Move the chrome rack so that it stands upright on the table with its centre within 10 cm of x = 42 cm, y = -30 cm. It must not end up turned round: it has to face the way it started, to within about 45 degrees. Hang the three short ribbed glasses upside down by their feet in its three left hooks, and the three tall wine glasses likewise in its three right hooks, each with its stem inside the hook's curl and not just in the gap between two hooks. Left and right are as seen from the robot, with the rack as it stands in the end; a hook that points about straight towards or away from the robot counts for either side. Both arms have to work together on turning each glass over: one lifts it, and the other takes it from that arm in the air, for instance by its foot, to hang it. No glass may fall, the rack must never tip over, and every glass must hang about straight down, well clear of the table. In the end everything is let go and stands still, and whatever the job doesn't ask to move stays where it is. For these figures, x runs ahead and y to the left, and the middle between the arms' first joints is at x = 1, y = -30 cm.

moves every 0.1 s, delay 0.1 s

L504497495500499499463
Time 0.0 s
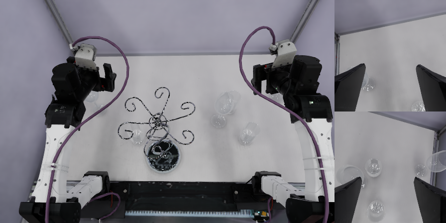C559 R581654380488544589597487519086 L440650386520525595598503478086

L507494490499499498463
L515486477498497495473
L523477466499497492500
L533465451499497490500
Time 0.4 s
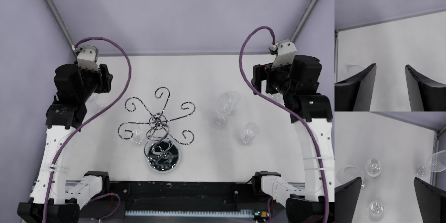C559 R581654380488544589597487519086 L443651383520529594598502479049

L535456442500495488500
L534459439499495488500
L528469440498495488500
L521479447496494490500
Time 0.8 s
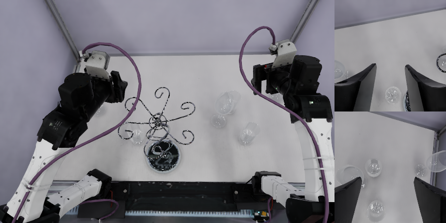C559 R581654380488544589597487519086 L460639365530526592595493471049

L517483452496494492500
L515483456499494493500
L515483459501495494500
L517490460503496497500
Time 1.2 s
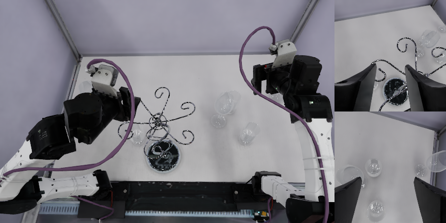C559 R581654380488544589597487519086 L473634346541525588591485462049

L519495461504497500500
L517505467507496505500
L514513474509495509500
L505515486510493510500
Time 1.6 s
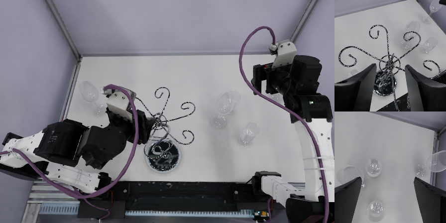C559 R581654380488544589597487519086 L485635331548525584588489453049

L499512493510493509500
L491502502508493504500
L489495506506494501500
L490492506505495499500
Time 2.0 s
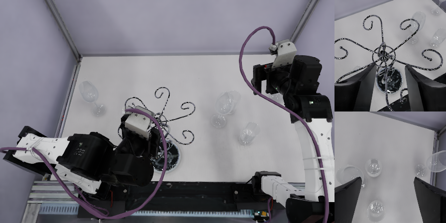C559 R581654380488544589597487519086 L488641327543525587589501455049

L492492505504496499500
L493492505504497499500
L494492504504497499500
L495492503503498499500
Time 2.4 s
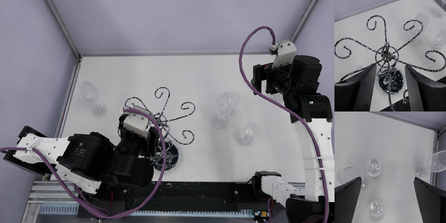C559 R581654380488544589597487519086 L487641327541524588590501457049

L496493502
L498496501
hold
hold
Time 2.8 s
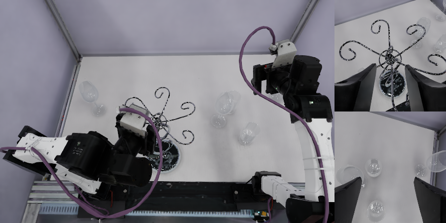C559 R581654380488544589597487519086 L486639328540522589591501459049

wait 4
L502504501
L502507503
L505512509500499501500
L507517515500497501500
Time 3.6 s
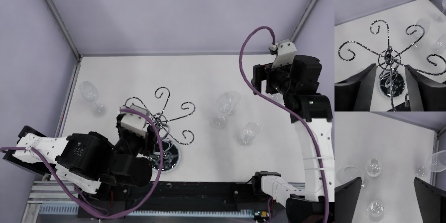C559 R581654380488544589597487519086 L486640328540521589591501459049

L510517521499496500500
L514514521498498499500
L517511519498500499500
L516506511498502498500
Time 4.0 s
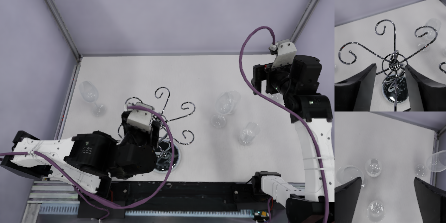C559 R581654380488544589597487519086 L486644335533521592594504466049

L515504509498503498500
L513504508498503498500
L511506510
L510506509498502499500
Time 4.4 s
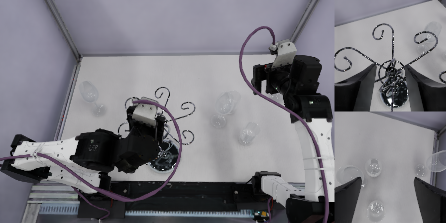C559 R581654380488544589597487519086 L489645338532521592594503467049

L509505508
L509505508499502499500
L509507508
L509506507499502500500
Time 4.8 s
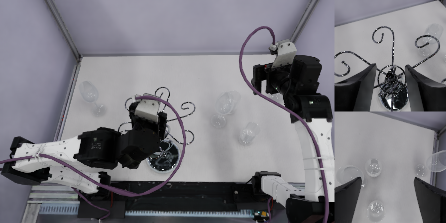C559 R581654380488544589597487519086 L490646341531521593595502468049

L508505504
L507504502498502499500
L507505501498503499500
L506505501498503500500
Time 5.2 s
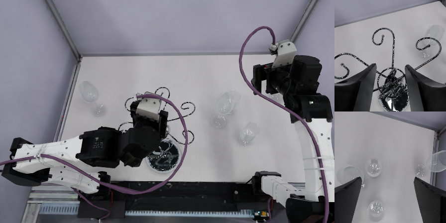C559 R581654380488544589597487519086 L491646342531520593595502468049

L506505501498502500500
L505505501
L504504500
L503503500
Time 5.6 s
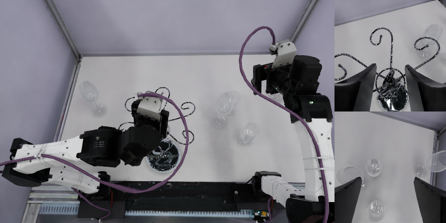C559 R581654380488544589597487519086 L492646343532522592594502467049

L501502500
hold
hold
hold
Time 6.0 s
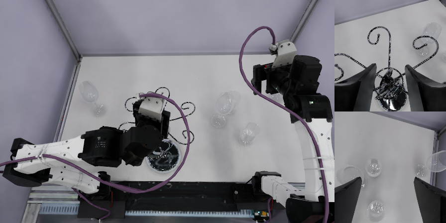C559 R581654380488544589597487519086 L492647342533522592594502466049

hold
L499499500501500500460
L499499500501500500460
L499499500500500500462
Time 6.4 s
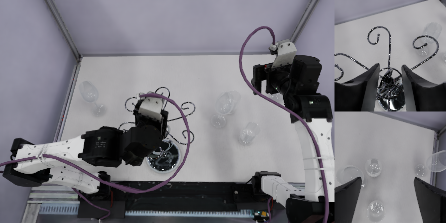C559 R581654380488544589597487519086 L492647343532522592594502466024

L500499499500500499488
L501499498499501498495
L500499499500501499495
L500499499500501499495
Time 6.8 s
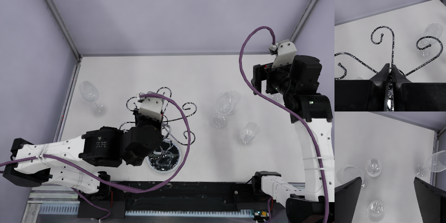C559 R581654380488544589597487519086 L492647343532522592594502467005

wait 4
L499496500
L499492500
L499485501
L499477500
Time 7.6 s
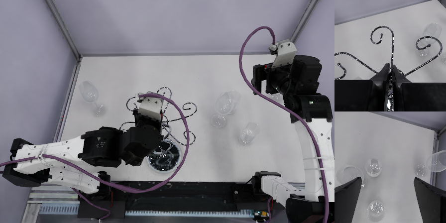C559 R581654380488544589597487519086 L492647343533522592594501466005

L499468501
L498460503
L500456512502497497496
L504452519503496494496
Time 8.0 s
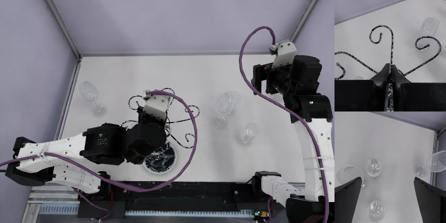C559 R581654380488544589597487519086 L495646341535527589592506462004

L511454531504496492496
L520455538505497489496
L526458545506499488496
L530457550507501486496
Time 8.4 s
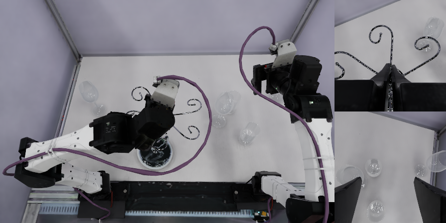C559 R581654380488544589597487519086 L498645349532533589592511463004

L528455556508502485496
L524453559509503484496
L516455561509504485497
L508456561510505486496
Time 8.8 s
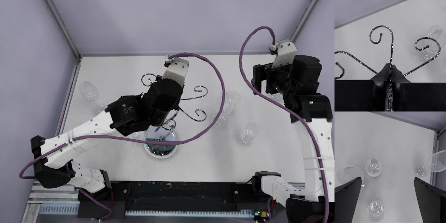C559 R581654380488544589597487519086 L505646366532535588592509463004

L499458558510506487496
L494460555511506489496
L492462548511506490496
L492464543512506492496
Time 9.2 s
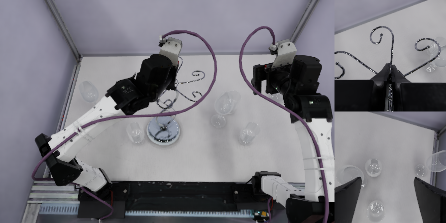C559 R581654380488544589597487519086 L502646383536535587592503461004

L494465536512505493496
L494466531511504493496
L497467525511503494496
L498468521511502494496
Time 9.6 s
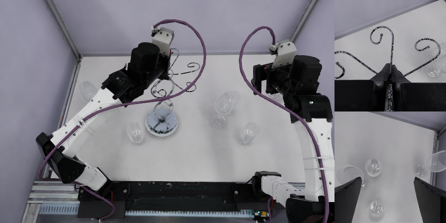C559 R581654380488544589597487519086 L498646392540533585591500458004

L500467516511502495496
L501467513511501495496
L502468512511500496496
L502468511511499496496
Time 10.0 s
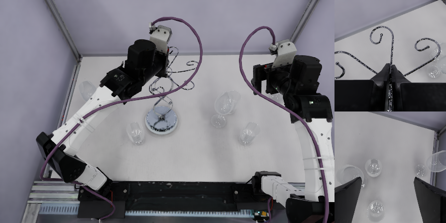C559 R581654380488544589597487519086 L497646394542533584589500455004

L501467511511499495496
L501468511511498495496
L500468510510498495496
L499468509510498495496
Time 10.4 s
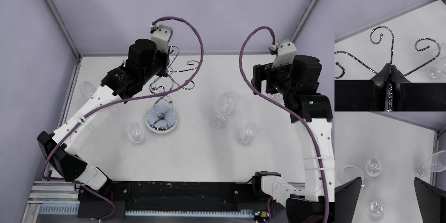C559 R581654380488544589597487519086 L498646395543533584589501455004

L498469506509498494496
L498470504509498494496
L499471501508499493497
L501471500508499493496
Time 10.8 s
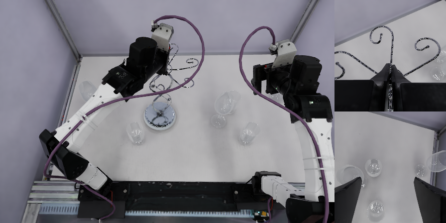C559 R581654380488544589597487519086 L497646397541532585590504456004

L502472499507500492496
L502475499506500492496
L502480498505501494496
L501487497503501495496
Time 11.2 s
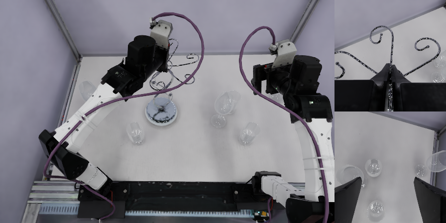C559 R581654380488544589597487519086 L498642398541527587590503457004

L500491496502501496496
L500493496501501497496
L500493496
L501495497
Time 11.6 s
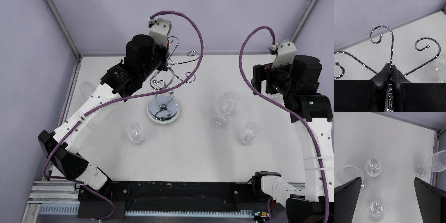C559 R581654380488544589597487519086 L498640398541525587590502457004

L502498498
L502501500
L502502501
L502502501
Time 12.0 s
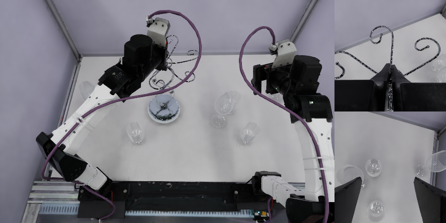C559 R581654380488544589597487519086 L497639397542524588590501457004

L502502501
L501502501
L501502502
L501502502
L501501501
L501502501
L501503501
L501504502499500499496
L500507502497500498496
L500511502496500497496
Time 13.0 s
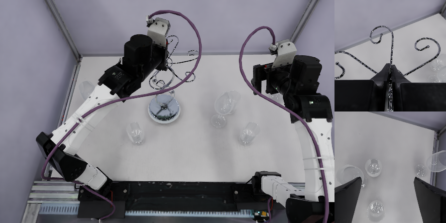C559 R581654380488544589597487519086 L497639397542524587590501456004

L500515502496500497496
L500519502496500498496
L499518502496500499496
L498514501
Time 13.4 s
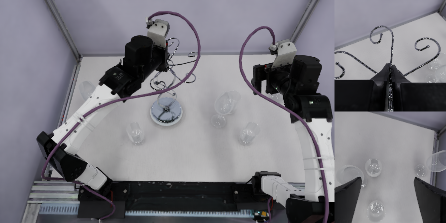C559 R581654380488544589597487519086 L498642397543526586590497456004

L498509501
L498509501
L498510501
L498508500
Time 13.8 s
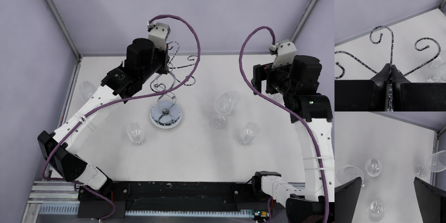C559 R581654380488544589597487519086 L498646397543528586590497456004

L498504500
L498502500
L498502500
L498501500
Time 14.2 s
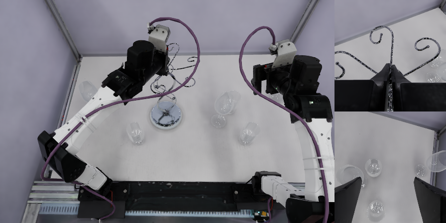C559 R581654380488544589597487519086 L498647397543528586590497456004

L498501500
L497502500
L498501500
hold
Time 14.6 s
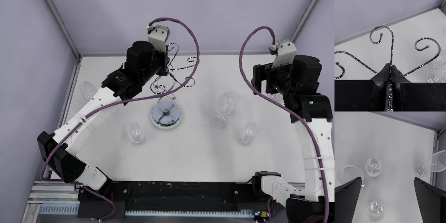C559 R581654380488544589597487519086 L497647397543527586590496456004

hold
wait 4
L501501501500500500540
L501501501500500500540
L500505500499500501540
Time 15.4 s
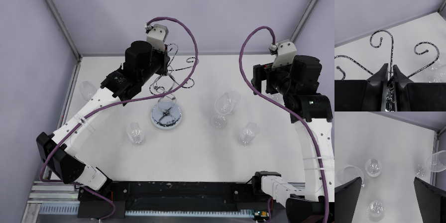C559 R581654380488544589597487519086 L497642398544521587590494456025

L500531500491500508540
L503550503486500512540
L503554504484500513527
L502551502485500512506
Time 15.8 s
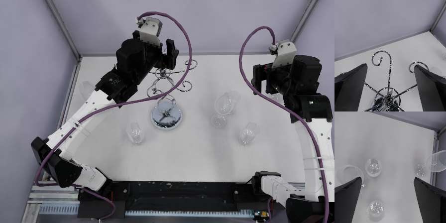C559 R581654380488544589597487519086 L497635398545511589589492456082

L498541498487500511500
L495527494491500508500
L494517493494500506500
L494506491495500504500
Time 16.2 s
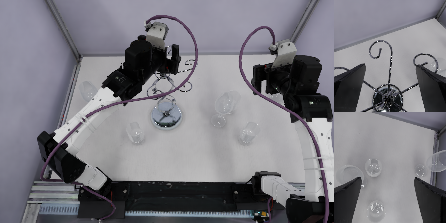C559 R581654380488544589597487519086 L498644399544521587590494456085

L493496489497500503500
L490482485
L487467482500499499500
L473462481499496494500
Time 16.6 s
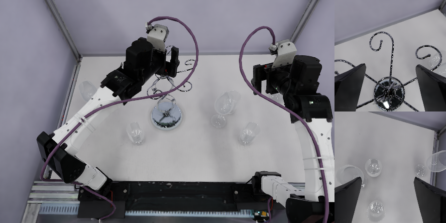C559 R581654380488544589597487519086 L497645397543528586590496457085

L460463480497493490500
L439474481494487486500
L425481484491483483500
L419495486488481485500
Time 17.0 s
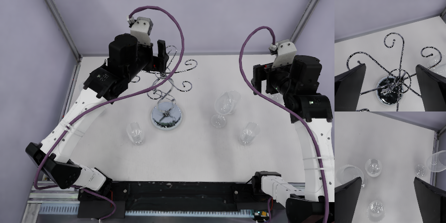C559 R581654380488544589597487519086 L484636394537526589593488465085

L421511488485481488500
L427530489481483494500
L432544490479485498500
L437556488476487501500
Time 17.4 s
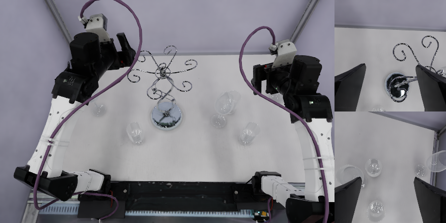C559 R581654380488544589597487519086 L456635393517532593596475491085

L440563486475489503500
L445568484474492505500
L449571484473495507500
L454576484471498509500
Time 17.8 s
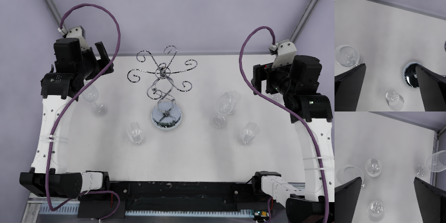C559 R581654380488544589597487519086 L435651390501552585597478513085

L457580485469500510500
L462578486470502510500
L466572486472503509500
L475554487478504507500
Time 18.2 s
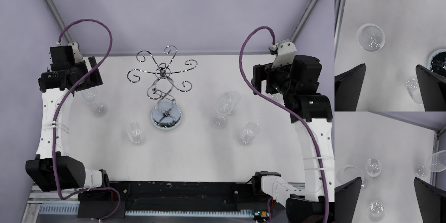C559 R581654380488544589597487519086 L420671387491573568597491522085

L481540488483504506500
L490525490489503504500
L495517491492503503500
L498513492494502502500
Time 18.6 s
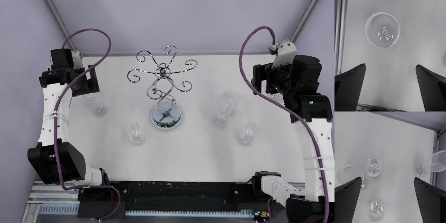C559 R581654380488544589597487519086 L415680386490580559598498521085

L498513493495501501500
L498513493495501501500
L499513493495501501500
L499509495496500501500
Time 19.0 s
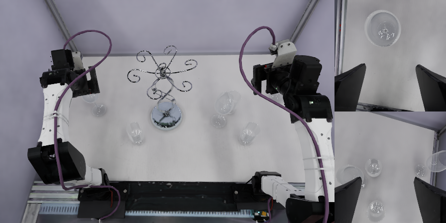C559 R581654380488544589597487519086 L415682385490581557598499520085

L499505497
L499503498
L500503499
hold
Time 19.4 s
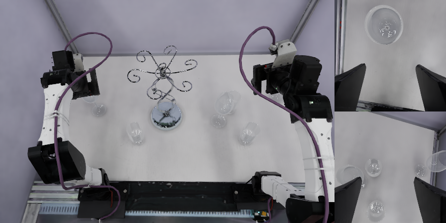C559 R581654380488544589597487519086 L414683384489583555598500520085

hold
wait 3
L498502504
L495504507
L490511515500499499500
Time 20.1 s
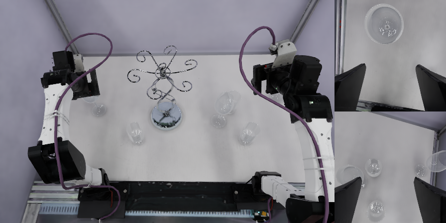C559 R581654380488544589597487519086 L414684384489583554598500520085

L487517522501498500500
L487523528503498500500
L489525531504499500500
L492516525505499501500
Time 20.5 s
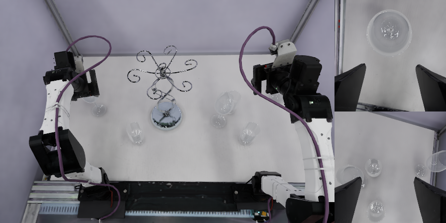C559 R581654380488544589597487519086 L411692388488586550598501522085

L493511525506499501500
L494508523507500501500
L495508522506500501500
L496510520505500500500
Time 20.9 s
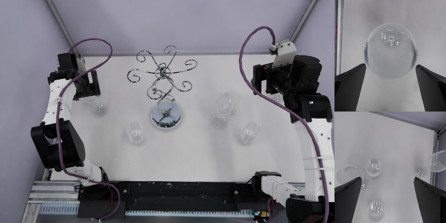C559 R581654380488544589597487519086 L410698393488585551598501522085

L496508518504500500500
L496506516505500500500
L496504514505500500500
L497502512504500500500
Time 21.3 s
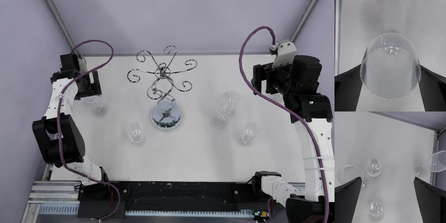C559 R581654380488544589597487519086 L409702396488585551598501522085

L497501512504500500500
L497502512504500500500
L497502513504500500500
L498501511504500500500
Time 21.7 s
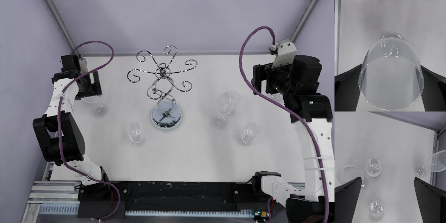C559 R581654380488544589597487519086 L408704397488585551597501522085

L498500509504500500500
L499498507504500500500
L499496507504500500500
L499495507503500500500
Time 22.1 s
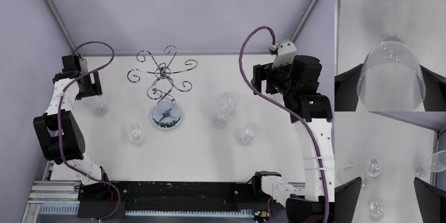C559 R581654380488544589597487519086 L408705398488585552597501522085

L499495507503500500500
L499495506503500500500
L499495505
L499496504
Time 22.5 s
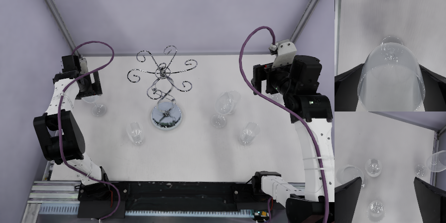C559 R581654380488544589597487519086 L408705399488584553597501522085

L500497503
L500497502
L500498501
L501498501
L501498501
L500498501
L500498501
L500498501
L500498501
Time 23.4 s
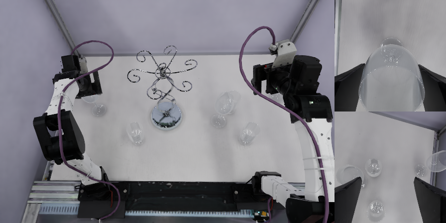C559 R581654380488544589597487519086 L408705400488584554597500522085

L500498501
L500498501
hold
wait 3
R496497498501501504500 L500501499500500500460
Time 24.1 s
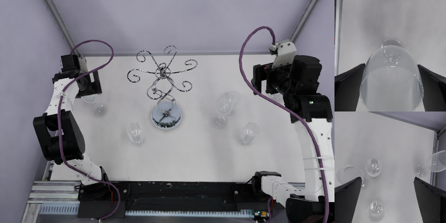C559 R581654380488544589597487519086 L408704400488583554597500522085

R492494496501502507500 L500500499500500500460
R482486490502505517500 L500500499500500500460
R473479485503506525500 L500501499500500500460
R464469478505508535500 L500493499500500500460
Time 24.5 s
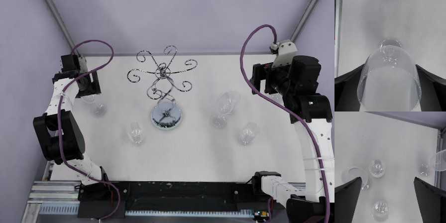C559 R578653379486543589598495518086 L408704400488583554598500522076

R460462474505510542500 L500485500
R457459473504511548500 L503466499503501500490
R457457474502511551500 L505448499507502500490
R460455476500510553500 L515431493518506501490
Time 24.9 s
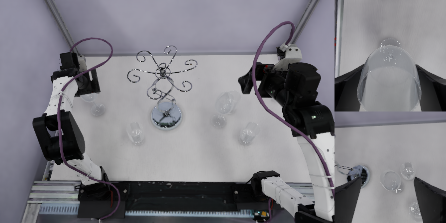C559 R565645371477533591595529513086 L408700400488583554598500522076

R462452478500510553500 L526418486528510501490
R465449478499509554500 L534405480538513502490
R466447477499507554500 L538402480544516503490
R469446478497506555500 L541407486546518504490
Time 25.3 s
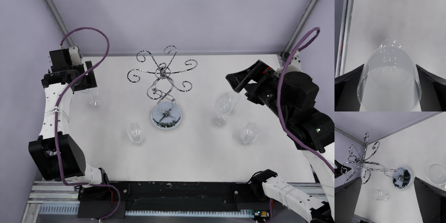C559 R550636363466524591572569509086 L412678395491568573599496517076

R470445478496504555500 L542413490545519504490
R470446478493502554500 L542416490544519504490
R469446478492500554500 L543413488544519504490
R471450479490498549500 L548411482544521502490
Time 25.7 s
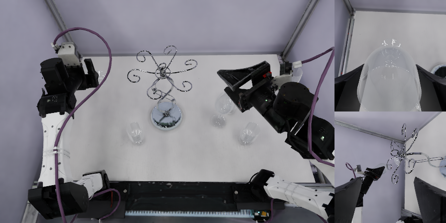C559 R537624353455511589532595504086 L423655389502534594600495500076

R473453481490498546500 L551410476544523500490
R481463488491499536500 L557415470541527497490
R484471492493500528500 L561420465537529495490
R493480499495501518500 L567428459532533494490
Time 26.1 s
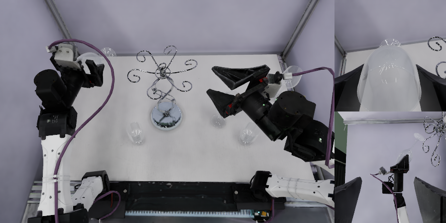C559 R527613346447500585494600496086 L437633382522499598598499478076

R498486500498502511500 L571436455528536493490
R502490502499502507500 L572445450522540492490
R502492501500502505500 L572451446518542491490
R501494500500501503500 L571456442513544491490
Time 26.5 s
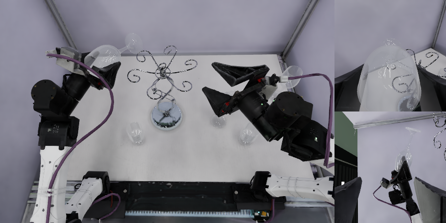C559 R526611346448497586484598493086 L457616370553476581584502446076

R500495500 L571457437511546492490
R499496499 L563458439509543493490
R499497499 L554459442508540493490
R500497499 L538466453507530494490
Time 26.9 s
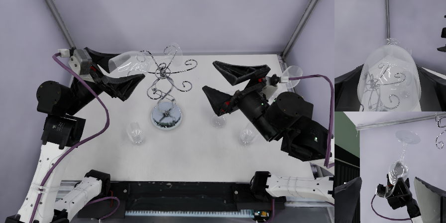C559 R526610346449496586482598493086 L479608355582468548551501414076

R501497500 L526472463506522494490
R501497500 L512479476505513495490
L504482485505506495490
L500484490504502496490
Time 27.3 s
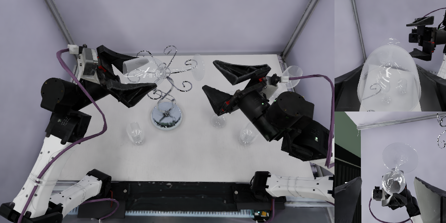C559 R526609346449496586481598494086 L488604346590466528530501405076

L499486493504501496490
L499487493503501496490
L499488494503500496490
L499489495503500497490
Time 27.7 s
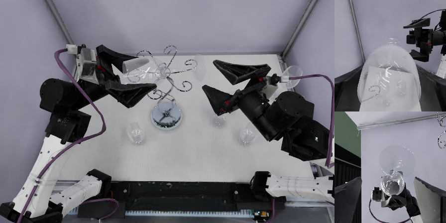C559 R526609346449496586481598494086 L488603344590464526529502404076

L499491497502500497490
L498494500
L498497502
L499500503
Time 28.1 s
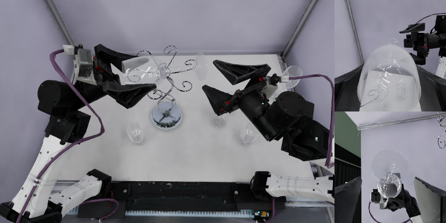C559 R526609346449496586481598494086 L488600343589461523527504404076

L499502504
L499502504
L499503503
L500503502
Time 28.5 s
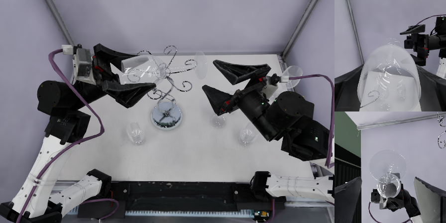C559 R526609346449496586481598494086 L488599343589461524528504404076

L500503502
L500503501
L500503502
L501503501
R499501501 L501503500
R498500501 L501503501
R496500504500499500500 L501503501
R494499506 L500503501
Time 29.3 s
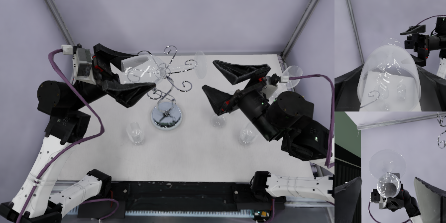C559 R526609346449496586481598494086 L488599343589460524528504404076

R492498508 L500503501
R490496508500498502500 L500503501
R489494508500497503500 L501503500
R490492509501497504500 L501502500
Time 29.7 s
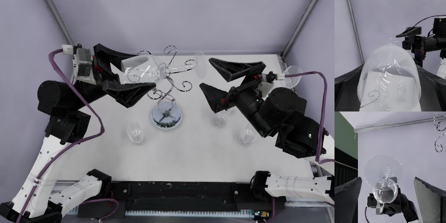C559 R524611349451498587484598493086 L488600343589461524528504404076

R493490505501497504500
R493490503501496504500
R493491502501496504500
R494492504501497504500
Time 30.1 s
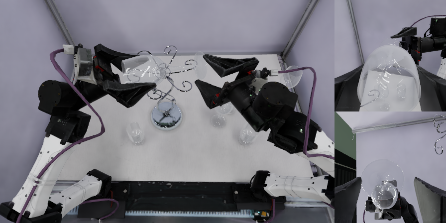C559 R521611353450499587484598492086 L488600343589461525528503404076

R494492505501497504500
R493491505502497503500
R494491502502497503500
R495491501502497503500
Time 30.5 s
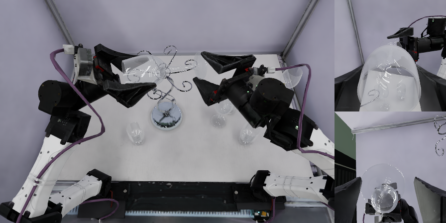C559 R520611355450499587484598492086 L488600343589461525528503404076

R496491499502497503500
R497491499502498503500
R498491499502498503500
R499491498502498503500
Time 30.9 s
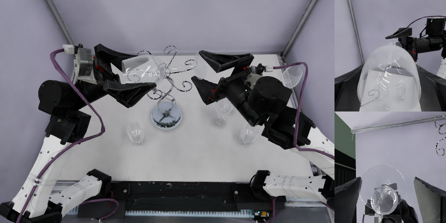C559 R519611356450499586484598492086 L488600343589461525528503404076

R499491498502498503500
R499491498502498503500
R500492498501498503500
R500494499
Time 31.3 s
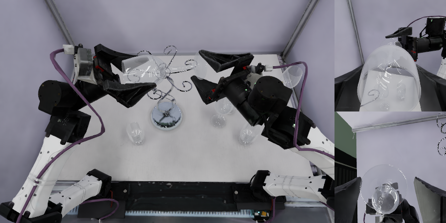C559 R519610355449498586483598492086 L488600343589461525528503404076

R500496499
hold
hold
hold
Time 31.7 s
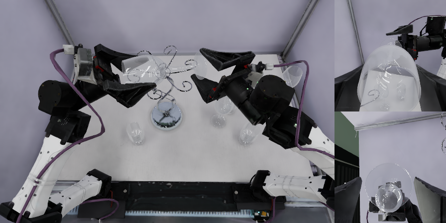C559 R519609355448496585481598493086 L488600343589461525528503404076

hold
R500501500500501500460
R500501500500501500460
R500501500500501500460
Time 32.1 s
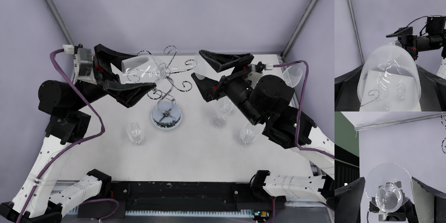C559 R519609355448497585481598492073 L488600343589461525528503404076

R501501502500501500460
R501501502500501500460
R501501501500501500460
hold
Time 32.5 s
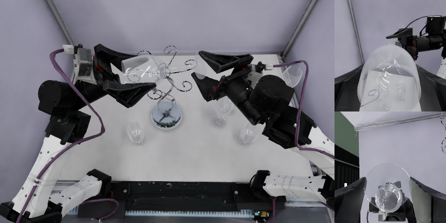C559 R519609355448497585481598492070 L488600343589461525528503404076

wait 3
L500500500500500500514
L500500500501500500511
L500500500500500500510
hold
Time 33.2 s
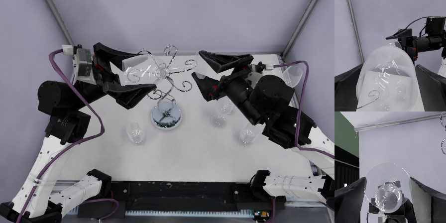C559 R519609355449497586481598492070 L488599343588460524528504404084

L501504502
L501504503
L501504503
L495505500
L488506498
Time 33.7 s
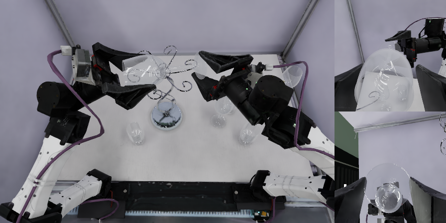C559 R519609356449497586482598492070 L488599343588460524528505404085

R500498499 L477508494
R500498499 L469510490
R500498500 L469511486498503501500
R500498500 L473510484498506501500
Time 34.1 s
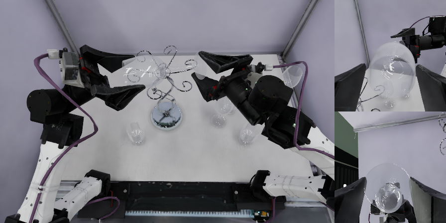C559 R519610356449497586482598492070 L478600343587460530535505406085

R503498507501503498490 L479509483497507501500
R506499514502506496490 L482510483497508501500
R513500531504514491490 L483511483491507494500
R520500545506521487490 L483514485484507487500
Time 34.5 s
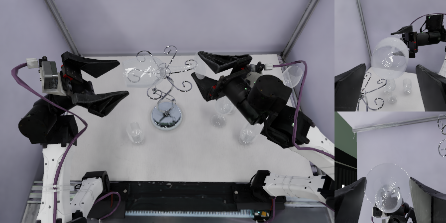C559 R519611357450498587485599493070 L471601339587459528534508406085

R529498561508529482490 L485511491476507476500
R536493570510534479490 L487503494472507467500
R542488575511537476490 L488495501469505460500
R545486576511538474490 L486491510467502457500
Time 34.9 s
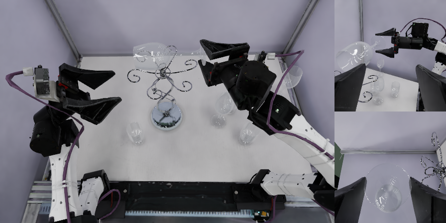C559 R525616376475503597505600498070 L467605336581451533531486406085

R546486574510537471490 L484495527462500456500
R547486572508535469490 L482502543457498457500
R542491565505529464490 L482512559451495459500
R537496559501523461490 L484519562450491463500
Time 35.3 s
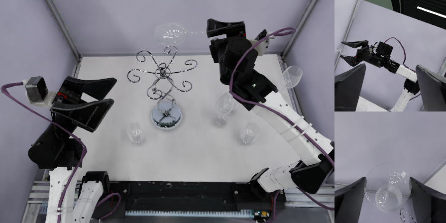C559 R536619401510500600535594497070 L466600332562434541510455411085

R525502544497512457490 L485524559451487468500
R515507533493503455490 L486527554452484473500
R503510521490493455490 L485526547455482477500
R493511515489485456490 L484523539458480480500
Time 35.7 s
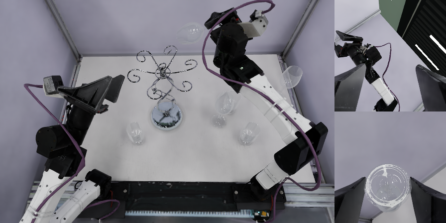C559 R543625417523499597568571484070 L466605343543443570490420441085

R484515510488478457490 L484524534461479482500
R478521507487473457490 L487527532461478483500
R471525502487467459490 L489529528465478485500
R465526498487463462490 L488527523469478487500
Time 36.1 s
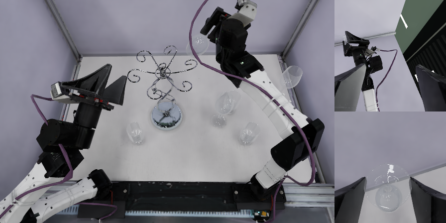C559 R540630420507504600592538492070 L465608350526466590479407471085

R460524491489459466490 L487522517476479490500
R456522485490457470490 L486516511482482492500
R455516478493461478490 L489511507489487495500
R456511474494466483490 L491508505494492498500
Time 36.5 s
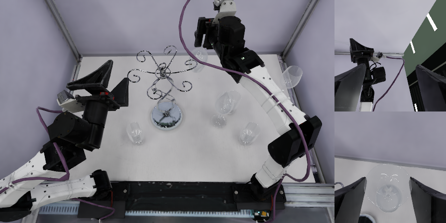C559 R530638419475519595597509523070 L464613354508486599473404489085

R459505472497475490490 L495505503497496499500
R460499472499482494490 L499503502
R463496474500487497490 L501502501
R470494477501491498490 L502502501
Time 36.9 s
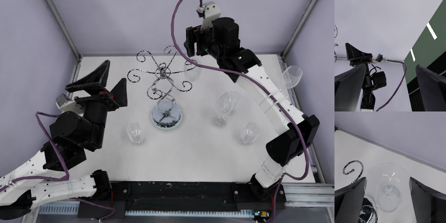C559 R519642413457526586590502544070 L462615354503489599472405490085

R484493486501495498490 L502501500
R494492493502497499490
R499492496
R501492497
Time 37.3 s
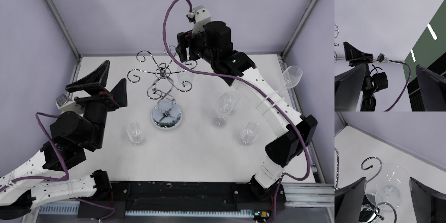C559 R512642409452527583587501550070 L462615354503489599472404491085

R501492498
R501492498
R501492498
R501492497
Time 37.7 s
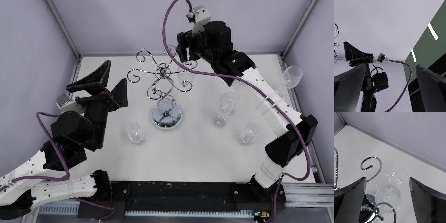C559 R513642409452527583587500550070 L462615355503490599472404491085

R501492497
R501492498
R500493498
R500495498
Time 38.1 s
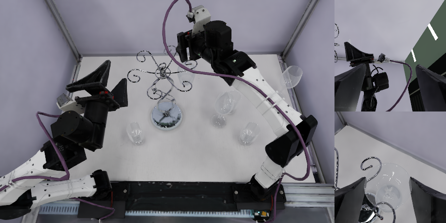C559 R513642409452527584587499550070 L462615355503490599472404491085

R500497498
R500498498
R500499498
R500498498
R500498498
R500499498
R500499499
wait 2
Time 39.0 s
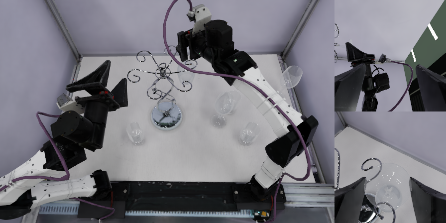C559 R513640408452526584586500550070 L462615355503490599472404491085

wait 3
R497501498
R495502496
R492501494500499499490
R491501492
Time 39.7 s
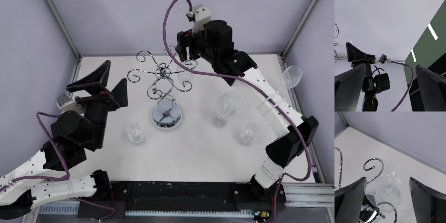C559 R512640408451526583586500551070 L462615355503490599472404491085

R492502492501500498490
R493502492502500498490
R495502492503500497490
R496504493503501496490
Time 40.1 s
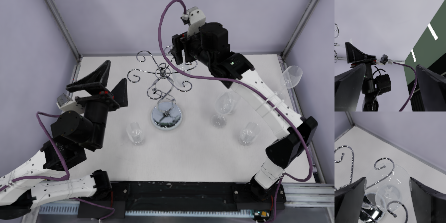C559 R507640404447525581584499555070 L462615355503490599472404491085

R496504494504502496490
R495504494504502495490
R497504494504503495490
R499503494504503495490
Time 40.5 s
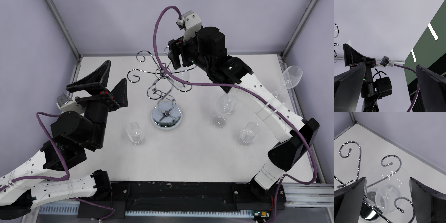C559 R504640399446525581582495556070 L462615355503490599472404491085

R502503494504504494490
R503503493504504494490
R504504492503503495490
R505506492501503496490
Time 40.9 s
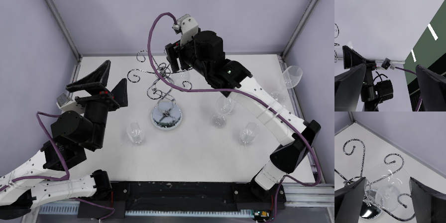C559 R504639397448525582583489555070 L462615355503490599472404491085

R508507494500503498490
R510507496499503499490
R512509498498502499490
R513508500497503501490
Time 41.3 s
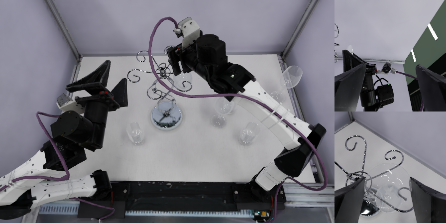C559 R506638393448524582582488555070 L462615355503490599472404491085

R514509502496503501490
R514511503495502502490
R515513504495502502490
R514514504494502502490
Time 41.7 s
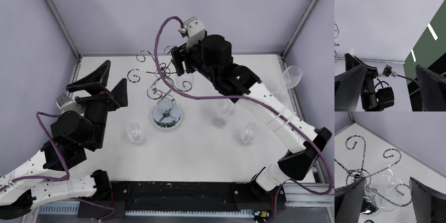C559 R509637392448523582583490555070 L462615355503490599472404491085

R512514503494502503490
R511512504495501503490
R512513504495501503490
R512512505495501503490
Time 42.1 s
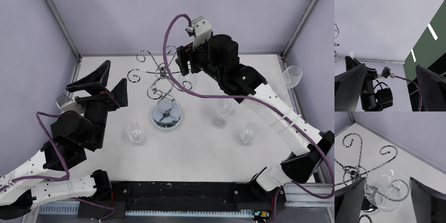C559 R512637392448524582583494555070 L462615355503490599472404491085

R510511505496501503490
R509511505496501502490
R509511505496501502490
R509510506496501502490
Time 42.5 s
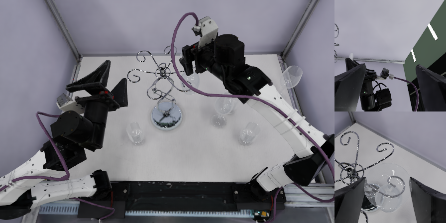C559 R515638392447524582584497555070 L462615355503490599472404491085

R509511507496502502490
R509511507497501501490
R508512508497501501490
R508512510497501500490
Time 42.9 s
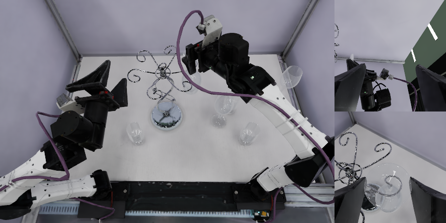C559 R517637392447523581583499555070 L462615355503490599472404491085

R508511512497502500490
R507510512497502500490
R504510513497502500490
R503510515498502500490
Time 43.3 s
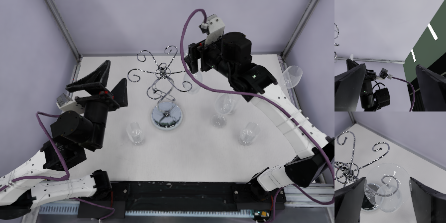C559 R519638394446524581583500555070 L462615355503490599472404491085

R503510517498502500490
R502510519498503500490
R500511520498503500490
R499512520498503499490
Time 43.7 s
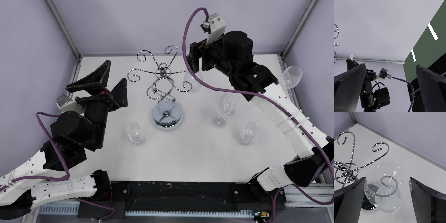C559 R520638394446524580583500556070 L462615355503490599472404491085

R498513518498503500490
R497513516
R497514515
R496517515
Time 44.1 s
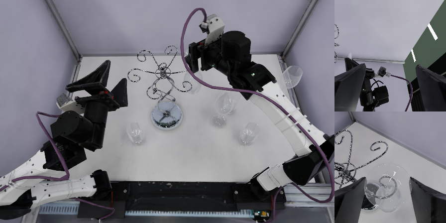C559 R519639396446525580583500556070 L462615355503490599472404491085

R497519515
R496523514498503499490
R497523513498503499490
R496523513498503500490
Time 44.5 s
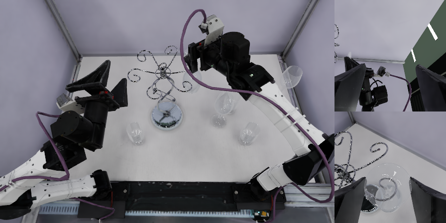C559 R519640396446524581583500556070 L462615355503490599472404491085

R497523513498503499490
R496521512498503500490
R497517512499503500490
R497516511
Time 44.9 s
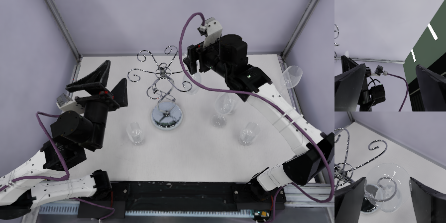C559 R519643397446524581583500555070 L462615355503490599472404491085

R497515510
R497514510
R497514509
R497515509498502500490
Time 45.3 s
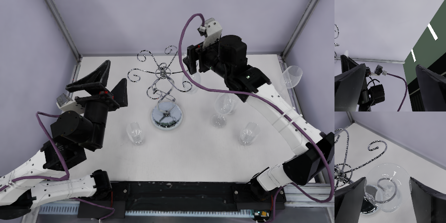C559 R518643398446523581584500555070 L462615355503490599472404491085

R498514508497502499490
R498513507497501499490
R499509505
R501503502
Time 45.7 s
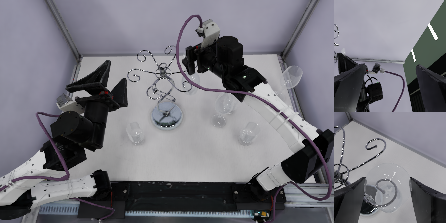C559 R517648400447526581584501554070 L462615355503490599472404491085

R502498500
R502498500
R502497500
R502497500
R501498500
R501498499
R500498499
R500498499
R500498499
R501498499
R501498500501500500516
R501498500500500500516
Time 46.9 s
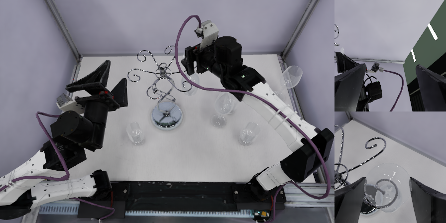C559 R517648400447526581584501554070 L462615355503490599472404491085

R500498499500500500516
hold
hold
hold
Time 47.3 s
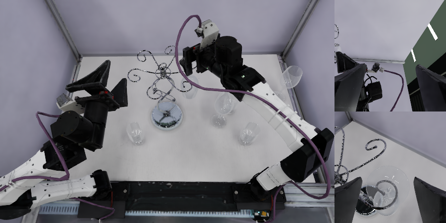C559 R517647400447525581584501554085 L462615355503490599472404491085

hold
hold
R501502499
R502496497
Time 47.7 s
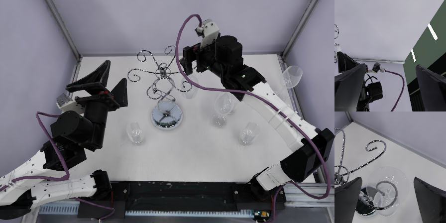C559 R517646400447524581584501554085 L462615355503490599472404491085

R503489495
R507480492499501500500
R511475489498502501500
R524485484493507503500
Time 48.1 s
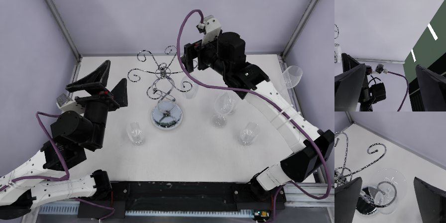C559 R518641399447524582584501554085 L462615355503490599472404491085

R536494479488511505500
R553510473482518506500
R564521470478524506500
R562537469475525503500
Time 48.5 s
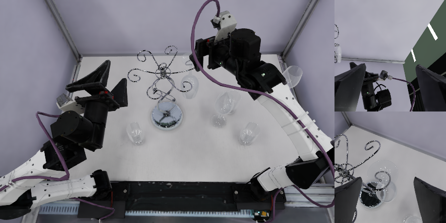C559 R528636392454527585589510545085 L462615355503490599472404491085

R555554470473525499500
R543578471468522493500
R534594472464521489500
R527603471462519486500
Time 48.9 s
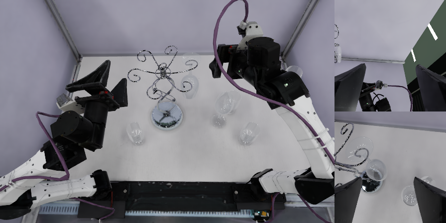C559 R544643383472542586596519522085 L462615355503490599472404491085

R523603468463518484500
R518595469466515483500
R514587470469513484500
R512570476475510486500
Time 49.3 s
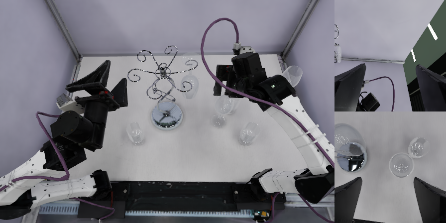C559 R550667375490569571599512502085 L462615355503490599472404491085

R511555480481508488500
R509537486487506491500
R506527490491504492500
R505522493493502493500
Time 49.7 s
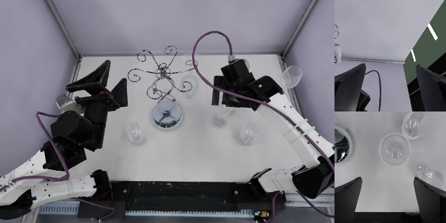C559 R552678371499579561600506494085 L462615355503490599472404491085

R505521494493501493500
R505521494493501494500
R505521494493501494500
R504519495494501494500
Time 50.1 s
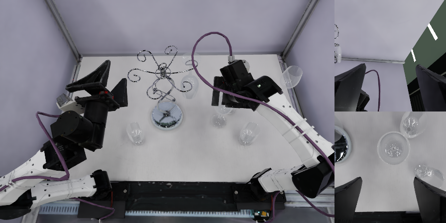C559 R552679370501580560600504493085 L462615355503490599472404491085

R503512496496500496500
R501504498
hold
hold
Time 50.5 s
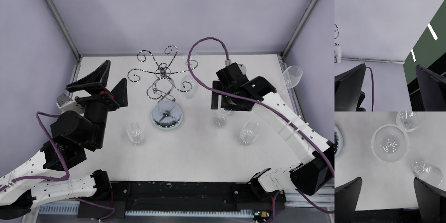C559 R553683369505583556600499493085 L462615355503490599472404491085

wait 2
R500503502
R501506504
R501516511
R501521518
R500526525
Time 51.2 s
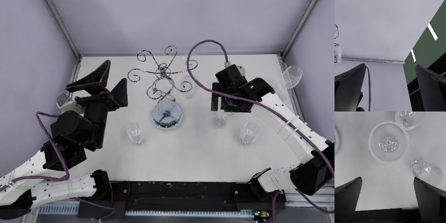C559 R553687369506584554600498492085 L462615355503490599472404491085

R499528529502499502500
R496519525503498503500
R494516523503498503500
R494513521504497504500
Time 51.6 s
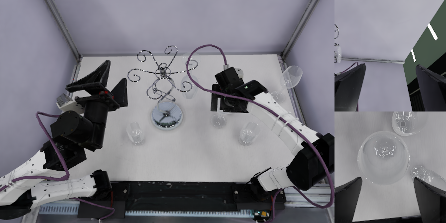C559 R555696374508584554599496491085 L462615355503490599472404491085

R495512520503498504500
R496514518502498503500
R496511517502498503500
R495510515502497503500
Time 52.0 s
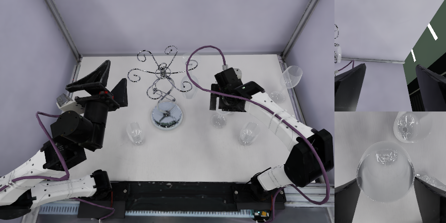C559 R555699377508583555600497491085 L462615355503490599472404491085

R496509513501497503500
R497506511501498503500
R497506511501498503500
R497507511501498502500
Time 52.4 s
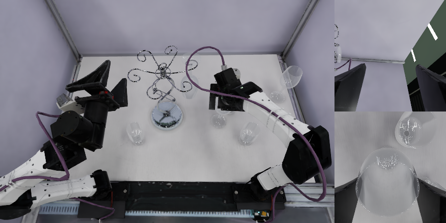C559 R554702379507583555600497491085 L462615355503490599472404491085

R497509511501498502500
R497507509500498502500
R498504508501498502500
R498501507501498503500
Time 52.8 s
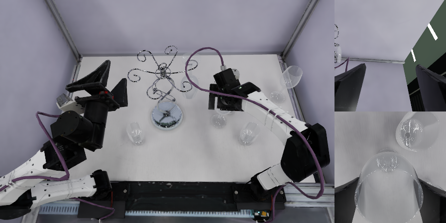C559 R554704381507583555600497491085 L462615355503490599472404491085

R498500506501498503500
R498501506501498503500
R498501505501498502500
R498501504
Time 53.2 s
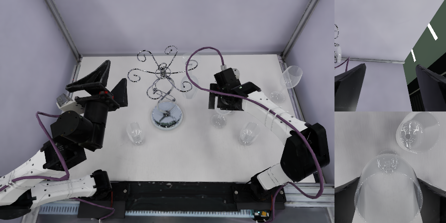C559 R554704381506583556600498491085 L462615355503490599472404491085

R498500503
R498500502
hold
hold
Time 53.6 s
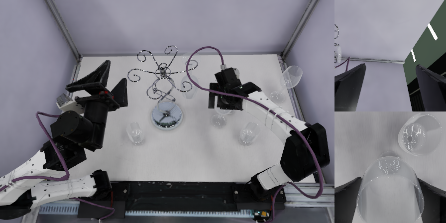C559 R554704382504582556600500493085 L462615355503490599472404491085

hold
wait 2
R501500500500500500460 L505501495500503500500
R500500500500500500460 L510502490500507500500
R500500500500500500460 L521504476500516501500
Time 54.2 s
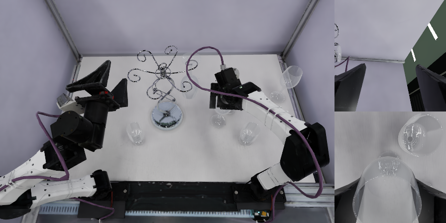C559 R554704382504583556600500493075 L463615354505490599472404491085

R500500500500500500460 L529506467499522502500
R500492500500500500460 L538507463499524503500
R500485500 L542509466499522505500
R499470497500499501490 L536508478499515505500
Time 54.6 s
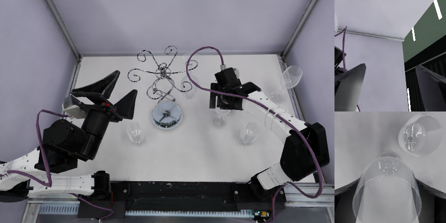C559 R554704382504583556600499493076 L472613343530488595467406499085

R497455496501498503490 L530506487500509504500
R490439486503493510490 L519505495500504503500
R485432473505488516490 L511502497
R481426456506482522490 L506500498
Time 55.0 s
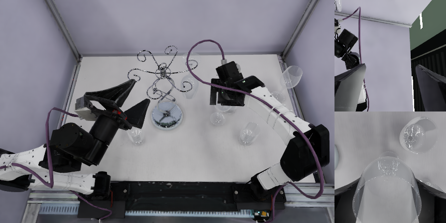C559 R552695381500583555600503496076 L480615338540490591471404502085

R478420446508477526490 L503499499
R475417444510474528490 L503499499
R473418444510472528490 L503499499
R472420444512470528490 L502500499
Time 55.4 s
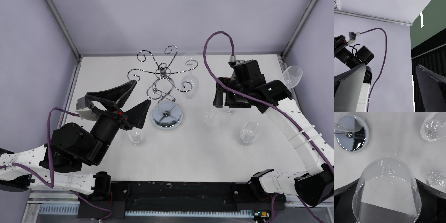C559 R548675367472576558596524515076 L481615338541490591472404502085

R471420445513469528490
R472417446517470529490
R472412446520470530490
R472408451526470530490
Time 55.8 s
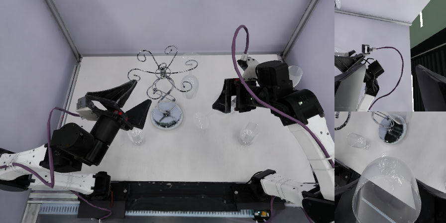C559 R541655354441559555581543540076 L481615338541489590471404502085

R472404455531470530490
R470403468539473528490
R470402477545475527490
R468403486549478527490
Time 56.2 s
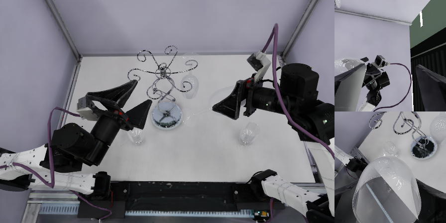C559 R535635343419531549558548566076 L481615338542489590471404502085

R466406488551480527490
R466418489547482525490
R467425488543484524490
R475436487536487521490
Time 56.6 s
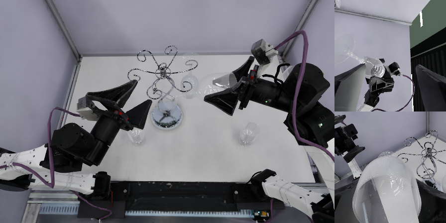C559 R525617342408496538536528589076 L482615338542489590471404502085

R482446487529490518490
R492459488521493514490
R498467488516496510490
R502474489512497508490
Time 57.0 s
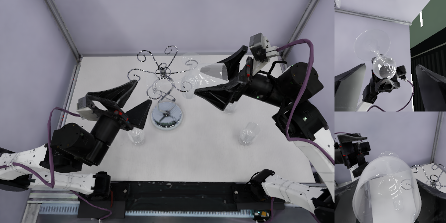C559 R518607342406478527525513596076 L482615338542489590471404502085

R502480490509498506490
R502483490507498505490
R502485491506498505490
R502487492505499504490
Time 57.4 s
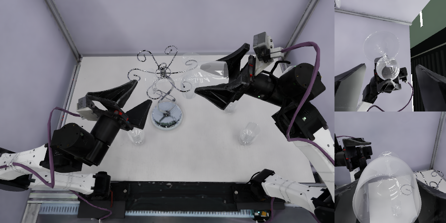C559 R518604341407474525523509597076 L482615338542489590471404502085

R502490493504499503490
R502494495
R502496497
R502498498
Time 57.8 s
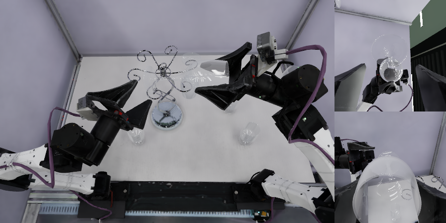C559 R518602339407471522522505597076 L482615338542489590471404502085

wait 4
L501500502
L502499502
L505498505
L508497506
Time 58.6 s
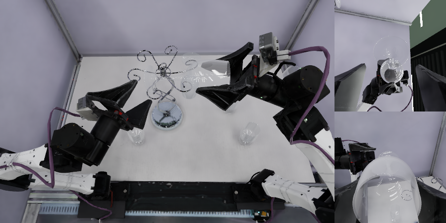C559 R518601339407470522522505598076 L482615338541490590471404502085

L510495510500500499500
L510493511
L509489512500502498500
L507487511500503497500
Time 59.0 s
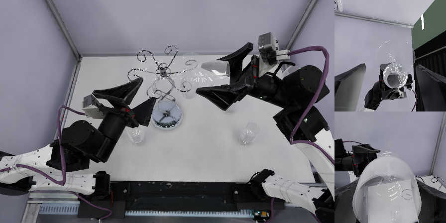C559 R518601339407471522522505597076 L485616341539491592472404502085

L506486510500504497500
L506489508500504497500
L505489507500504498500
L504489506500504498500
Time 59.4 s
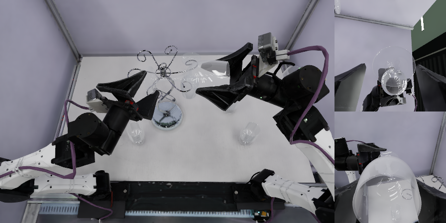C559 R518602339407471522522505597076 L487616345539491592472404503085

L503489506501503498500
L502489505501503497500
L501489503501503497500
L501488503501503497500
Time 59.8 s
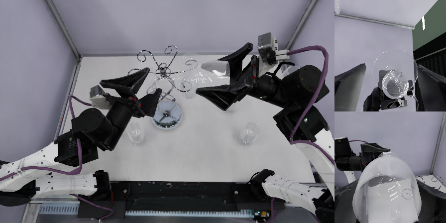C559 R518602339407471522522506597076 L488616348540491591472404503085

L500488501501502497500
L499488500501502497500
L498488499501502497500
R500498500 L498488499501502497500
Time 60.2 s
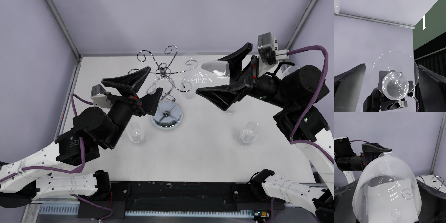C559 R518602339407471523522506597076 L489616348541491591472404503085

L498488499501501497500
R500498500 L498490500
L498494500
L498497500
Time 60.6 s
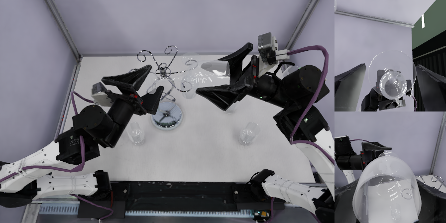C559 R518602339407471523522506597076 L490614348542491590471404504085

L497497500
L498498500
L498499500
hold
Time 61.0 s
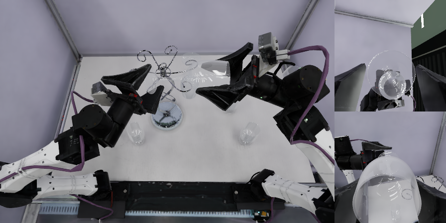C559 R518601339407471522522505597076 L489613348542490590471404503085

hold
hold
hold
hold
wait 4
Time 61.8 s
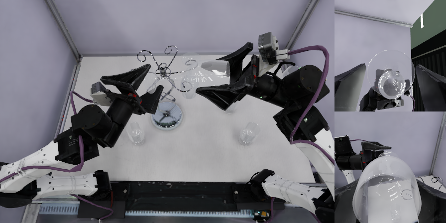C559 R518601339407470522522505597076 L489613348542490590470405503085

L500501501500500501460
L500501501500500501460
L500501501500500501460
L500501500500500501460
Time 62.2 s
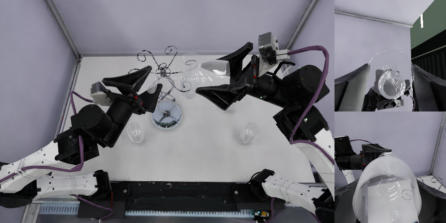C559 R518601339407470522522505597076 L489613348542490590470405503070

L500501500500500501460
L500501500500500501460
hold
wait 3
R500500500500500500514
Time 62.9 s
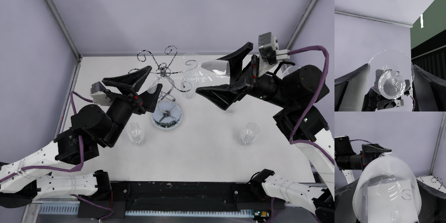C559 R518601339407470522522505597076 L489613348542490590470405503070

R500500500500500500511
R500500500500500500511
R500503500 L500497500
R499507502498500498500 L499492499501501495490
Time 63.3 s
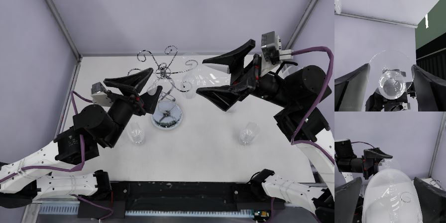C559 R519599338408468522522503597085 L489616349542493591475403504070

R499508502497500498500 L499490499501501495490
R499508502497500498500 L499490499501501495490
R505508500497500498500 L500491499501501495490
R512509499497500498500 L500491499501501495490
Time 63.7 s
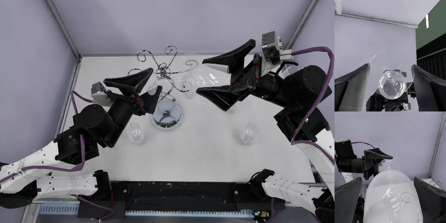C559 R519599338408468522522503597085 L489616349542493591475403504070

R527509495 L499493499501500496490
R539511491498499498500 L500495499
R540512488498497498500 L500498500
R535510484498494498500
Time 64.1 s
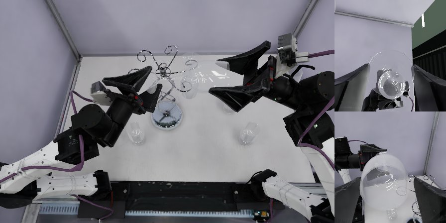C559 R529600339409468528528504596085 L489613349542490590472404503070

R524514485497492497500 L501502508500498502490
R518519489495492495500 L502503515500496504490
R514539502489497493500 L503505533501492510490
R514554512485502492500 L505505545502489514490
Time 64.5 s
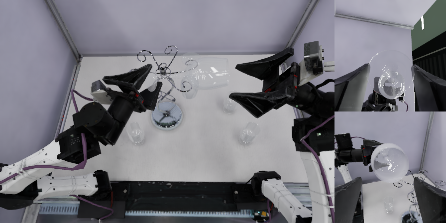C559 R539602336409469528529503596085 L489614352539491592472404502070

R514567525480507492500 L507506561504487520490
R514574535477510493500 L509508570504487525490
R514578546474514493500 L510508575505488527490
R516584553472517493500 L510505576505489528490
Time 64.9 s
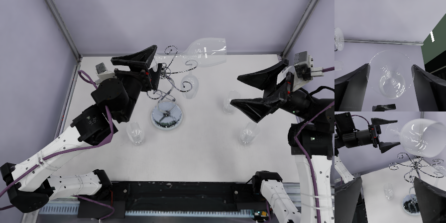C559 R543618341410479538536514592085 L490616373524496597489401498070

R518585556472521490500 L509503575506491528490
R521587558472524488500 L508500575507492528490
R523591557471525483500 L506503575508493531490
R524594552471524480500 L505506575508494534490
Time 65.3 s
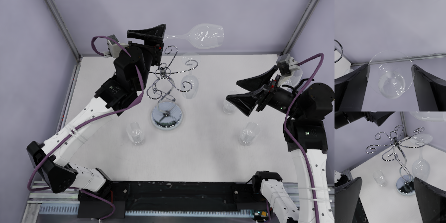C559 R547637356418497557554531578085 L493620399513499599516401497070

R525595546471523476500 L503513571507496540490
R527593541473522473500 L501517567506498545490
R530589537473521470500 L499521555505502549490
R533583534475520468500 L498521545504505552490
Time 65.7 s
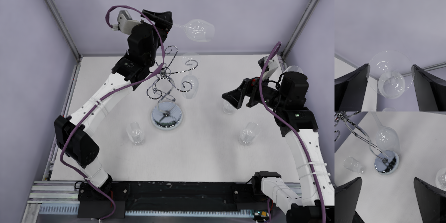C559 R553664372435531569576539553085 L494627423508499600549413495070

R536577533476519466500 L496520531502509552490
R538573532477518465500 L496520522500512553490
R537565528480517467500 L494522510498515553490
R535556523482515469500 L493526503495518553490
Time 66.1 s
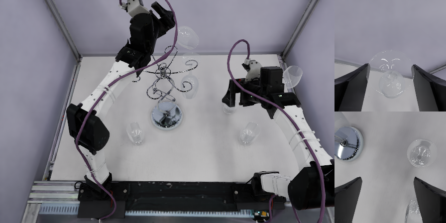C559 R561689382463567565593524529085 L493633435516502599581443488070

R529539516487512475500 L493529492493522551490
R523525513492509481500 L493530484492524550490
R516511507496505488500 L494528473492524542490
R510503504499502493500 L496525465493522534490
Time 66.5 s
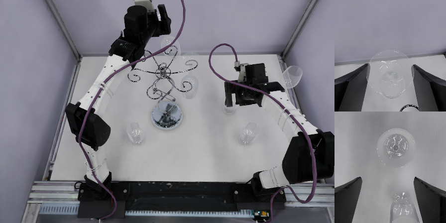C559 R568703387487582556599504516085 L490637435530515594594480473070

R505500502499500497500 L497519458495518523490
R501499501 L496507451498514515490
L494497451500511509490
L496488456502509505490
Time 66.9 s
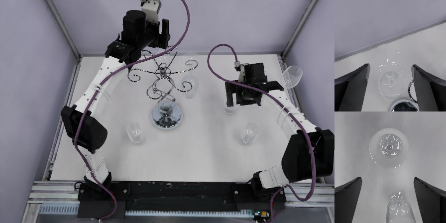C559 R570704387491582556599501514085 L490646426540529587591496459070

L497488469503506504490
L499496479502504504490
L501502487500503505490
L501505490500503505490
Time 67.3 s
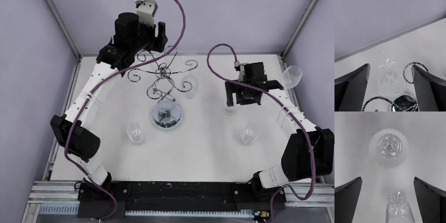C559 R570704387491583555599500515085 L488641420543527586590497456070

L501503490500503504490
L501503490500503504490
L501502490500502503490
L500499492
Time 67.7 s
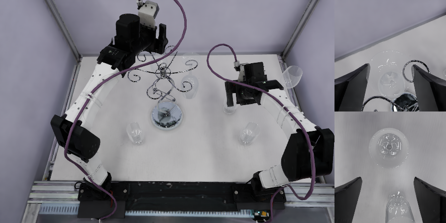C559 R570704387492583555599500515085 L489643419544528585589499454070

L498497494
L497497497
L498500499
L499503501
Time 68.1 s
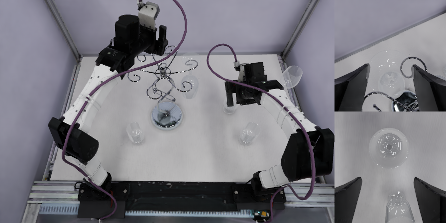C559 R570704387492583555599500515085 L489641417545527585588501453070

L500504502
L500504502
L500503502
L500503502
L500503502
L500503502
L500503502
L500503502
R500504504 L501502499
R500508507 L502502496500501500490
R499519514 L503502492
R498526521 L505498488501502500490
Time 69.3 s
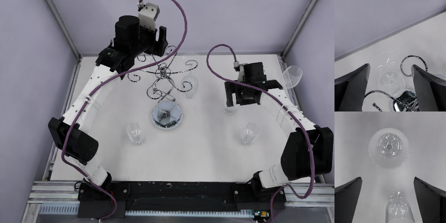C559 R570705388492584554599500515085 L489643417545529585588501453070

R497531525 L507491485502503499490
R497533525 L508484482504503498490
R497531522 L507481482505503498490
R498529520 L508483482504502498490
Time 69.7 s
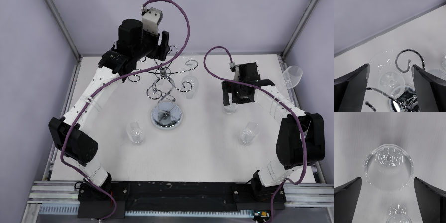C559 R569714394492584554599500515085 L491646414546532583587501451070

R498524515 L509484485504501498490
R499522512 L509486487504500498490
R500515506 L509488489503499498490
R501510502 L508488491503499498490
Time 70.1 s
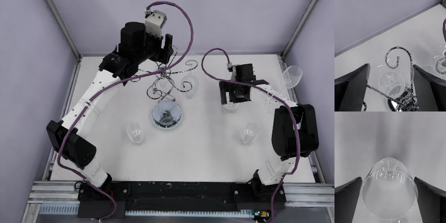C559 R568720400492583555599500515085 L495645410549531581585501448070

R501507499 L509486493503498498490
R501507497 L509486495503498497490
R502507496 L510486498503498497490
R502507496 L510486501503498497490
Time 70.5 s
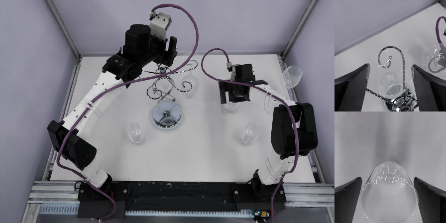C559 R568720401491583556599500515085 L498645408549531581585502448070

R501505497 L510486504503498497490
L511486508503498497490
L512486511503498497490
L512489512503498497490
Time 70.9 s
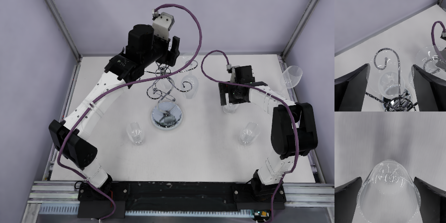C559 R568722400492583555599500515085 L500644407549530582585502448070

L511490512502498498490
L510490512502498498490
L510487512503498497490
L509489511502499497490
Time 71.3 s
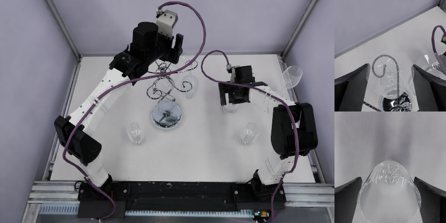C559 R568722400491583555599500515085 L503644410549530582586502448070

L508490510502499498490
L509490511502499498490
L507491511
L506492511
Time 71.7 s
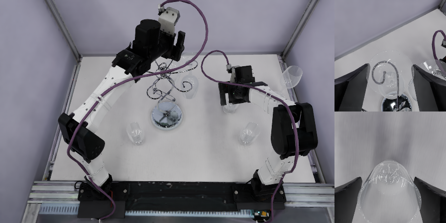C559 R568722400491583555599500515085 L504644413549529582586502449070

L504492511
L502492511
L501492511
L499492512
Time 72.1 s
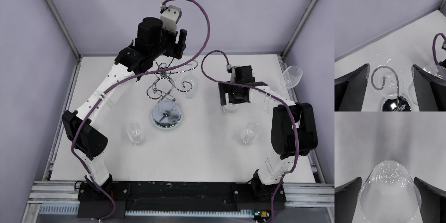C559 R568722400491583555599500516085 L506644415549529582586502449070

L499493512
L497493512
L495493511
L493492511
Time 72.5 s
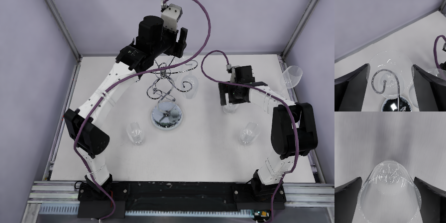C559 R568722400491583555599500516085 L506644417548529583586502449070

L493492510
L493492509
L493493507
L493494506
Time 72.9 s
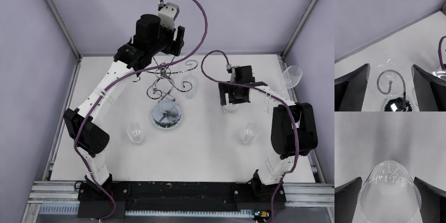C559 R568722400491583555599500516085 L504644418548529583586502450070

L495496505
L496499504
L496503503
L496505502
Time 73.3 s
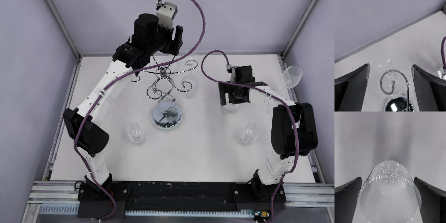C559 R568722400491583555599500516085 L503645419548530582586501450070

L496498501503500498490
L495488500505500497490
L493484499506500496490
L493486500506500497490
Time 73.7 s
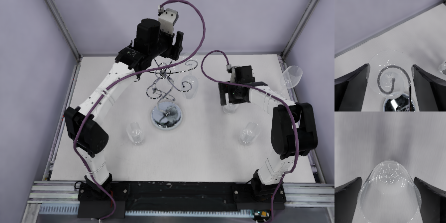C559 R568722400491583555599500516085 L503651419548533581586501449070

L493488499505500497490
L493491499505500498490
L494490499504500498490
L494490499504500498490
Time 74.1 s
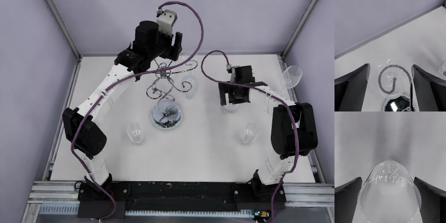C559 R568722400491583555599500516085 L502651419548531582586501449070

L494490499
L495490499
L495490499
L495490499
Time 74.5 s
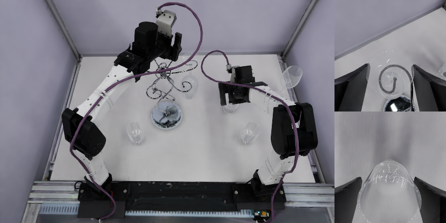C559 R568722400491583555599500516085 L502651419549530582586501449070

L495490499
L496490499
L496490499
L497491499
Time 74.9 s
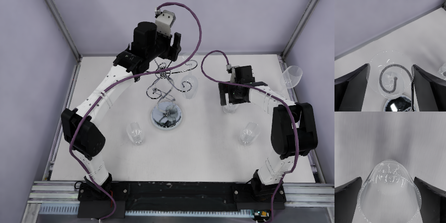C559 R568722400491583555599500516085 L501651419549529582586500449070

L499494499
hold
L503503502
L503504502
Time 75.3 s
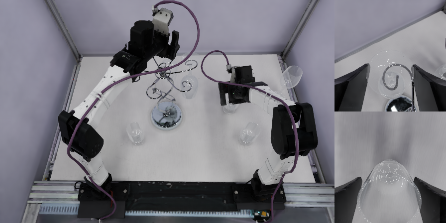C559 R568722400491583555599500516085 L500648418549527583586501449070

L503504502
L503504502
L502504502
L501505502
L501505502
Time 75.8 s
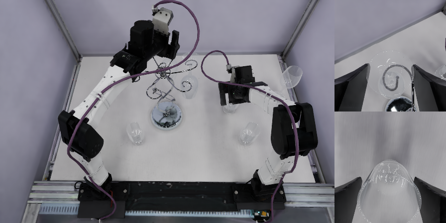C559 R568722400491583555599500516085 L500647418549526583586501449070

L501505502
R500499500500500500460 L501505502499500501516
R500500500500500500460 L501505502499499501516
R500499500500500500460 L501505502499500501515
R500500500500500500460 L500507501
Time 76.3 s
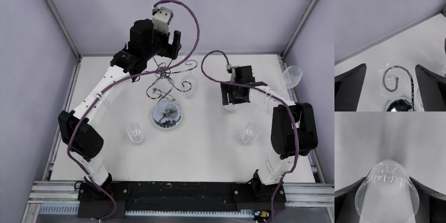C559 R568722400491583555599500515068 L500646419549525584586501449084

R500500500500500500460 L499509500497500502500
R500500500500500500460 L500509500496500502500
L500509499497500502500
L500508499497500502500
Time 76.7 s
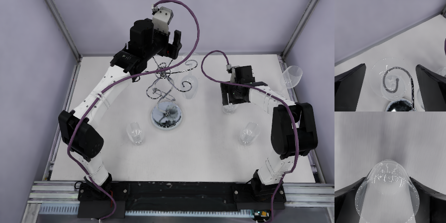C559 R568722400491583555599500515068 L500647419549525583586501449085

L499503499
R500492500 L498493497
R500485500 L497484495
R498469497501499500490 L495472489500499497500
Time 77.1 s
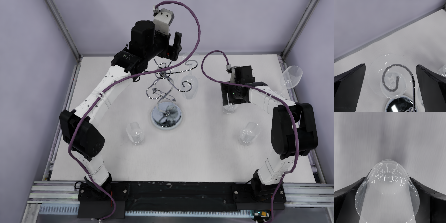C559 R568722400491583555599500515068 L500649419549528583586501449085

R497453496503498501490 L493464483499497494500
R490434488509494505490 L488465471495493484500
R483415483517490508490 L484464459491490475500
R475402475524485512490 L480464446489487464500
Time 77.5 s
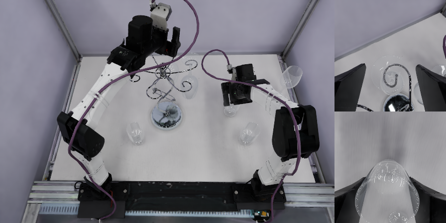C559 R568717395490585551599501517068 L498643416547528583587496452085

R471403468527482514490 L479462437489485457500
R467413460526479514490 L480464435489484453500
R465422456524477513490 L483464439490484450500
R464424457524477513490 L484466442490485448500
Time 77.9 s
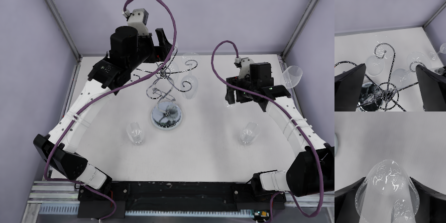C559 R562690385473569568595507530068 L492635398544523587586462467085

R463421457526476513490 L484470444489486448500
R462419457527476513490 L484471443490487447500
R461419456528476513490 L484471441490488446500
R459418456529475514490 L485473439490491446500
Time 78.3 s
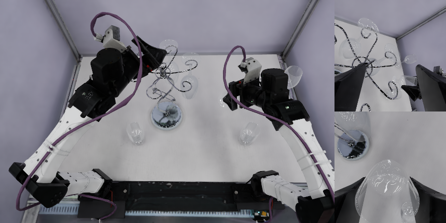C559 R554670372453550573586509549068 L487628380541513590564425482085

R458414456531475515490 L486474438490493446500
R456409458533474517490 L490477436489497447500
R454401459536473519490 L495481434487501448500
R450396462538472521490 L500487441486504454500
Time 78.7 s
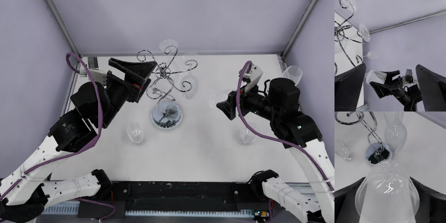C559 R543656359433531567572506569068 L486620357544501590522403491085

R447392462538472523490 L503492450485505461500
R444392462538471526490 L504497469487502472500
R444392462537472528490 L503499480490500479500
R450398466534475529490 L502503494493497488500
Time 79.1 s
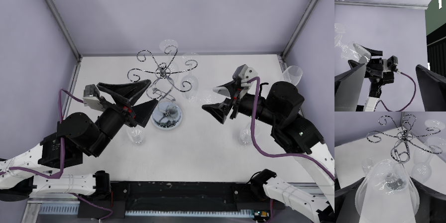C559 R526638349413506549549496587068 L488615338554494584486401502085

R458402466532478529490 L499504499495497493500
R472412471527484526490 L498503502497498495500
R484421473524488524490 L500505501498499497500
R498429478520493521490 L501505500
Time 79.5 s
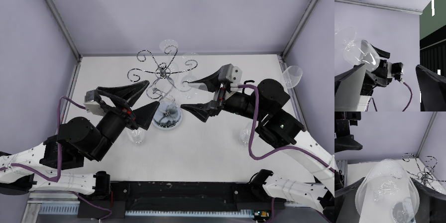C559 R509626343405487528530487595068 L488615337551493586479402505085

R506438482517496518490 L501506500
R509447486513498515490 L502506500
R509453487511499513490 L501503499
R509456487511499512490
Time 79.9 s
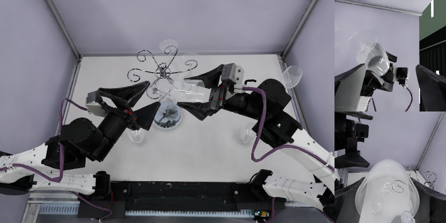C559 R507620342405478523527482595068 L488616337550494586478403506085

R508458488510499512490
R508461489509499511490
R507470491507499509490
R505483494505500505490
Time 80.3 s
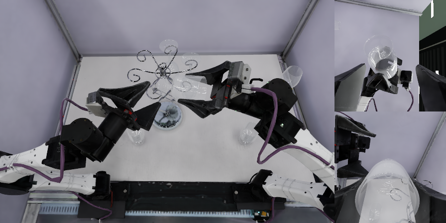C559 R508612339407471521528478594068 L488616337551494586478403506085

R503493496502500502490
R501499498
R500502501
R500503502
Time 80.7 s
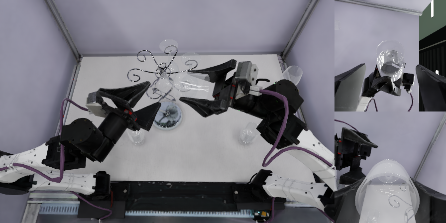C559 R509609338408466519528476593068 L488616337551494586478403506085

R500503502
R500503502
R500503502
R500503502
R500503502
R500503502
R500502502
hold
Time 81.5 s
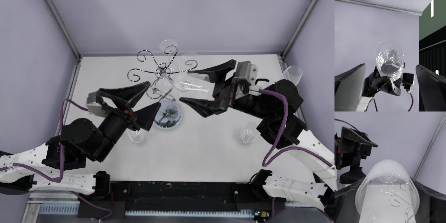C559 R509609338408467519528476593068 L488616337551494586478403506085

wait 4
L502501501
L503500502
L505500504
L506498505500499500500
L510497508
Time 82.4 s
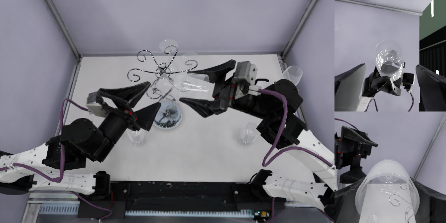C559 R509609338407467519527476593068 L489617337551494586478403506085

L512496511
L511494513
L510490512500501496500
L505486507500502494500
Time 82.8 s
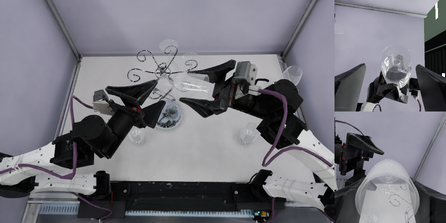C559 R509609338407467519527476593068 L492619341549497587483402506085

L504484506500502494500
L503483506500502494500
L503483507500502495500
L503483507500502494500
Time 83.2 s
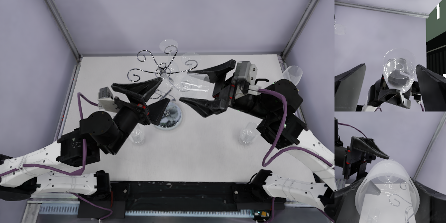C559 R509609338408467519528476593068 L495620343549497587483402507085

L503483507500502494500
L502484505501502495500
L501484504501502495500
L500484503501502495500
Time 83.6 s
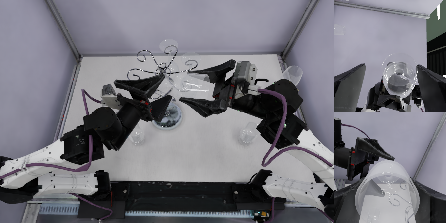C559 R509609338408467520528477593068 L496620346549498587483402507085

L500484502501501495500
L499484502501501495500
L498484501501501495500
L498484501501501495500
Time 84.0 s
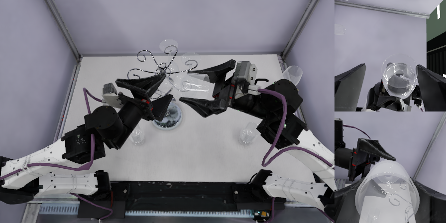C559 R509609338408467520528477593068 L497620346550498587482402507085

L497484501501501495500
L497484501501500495500
L497485501501500495500
L498489500500500496500
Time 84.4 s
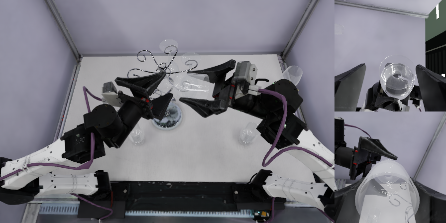C559 R509609338407467519528476593068 L497618346550496587481402507085

L499494500
L500498500
hold
hold
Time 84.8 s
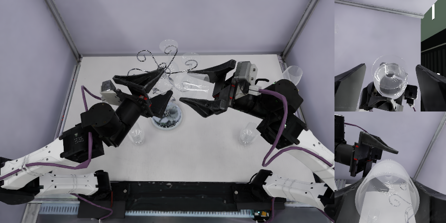C559 R509609338408467519528476593068 L496616346550495587478403507085

hold
L500501500500500501460
L500501500500500501460
L500501500500500501460
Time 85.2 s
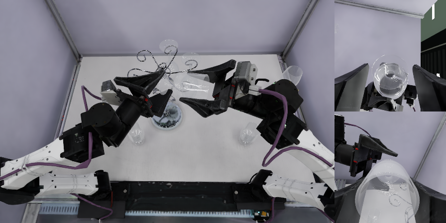C559 R509609338408467519528476593068 L496616346550495587478403507065

L500501500500500501460
L500501500500500501460
L500501500500500501460
hold
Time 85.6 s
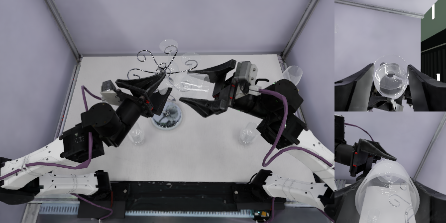C559 R509609338408467519528476593068 L496616346550495587478403507056

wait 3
R500501500500500500519
R500501500500500500519
R500501500500500500518
R499505500 L499497500
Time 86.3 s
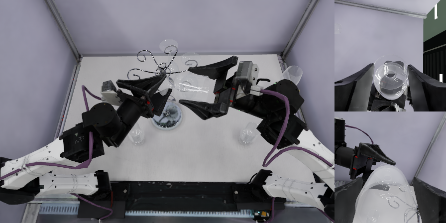C559 R510607338408465519528475593084 L497618347550497587481402508056

R498508501498500498500 L497492499501500496490
R498509502497500497500 L497491499501500495490
R498509502497500498500 L497491499501500495490
R506510500497500498500 L497491499501500496490
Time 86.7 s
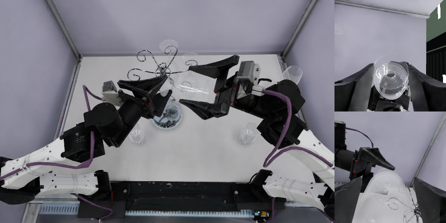C559 R510607338408464518528475593085 L497618347550498587482402508056

R513510497498500498500 L497492499501500496490
R530512492498500498500 L497494499501500497490
R544515487498499498500 L498495499
R546519486496498497500 L494497504502498501490
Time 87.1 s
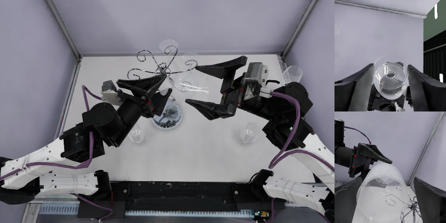C559 R516607337409464521531474591085 L497617347550496587480402507056

R541522485494497496500 L490500509503496505490
R528536494486499492500 L479501520506491514490
R520551503478502490500 L470501527508488521490
R518572515467509487500 L459501536510484530490
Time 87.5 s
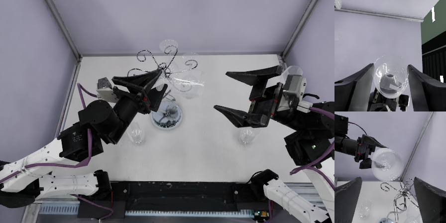C559 R532609333411464526537472589085 L492615351545494589482402502056

R521587523460516486500 L452503540511482537490
R526596527456522486500 L449506542510481542490
R530602529455526485500 L450509542508481546490
R535606529455530484500 L452510542505483548490
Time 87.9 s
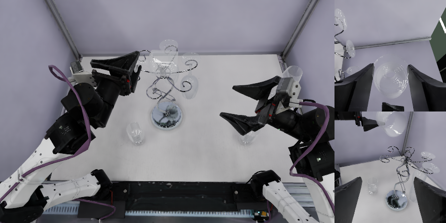C559 R539627338414484548549494587085 L474612365523493597511401490056

R540606526457531482500 L454512545503484550490
R545605520459532481500 L455514546500485551490
R550603515460532480500 L455516546498487551490
R552601508462531479500 L458519545496490551490
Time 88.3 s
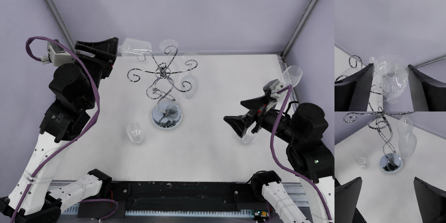C559 R550653346432518571573515566085 L455612379502493600553415493056

R554598504463531479500 L459521545495493552490
R556596500463530478500 L468528545492498550490
R558593497464530477500 L476532545491503548490
R556583494467527477500 L489543543489510545490
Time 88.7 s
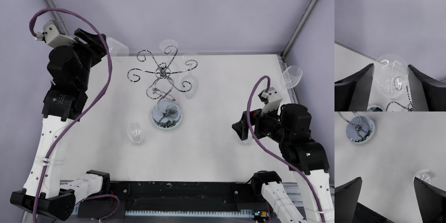C559 R565678348461554575592518535085 L441620393493500600585447506056

R552574491470525478500 L498552542486515542490
R542555491477519482500 L510557535485518535490
R533541492483515486500 L518563530484520529490
R521525493490509491500 L525554518487519522490
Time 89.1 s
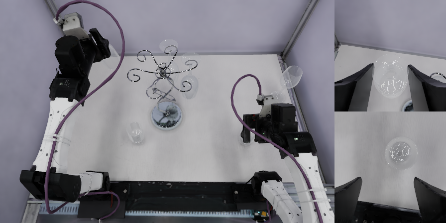C559 R578698347490578562599505510085 L439634405502513599598481500056

R512516494494506495500 L528546508490517517490
R506511495496503498500 L533534499494514512490
R504510496496502499500 L538524494498512509490
R503510495496502499500 L537518492499510507490
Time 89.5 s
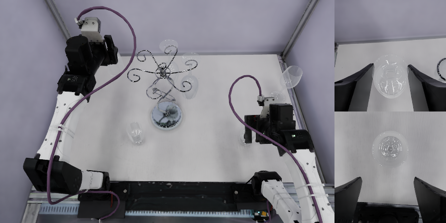C559 R581701346497580559600500505085 L445644408514521597599495487056

R502510495497502500500 L531511492501507505490
R502508496497501500500 L516505494502503504490
R501505497 L506502496502501503490
L499501496502499503490
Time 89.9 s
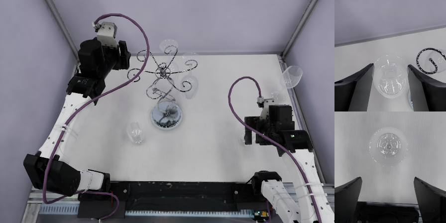C559 R582703346498582557600500503085 L455647407523522595597498477056

L498502496501499503490
L498503496
L498504496
L499504497
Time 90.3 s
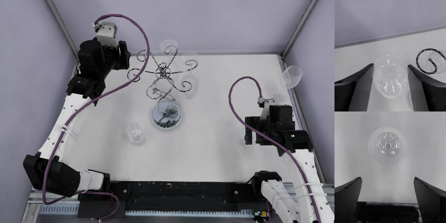C559 R582703345498582557600500503085 L455647406522521595597499478056

L500503498
hold
hold
hold
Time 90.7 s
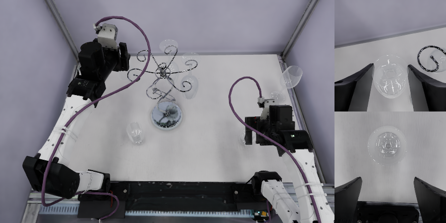C559 R582703345498582557600500503085 L455648406521522595598501478056

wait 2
R499503503 L504499499
R499505506 L507499498
R498513513 L513499496501502501490
R498518520 L516498494501503501490
R497522526 L517498492502503502490
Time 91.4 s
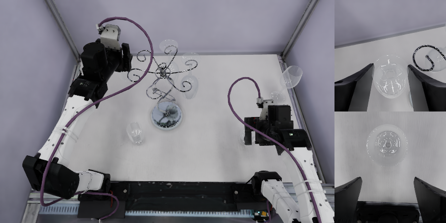C559 R582706346499584554600500503085 L458648405523522595597502476056

R498522529505500500500 L517498491502503502490
R498519530506500500500 L515499491501503502490
R498517530507501500500 L513499492501502502490
R498513530508500500500 L511499494501502502490
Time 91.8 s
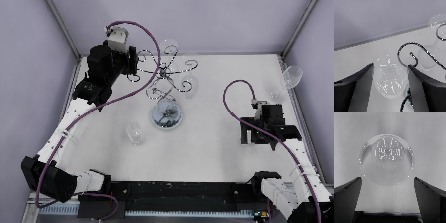C559 R582716350499586551600500503085 L464647402527520594596504472056

R499512528508500500500 L511501494501501502490
R499509525507500500500 L511502494502502502490
R499506522507500500500 L511502495
R499501518506500500500 L511501496502502501490
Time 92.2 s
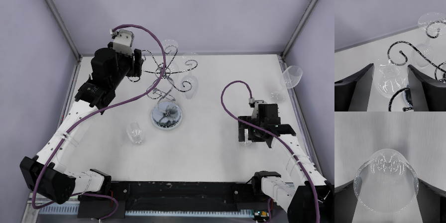C559 R582721355499585552600500503085 L468648399529520594595506469056

R499498513506500500500 L511499497
R499497510505500500500 L512499498502501501490
R499497508504500500500 L512500498502501501490
R499497506503500500500 L512501500502501502490
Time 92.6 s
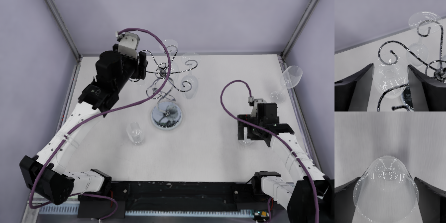C559 R582722357499584554600500503085 L472648398532518593594507467056

R499497505503500500500 L511503502
R499498505 L511503504502500502490
R500498503 L512504506
R500499502 L513507509
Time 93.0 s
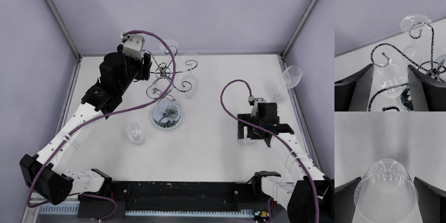C559 R582722359498583556600500503085 L476646397533516593593509465056

L513509511
L513509514
L511508516
L508504517
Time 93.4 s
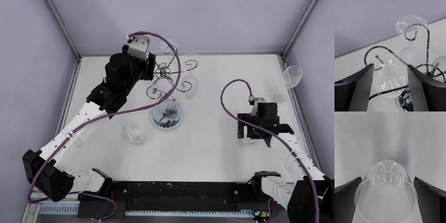C559 R582721359498583556600500502085 L480648398533516593593510465056

L506499518
L504493518
L501489519503499499490
L499487519503499499490
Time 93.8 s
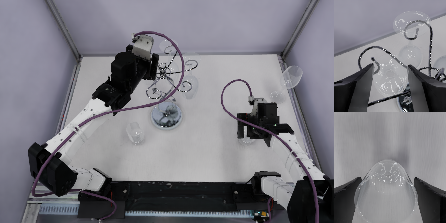C559 R582721359498583556600500502085 L481651401533519593593511465056

L498488518
L495489519
L495490519
L496491518
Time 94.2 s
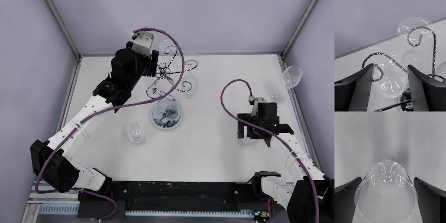C559 R582721359498583556600500502085 L480650404531518593594511466056

L498492517
L497492517
L496492516
L495492516
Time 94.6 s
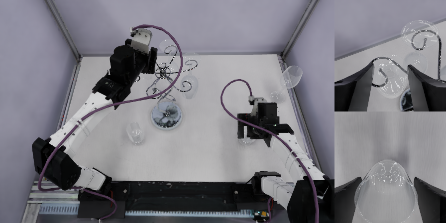C559 R582721359498583556600500502085 L480650406532517593593511466056

L494492515
L493492515
L491493515
L490493513
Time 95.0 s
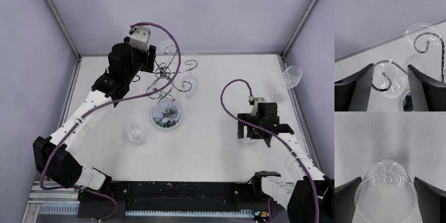C559 R582721359498583556600500502085 L479649408533517593593510465056

L489494512
L487494511
L485494510
L484495508
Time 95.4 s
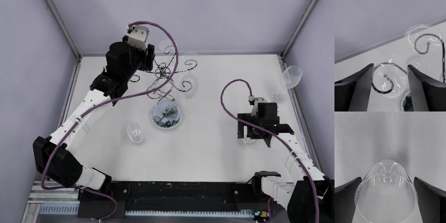C559 R582721359498583556600500502085 L478649409535517592592509463056

L482495506501497500490
L482495505501497501490
L482495503500497501490
L486496502
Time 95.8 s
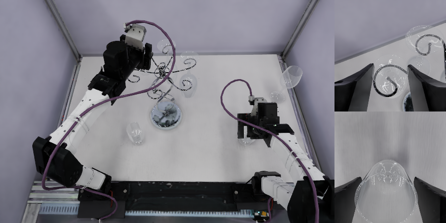C559 R582721359498583556600500502085 L476649410535516592593509464056

L490497500
L493497499
L493498499
L493498499
L494498499
L494498499
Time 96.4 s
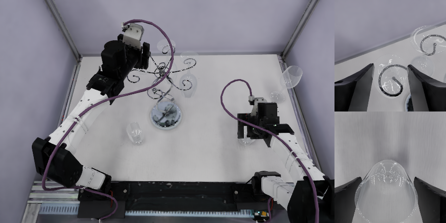C559 R582721359498583556600500502085 L474648410533516593593510465056

L496498500
L499497500
L501495500
L502494500
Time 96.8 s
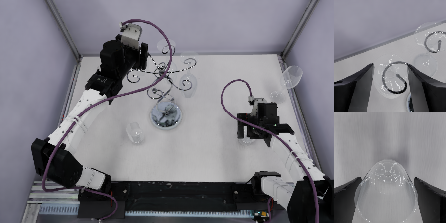C559 R582721359498583556600500502085 L472649410532518593594510466056

L502494500
L502494500
L502496500
L501498500
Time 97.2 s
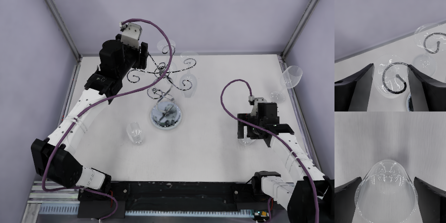C559 R582721359498583556600500502085 L472648410532518593593510466056

L501498501
hold
hold
hold
hold
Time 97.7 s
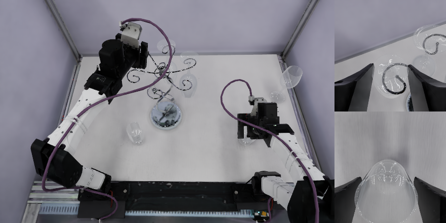C559 R582721359498583556600500502085 L472648410532517593593510466056

hold
R500500500500500500460 L501501501501500500516
R500500500500500500460 L500501501501500500516
R500500500500500500460 L500501501501500500516
R500500500500500500460 L500505499
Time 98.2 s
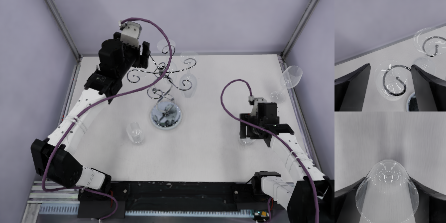C559 R582721359498583556600500502067 L472646411533514593593510466070

R500500500500500500460 L500509499497500501500
R500500500500500500460 L500511499496500501500
L500512499496499501500
L500511499496500501500
L500511499496500501500
R500493500 L498504497496499501500
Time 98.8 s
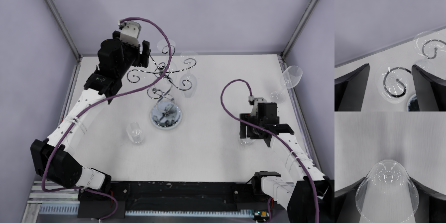C559 R582721359498583556600500502067 L472645411533513594593510466071

R500486500 L498496495497500501500
R497470500501499500490 L498482489498499497500
R495455502503497501490 L496467484499498494500
R482437507513492505490 L499462473498497483500
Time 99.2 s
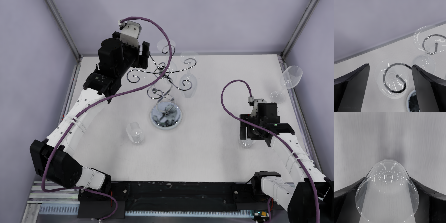C559 R581720357498585553600500503067 L472645409532517593593510466071

R471428508521487509490 L500464463496495473500
R457425503526480513490 L506471454492495463500
R448423500528475516490 L511477449490495457500
R444420499530473517490 L514487448486496454500
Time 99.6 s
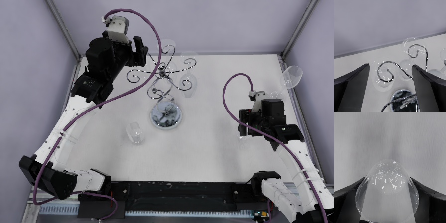C559 R574702357486574566599505515067 L472632398533510594594488468071

R443416500532472517490 L515498449483497453500
R443412499534471518490 L516503451481498453500
R443406500536472519490 L516503452480499453500
R443400498538472519490 L516502453479500454500
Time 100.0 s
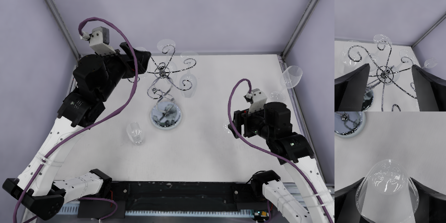C559 R557684353455551574588513545067 L477625377538503593575441471071

R443394495540471520490 L515500453479500454500
R445390492541472521490 L515501454478502455500
R447387489542472522490 L515503455477503456500
R448385485543473523490 L516504457476506458500
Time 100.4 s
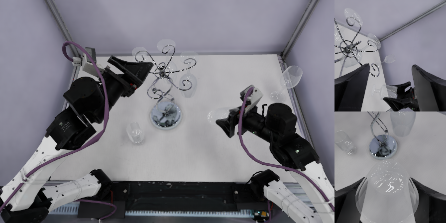C559 R543667351432527569573510568067 L482620361544499590545414477071

R450382482544473524490 L518505458475507460500
R451381480545474524490 L520507463476508466500
R453382479545474525490 L521510467477508471500
R459388477544477525490 L518512479480505480500
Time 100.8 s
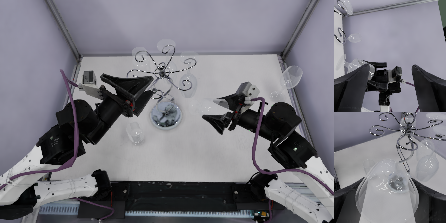C559 R527646346414497551551499586067 L487617344556496583505400492071

R466394475542480525490 L516514487484503486500
R478407476536485523490 L511512497489500493500
R488418477531489521490 L508513502493498497500
R500431483525494518490 L508513504495498500500
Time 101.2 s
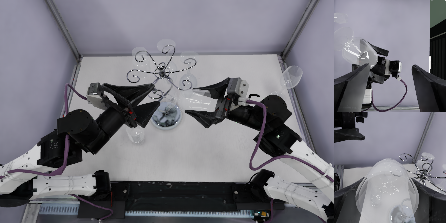C559 R513631342407476528533483593067 L489617338561497579488401505071

R505444487520497514490 L508513504497498502500
R508455491515499511490 L509514503497499503500
R508461493513500509490 L509514503498500503500
R507465494511500509490 L508512502498500503500
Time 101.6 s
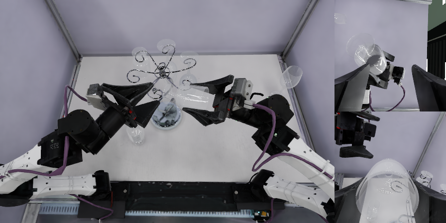C559 R511624340408468521529476593067 L489617338559497580486401507071

R507466495511501508490 L507509502
R507468496510501508490 L504504501
R506476497507501506490 L502502500
R504488499504501504490
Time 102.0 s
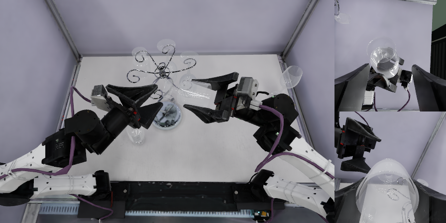C559 R513617338410461518530471591067 L491620339559500580489401508071

hold
R499504502
R498506502
R498507503
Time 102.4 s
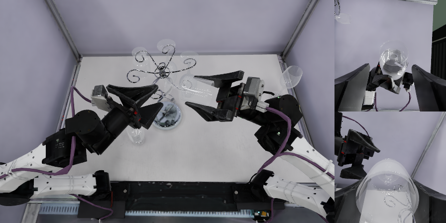C559 R514613337411457516532468589067 L491620339559500580489401508071

R498507503
R499507503
R498506503
R499506503
R499506503
R499506503
R499505502
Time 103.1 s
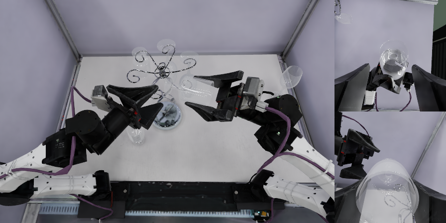C559 R513614337411458517531469590067 L491620339559501580489401509071

R499504502
R500502501
hold
hold
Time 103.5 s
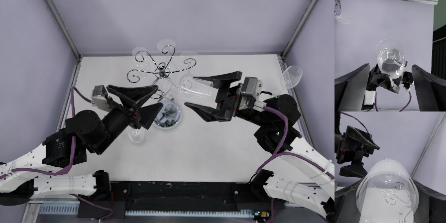C559 R513615338411459518532470590067 L491620339559501580489401509071

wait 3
L500500501500500499514
L501500502500499499514
L504501505500499499510
L506502507
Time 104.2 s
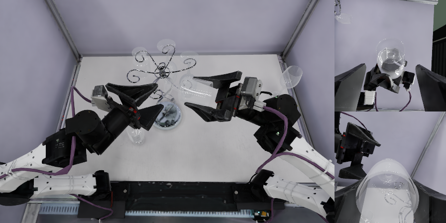C559 R513615338411459518532470590067 L491620339559501580489401509085

L508502510499499497500
L511503512499499497500
L513503514
L514503514
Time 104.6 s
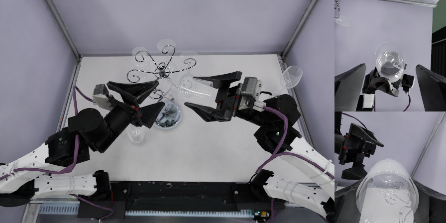C559 R513615338411459518532470590067 L492620341558500582488401508085

L512503509
L511502508500502498500
L510501506500502498500
L508500508500502497500
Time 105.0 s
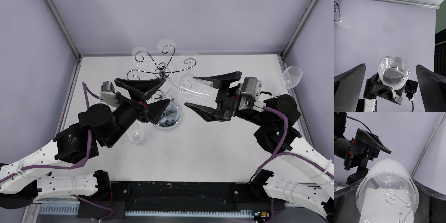C559 R513615338411459518532470590067 L496622344557502582490401509085

L508500509500501497500
L509500509500502497500
L508500507
L507500506
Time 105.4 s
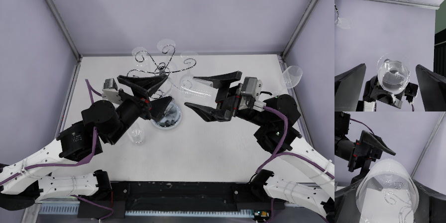C559 R513615338411459518532470590067 L497622347557501582489401509085

L506499504
L505499503
L504499503
L503499503
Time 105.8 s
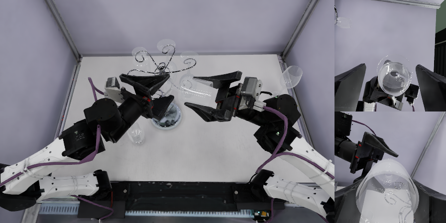C559 R513615338411459518532470590067 L499622347558501581489401509085

L502499503
L502499503
L502500502
L502501501
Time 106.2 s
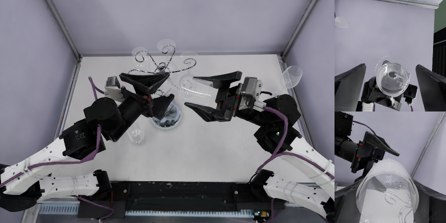C559 R513615338411459518532470590067 L499621348558500581488401509085

L502502500
L501502500
hold
hold
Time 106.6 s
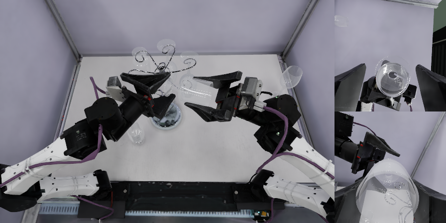C559 R513615338411459518532470590067 L499621348559500581487401510085

hold
hold
hold
L499500500500499501460
L499500500500499501460
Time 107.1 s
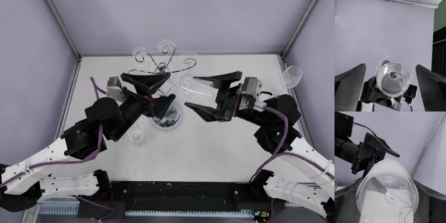C559 R513615338411459518532470590067 L499622348559500581487401510080

L499500500500499501460
L500502500500500502460
L500502500500500502460
L500502500500500502460
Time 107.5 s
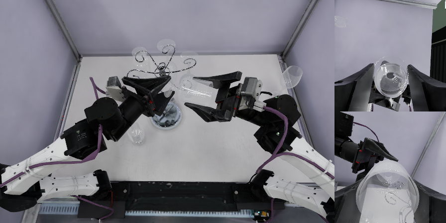C559 R513615338410459518531470590067 L499621348558499581486401509056

L500502500
L500502500
hold
hold
hold
L500502499
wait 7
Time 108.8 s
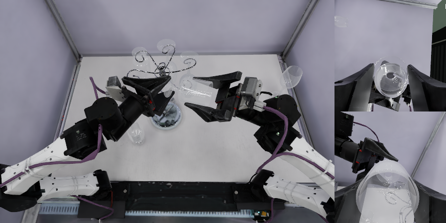C559 R513615338410459518531470590067 L499621348558500581486401509056

R500499500501500500520
R500499500501500500520
R500499500501500500519
R498505501 L500490500501500494490
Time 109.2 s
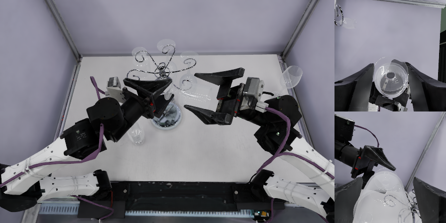C559 R514613337412456516532469589084 L499626348558506581495401511056

R496509502497500496500 L499479500502500488490
R496510503497500496500 L499477500502500487490
R497509503497500496500 L499477500502500488490
R505510502497500497500 L499478500502500488490
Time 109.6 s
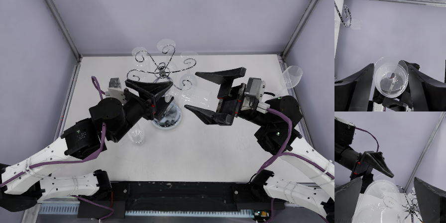C559 R514613337412456516532468589085 L499627348558507581497401511056

R512509498497500498500 L499481500502500490490
R530510491 L499485500502500492490
R543515484 L499490500501499495490
R547520484493497500500 L496497500502500501490
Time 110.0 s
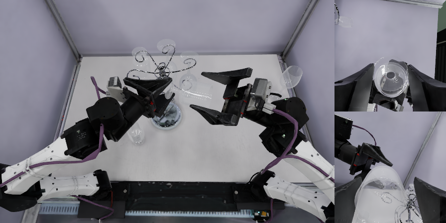C559 R520613337412456519535468588086 L500623348559502581489401510056

R543520484487495501500 L493503500503500507490
R528512490475492508500 L484511499507501516490
R515508498465491514500 L478517498511502525490
R505504505457490520500 L469525497515504535490
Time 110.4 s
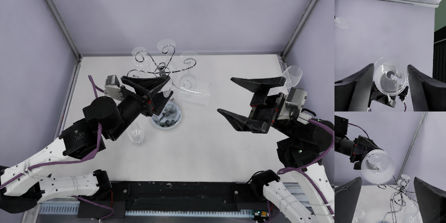C559 R536615335416454528542476588086 L497621349559500581491401507056

R504501513453493523500 L466533495518505543490
R505501524450497525500 L464539494519507549490
R505500530448500526500 L464542491519509552490
R506497533449502528500 L463542491518510554490
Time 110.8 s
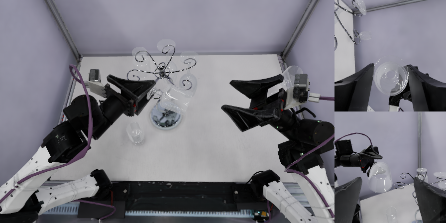C559 R537614336423451541536519591086 L485627350557505582522403490056

R505496536450504528500 L462538490519510554490
R503500540450506528500 L463533491519511553490
R502504542450507527500 L463532493520511552490
R501506541451509528500 L462530498521509551490
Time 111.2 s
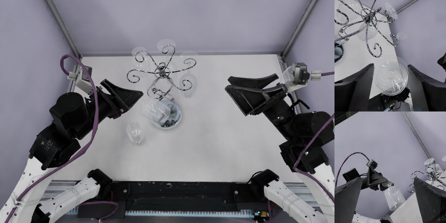C559 R538611344435456562527564572086 L472636351554517582561425475056

R503506540452511528500 L462528502522508551490
R503507538454513529500 L465523505522507547490
R503508538455514529500 L469523509520506545490
R503509534460515528500 L480523515515505538490
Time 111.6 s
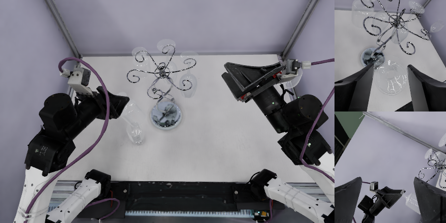C559 R537611354450474583511593536086 L460641353547520586585463462056

R503510530464515526500 L491520520511504533490
R504510522473513521500 L505512525507503524490
R505508516479511517500 L514508531504501518490
R504506509487508512500 L516506531502498514490
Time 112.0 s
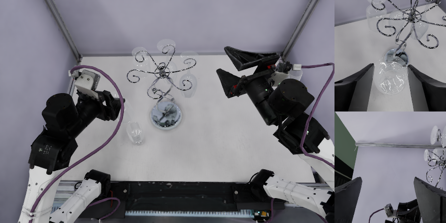C559 R537613362465494594493600503086 L457645357545522587589490456056

R502503504493504508500 L512504528502496511490
R501499501497502506500 L502499519503495508490
R500498500499500504500 L496493510504495506490
R499498499499500503500 L493490504505496504490
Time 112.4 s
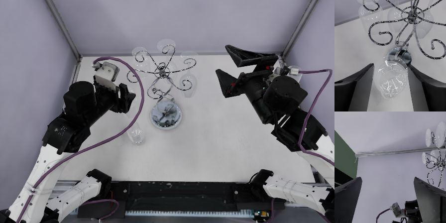C559 R538615364471500596487599496086 L463649365543528586590496456056

R498498499 L495492502504498504490
R498498499 L496492501503499504490
R498497499 L497493500503500504490
R498498500 L497494500502500503490
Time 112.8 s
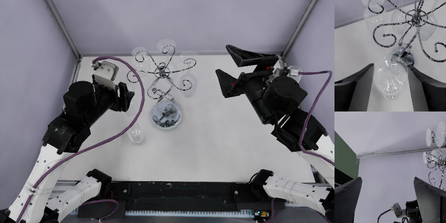C559 R538615364471500596485599495086 L462648365541527587591498458056

L498495500
L499498500
hold
L500503500
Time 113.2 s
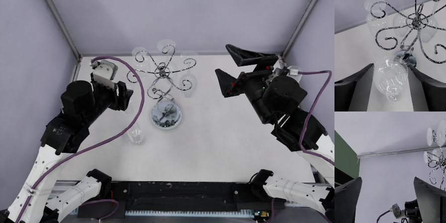C559 R537614364471500596484599495086 L462646365541525588591501458056

L500504500
L500503499
L500502499
hold
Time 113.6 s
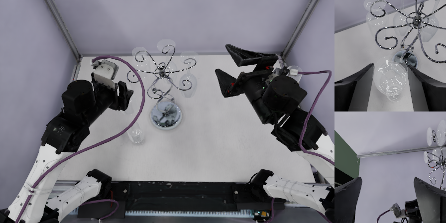C559 R537614364471500596484599495086 L462647366540526588591501458056

hold
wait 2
L502500502500499500490
L504501505
L509501509500499502490
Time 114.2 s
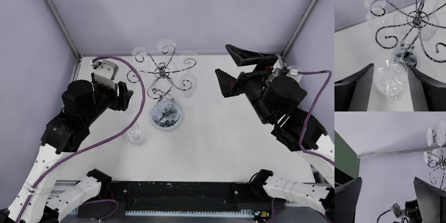C559 R537614364471500596484599495086 L462647366540527588591501458056

L513501512
L516499514501498503490
L516497514502498502490
L514494514503497502490
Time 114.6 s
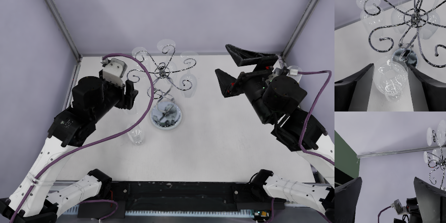C559 R537614364471500596484599495086 L466650368540532586590504457056

L513492514504497501490
L511491513504496500490
L511491513504497500490
L510491513504497500490
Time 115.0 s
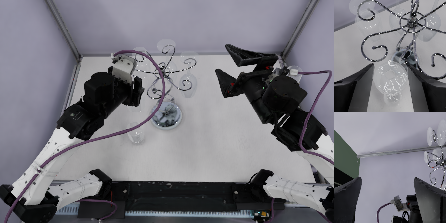C559 R537614364471500596484599495086 L471650371538533586590507458056

L510491513504497500490
L511492512503497500490
L511492512503497501490
L510493513502497501490
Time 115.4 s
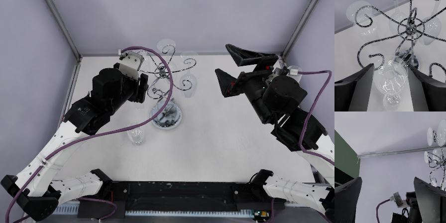C559 R537614364471500596484599495086 L474650374536534587591509459056

L508494513502497502490
L508496513501498502490
L507497513501498503490
L506498513500498504490
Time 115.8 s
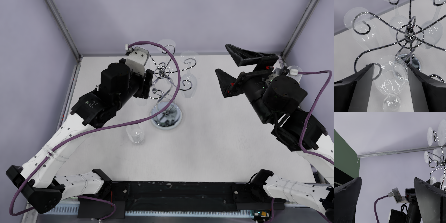C559 R537614364471500596484599495086 L477649378533535587591511461056

L504499513499499506490
L502500512499499507490
L500502511498500508490
L496504511498499508490
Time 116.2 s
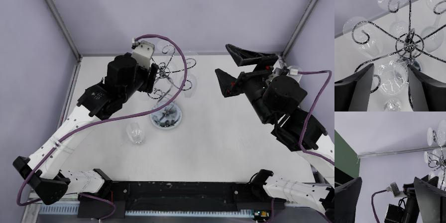C559 R537614364471500596484599495086 L480648382532537587591514461056

L494505512498499507490
L492505511499499505490
L489504511499499504490
L488502509
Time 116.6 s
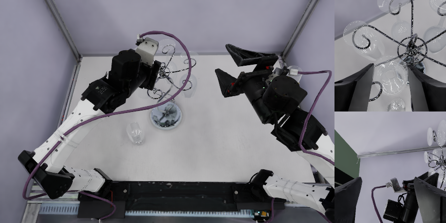C559 R537614364471500596484599495086 L480649386530540587590518461056

L489500508501501501490
L489500505502502499490
L489500503502502498490
L489499501503502497490
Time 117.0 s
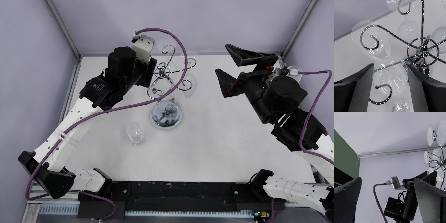C559 R537614364471500596484599495086 L476649388528540587591518462056

L489499498504502496490
L488499496504502496490
L489498496504502496490
L490498498504502496490
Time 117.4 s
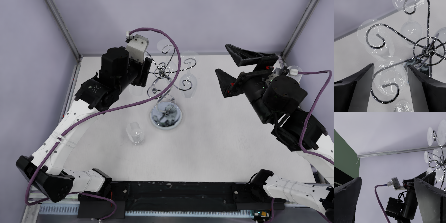C559 R537614364471500596484599495086 L473649388530538588591516462056

L491499498504502497490
L491501498503502497490
L491501497503501498490
L491500497503501498490
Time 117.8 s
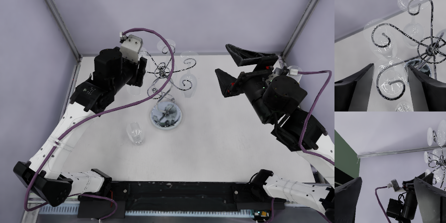C559 R537614364471500596484599495086 L470648388531535588592514463056

L492500496503501498490
L492501495502502498490
L492502494
L493503493
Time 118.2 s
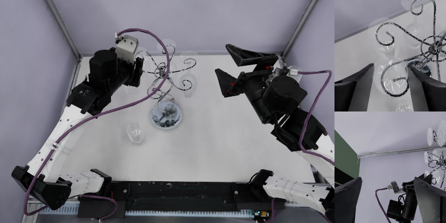C559 R537614364471500596484599495086 L468647388531533589592512463056

L494504492
L496505491
L497505490
L498506489
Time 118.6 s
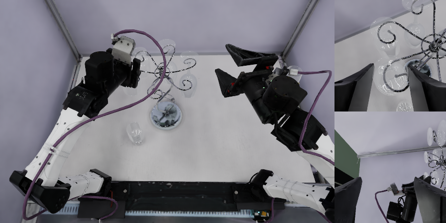C559 R537614364471500596484599495086 L467646386532532589592512463056

L499508489
L498509489
L498510490
L499510491
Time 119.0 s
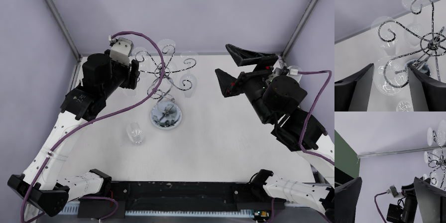C559 R537614364471500596484599495086 L466645384533531589592511462056

L499510493
L499510494
L498510495
L498511495
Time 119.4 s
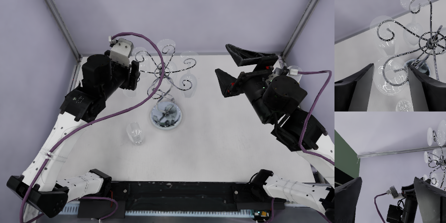C559 R537614364471500596484599495086 L466645384533531589592511462056

L499509496
L499505497
hold
hold
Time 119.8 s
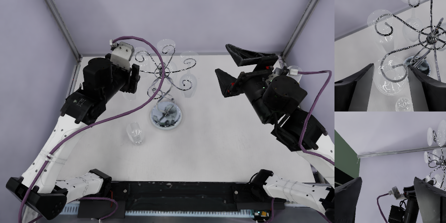C559 R537614364471500596484599495086 L466648382533532589592512461056

hold
hold
L499499501501499500516
L499499501501499500516
L499499501501499500516
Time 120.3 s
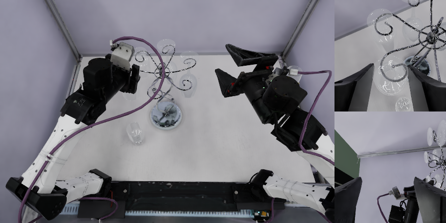C559 R537614364471500596484599495086 L466648382533532589592512462063

hold
L502506501
L503508501497501501500
L503508501497501501500
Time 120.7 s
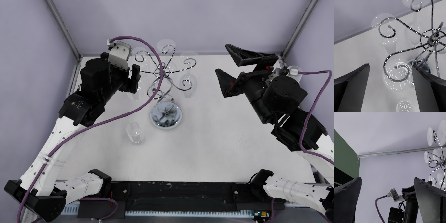C559 R537614364471500596484599495086 L465646382532529590592512463071

L503508501497501501500
L503508501497501501500
L501500498
L499491495
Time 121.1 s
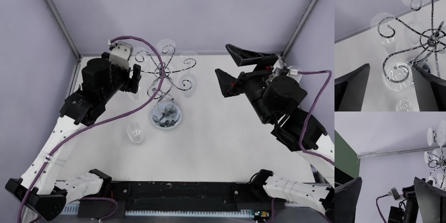C559 R537614364471500596484599495086 L466647383532530590592512463071

L495479489498502500500
L492467484499504499500
L486468474498510498500
L482479467496515498500
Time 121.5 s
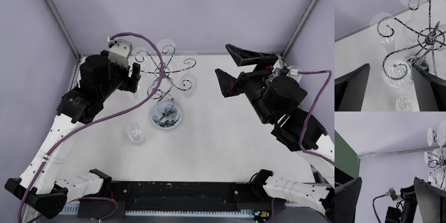C559 R537614364471500596484599495086 L466643381534532588591512461071

L478501460492520501500
L482512452491525503500
L487529451491531506500
L490547454490535510500
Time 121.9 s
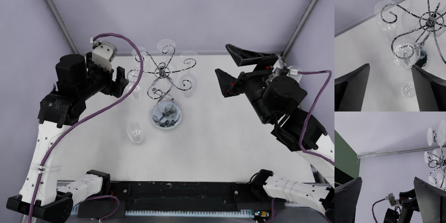C559 R537614364471500596484599495086 L456643373543538582586510450071

L493569461489537512500
L496581467488539512500
L499584471489540510500
L499581475491540508500
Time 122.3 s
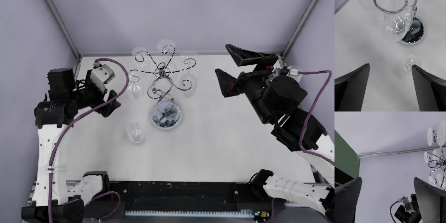C559 R537614364471500596484599495086 L449663365557554562568512428071

L501580478492540506500
L501579480492540505500
L503569483492538503500
L504560486492535502500
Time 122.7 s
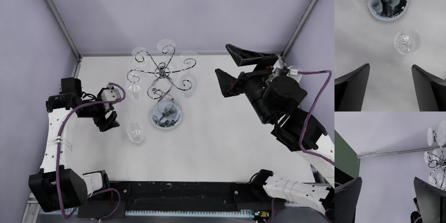C559 R537614364471500596484599495086 L447691361567567531537506407071

L505542488494528500500
L505529488495521499500
L504514488497513499500
L504504487497508498500
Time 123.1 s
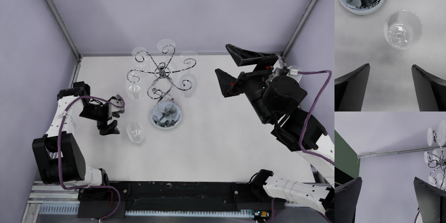C559 R537614364471500596484599495086 L447706361570570511513502401071

L504499486496504498500
L504498486495502497500
L504498485493501497500
L504498485493500497500
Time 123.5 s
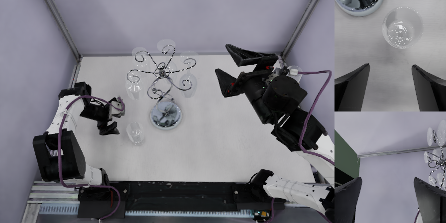C559 R537614364471500596484599495086 L447707361570571509507505400071

L504498487493500497500
L504498490495500497500
L503498493496500498500
L502499497
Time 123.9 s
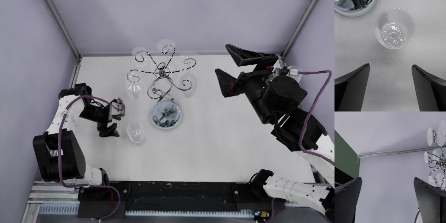C559 R537614364471500596484599495086 L447706358571571505507500400071

L502499500
L502499502
L501498502
L501498502
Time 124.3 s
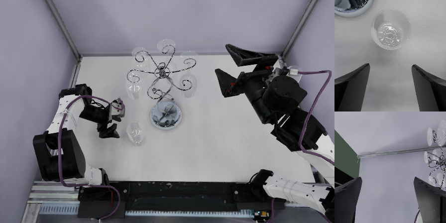C559 R537614364471500596484599495086 L447707357571570503507498400071

L501498502
L501498502
L500499502
L500499502
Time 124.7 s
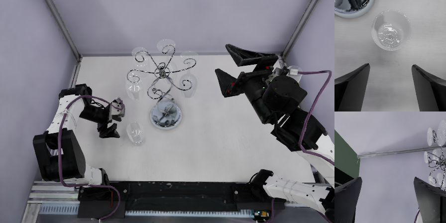C559 R537614364471500596484599495086 L448706357572570503507498400071

L500499502
L500499502
L504502501501499500514
L508505500501500500514
L518514499501499500510
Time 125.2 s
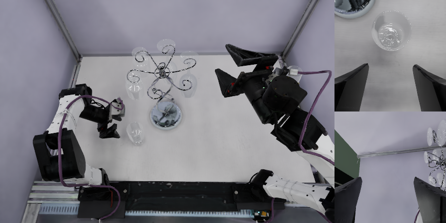C559 R537614364471500596484599495086 L448706358572570504507498400080

L526522498
L520517499
L518515505503497500500
L515514509504496500500
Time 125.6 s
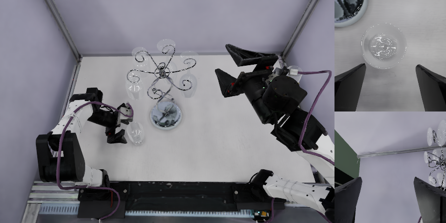C559 R537614364471500596484599495086 L455712355572570501504496400085

L516515507503497500500
L515513506503498500500
L512510508503497500500
L510509507503498500500
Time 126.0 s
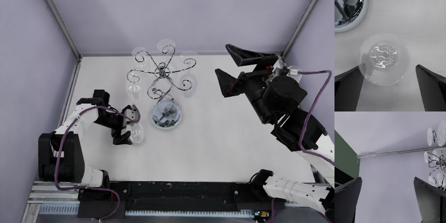C559 R537614364471500596484599495086 L459717356572569501505496400085

L509509505502498501500
L506507505
L505508504
L504509503
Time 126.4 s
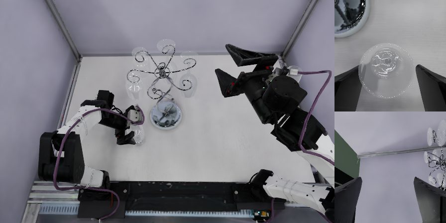C559 R537614364471500596484599495086 L462718357572569502506497400085

L505511502
L504510502
L502508502
L499507503
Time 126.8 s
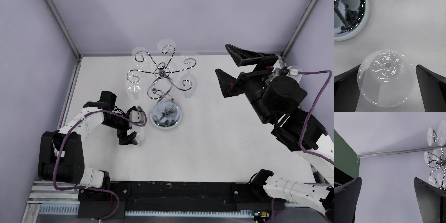C559 R537614364471500596484599495086 L464719357573569503506498400085

L498507502
L498507501
L498507500
L498506500
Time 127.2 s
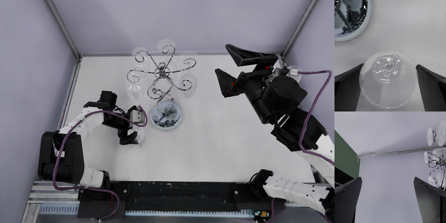C559 R537614364471500596484599495086 L465720357573568503506498400085

L498505501
L498503501
L498502501
hold
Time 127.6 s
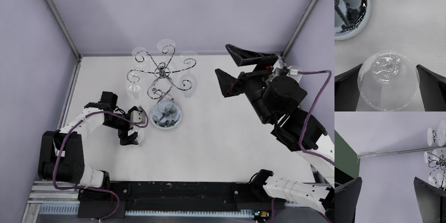C559 R537614364471500596484599495086 L464721357572570504507498400085

hold
hold
hold
R496500495500497500500 L500500499500500499460
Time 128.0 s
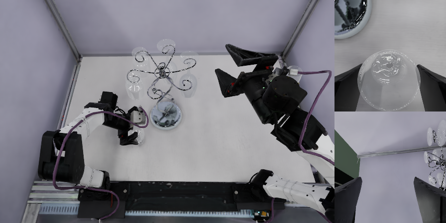C559 R537614364471500596484599495086 L464721357571570504507498400085

R492500491500494500500 L500500499500500499460
R482499480501488501500 L500500499500500499460
R475498471501482501500 L500500499500500499460
R465497457501475501500 L500492499500500499460
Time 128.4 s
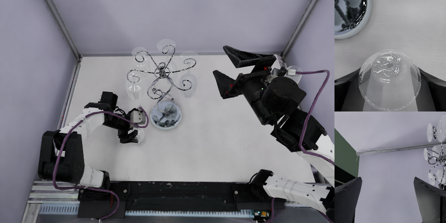C559 R534615362466500594485599494086 L464721357571570504507498400067

R460494449502471501500 L500485499500500500460
R460495450501471501500 L501472496501501499490
R462496455501473501500 L502459495503503498490
R472496468500480501500 L508448483511507493490
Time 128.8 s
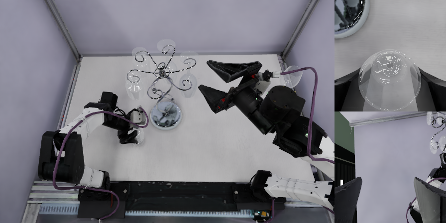C559 R522614348442499582485598491086 L464720356571570502507496400067

R477496477500484501500 L514443474519512488490
R486495486500490501500 L522439462525514482490
R493493491501494502500 L529439452525516477490
R497491493501496503500 L532432456521512473490
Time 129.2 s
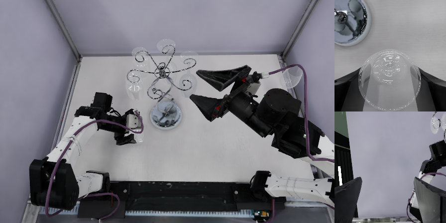C559 R516615343432500573488599489086 L466706349576565509501514401067

R499490494501497503500 L533421466519508471490
R501489495501497503500 L531411475514503470490
R501489495501497503500 L530405480511501470490
R501489495501498503500 L527398484511501470490
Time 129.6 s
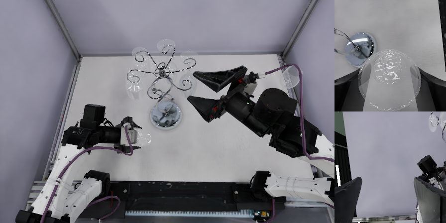C559 R515615342430501572489599488086 L473689338588545516500532405067

R502489497501499503500 L526389488513501470490
R503490498501500503500 L524384490517502470490
R502493499 L522381490519502470490
R501497500 L520379494523501468490
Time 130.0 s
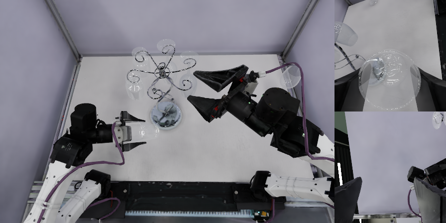C559 R515613341429499571487599489086 L480666334596522519509538408067

L517376499525499467490
L516375506526497465490
L515372510527496462490
L516377510525498462490
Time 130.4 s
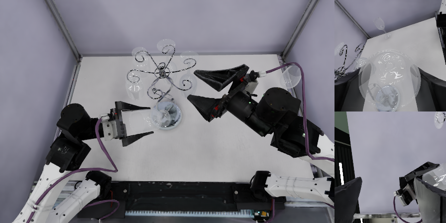C559 R515613341429498571486598489086 L487641333599496515516547413067

L515384507522499462490
L509399501519500467490
L503410494517500470490
L493426491515498476490
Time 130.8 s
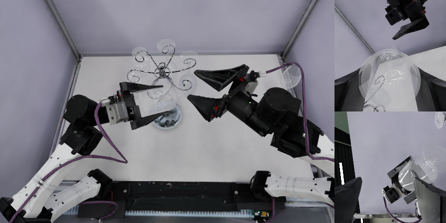C559 R515612341430498571486598489086 L498623339596472510523549416067

L486435488514497480490
L484445489512496484490
L484452491510495486490
L485457493509495487490
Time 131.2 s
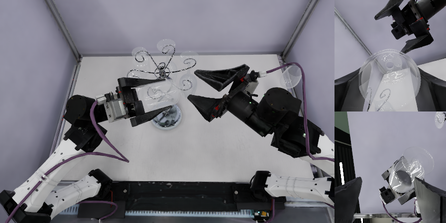C559 R515612341429498571486598489086 L498618338594466507525551418067

L486458493508495488490
L487461493508496489490
L490472494506497491490
L494486496504498495490
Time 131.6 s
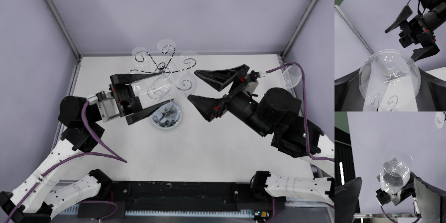C559 R515612341429498571486598489086 L496609337590458508532554422067

L498497500
L501504502
L503506504
L503506504
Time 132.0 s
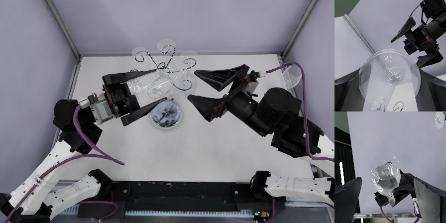C559 R515612341429498571486598489086 L494605336588454507535555424067

L503506504
L503506503
L502506503
L502505503
L502505502
L502504502
L501503501
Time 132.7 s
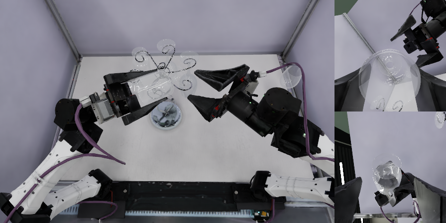C559 R515612341429498571486598489086 L494606336589454508535554424067

L500502500
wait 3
R499500500
R498500501500499500500
R496499502
R494498504499499501500
R491498507
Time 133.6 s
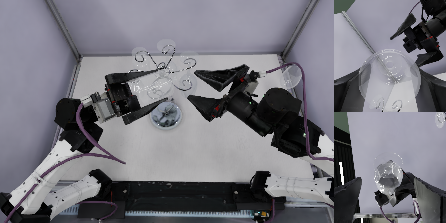C559 R515612341429498571486598489086 L495607336589455508534554423067

R488497509
R488495510
R489492510
R494489507501499503500
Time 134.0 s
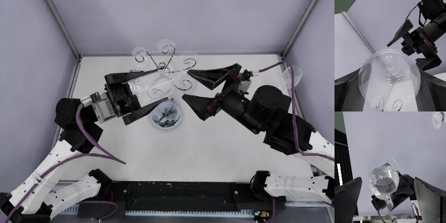C559 R511615344429500571488598487086 L495607336589455508534554423067

R497485505502499504500
R498484505502499504500
R497485506501499504500
R495486507501499503500
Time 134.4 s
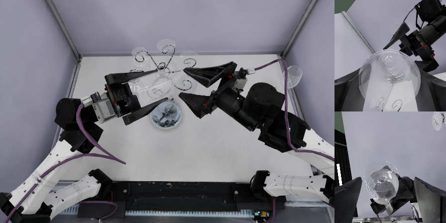C559 R509615345429500570487598487086 L495607336589455508534554423067

R495487507501499503500
R496487506501499503500
R498487504501499503500
R500486502502499503500
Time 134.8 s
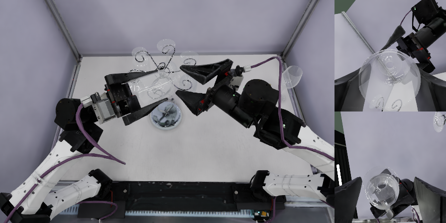C559 R507615347429501570488598487086 L495607336589455508534554423067

R501486502502499503500
R502486501502499503500
R502487502502500503500
R502487501501500503500
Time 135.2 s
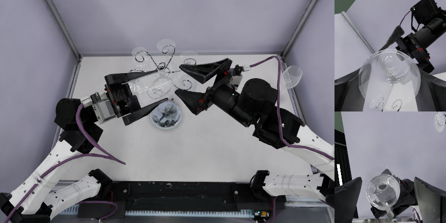C559 R507614348429500570487598487086 L495607336589455508534554423067

R501489501
R501494501
hold
R499502501
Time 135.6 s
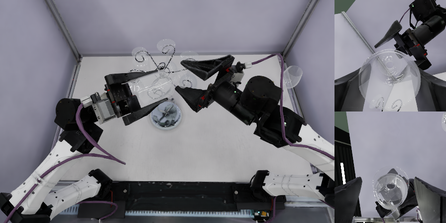C559 R507611348429497570484598488086 L495607336589455508534554423067

R499502500
R499502500
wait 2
R500501499500499500460
R500501499500499500460
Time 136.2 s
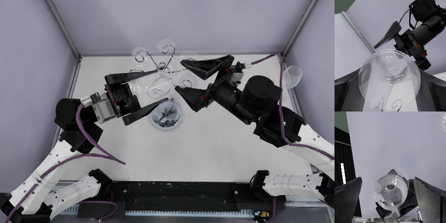C559 R507611348429497570484598488081 L495607336589455508534554423067

R500501499500500500460
R501500500501500500460
R501500500501500500460
R501500500500500500460
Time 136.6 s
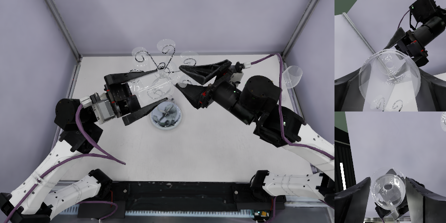C559 R507612348428498570485598487056 L494606336589455508534555424067

hold
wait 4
L501501501499500500519
L501501501499500500519
L501501501499500500519
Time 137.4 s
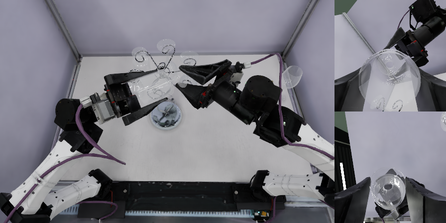C559 R507612348428498569485598487056 L494606336589455507535555424075

L501502501
R500497499 L501502501
R500497499 L501502501
R500497499 L501502502
R500497499 L494504500
R500497500 L486506497
R501498500 L473509492
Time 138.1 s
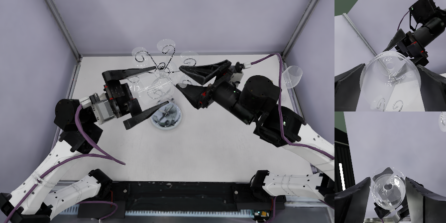C559 R507612348428499570486598487056 L494607336589454508535555424085

R501498500 L462509487
R501498500 L461508483500503501500
R501498500 L465508480500506501500
R500501499504500498490 L474509481491508501500
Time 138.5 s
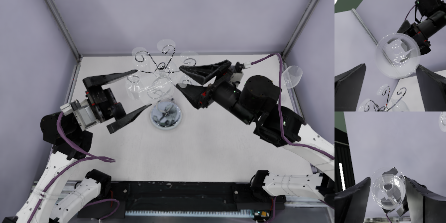C559 R507612348428499570486598487056 L481609335587453514541554427085

R499503498506500495490 L480512485482509501500
R498510495513499487490 L487509489468510498500
R497515493519498480490 L490505494459510495500
R495523490526497472490 L494504502452510491500
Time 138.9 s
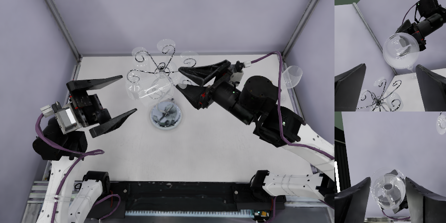C559 R507614348428499570492599493056 L473610333586453518540543419085

R493529487530495467490 L494503510447509489500
R492534485533493463490 L493500515445507487500
R493537485535493461490 L491499516444505486500
R494539486536492460490 L491498517444504485500
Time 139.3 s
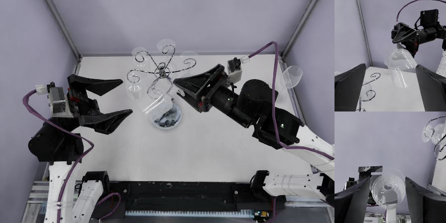C559 R505620345425501567519596520056 L472611334584457532536501407085

R495539486537490459490 L491499517444503483500
R497539488538490460490 L491499517444502482500
R498539489538489460490 L490501519444501481500
R497541489538487460490 L490502520444500481500
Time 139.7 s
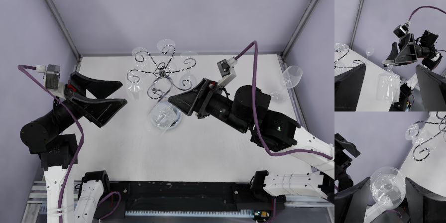C559 R503629341421507561547572551056 L470610337581466548530453417085

R498540490537486460490 L490504521445500480500
R498537492536486462490 L490505521445499479500
R497537493534485463490 L489505519446499478500
R494535501528487467490 L490504516447498478500
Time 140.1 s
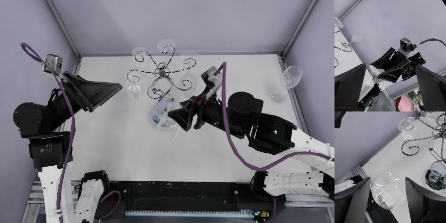C559 R503637339418514556557532576056 L467610342576480562518415450085

R492534508523489471490 L490504514448498478500
R490527520513492480490 L492504510452499479500
R491518528506495488490 L493505508456498481500
R493509531501497494490 L495505504465499484500
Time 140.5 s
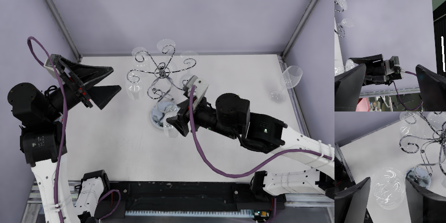C559 R501645341418524552554503584056 L464610346572496570500400494085

R492501526500497498490 L498503501474500488500
R491492512501496501490 L499502498484500492500
R493487504502496503490 L500498497491501495500
R494486500502496503490 L500496496496501498500
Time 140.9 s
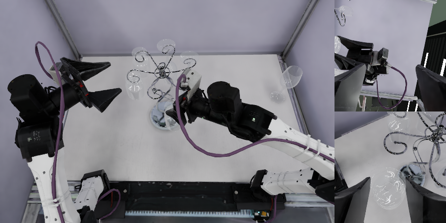C559 R500650350420529552555502584056 L463613348571507570489403520085

R495486500502497503490 L500494496
R496487501502498502490 L500493496
R497487502503499502490 L501493496
R498490502 L501494496
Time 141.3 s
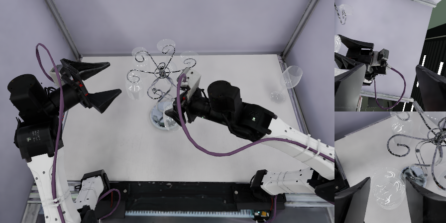C559 R499649349418528550553503585056 L463613348570508571487404523085

R499495501 L502496497
L501498498
hold
hold
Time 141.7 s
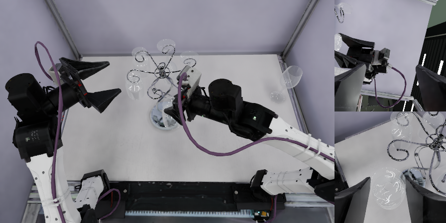C559 R499647349417526550552502585056 L463611347571507570488403523085

hold
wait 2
R499499504499500501490
R499499507
R498499513498500503490
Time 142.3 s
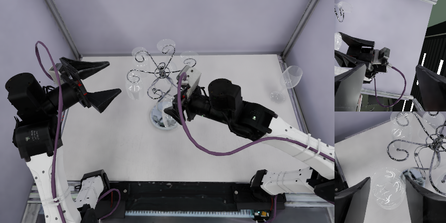C559 R498647350417526550552502585056 L463611347572507569488404523085

R497499516497500504490
R496499518497500504490
R496499517496499505490
R496498515496499505490
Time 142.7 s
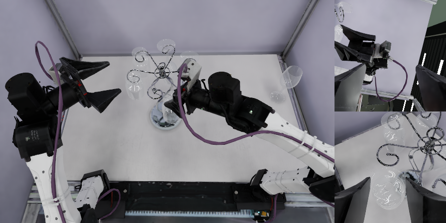C559 R499647356418525551554503584056 L463611347572507569488403523085

R496497513496499505490
R496496511496499505490
R495497511496498504490
R496498511496499504490
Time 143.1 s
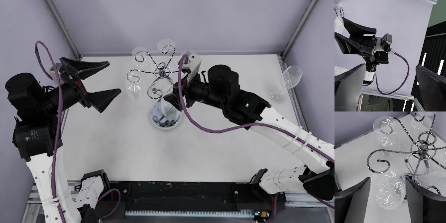C559 R498647362418524551554507584056 L463612347572507569488403523085

R495499511496499503490
R494500510496499503490
R494500509496499503490
R493501509496499503490
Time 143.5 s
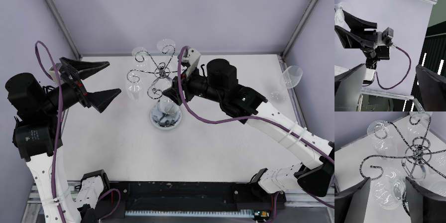C559 R497647367417524551554509584056 L463612347572507569488403523085

R493501509496499502490
R491501508496499502490
R491501508496499503490
R490502507496499503490
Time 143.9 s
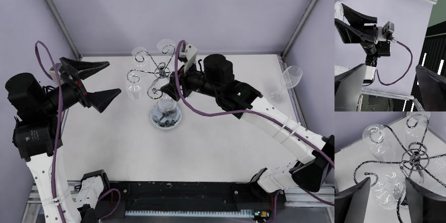C559 R495647370417524550554511583056 L463612347572507569488403523085

R490502506496499503490
R488501504497500502490
R487500502497500502490
R486499500498500502490
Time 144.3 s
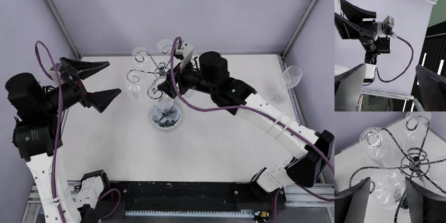C559 R492648373417524550554513583056 L463612347572507569488403523085

R486499499
R485500496
R485500493
R486500492
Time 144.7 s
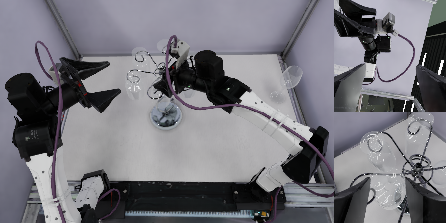C559 R489648374416524549553513584056 L463612347572507569488403523085

R488499491
R490498490
R492498489
R493498489
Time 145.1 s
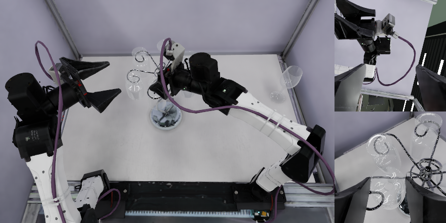C559 R486648372416524549553513584056 L463612347572507569488403523085

R493498489
R494498489
R494497489
R495497489
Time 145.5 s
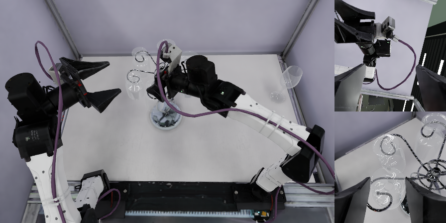C559 R484648369416524549552513584056 L463612347572507570488403523085

R496497489
R497498488
R498498488
R499498488
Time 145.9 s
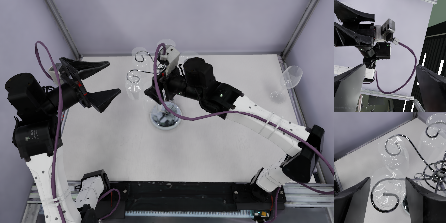C559 R482648367416523549552513584056 L463612347572507570488403523085

R501498487
R503498487
R506498486
R508498485
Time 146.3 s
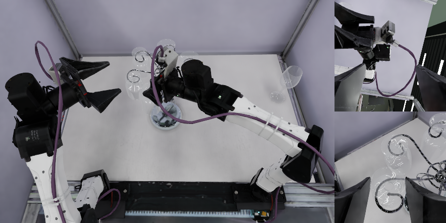C559 R481648366416524549553513584056 L463612347572507570488403523085

R510498484
R512500484
R514503486497501500490
R513507487496501499490
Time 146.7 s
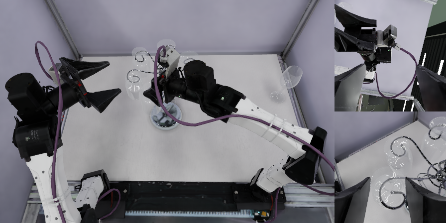C559 R482645364416521550553513584056 L463612347571507570488403523085

R512509488496501499490
R511509490497501498490
R510509491497501498490
R509508492497501498490
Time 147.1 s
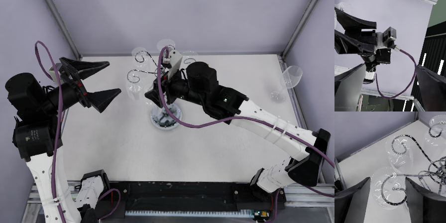C559 R483645363416521549552514584056 L463612347571507570488403523085

R509508493497501498490
R509509492497501498490
R508508493497501498490
R505506495
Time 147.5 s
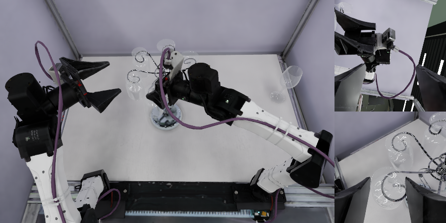C559 R485646362416522549553515584056 L463612347571507570488403523085

R501504498
R498504499
R498504499
R498503499
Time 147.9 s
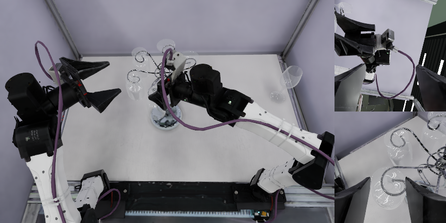C559 R486646361417523550554515583056 L463612347571507570488403523085

R498502499
R498501500
R498501500
R498501500
R498501500
R498501500
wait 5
R498500500500499500517
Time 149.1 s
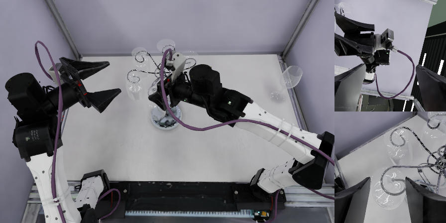C559 R486647361417524550554515583056 L463612347571507570488403523085

R499500500500499500517
R499499500501500500516
hold
R501502501
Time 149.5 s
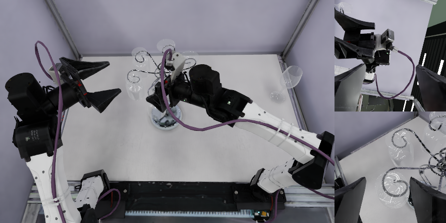C559 R485646360416523549553516583072 L463612347571507570488403523085

R502503502
R502503502
R502503502
R502503502
R504496501
R506489499
R512480499
R518471500500502499500
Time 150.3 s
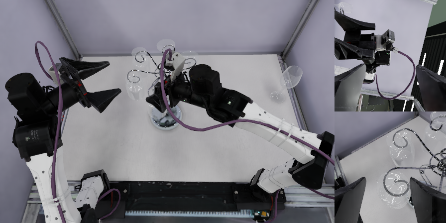C559 R486645360416523549553516583072 L463612347571507570488403523085

R533477506499504497500
R547485512498507495500
R567497520496511492500
R579499519495512491500
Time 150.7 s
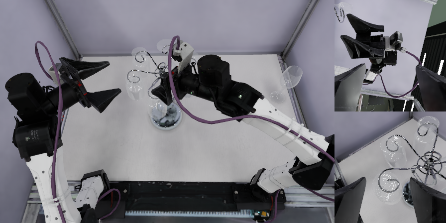C559 R493639364419525554558515580072 L463612347571507570488403523085

R584502517494512491500
R584506515493512491500
R581515514491512491500
R577522514488512490500
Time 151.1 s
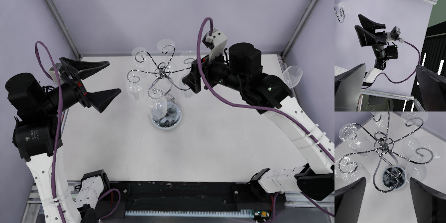C559 R523640375435534568575514565072 L463612347571507570488403523085

R575527513486512491500
R573529512485512491500
R572530512485512492500
R570531512485512492500
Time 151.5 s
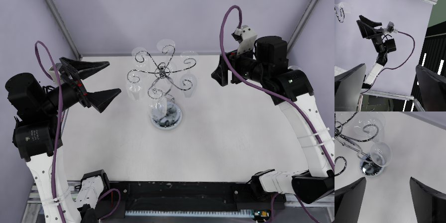C559 R545646381450546573586514549072 L463612347571507570488403523085

R568534513485512493500
R568537513484511493500
R568536513485511494500
R569534513485511494500
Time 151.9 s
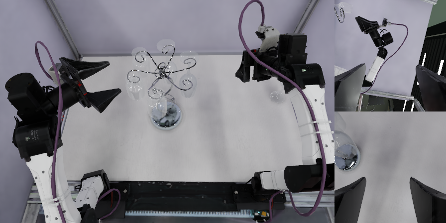C559 R569656388468560574595513530072 L463612347571507570488403523085

R568533512486511494500
R568532512487510494500
R569532512488510495500
R571532512488511494500
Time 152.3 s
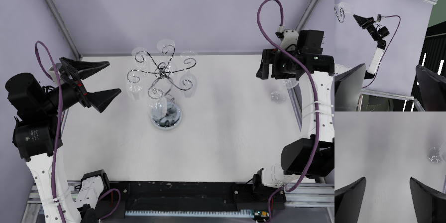C559 R592667394484571568599510513072 L463612347571507570488403523085

R572532512488512494500
R573531512489512494500
R567528510490511494500
R561526508491510494500
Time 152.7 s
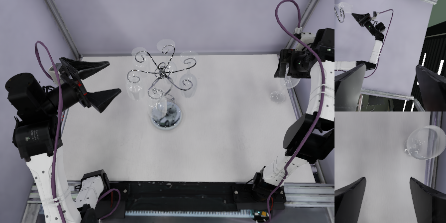C559 R615677401497578562600506498072 L463611347571507570488403523085

R545519504493508495500
R532513501495505497500
R518506498497503498500
R510500497
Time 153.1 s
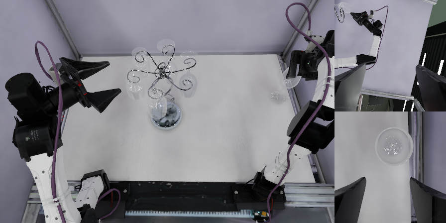C559 R628684403505582557599501489072 L463611347571507570488403523085

R506499496
R504499496
R504499496
R504499496
R503499496
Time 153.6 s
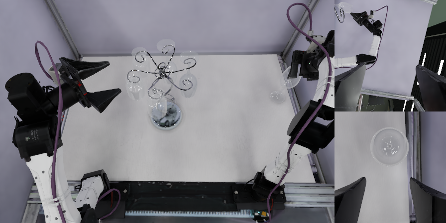C559 R630684403506582557599500489072 L463611347571507570488403523085

R502500497
R500502497
R499502498
R499502498
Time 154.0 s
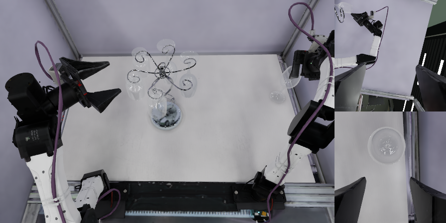C559 R631684403507582557599500488072 L463611347571507570488403523085

R499502499
hold
hold
hold
R499504503500500500514
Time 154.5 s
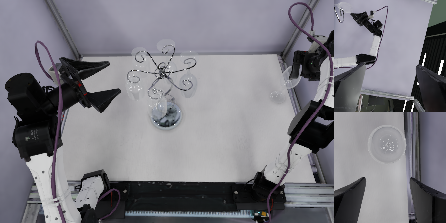C559 R630684403506583556599500488072 L463611347571507570488403523085

R499507505500500500514
R500516512500500500510
R500525518
R501532523
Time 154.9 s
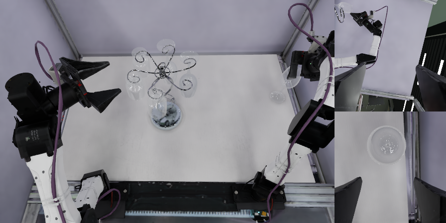C559 R631685403506583556599500488085 L463611347571507570488403523085

R500536524
R498527520
R497522520
R497518519
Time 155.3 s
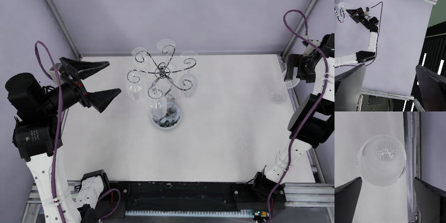C559 R633694408506584554599500489085 L463611347571507570488403523085

R496516517
R495518515
R495518513
R496516512
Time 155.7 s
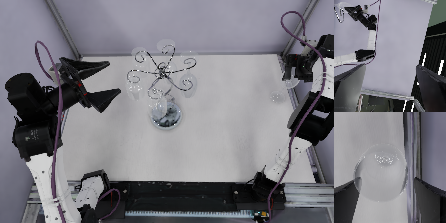C559 R633698412507583555599499489085 L463611347571507570488403523085

R496516511
R495513509
R495513509
R495513509
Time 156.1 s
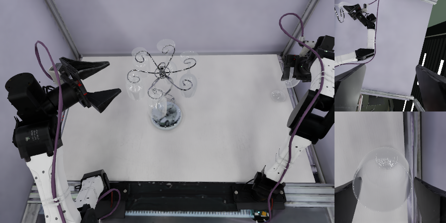C559 R633700414507583556599499489085 L463611347571507570488403523085

R495514509
R494512507
R494509506
R493507504
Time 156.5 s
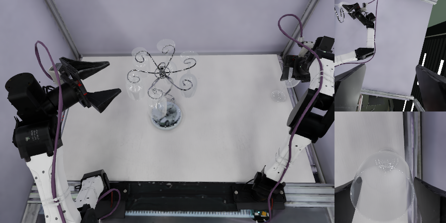C559 R634702415507583556599499489085 L463611347571507570488403523085

R493507504
R493507504
R493506504
R494505503
R496503502
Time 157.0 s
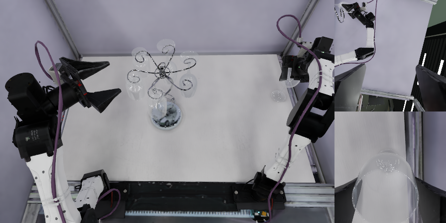C559 R633704416507583556599500489085 L463611347571507570488403523085

R499502501
hold
hold
hold
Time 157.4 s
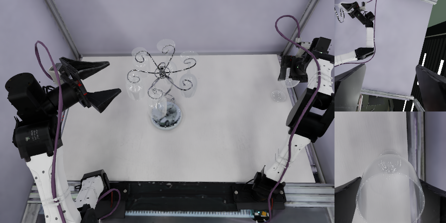C559 R632704416507583556599500488085 L463611347571507570488403523085

hold
R500500499499500500460
R500500499499500500460
R500500499499500500460
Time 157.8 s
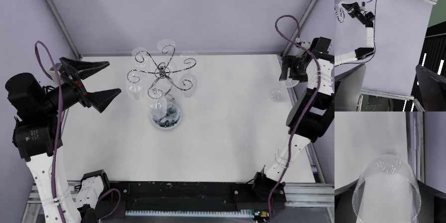C559 R632704416507583556599500488075 L463611347571507570488403523085

R500500499499500500460
R500500499499500501460
hold
hold
R500493499
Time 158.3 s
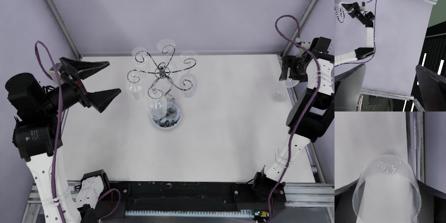C559 R632704416507583556599500488075 L463611347571507570488403523085

R500485499
R497472497501498500490
R494458496502497499490
R482445491507492498490
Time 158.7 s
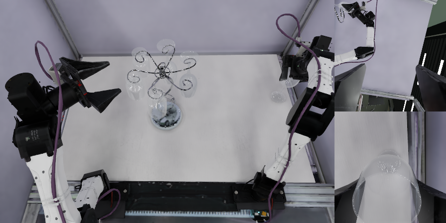C559 R632703416506585553599501488075 L463611347571507570488403523085

R471436488511486497490
R454430479516479496490
R441421472520474495490
R434416468525471494490
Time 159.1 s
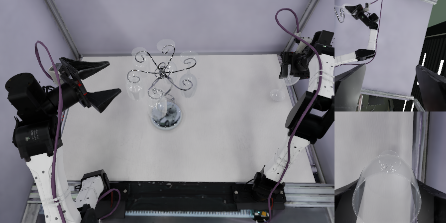C559 R625693411501583555600500497075 L463611347571507570488403523085

R434416470528470493490
R435422471530470493490
R437426474531471493490
R438428475532472493490
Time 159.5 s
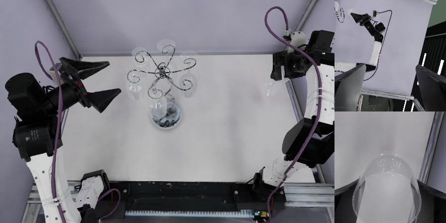C559 R606673400489572568597494521075 L463611347571507570488403523085

R437427476533472493490
R436427475534472493490
R436427474535472493490
R436428472535472493490
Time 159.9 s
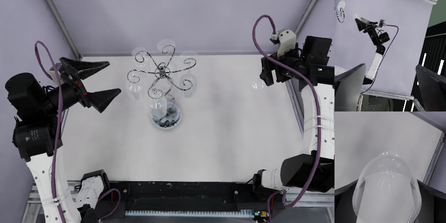C559 R587657390474557578589482542075 L463611347571507570488403523085

R436429470536472493490
R436430468536472494490
R436431466536472495490
R437432464536473497490
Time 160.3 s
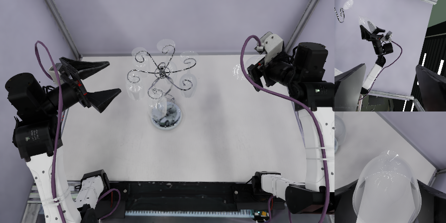C559 R567642380455538581574466558075 L463611347571507570488403523085

R438433463536473499490
R439435461535473501490
R441436460535474503490
R441438459533474505490
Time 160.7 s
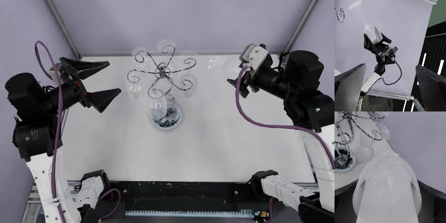C559 R546630368432521570554450568075 L463611347571507570488403523085

R442440458532475507490
R442443457529475509490
R443443457528476511490
R442445457526477512490
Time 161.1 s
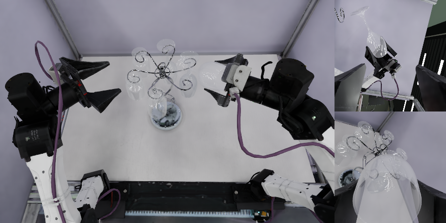C559 R524621353412509547532438572075 L463611347571507570488403523085

R442445458524477513490
R450444461523481515490
R459441464522483517490
R474441471520488518490
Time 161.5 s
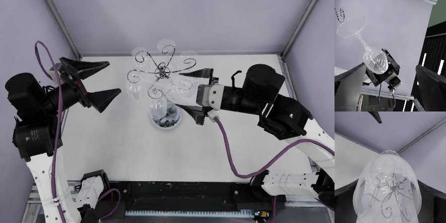C559 R503618340402505521512431572075 L463611347571507570488403523085

R485442478517492518490
R498446487514497518490
R505451492512499517490
R510455496511500515490
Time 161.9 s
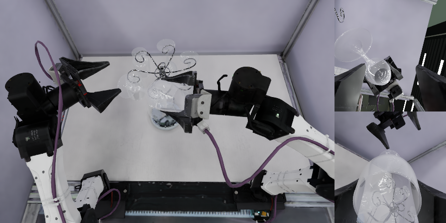C559 R494614334401500511507427568075 L463611347571507570488403523085

R511458497510501514490
R511460497510501513490
R511460497509501513490
R510462497509501513490
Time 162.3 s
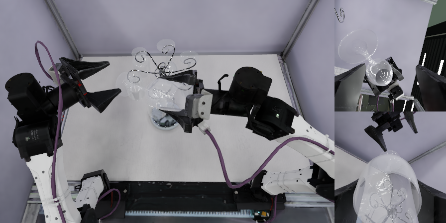C559 R494612334401497510509426566075 L463611347571507570488403523085

R510466496507501512490
R509474497505500509490
R506483498503500506490
R502493499
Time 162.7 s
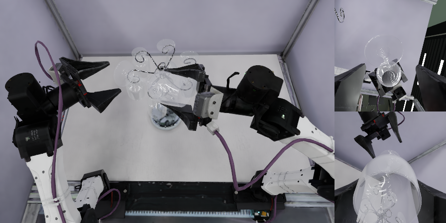C559 R496604333401487510517423561075 L463611347571507570488403523085

R498502501
R497507502
R497508501498500497490
R497508501498500497490
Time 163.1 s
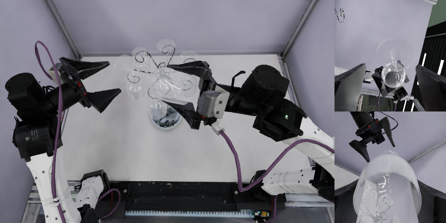C559 R497601333402484510519422560075 L463611347571507570488403523085

R497508501498500497490
R497508502499500497490
R497508501
R497507501
R497506501
R498504501
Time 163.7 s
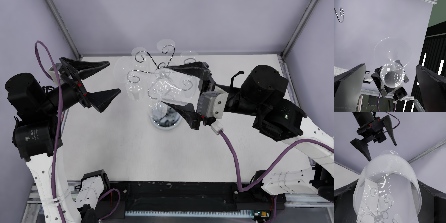C559 R497602333402485510518422560075 L463611347571507570488403523085

R498502501
hold
hold
hold
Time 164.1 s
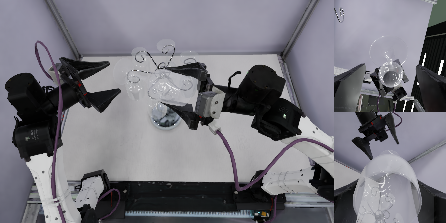C559 R496604333401487510517422561075 L463611347571507570488403523085

hold
L502500500
L503500500
L505499502
L507499504
L510499507
L510499509
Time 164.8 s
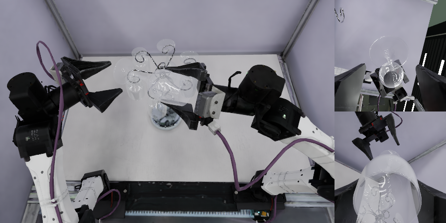C559 R496604333401487510517422561075 L464611348572508569489403523085

L510499512
L508501516500497499500
L505501515499496499500
L504502515499496499500
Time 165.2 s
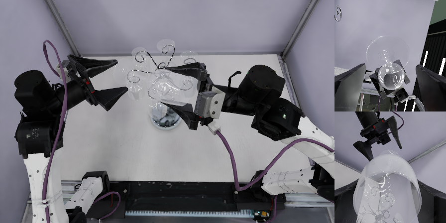C559 R496604333401487510517422561075 L468611349573507568489403521085

L504504515498497499500
L505504514
L506505514
L506505514
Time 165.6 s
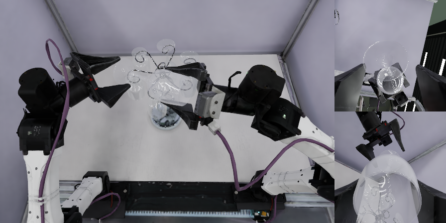C559 R496604333401487510517422561075 L470610351572507569489403521085

L505505511
L504505510
L503505509
L503505507
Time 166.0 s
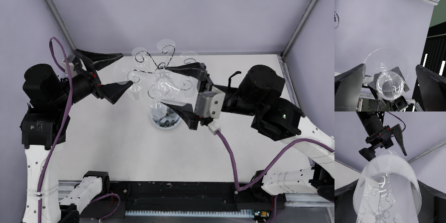C559 R496604333401487510517422561075 L471611354571508570489403522085

L503505506
L502505505
L502505505
L502506505
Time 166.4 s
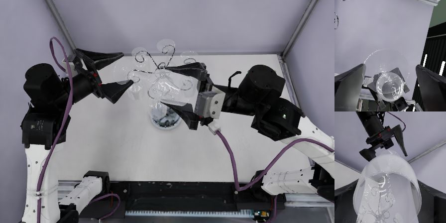C559 R496603333401487510517422561075 L471611354571507570488403522085

L502506505
L502505504
L502502503
L501500501
hold
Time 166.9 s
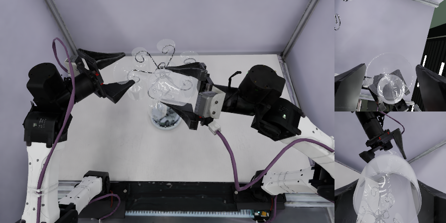C559 R496603333401486510517422561075 L472612355571508570488404524085

hold
hold
L500500499500500500460
L500500499500500500460
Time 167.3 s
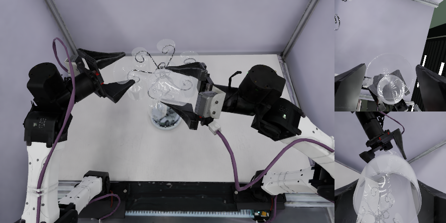C559 R496603333401486510517422560075 L472612356571508570488404524080

L500500499500500500460
L500500499500500500460
L500500499500500500460
L500500499500500500460
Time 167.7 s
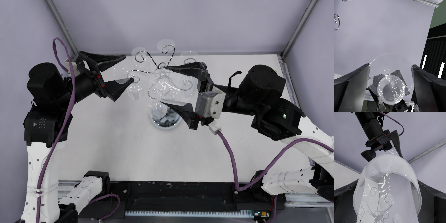C559 R496603333402486510517422560075 L472612356571508570488404524070

hold
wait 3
R500501500499500500514
R500501500499500500512
R500501500499500500511
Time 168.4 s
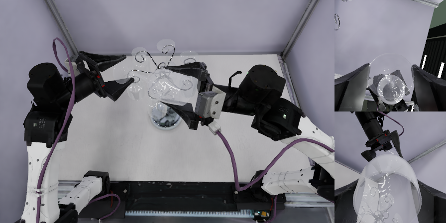C559 R496602333402485510518422560080 L472612356571508570488404524070

R500505500
R499508500498500498500
R499508500
R499508500
R506508498
R512508496
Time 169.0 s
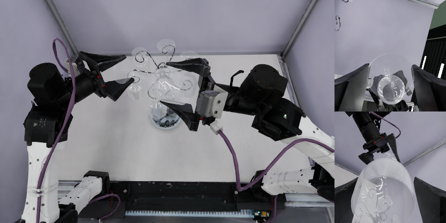C559 R497601333402484510519422560086 L472613356571509570488404524070

R527508492 L500498499
R539508488499500497500 L500498499
R548510488498500497500
R550511487498500496500
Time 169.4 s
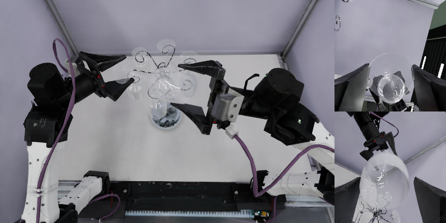C559 R506600330402482511521422559086 L472613356571509570488404524070

R545517498498504494500 L505500500504501503490
R537524509496508492500 L510502501506502505490
R533530531494517490500 L521507505511504511490
R533532547492523490500 L530511511516505516490
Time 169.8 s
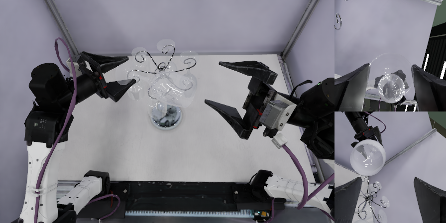C559 R525596329405477519530421553086 L474613354572509568491403522070

R535530560492528492500 L541518520524506522490
R539524564493530494500 L549521526530506527490
R541519563494529496500 L553523530535505529490
R542516562494528498500 L554523531538504530490
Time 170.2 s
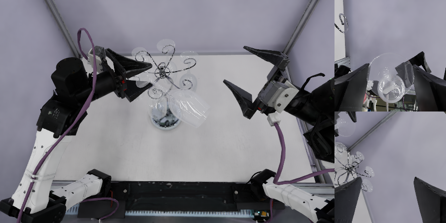C559 R540599346416481551544421543086 L488620356579513559514401504070

R537514558494524499500 L553519531541503529490
R533512554495521499500 L553515531543503528490
R524511542496515499500 L555509531545504526490
R519509533497511500500 L556503531547505524490
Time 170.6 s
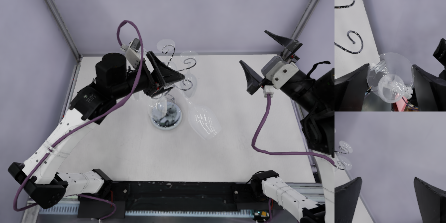C559 R552600361432483572553422532086 L508633361581523554543414472070

R511506520498507500500 L553499532548505523490
R506505513498504500500 L549497532548505522490
R502507509498502500500 L539494533547504523490
R502507508 L531492533546504523490
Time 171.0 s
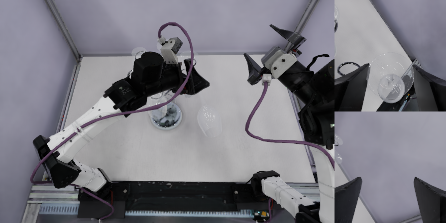C559 R556601366438483576556422528086 L525642367581526553557445439070

R501507508 L519488532541503521490
R501509509497501499500 L510486530536502518490
R501509508497501499500 L496484529526500513490
R501507506 L486484528518499509490
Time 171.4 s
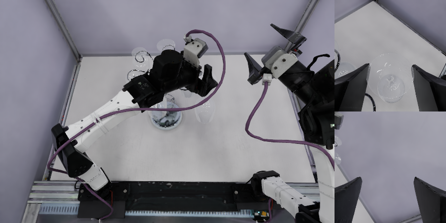C559 R556600366438483576556422528086 L532646375579527556561482423070

R500507505 L476484528507498505490
R500506504 L470487530499497502490
R500504501 L471490526494497501490
L477495519492499501490
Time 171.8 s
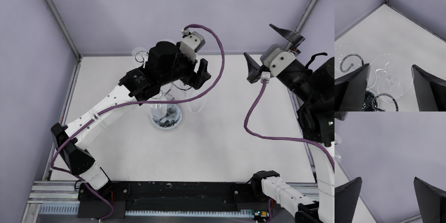C559 R556602368438484577556422529086 L525643382576528559563492423070

L489498508493501501490
L497499503495502500490
L500498500497502499490
L501496501
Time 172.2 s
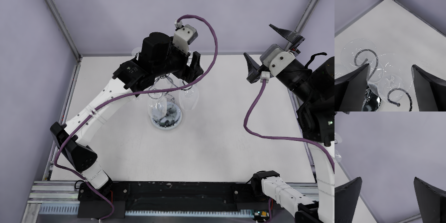C559 R556602368438485577556422529086 L521643385574534558564489424070

L500492503
L500491504501499497490
L500491504501499497490
L500494504
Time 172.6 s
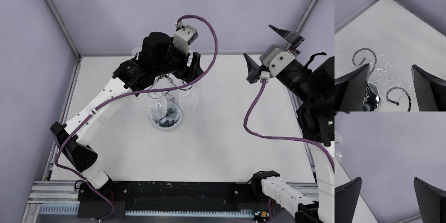C559 R556603368438485577556422530086 L521643384575534557563488423070

L500496503
L501497503
L501498502
L501497501
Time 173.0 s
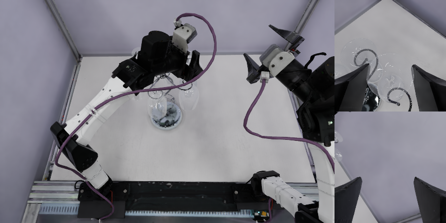C559 R556603368438485577555422529086 L521643385575534557564488424070

L501497500
L501497500
L501498500
hold
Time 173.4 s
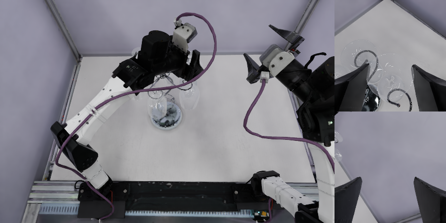C559 R556603368438485577555422529086 L521642385575533557564488424070

hold
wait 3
L497501501499500501490
L494500503
L490500504498499503490
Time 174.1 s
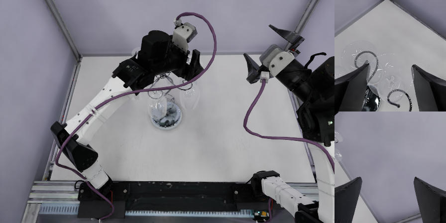C559 R556603368438485577555422529086 L521642386575532557563488424070

L486502505498499504490
L484505502499499505490
L483509499500500505490
L483510496502500505490
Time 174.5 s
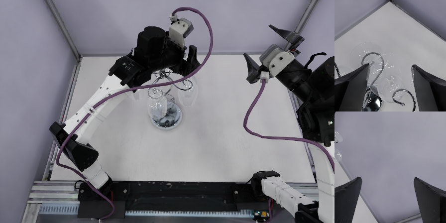C559 R556603368438485577555422529086 L519639388574531559565488425070

L482508492504501505490
L481505489506501503490
L481497488508501501490
L482493487509501499490
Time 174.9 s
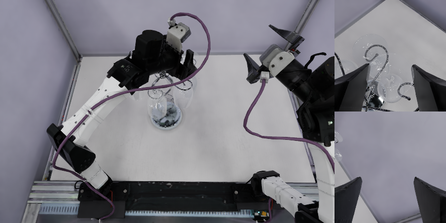C559 R556603368438485577555422529086 L515643387573534559565491425070

L484492487509501499490
L487495486508501499490
L489497486507500500490
L491499486506500500490
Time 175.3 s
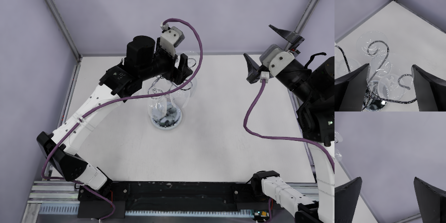C559 R556603368438485577555422529086 L512641384574528561565494424070

L492500486506500501490
L494500486505499501490
L496501484505500501490
L499501484504500501490
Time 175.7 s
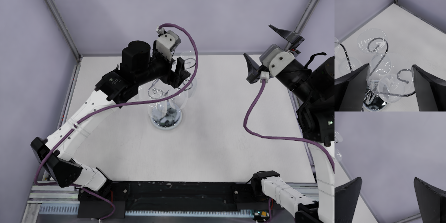C559 R556603368438485577555422529086 L510641381574525562565496424070

L499502485504499501490
L499502487503499501490
L499503487503498502490
L499503488502498502490
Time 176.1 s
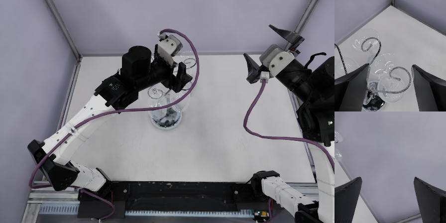C559 R556603368438485577555422529086 L511640377575523561564497423070

L499504488502498502490
L499504489
L498505489
L499505490
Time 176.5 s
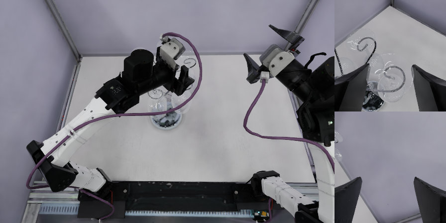C559 R556603368438485577555422529086 L513640374575523562564498423070

L500505490
L501505490
L503505489
L505505489
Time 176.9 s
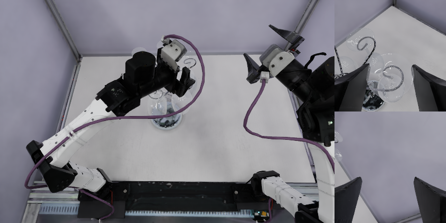C559 R556603368438485577555422529086 L513640373574523564565499424070

L506505490
L505505495
L504505498
L506505501
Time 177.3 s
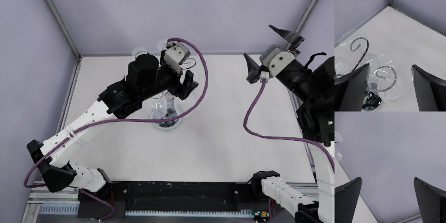C559 R556603368438485577555422529086 L516640370575523562564499423070

L507505503
L508506505
L507504506
L505501506
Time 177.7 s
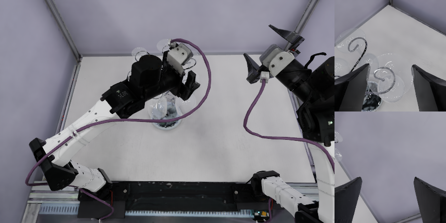C559 R556603368438485577555422529086 L517642371575524562564500423070

L503497506
L502499506
L501502506
L500506506
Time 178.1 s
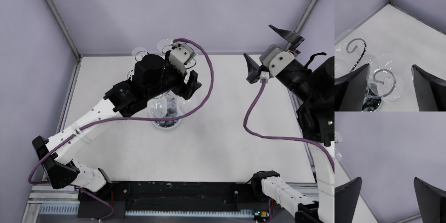C559 R556603368438485577555422529086 L519642372575524562564500423070

L500511505
L500513504
L499518504
L499519504
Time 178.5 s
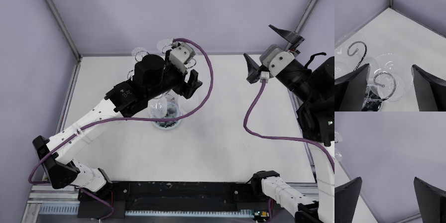C559 R556603368438485577555422529086 L519642373575522562564500423070

L498519504
L498519504
L497517503
L497515502
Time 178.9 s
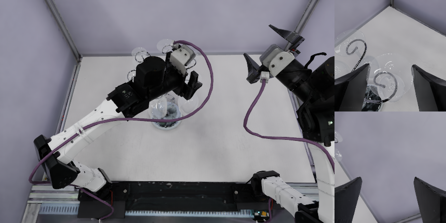C559 R556603368438485577555422529086 L519645374575522563564500424070

L497513501
L497510500
L497508500
L497509500
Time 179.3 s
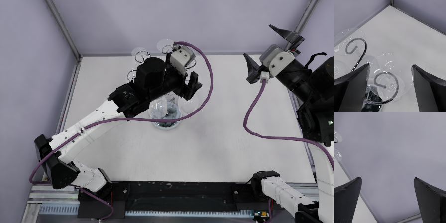C559 R556603368438485577555422529086 L519646374574522563565499424070

L497508499
L498504498
L498499498
L499497498
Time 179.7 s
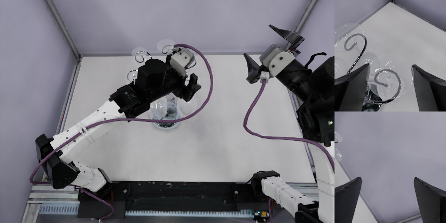C559 R556603368438485577555422529086 L519649375574524563565500424070

L499497498
L499497498
L499498499
hold
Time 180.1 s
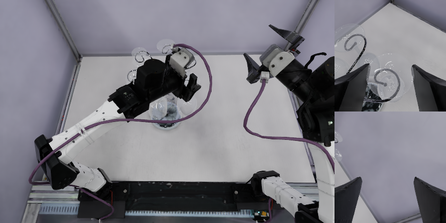C559 R556603368438485577555422529086 L519648374574524563565499424070

hold
hold
hold
L500501501500500500516
L500501501500500500516
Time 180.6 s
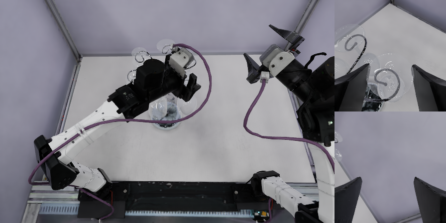C559 R556603368438485577555422529086 L519648374574523563565499424070

L500501501500500500515
L500504500
L500508500
L500509500498500503500
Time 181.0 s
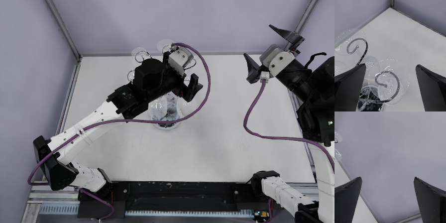C559 R556603368438485577555422529086 L519645374575520563565499424085

L500509500498500503500
L500509500498500503500
L500508500498500502500
L498501498
L497492497
L490480494
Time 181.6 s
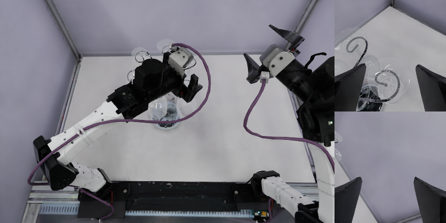C559 R556603368438485577555422529086 L518647374575522563564500424085

L485465492500499500500
L467459489501495499500
L451462487502492499500
L428471486500487501500
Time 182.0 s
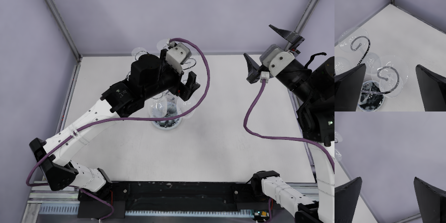C559 R556603368438485577555422529086 L514641372574525563565500424085

L415475485500483501500
L409483486499480501500
L410492487497479502500
L419502489495479503500
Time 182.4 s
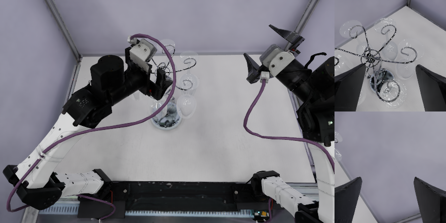C559 R556603368438485577555422529086 L489631367564521574576500435085

L428509491494480504500
L449512494493484503500
L462512496494488503500
L480510498495493502500
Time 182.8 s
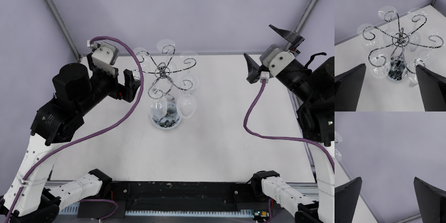C559 R556603368438485577555422529086 L467629364548522585587500451085

L490507500497496501500
L497504501498498500500
L498503501
L498502501
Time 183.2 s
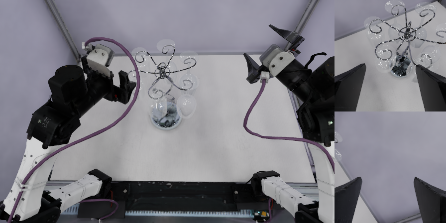C559 R556603368438485577555422529086 L464631363544525586589500454085

L498502502
L498502502
L499501502
hold
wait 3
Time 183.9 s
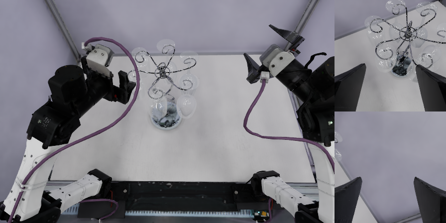C559 R556603368438485577555422529086 L464631364544525586589500455085

hold
hold
hold
hold
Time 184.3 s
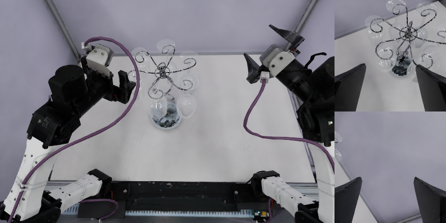C559 R556603368438485577555422529086 L464631364543526586589500455085

hold
hold
hold
hold
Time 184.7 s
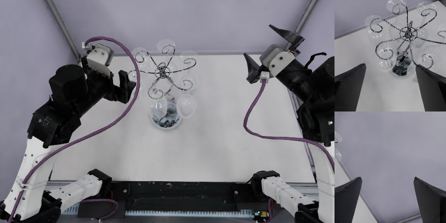C559 R556603368438485577555422529086 L464631364543526586589500455085

hold
hold
hold
hold
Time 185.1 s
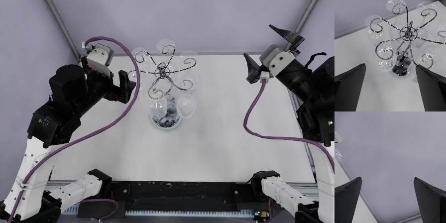C559 R556603368438485577555422529086 L464631364543526586589500455085

done
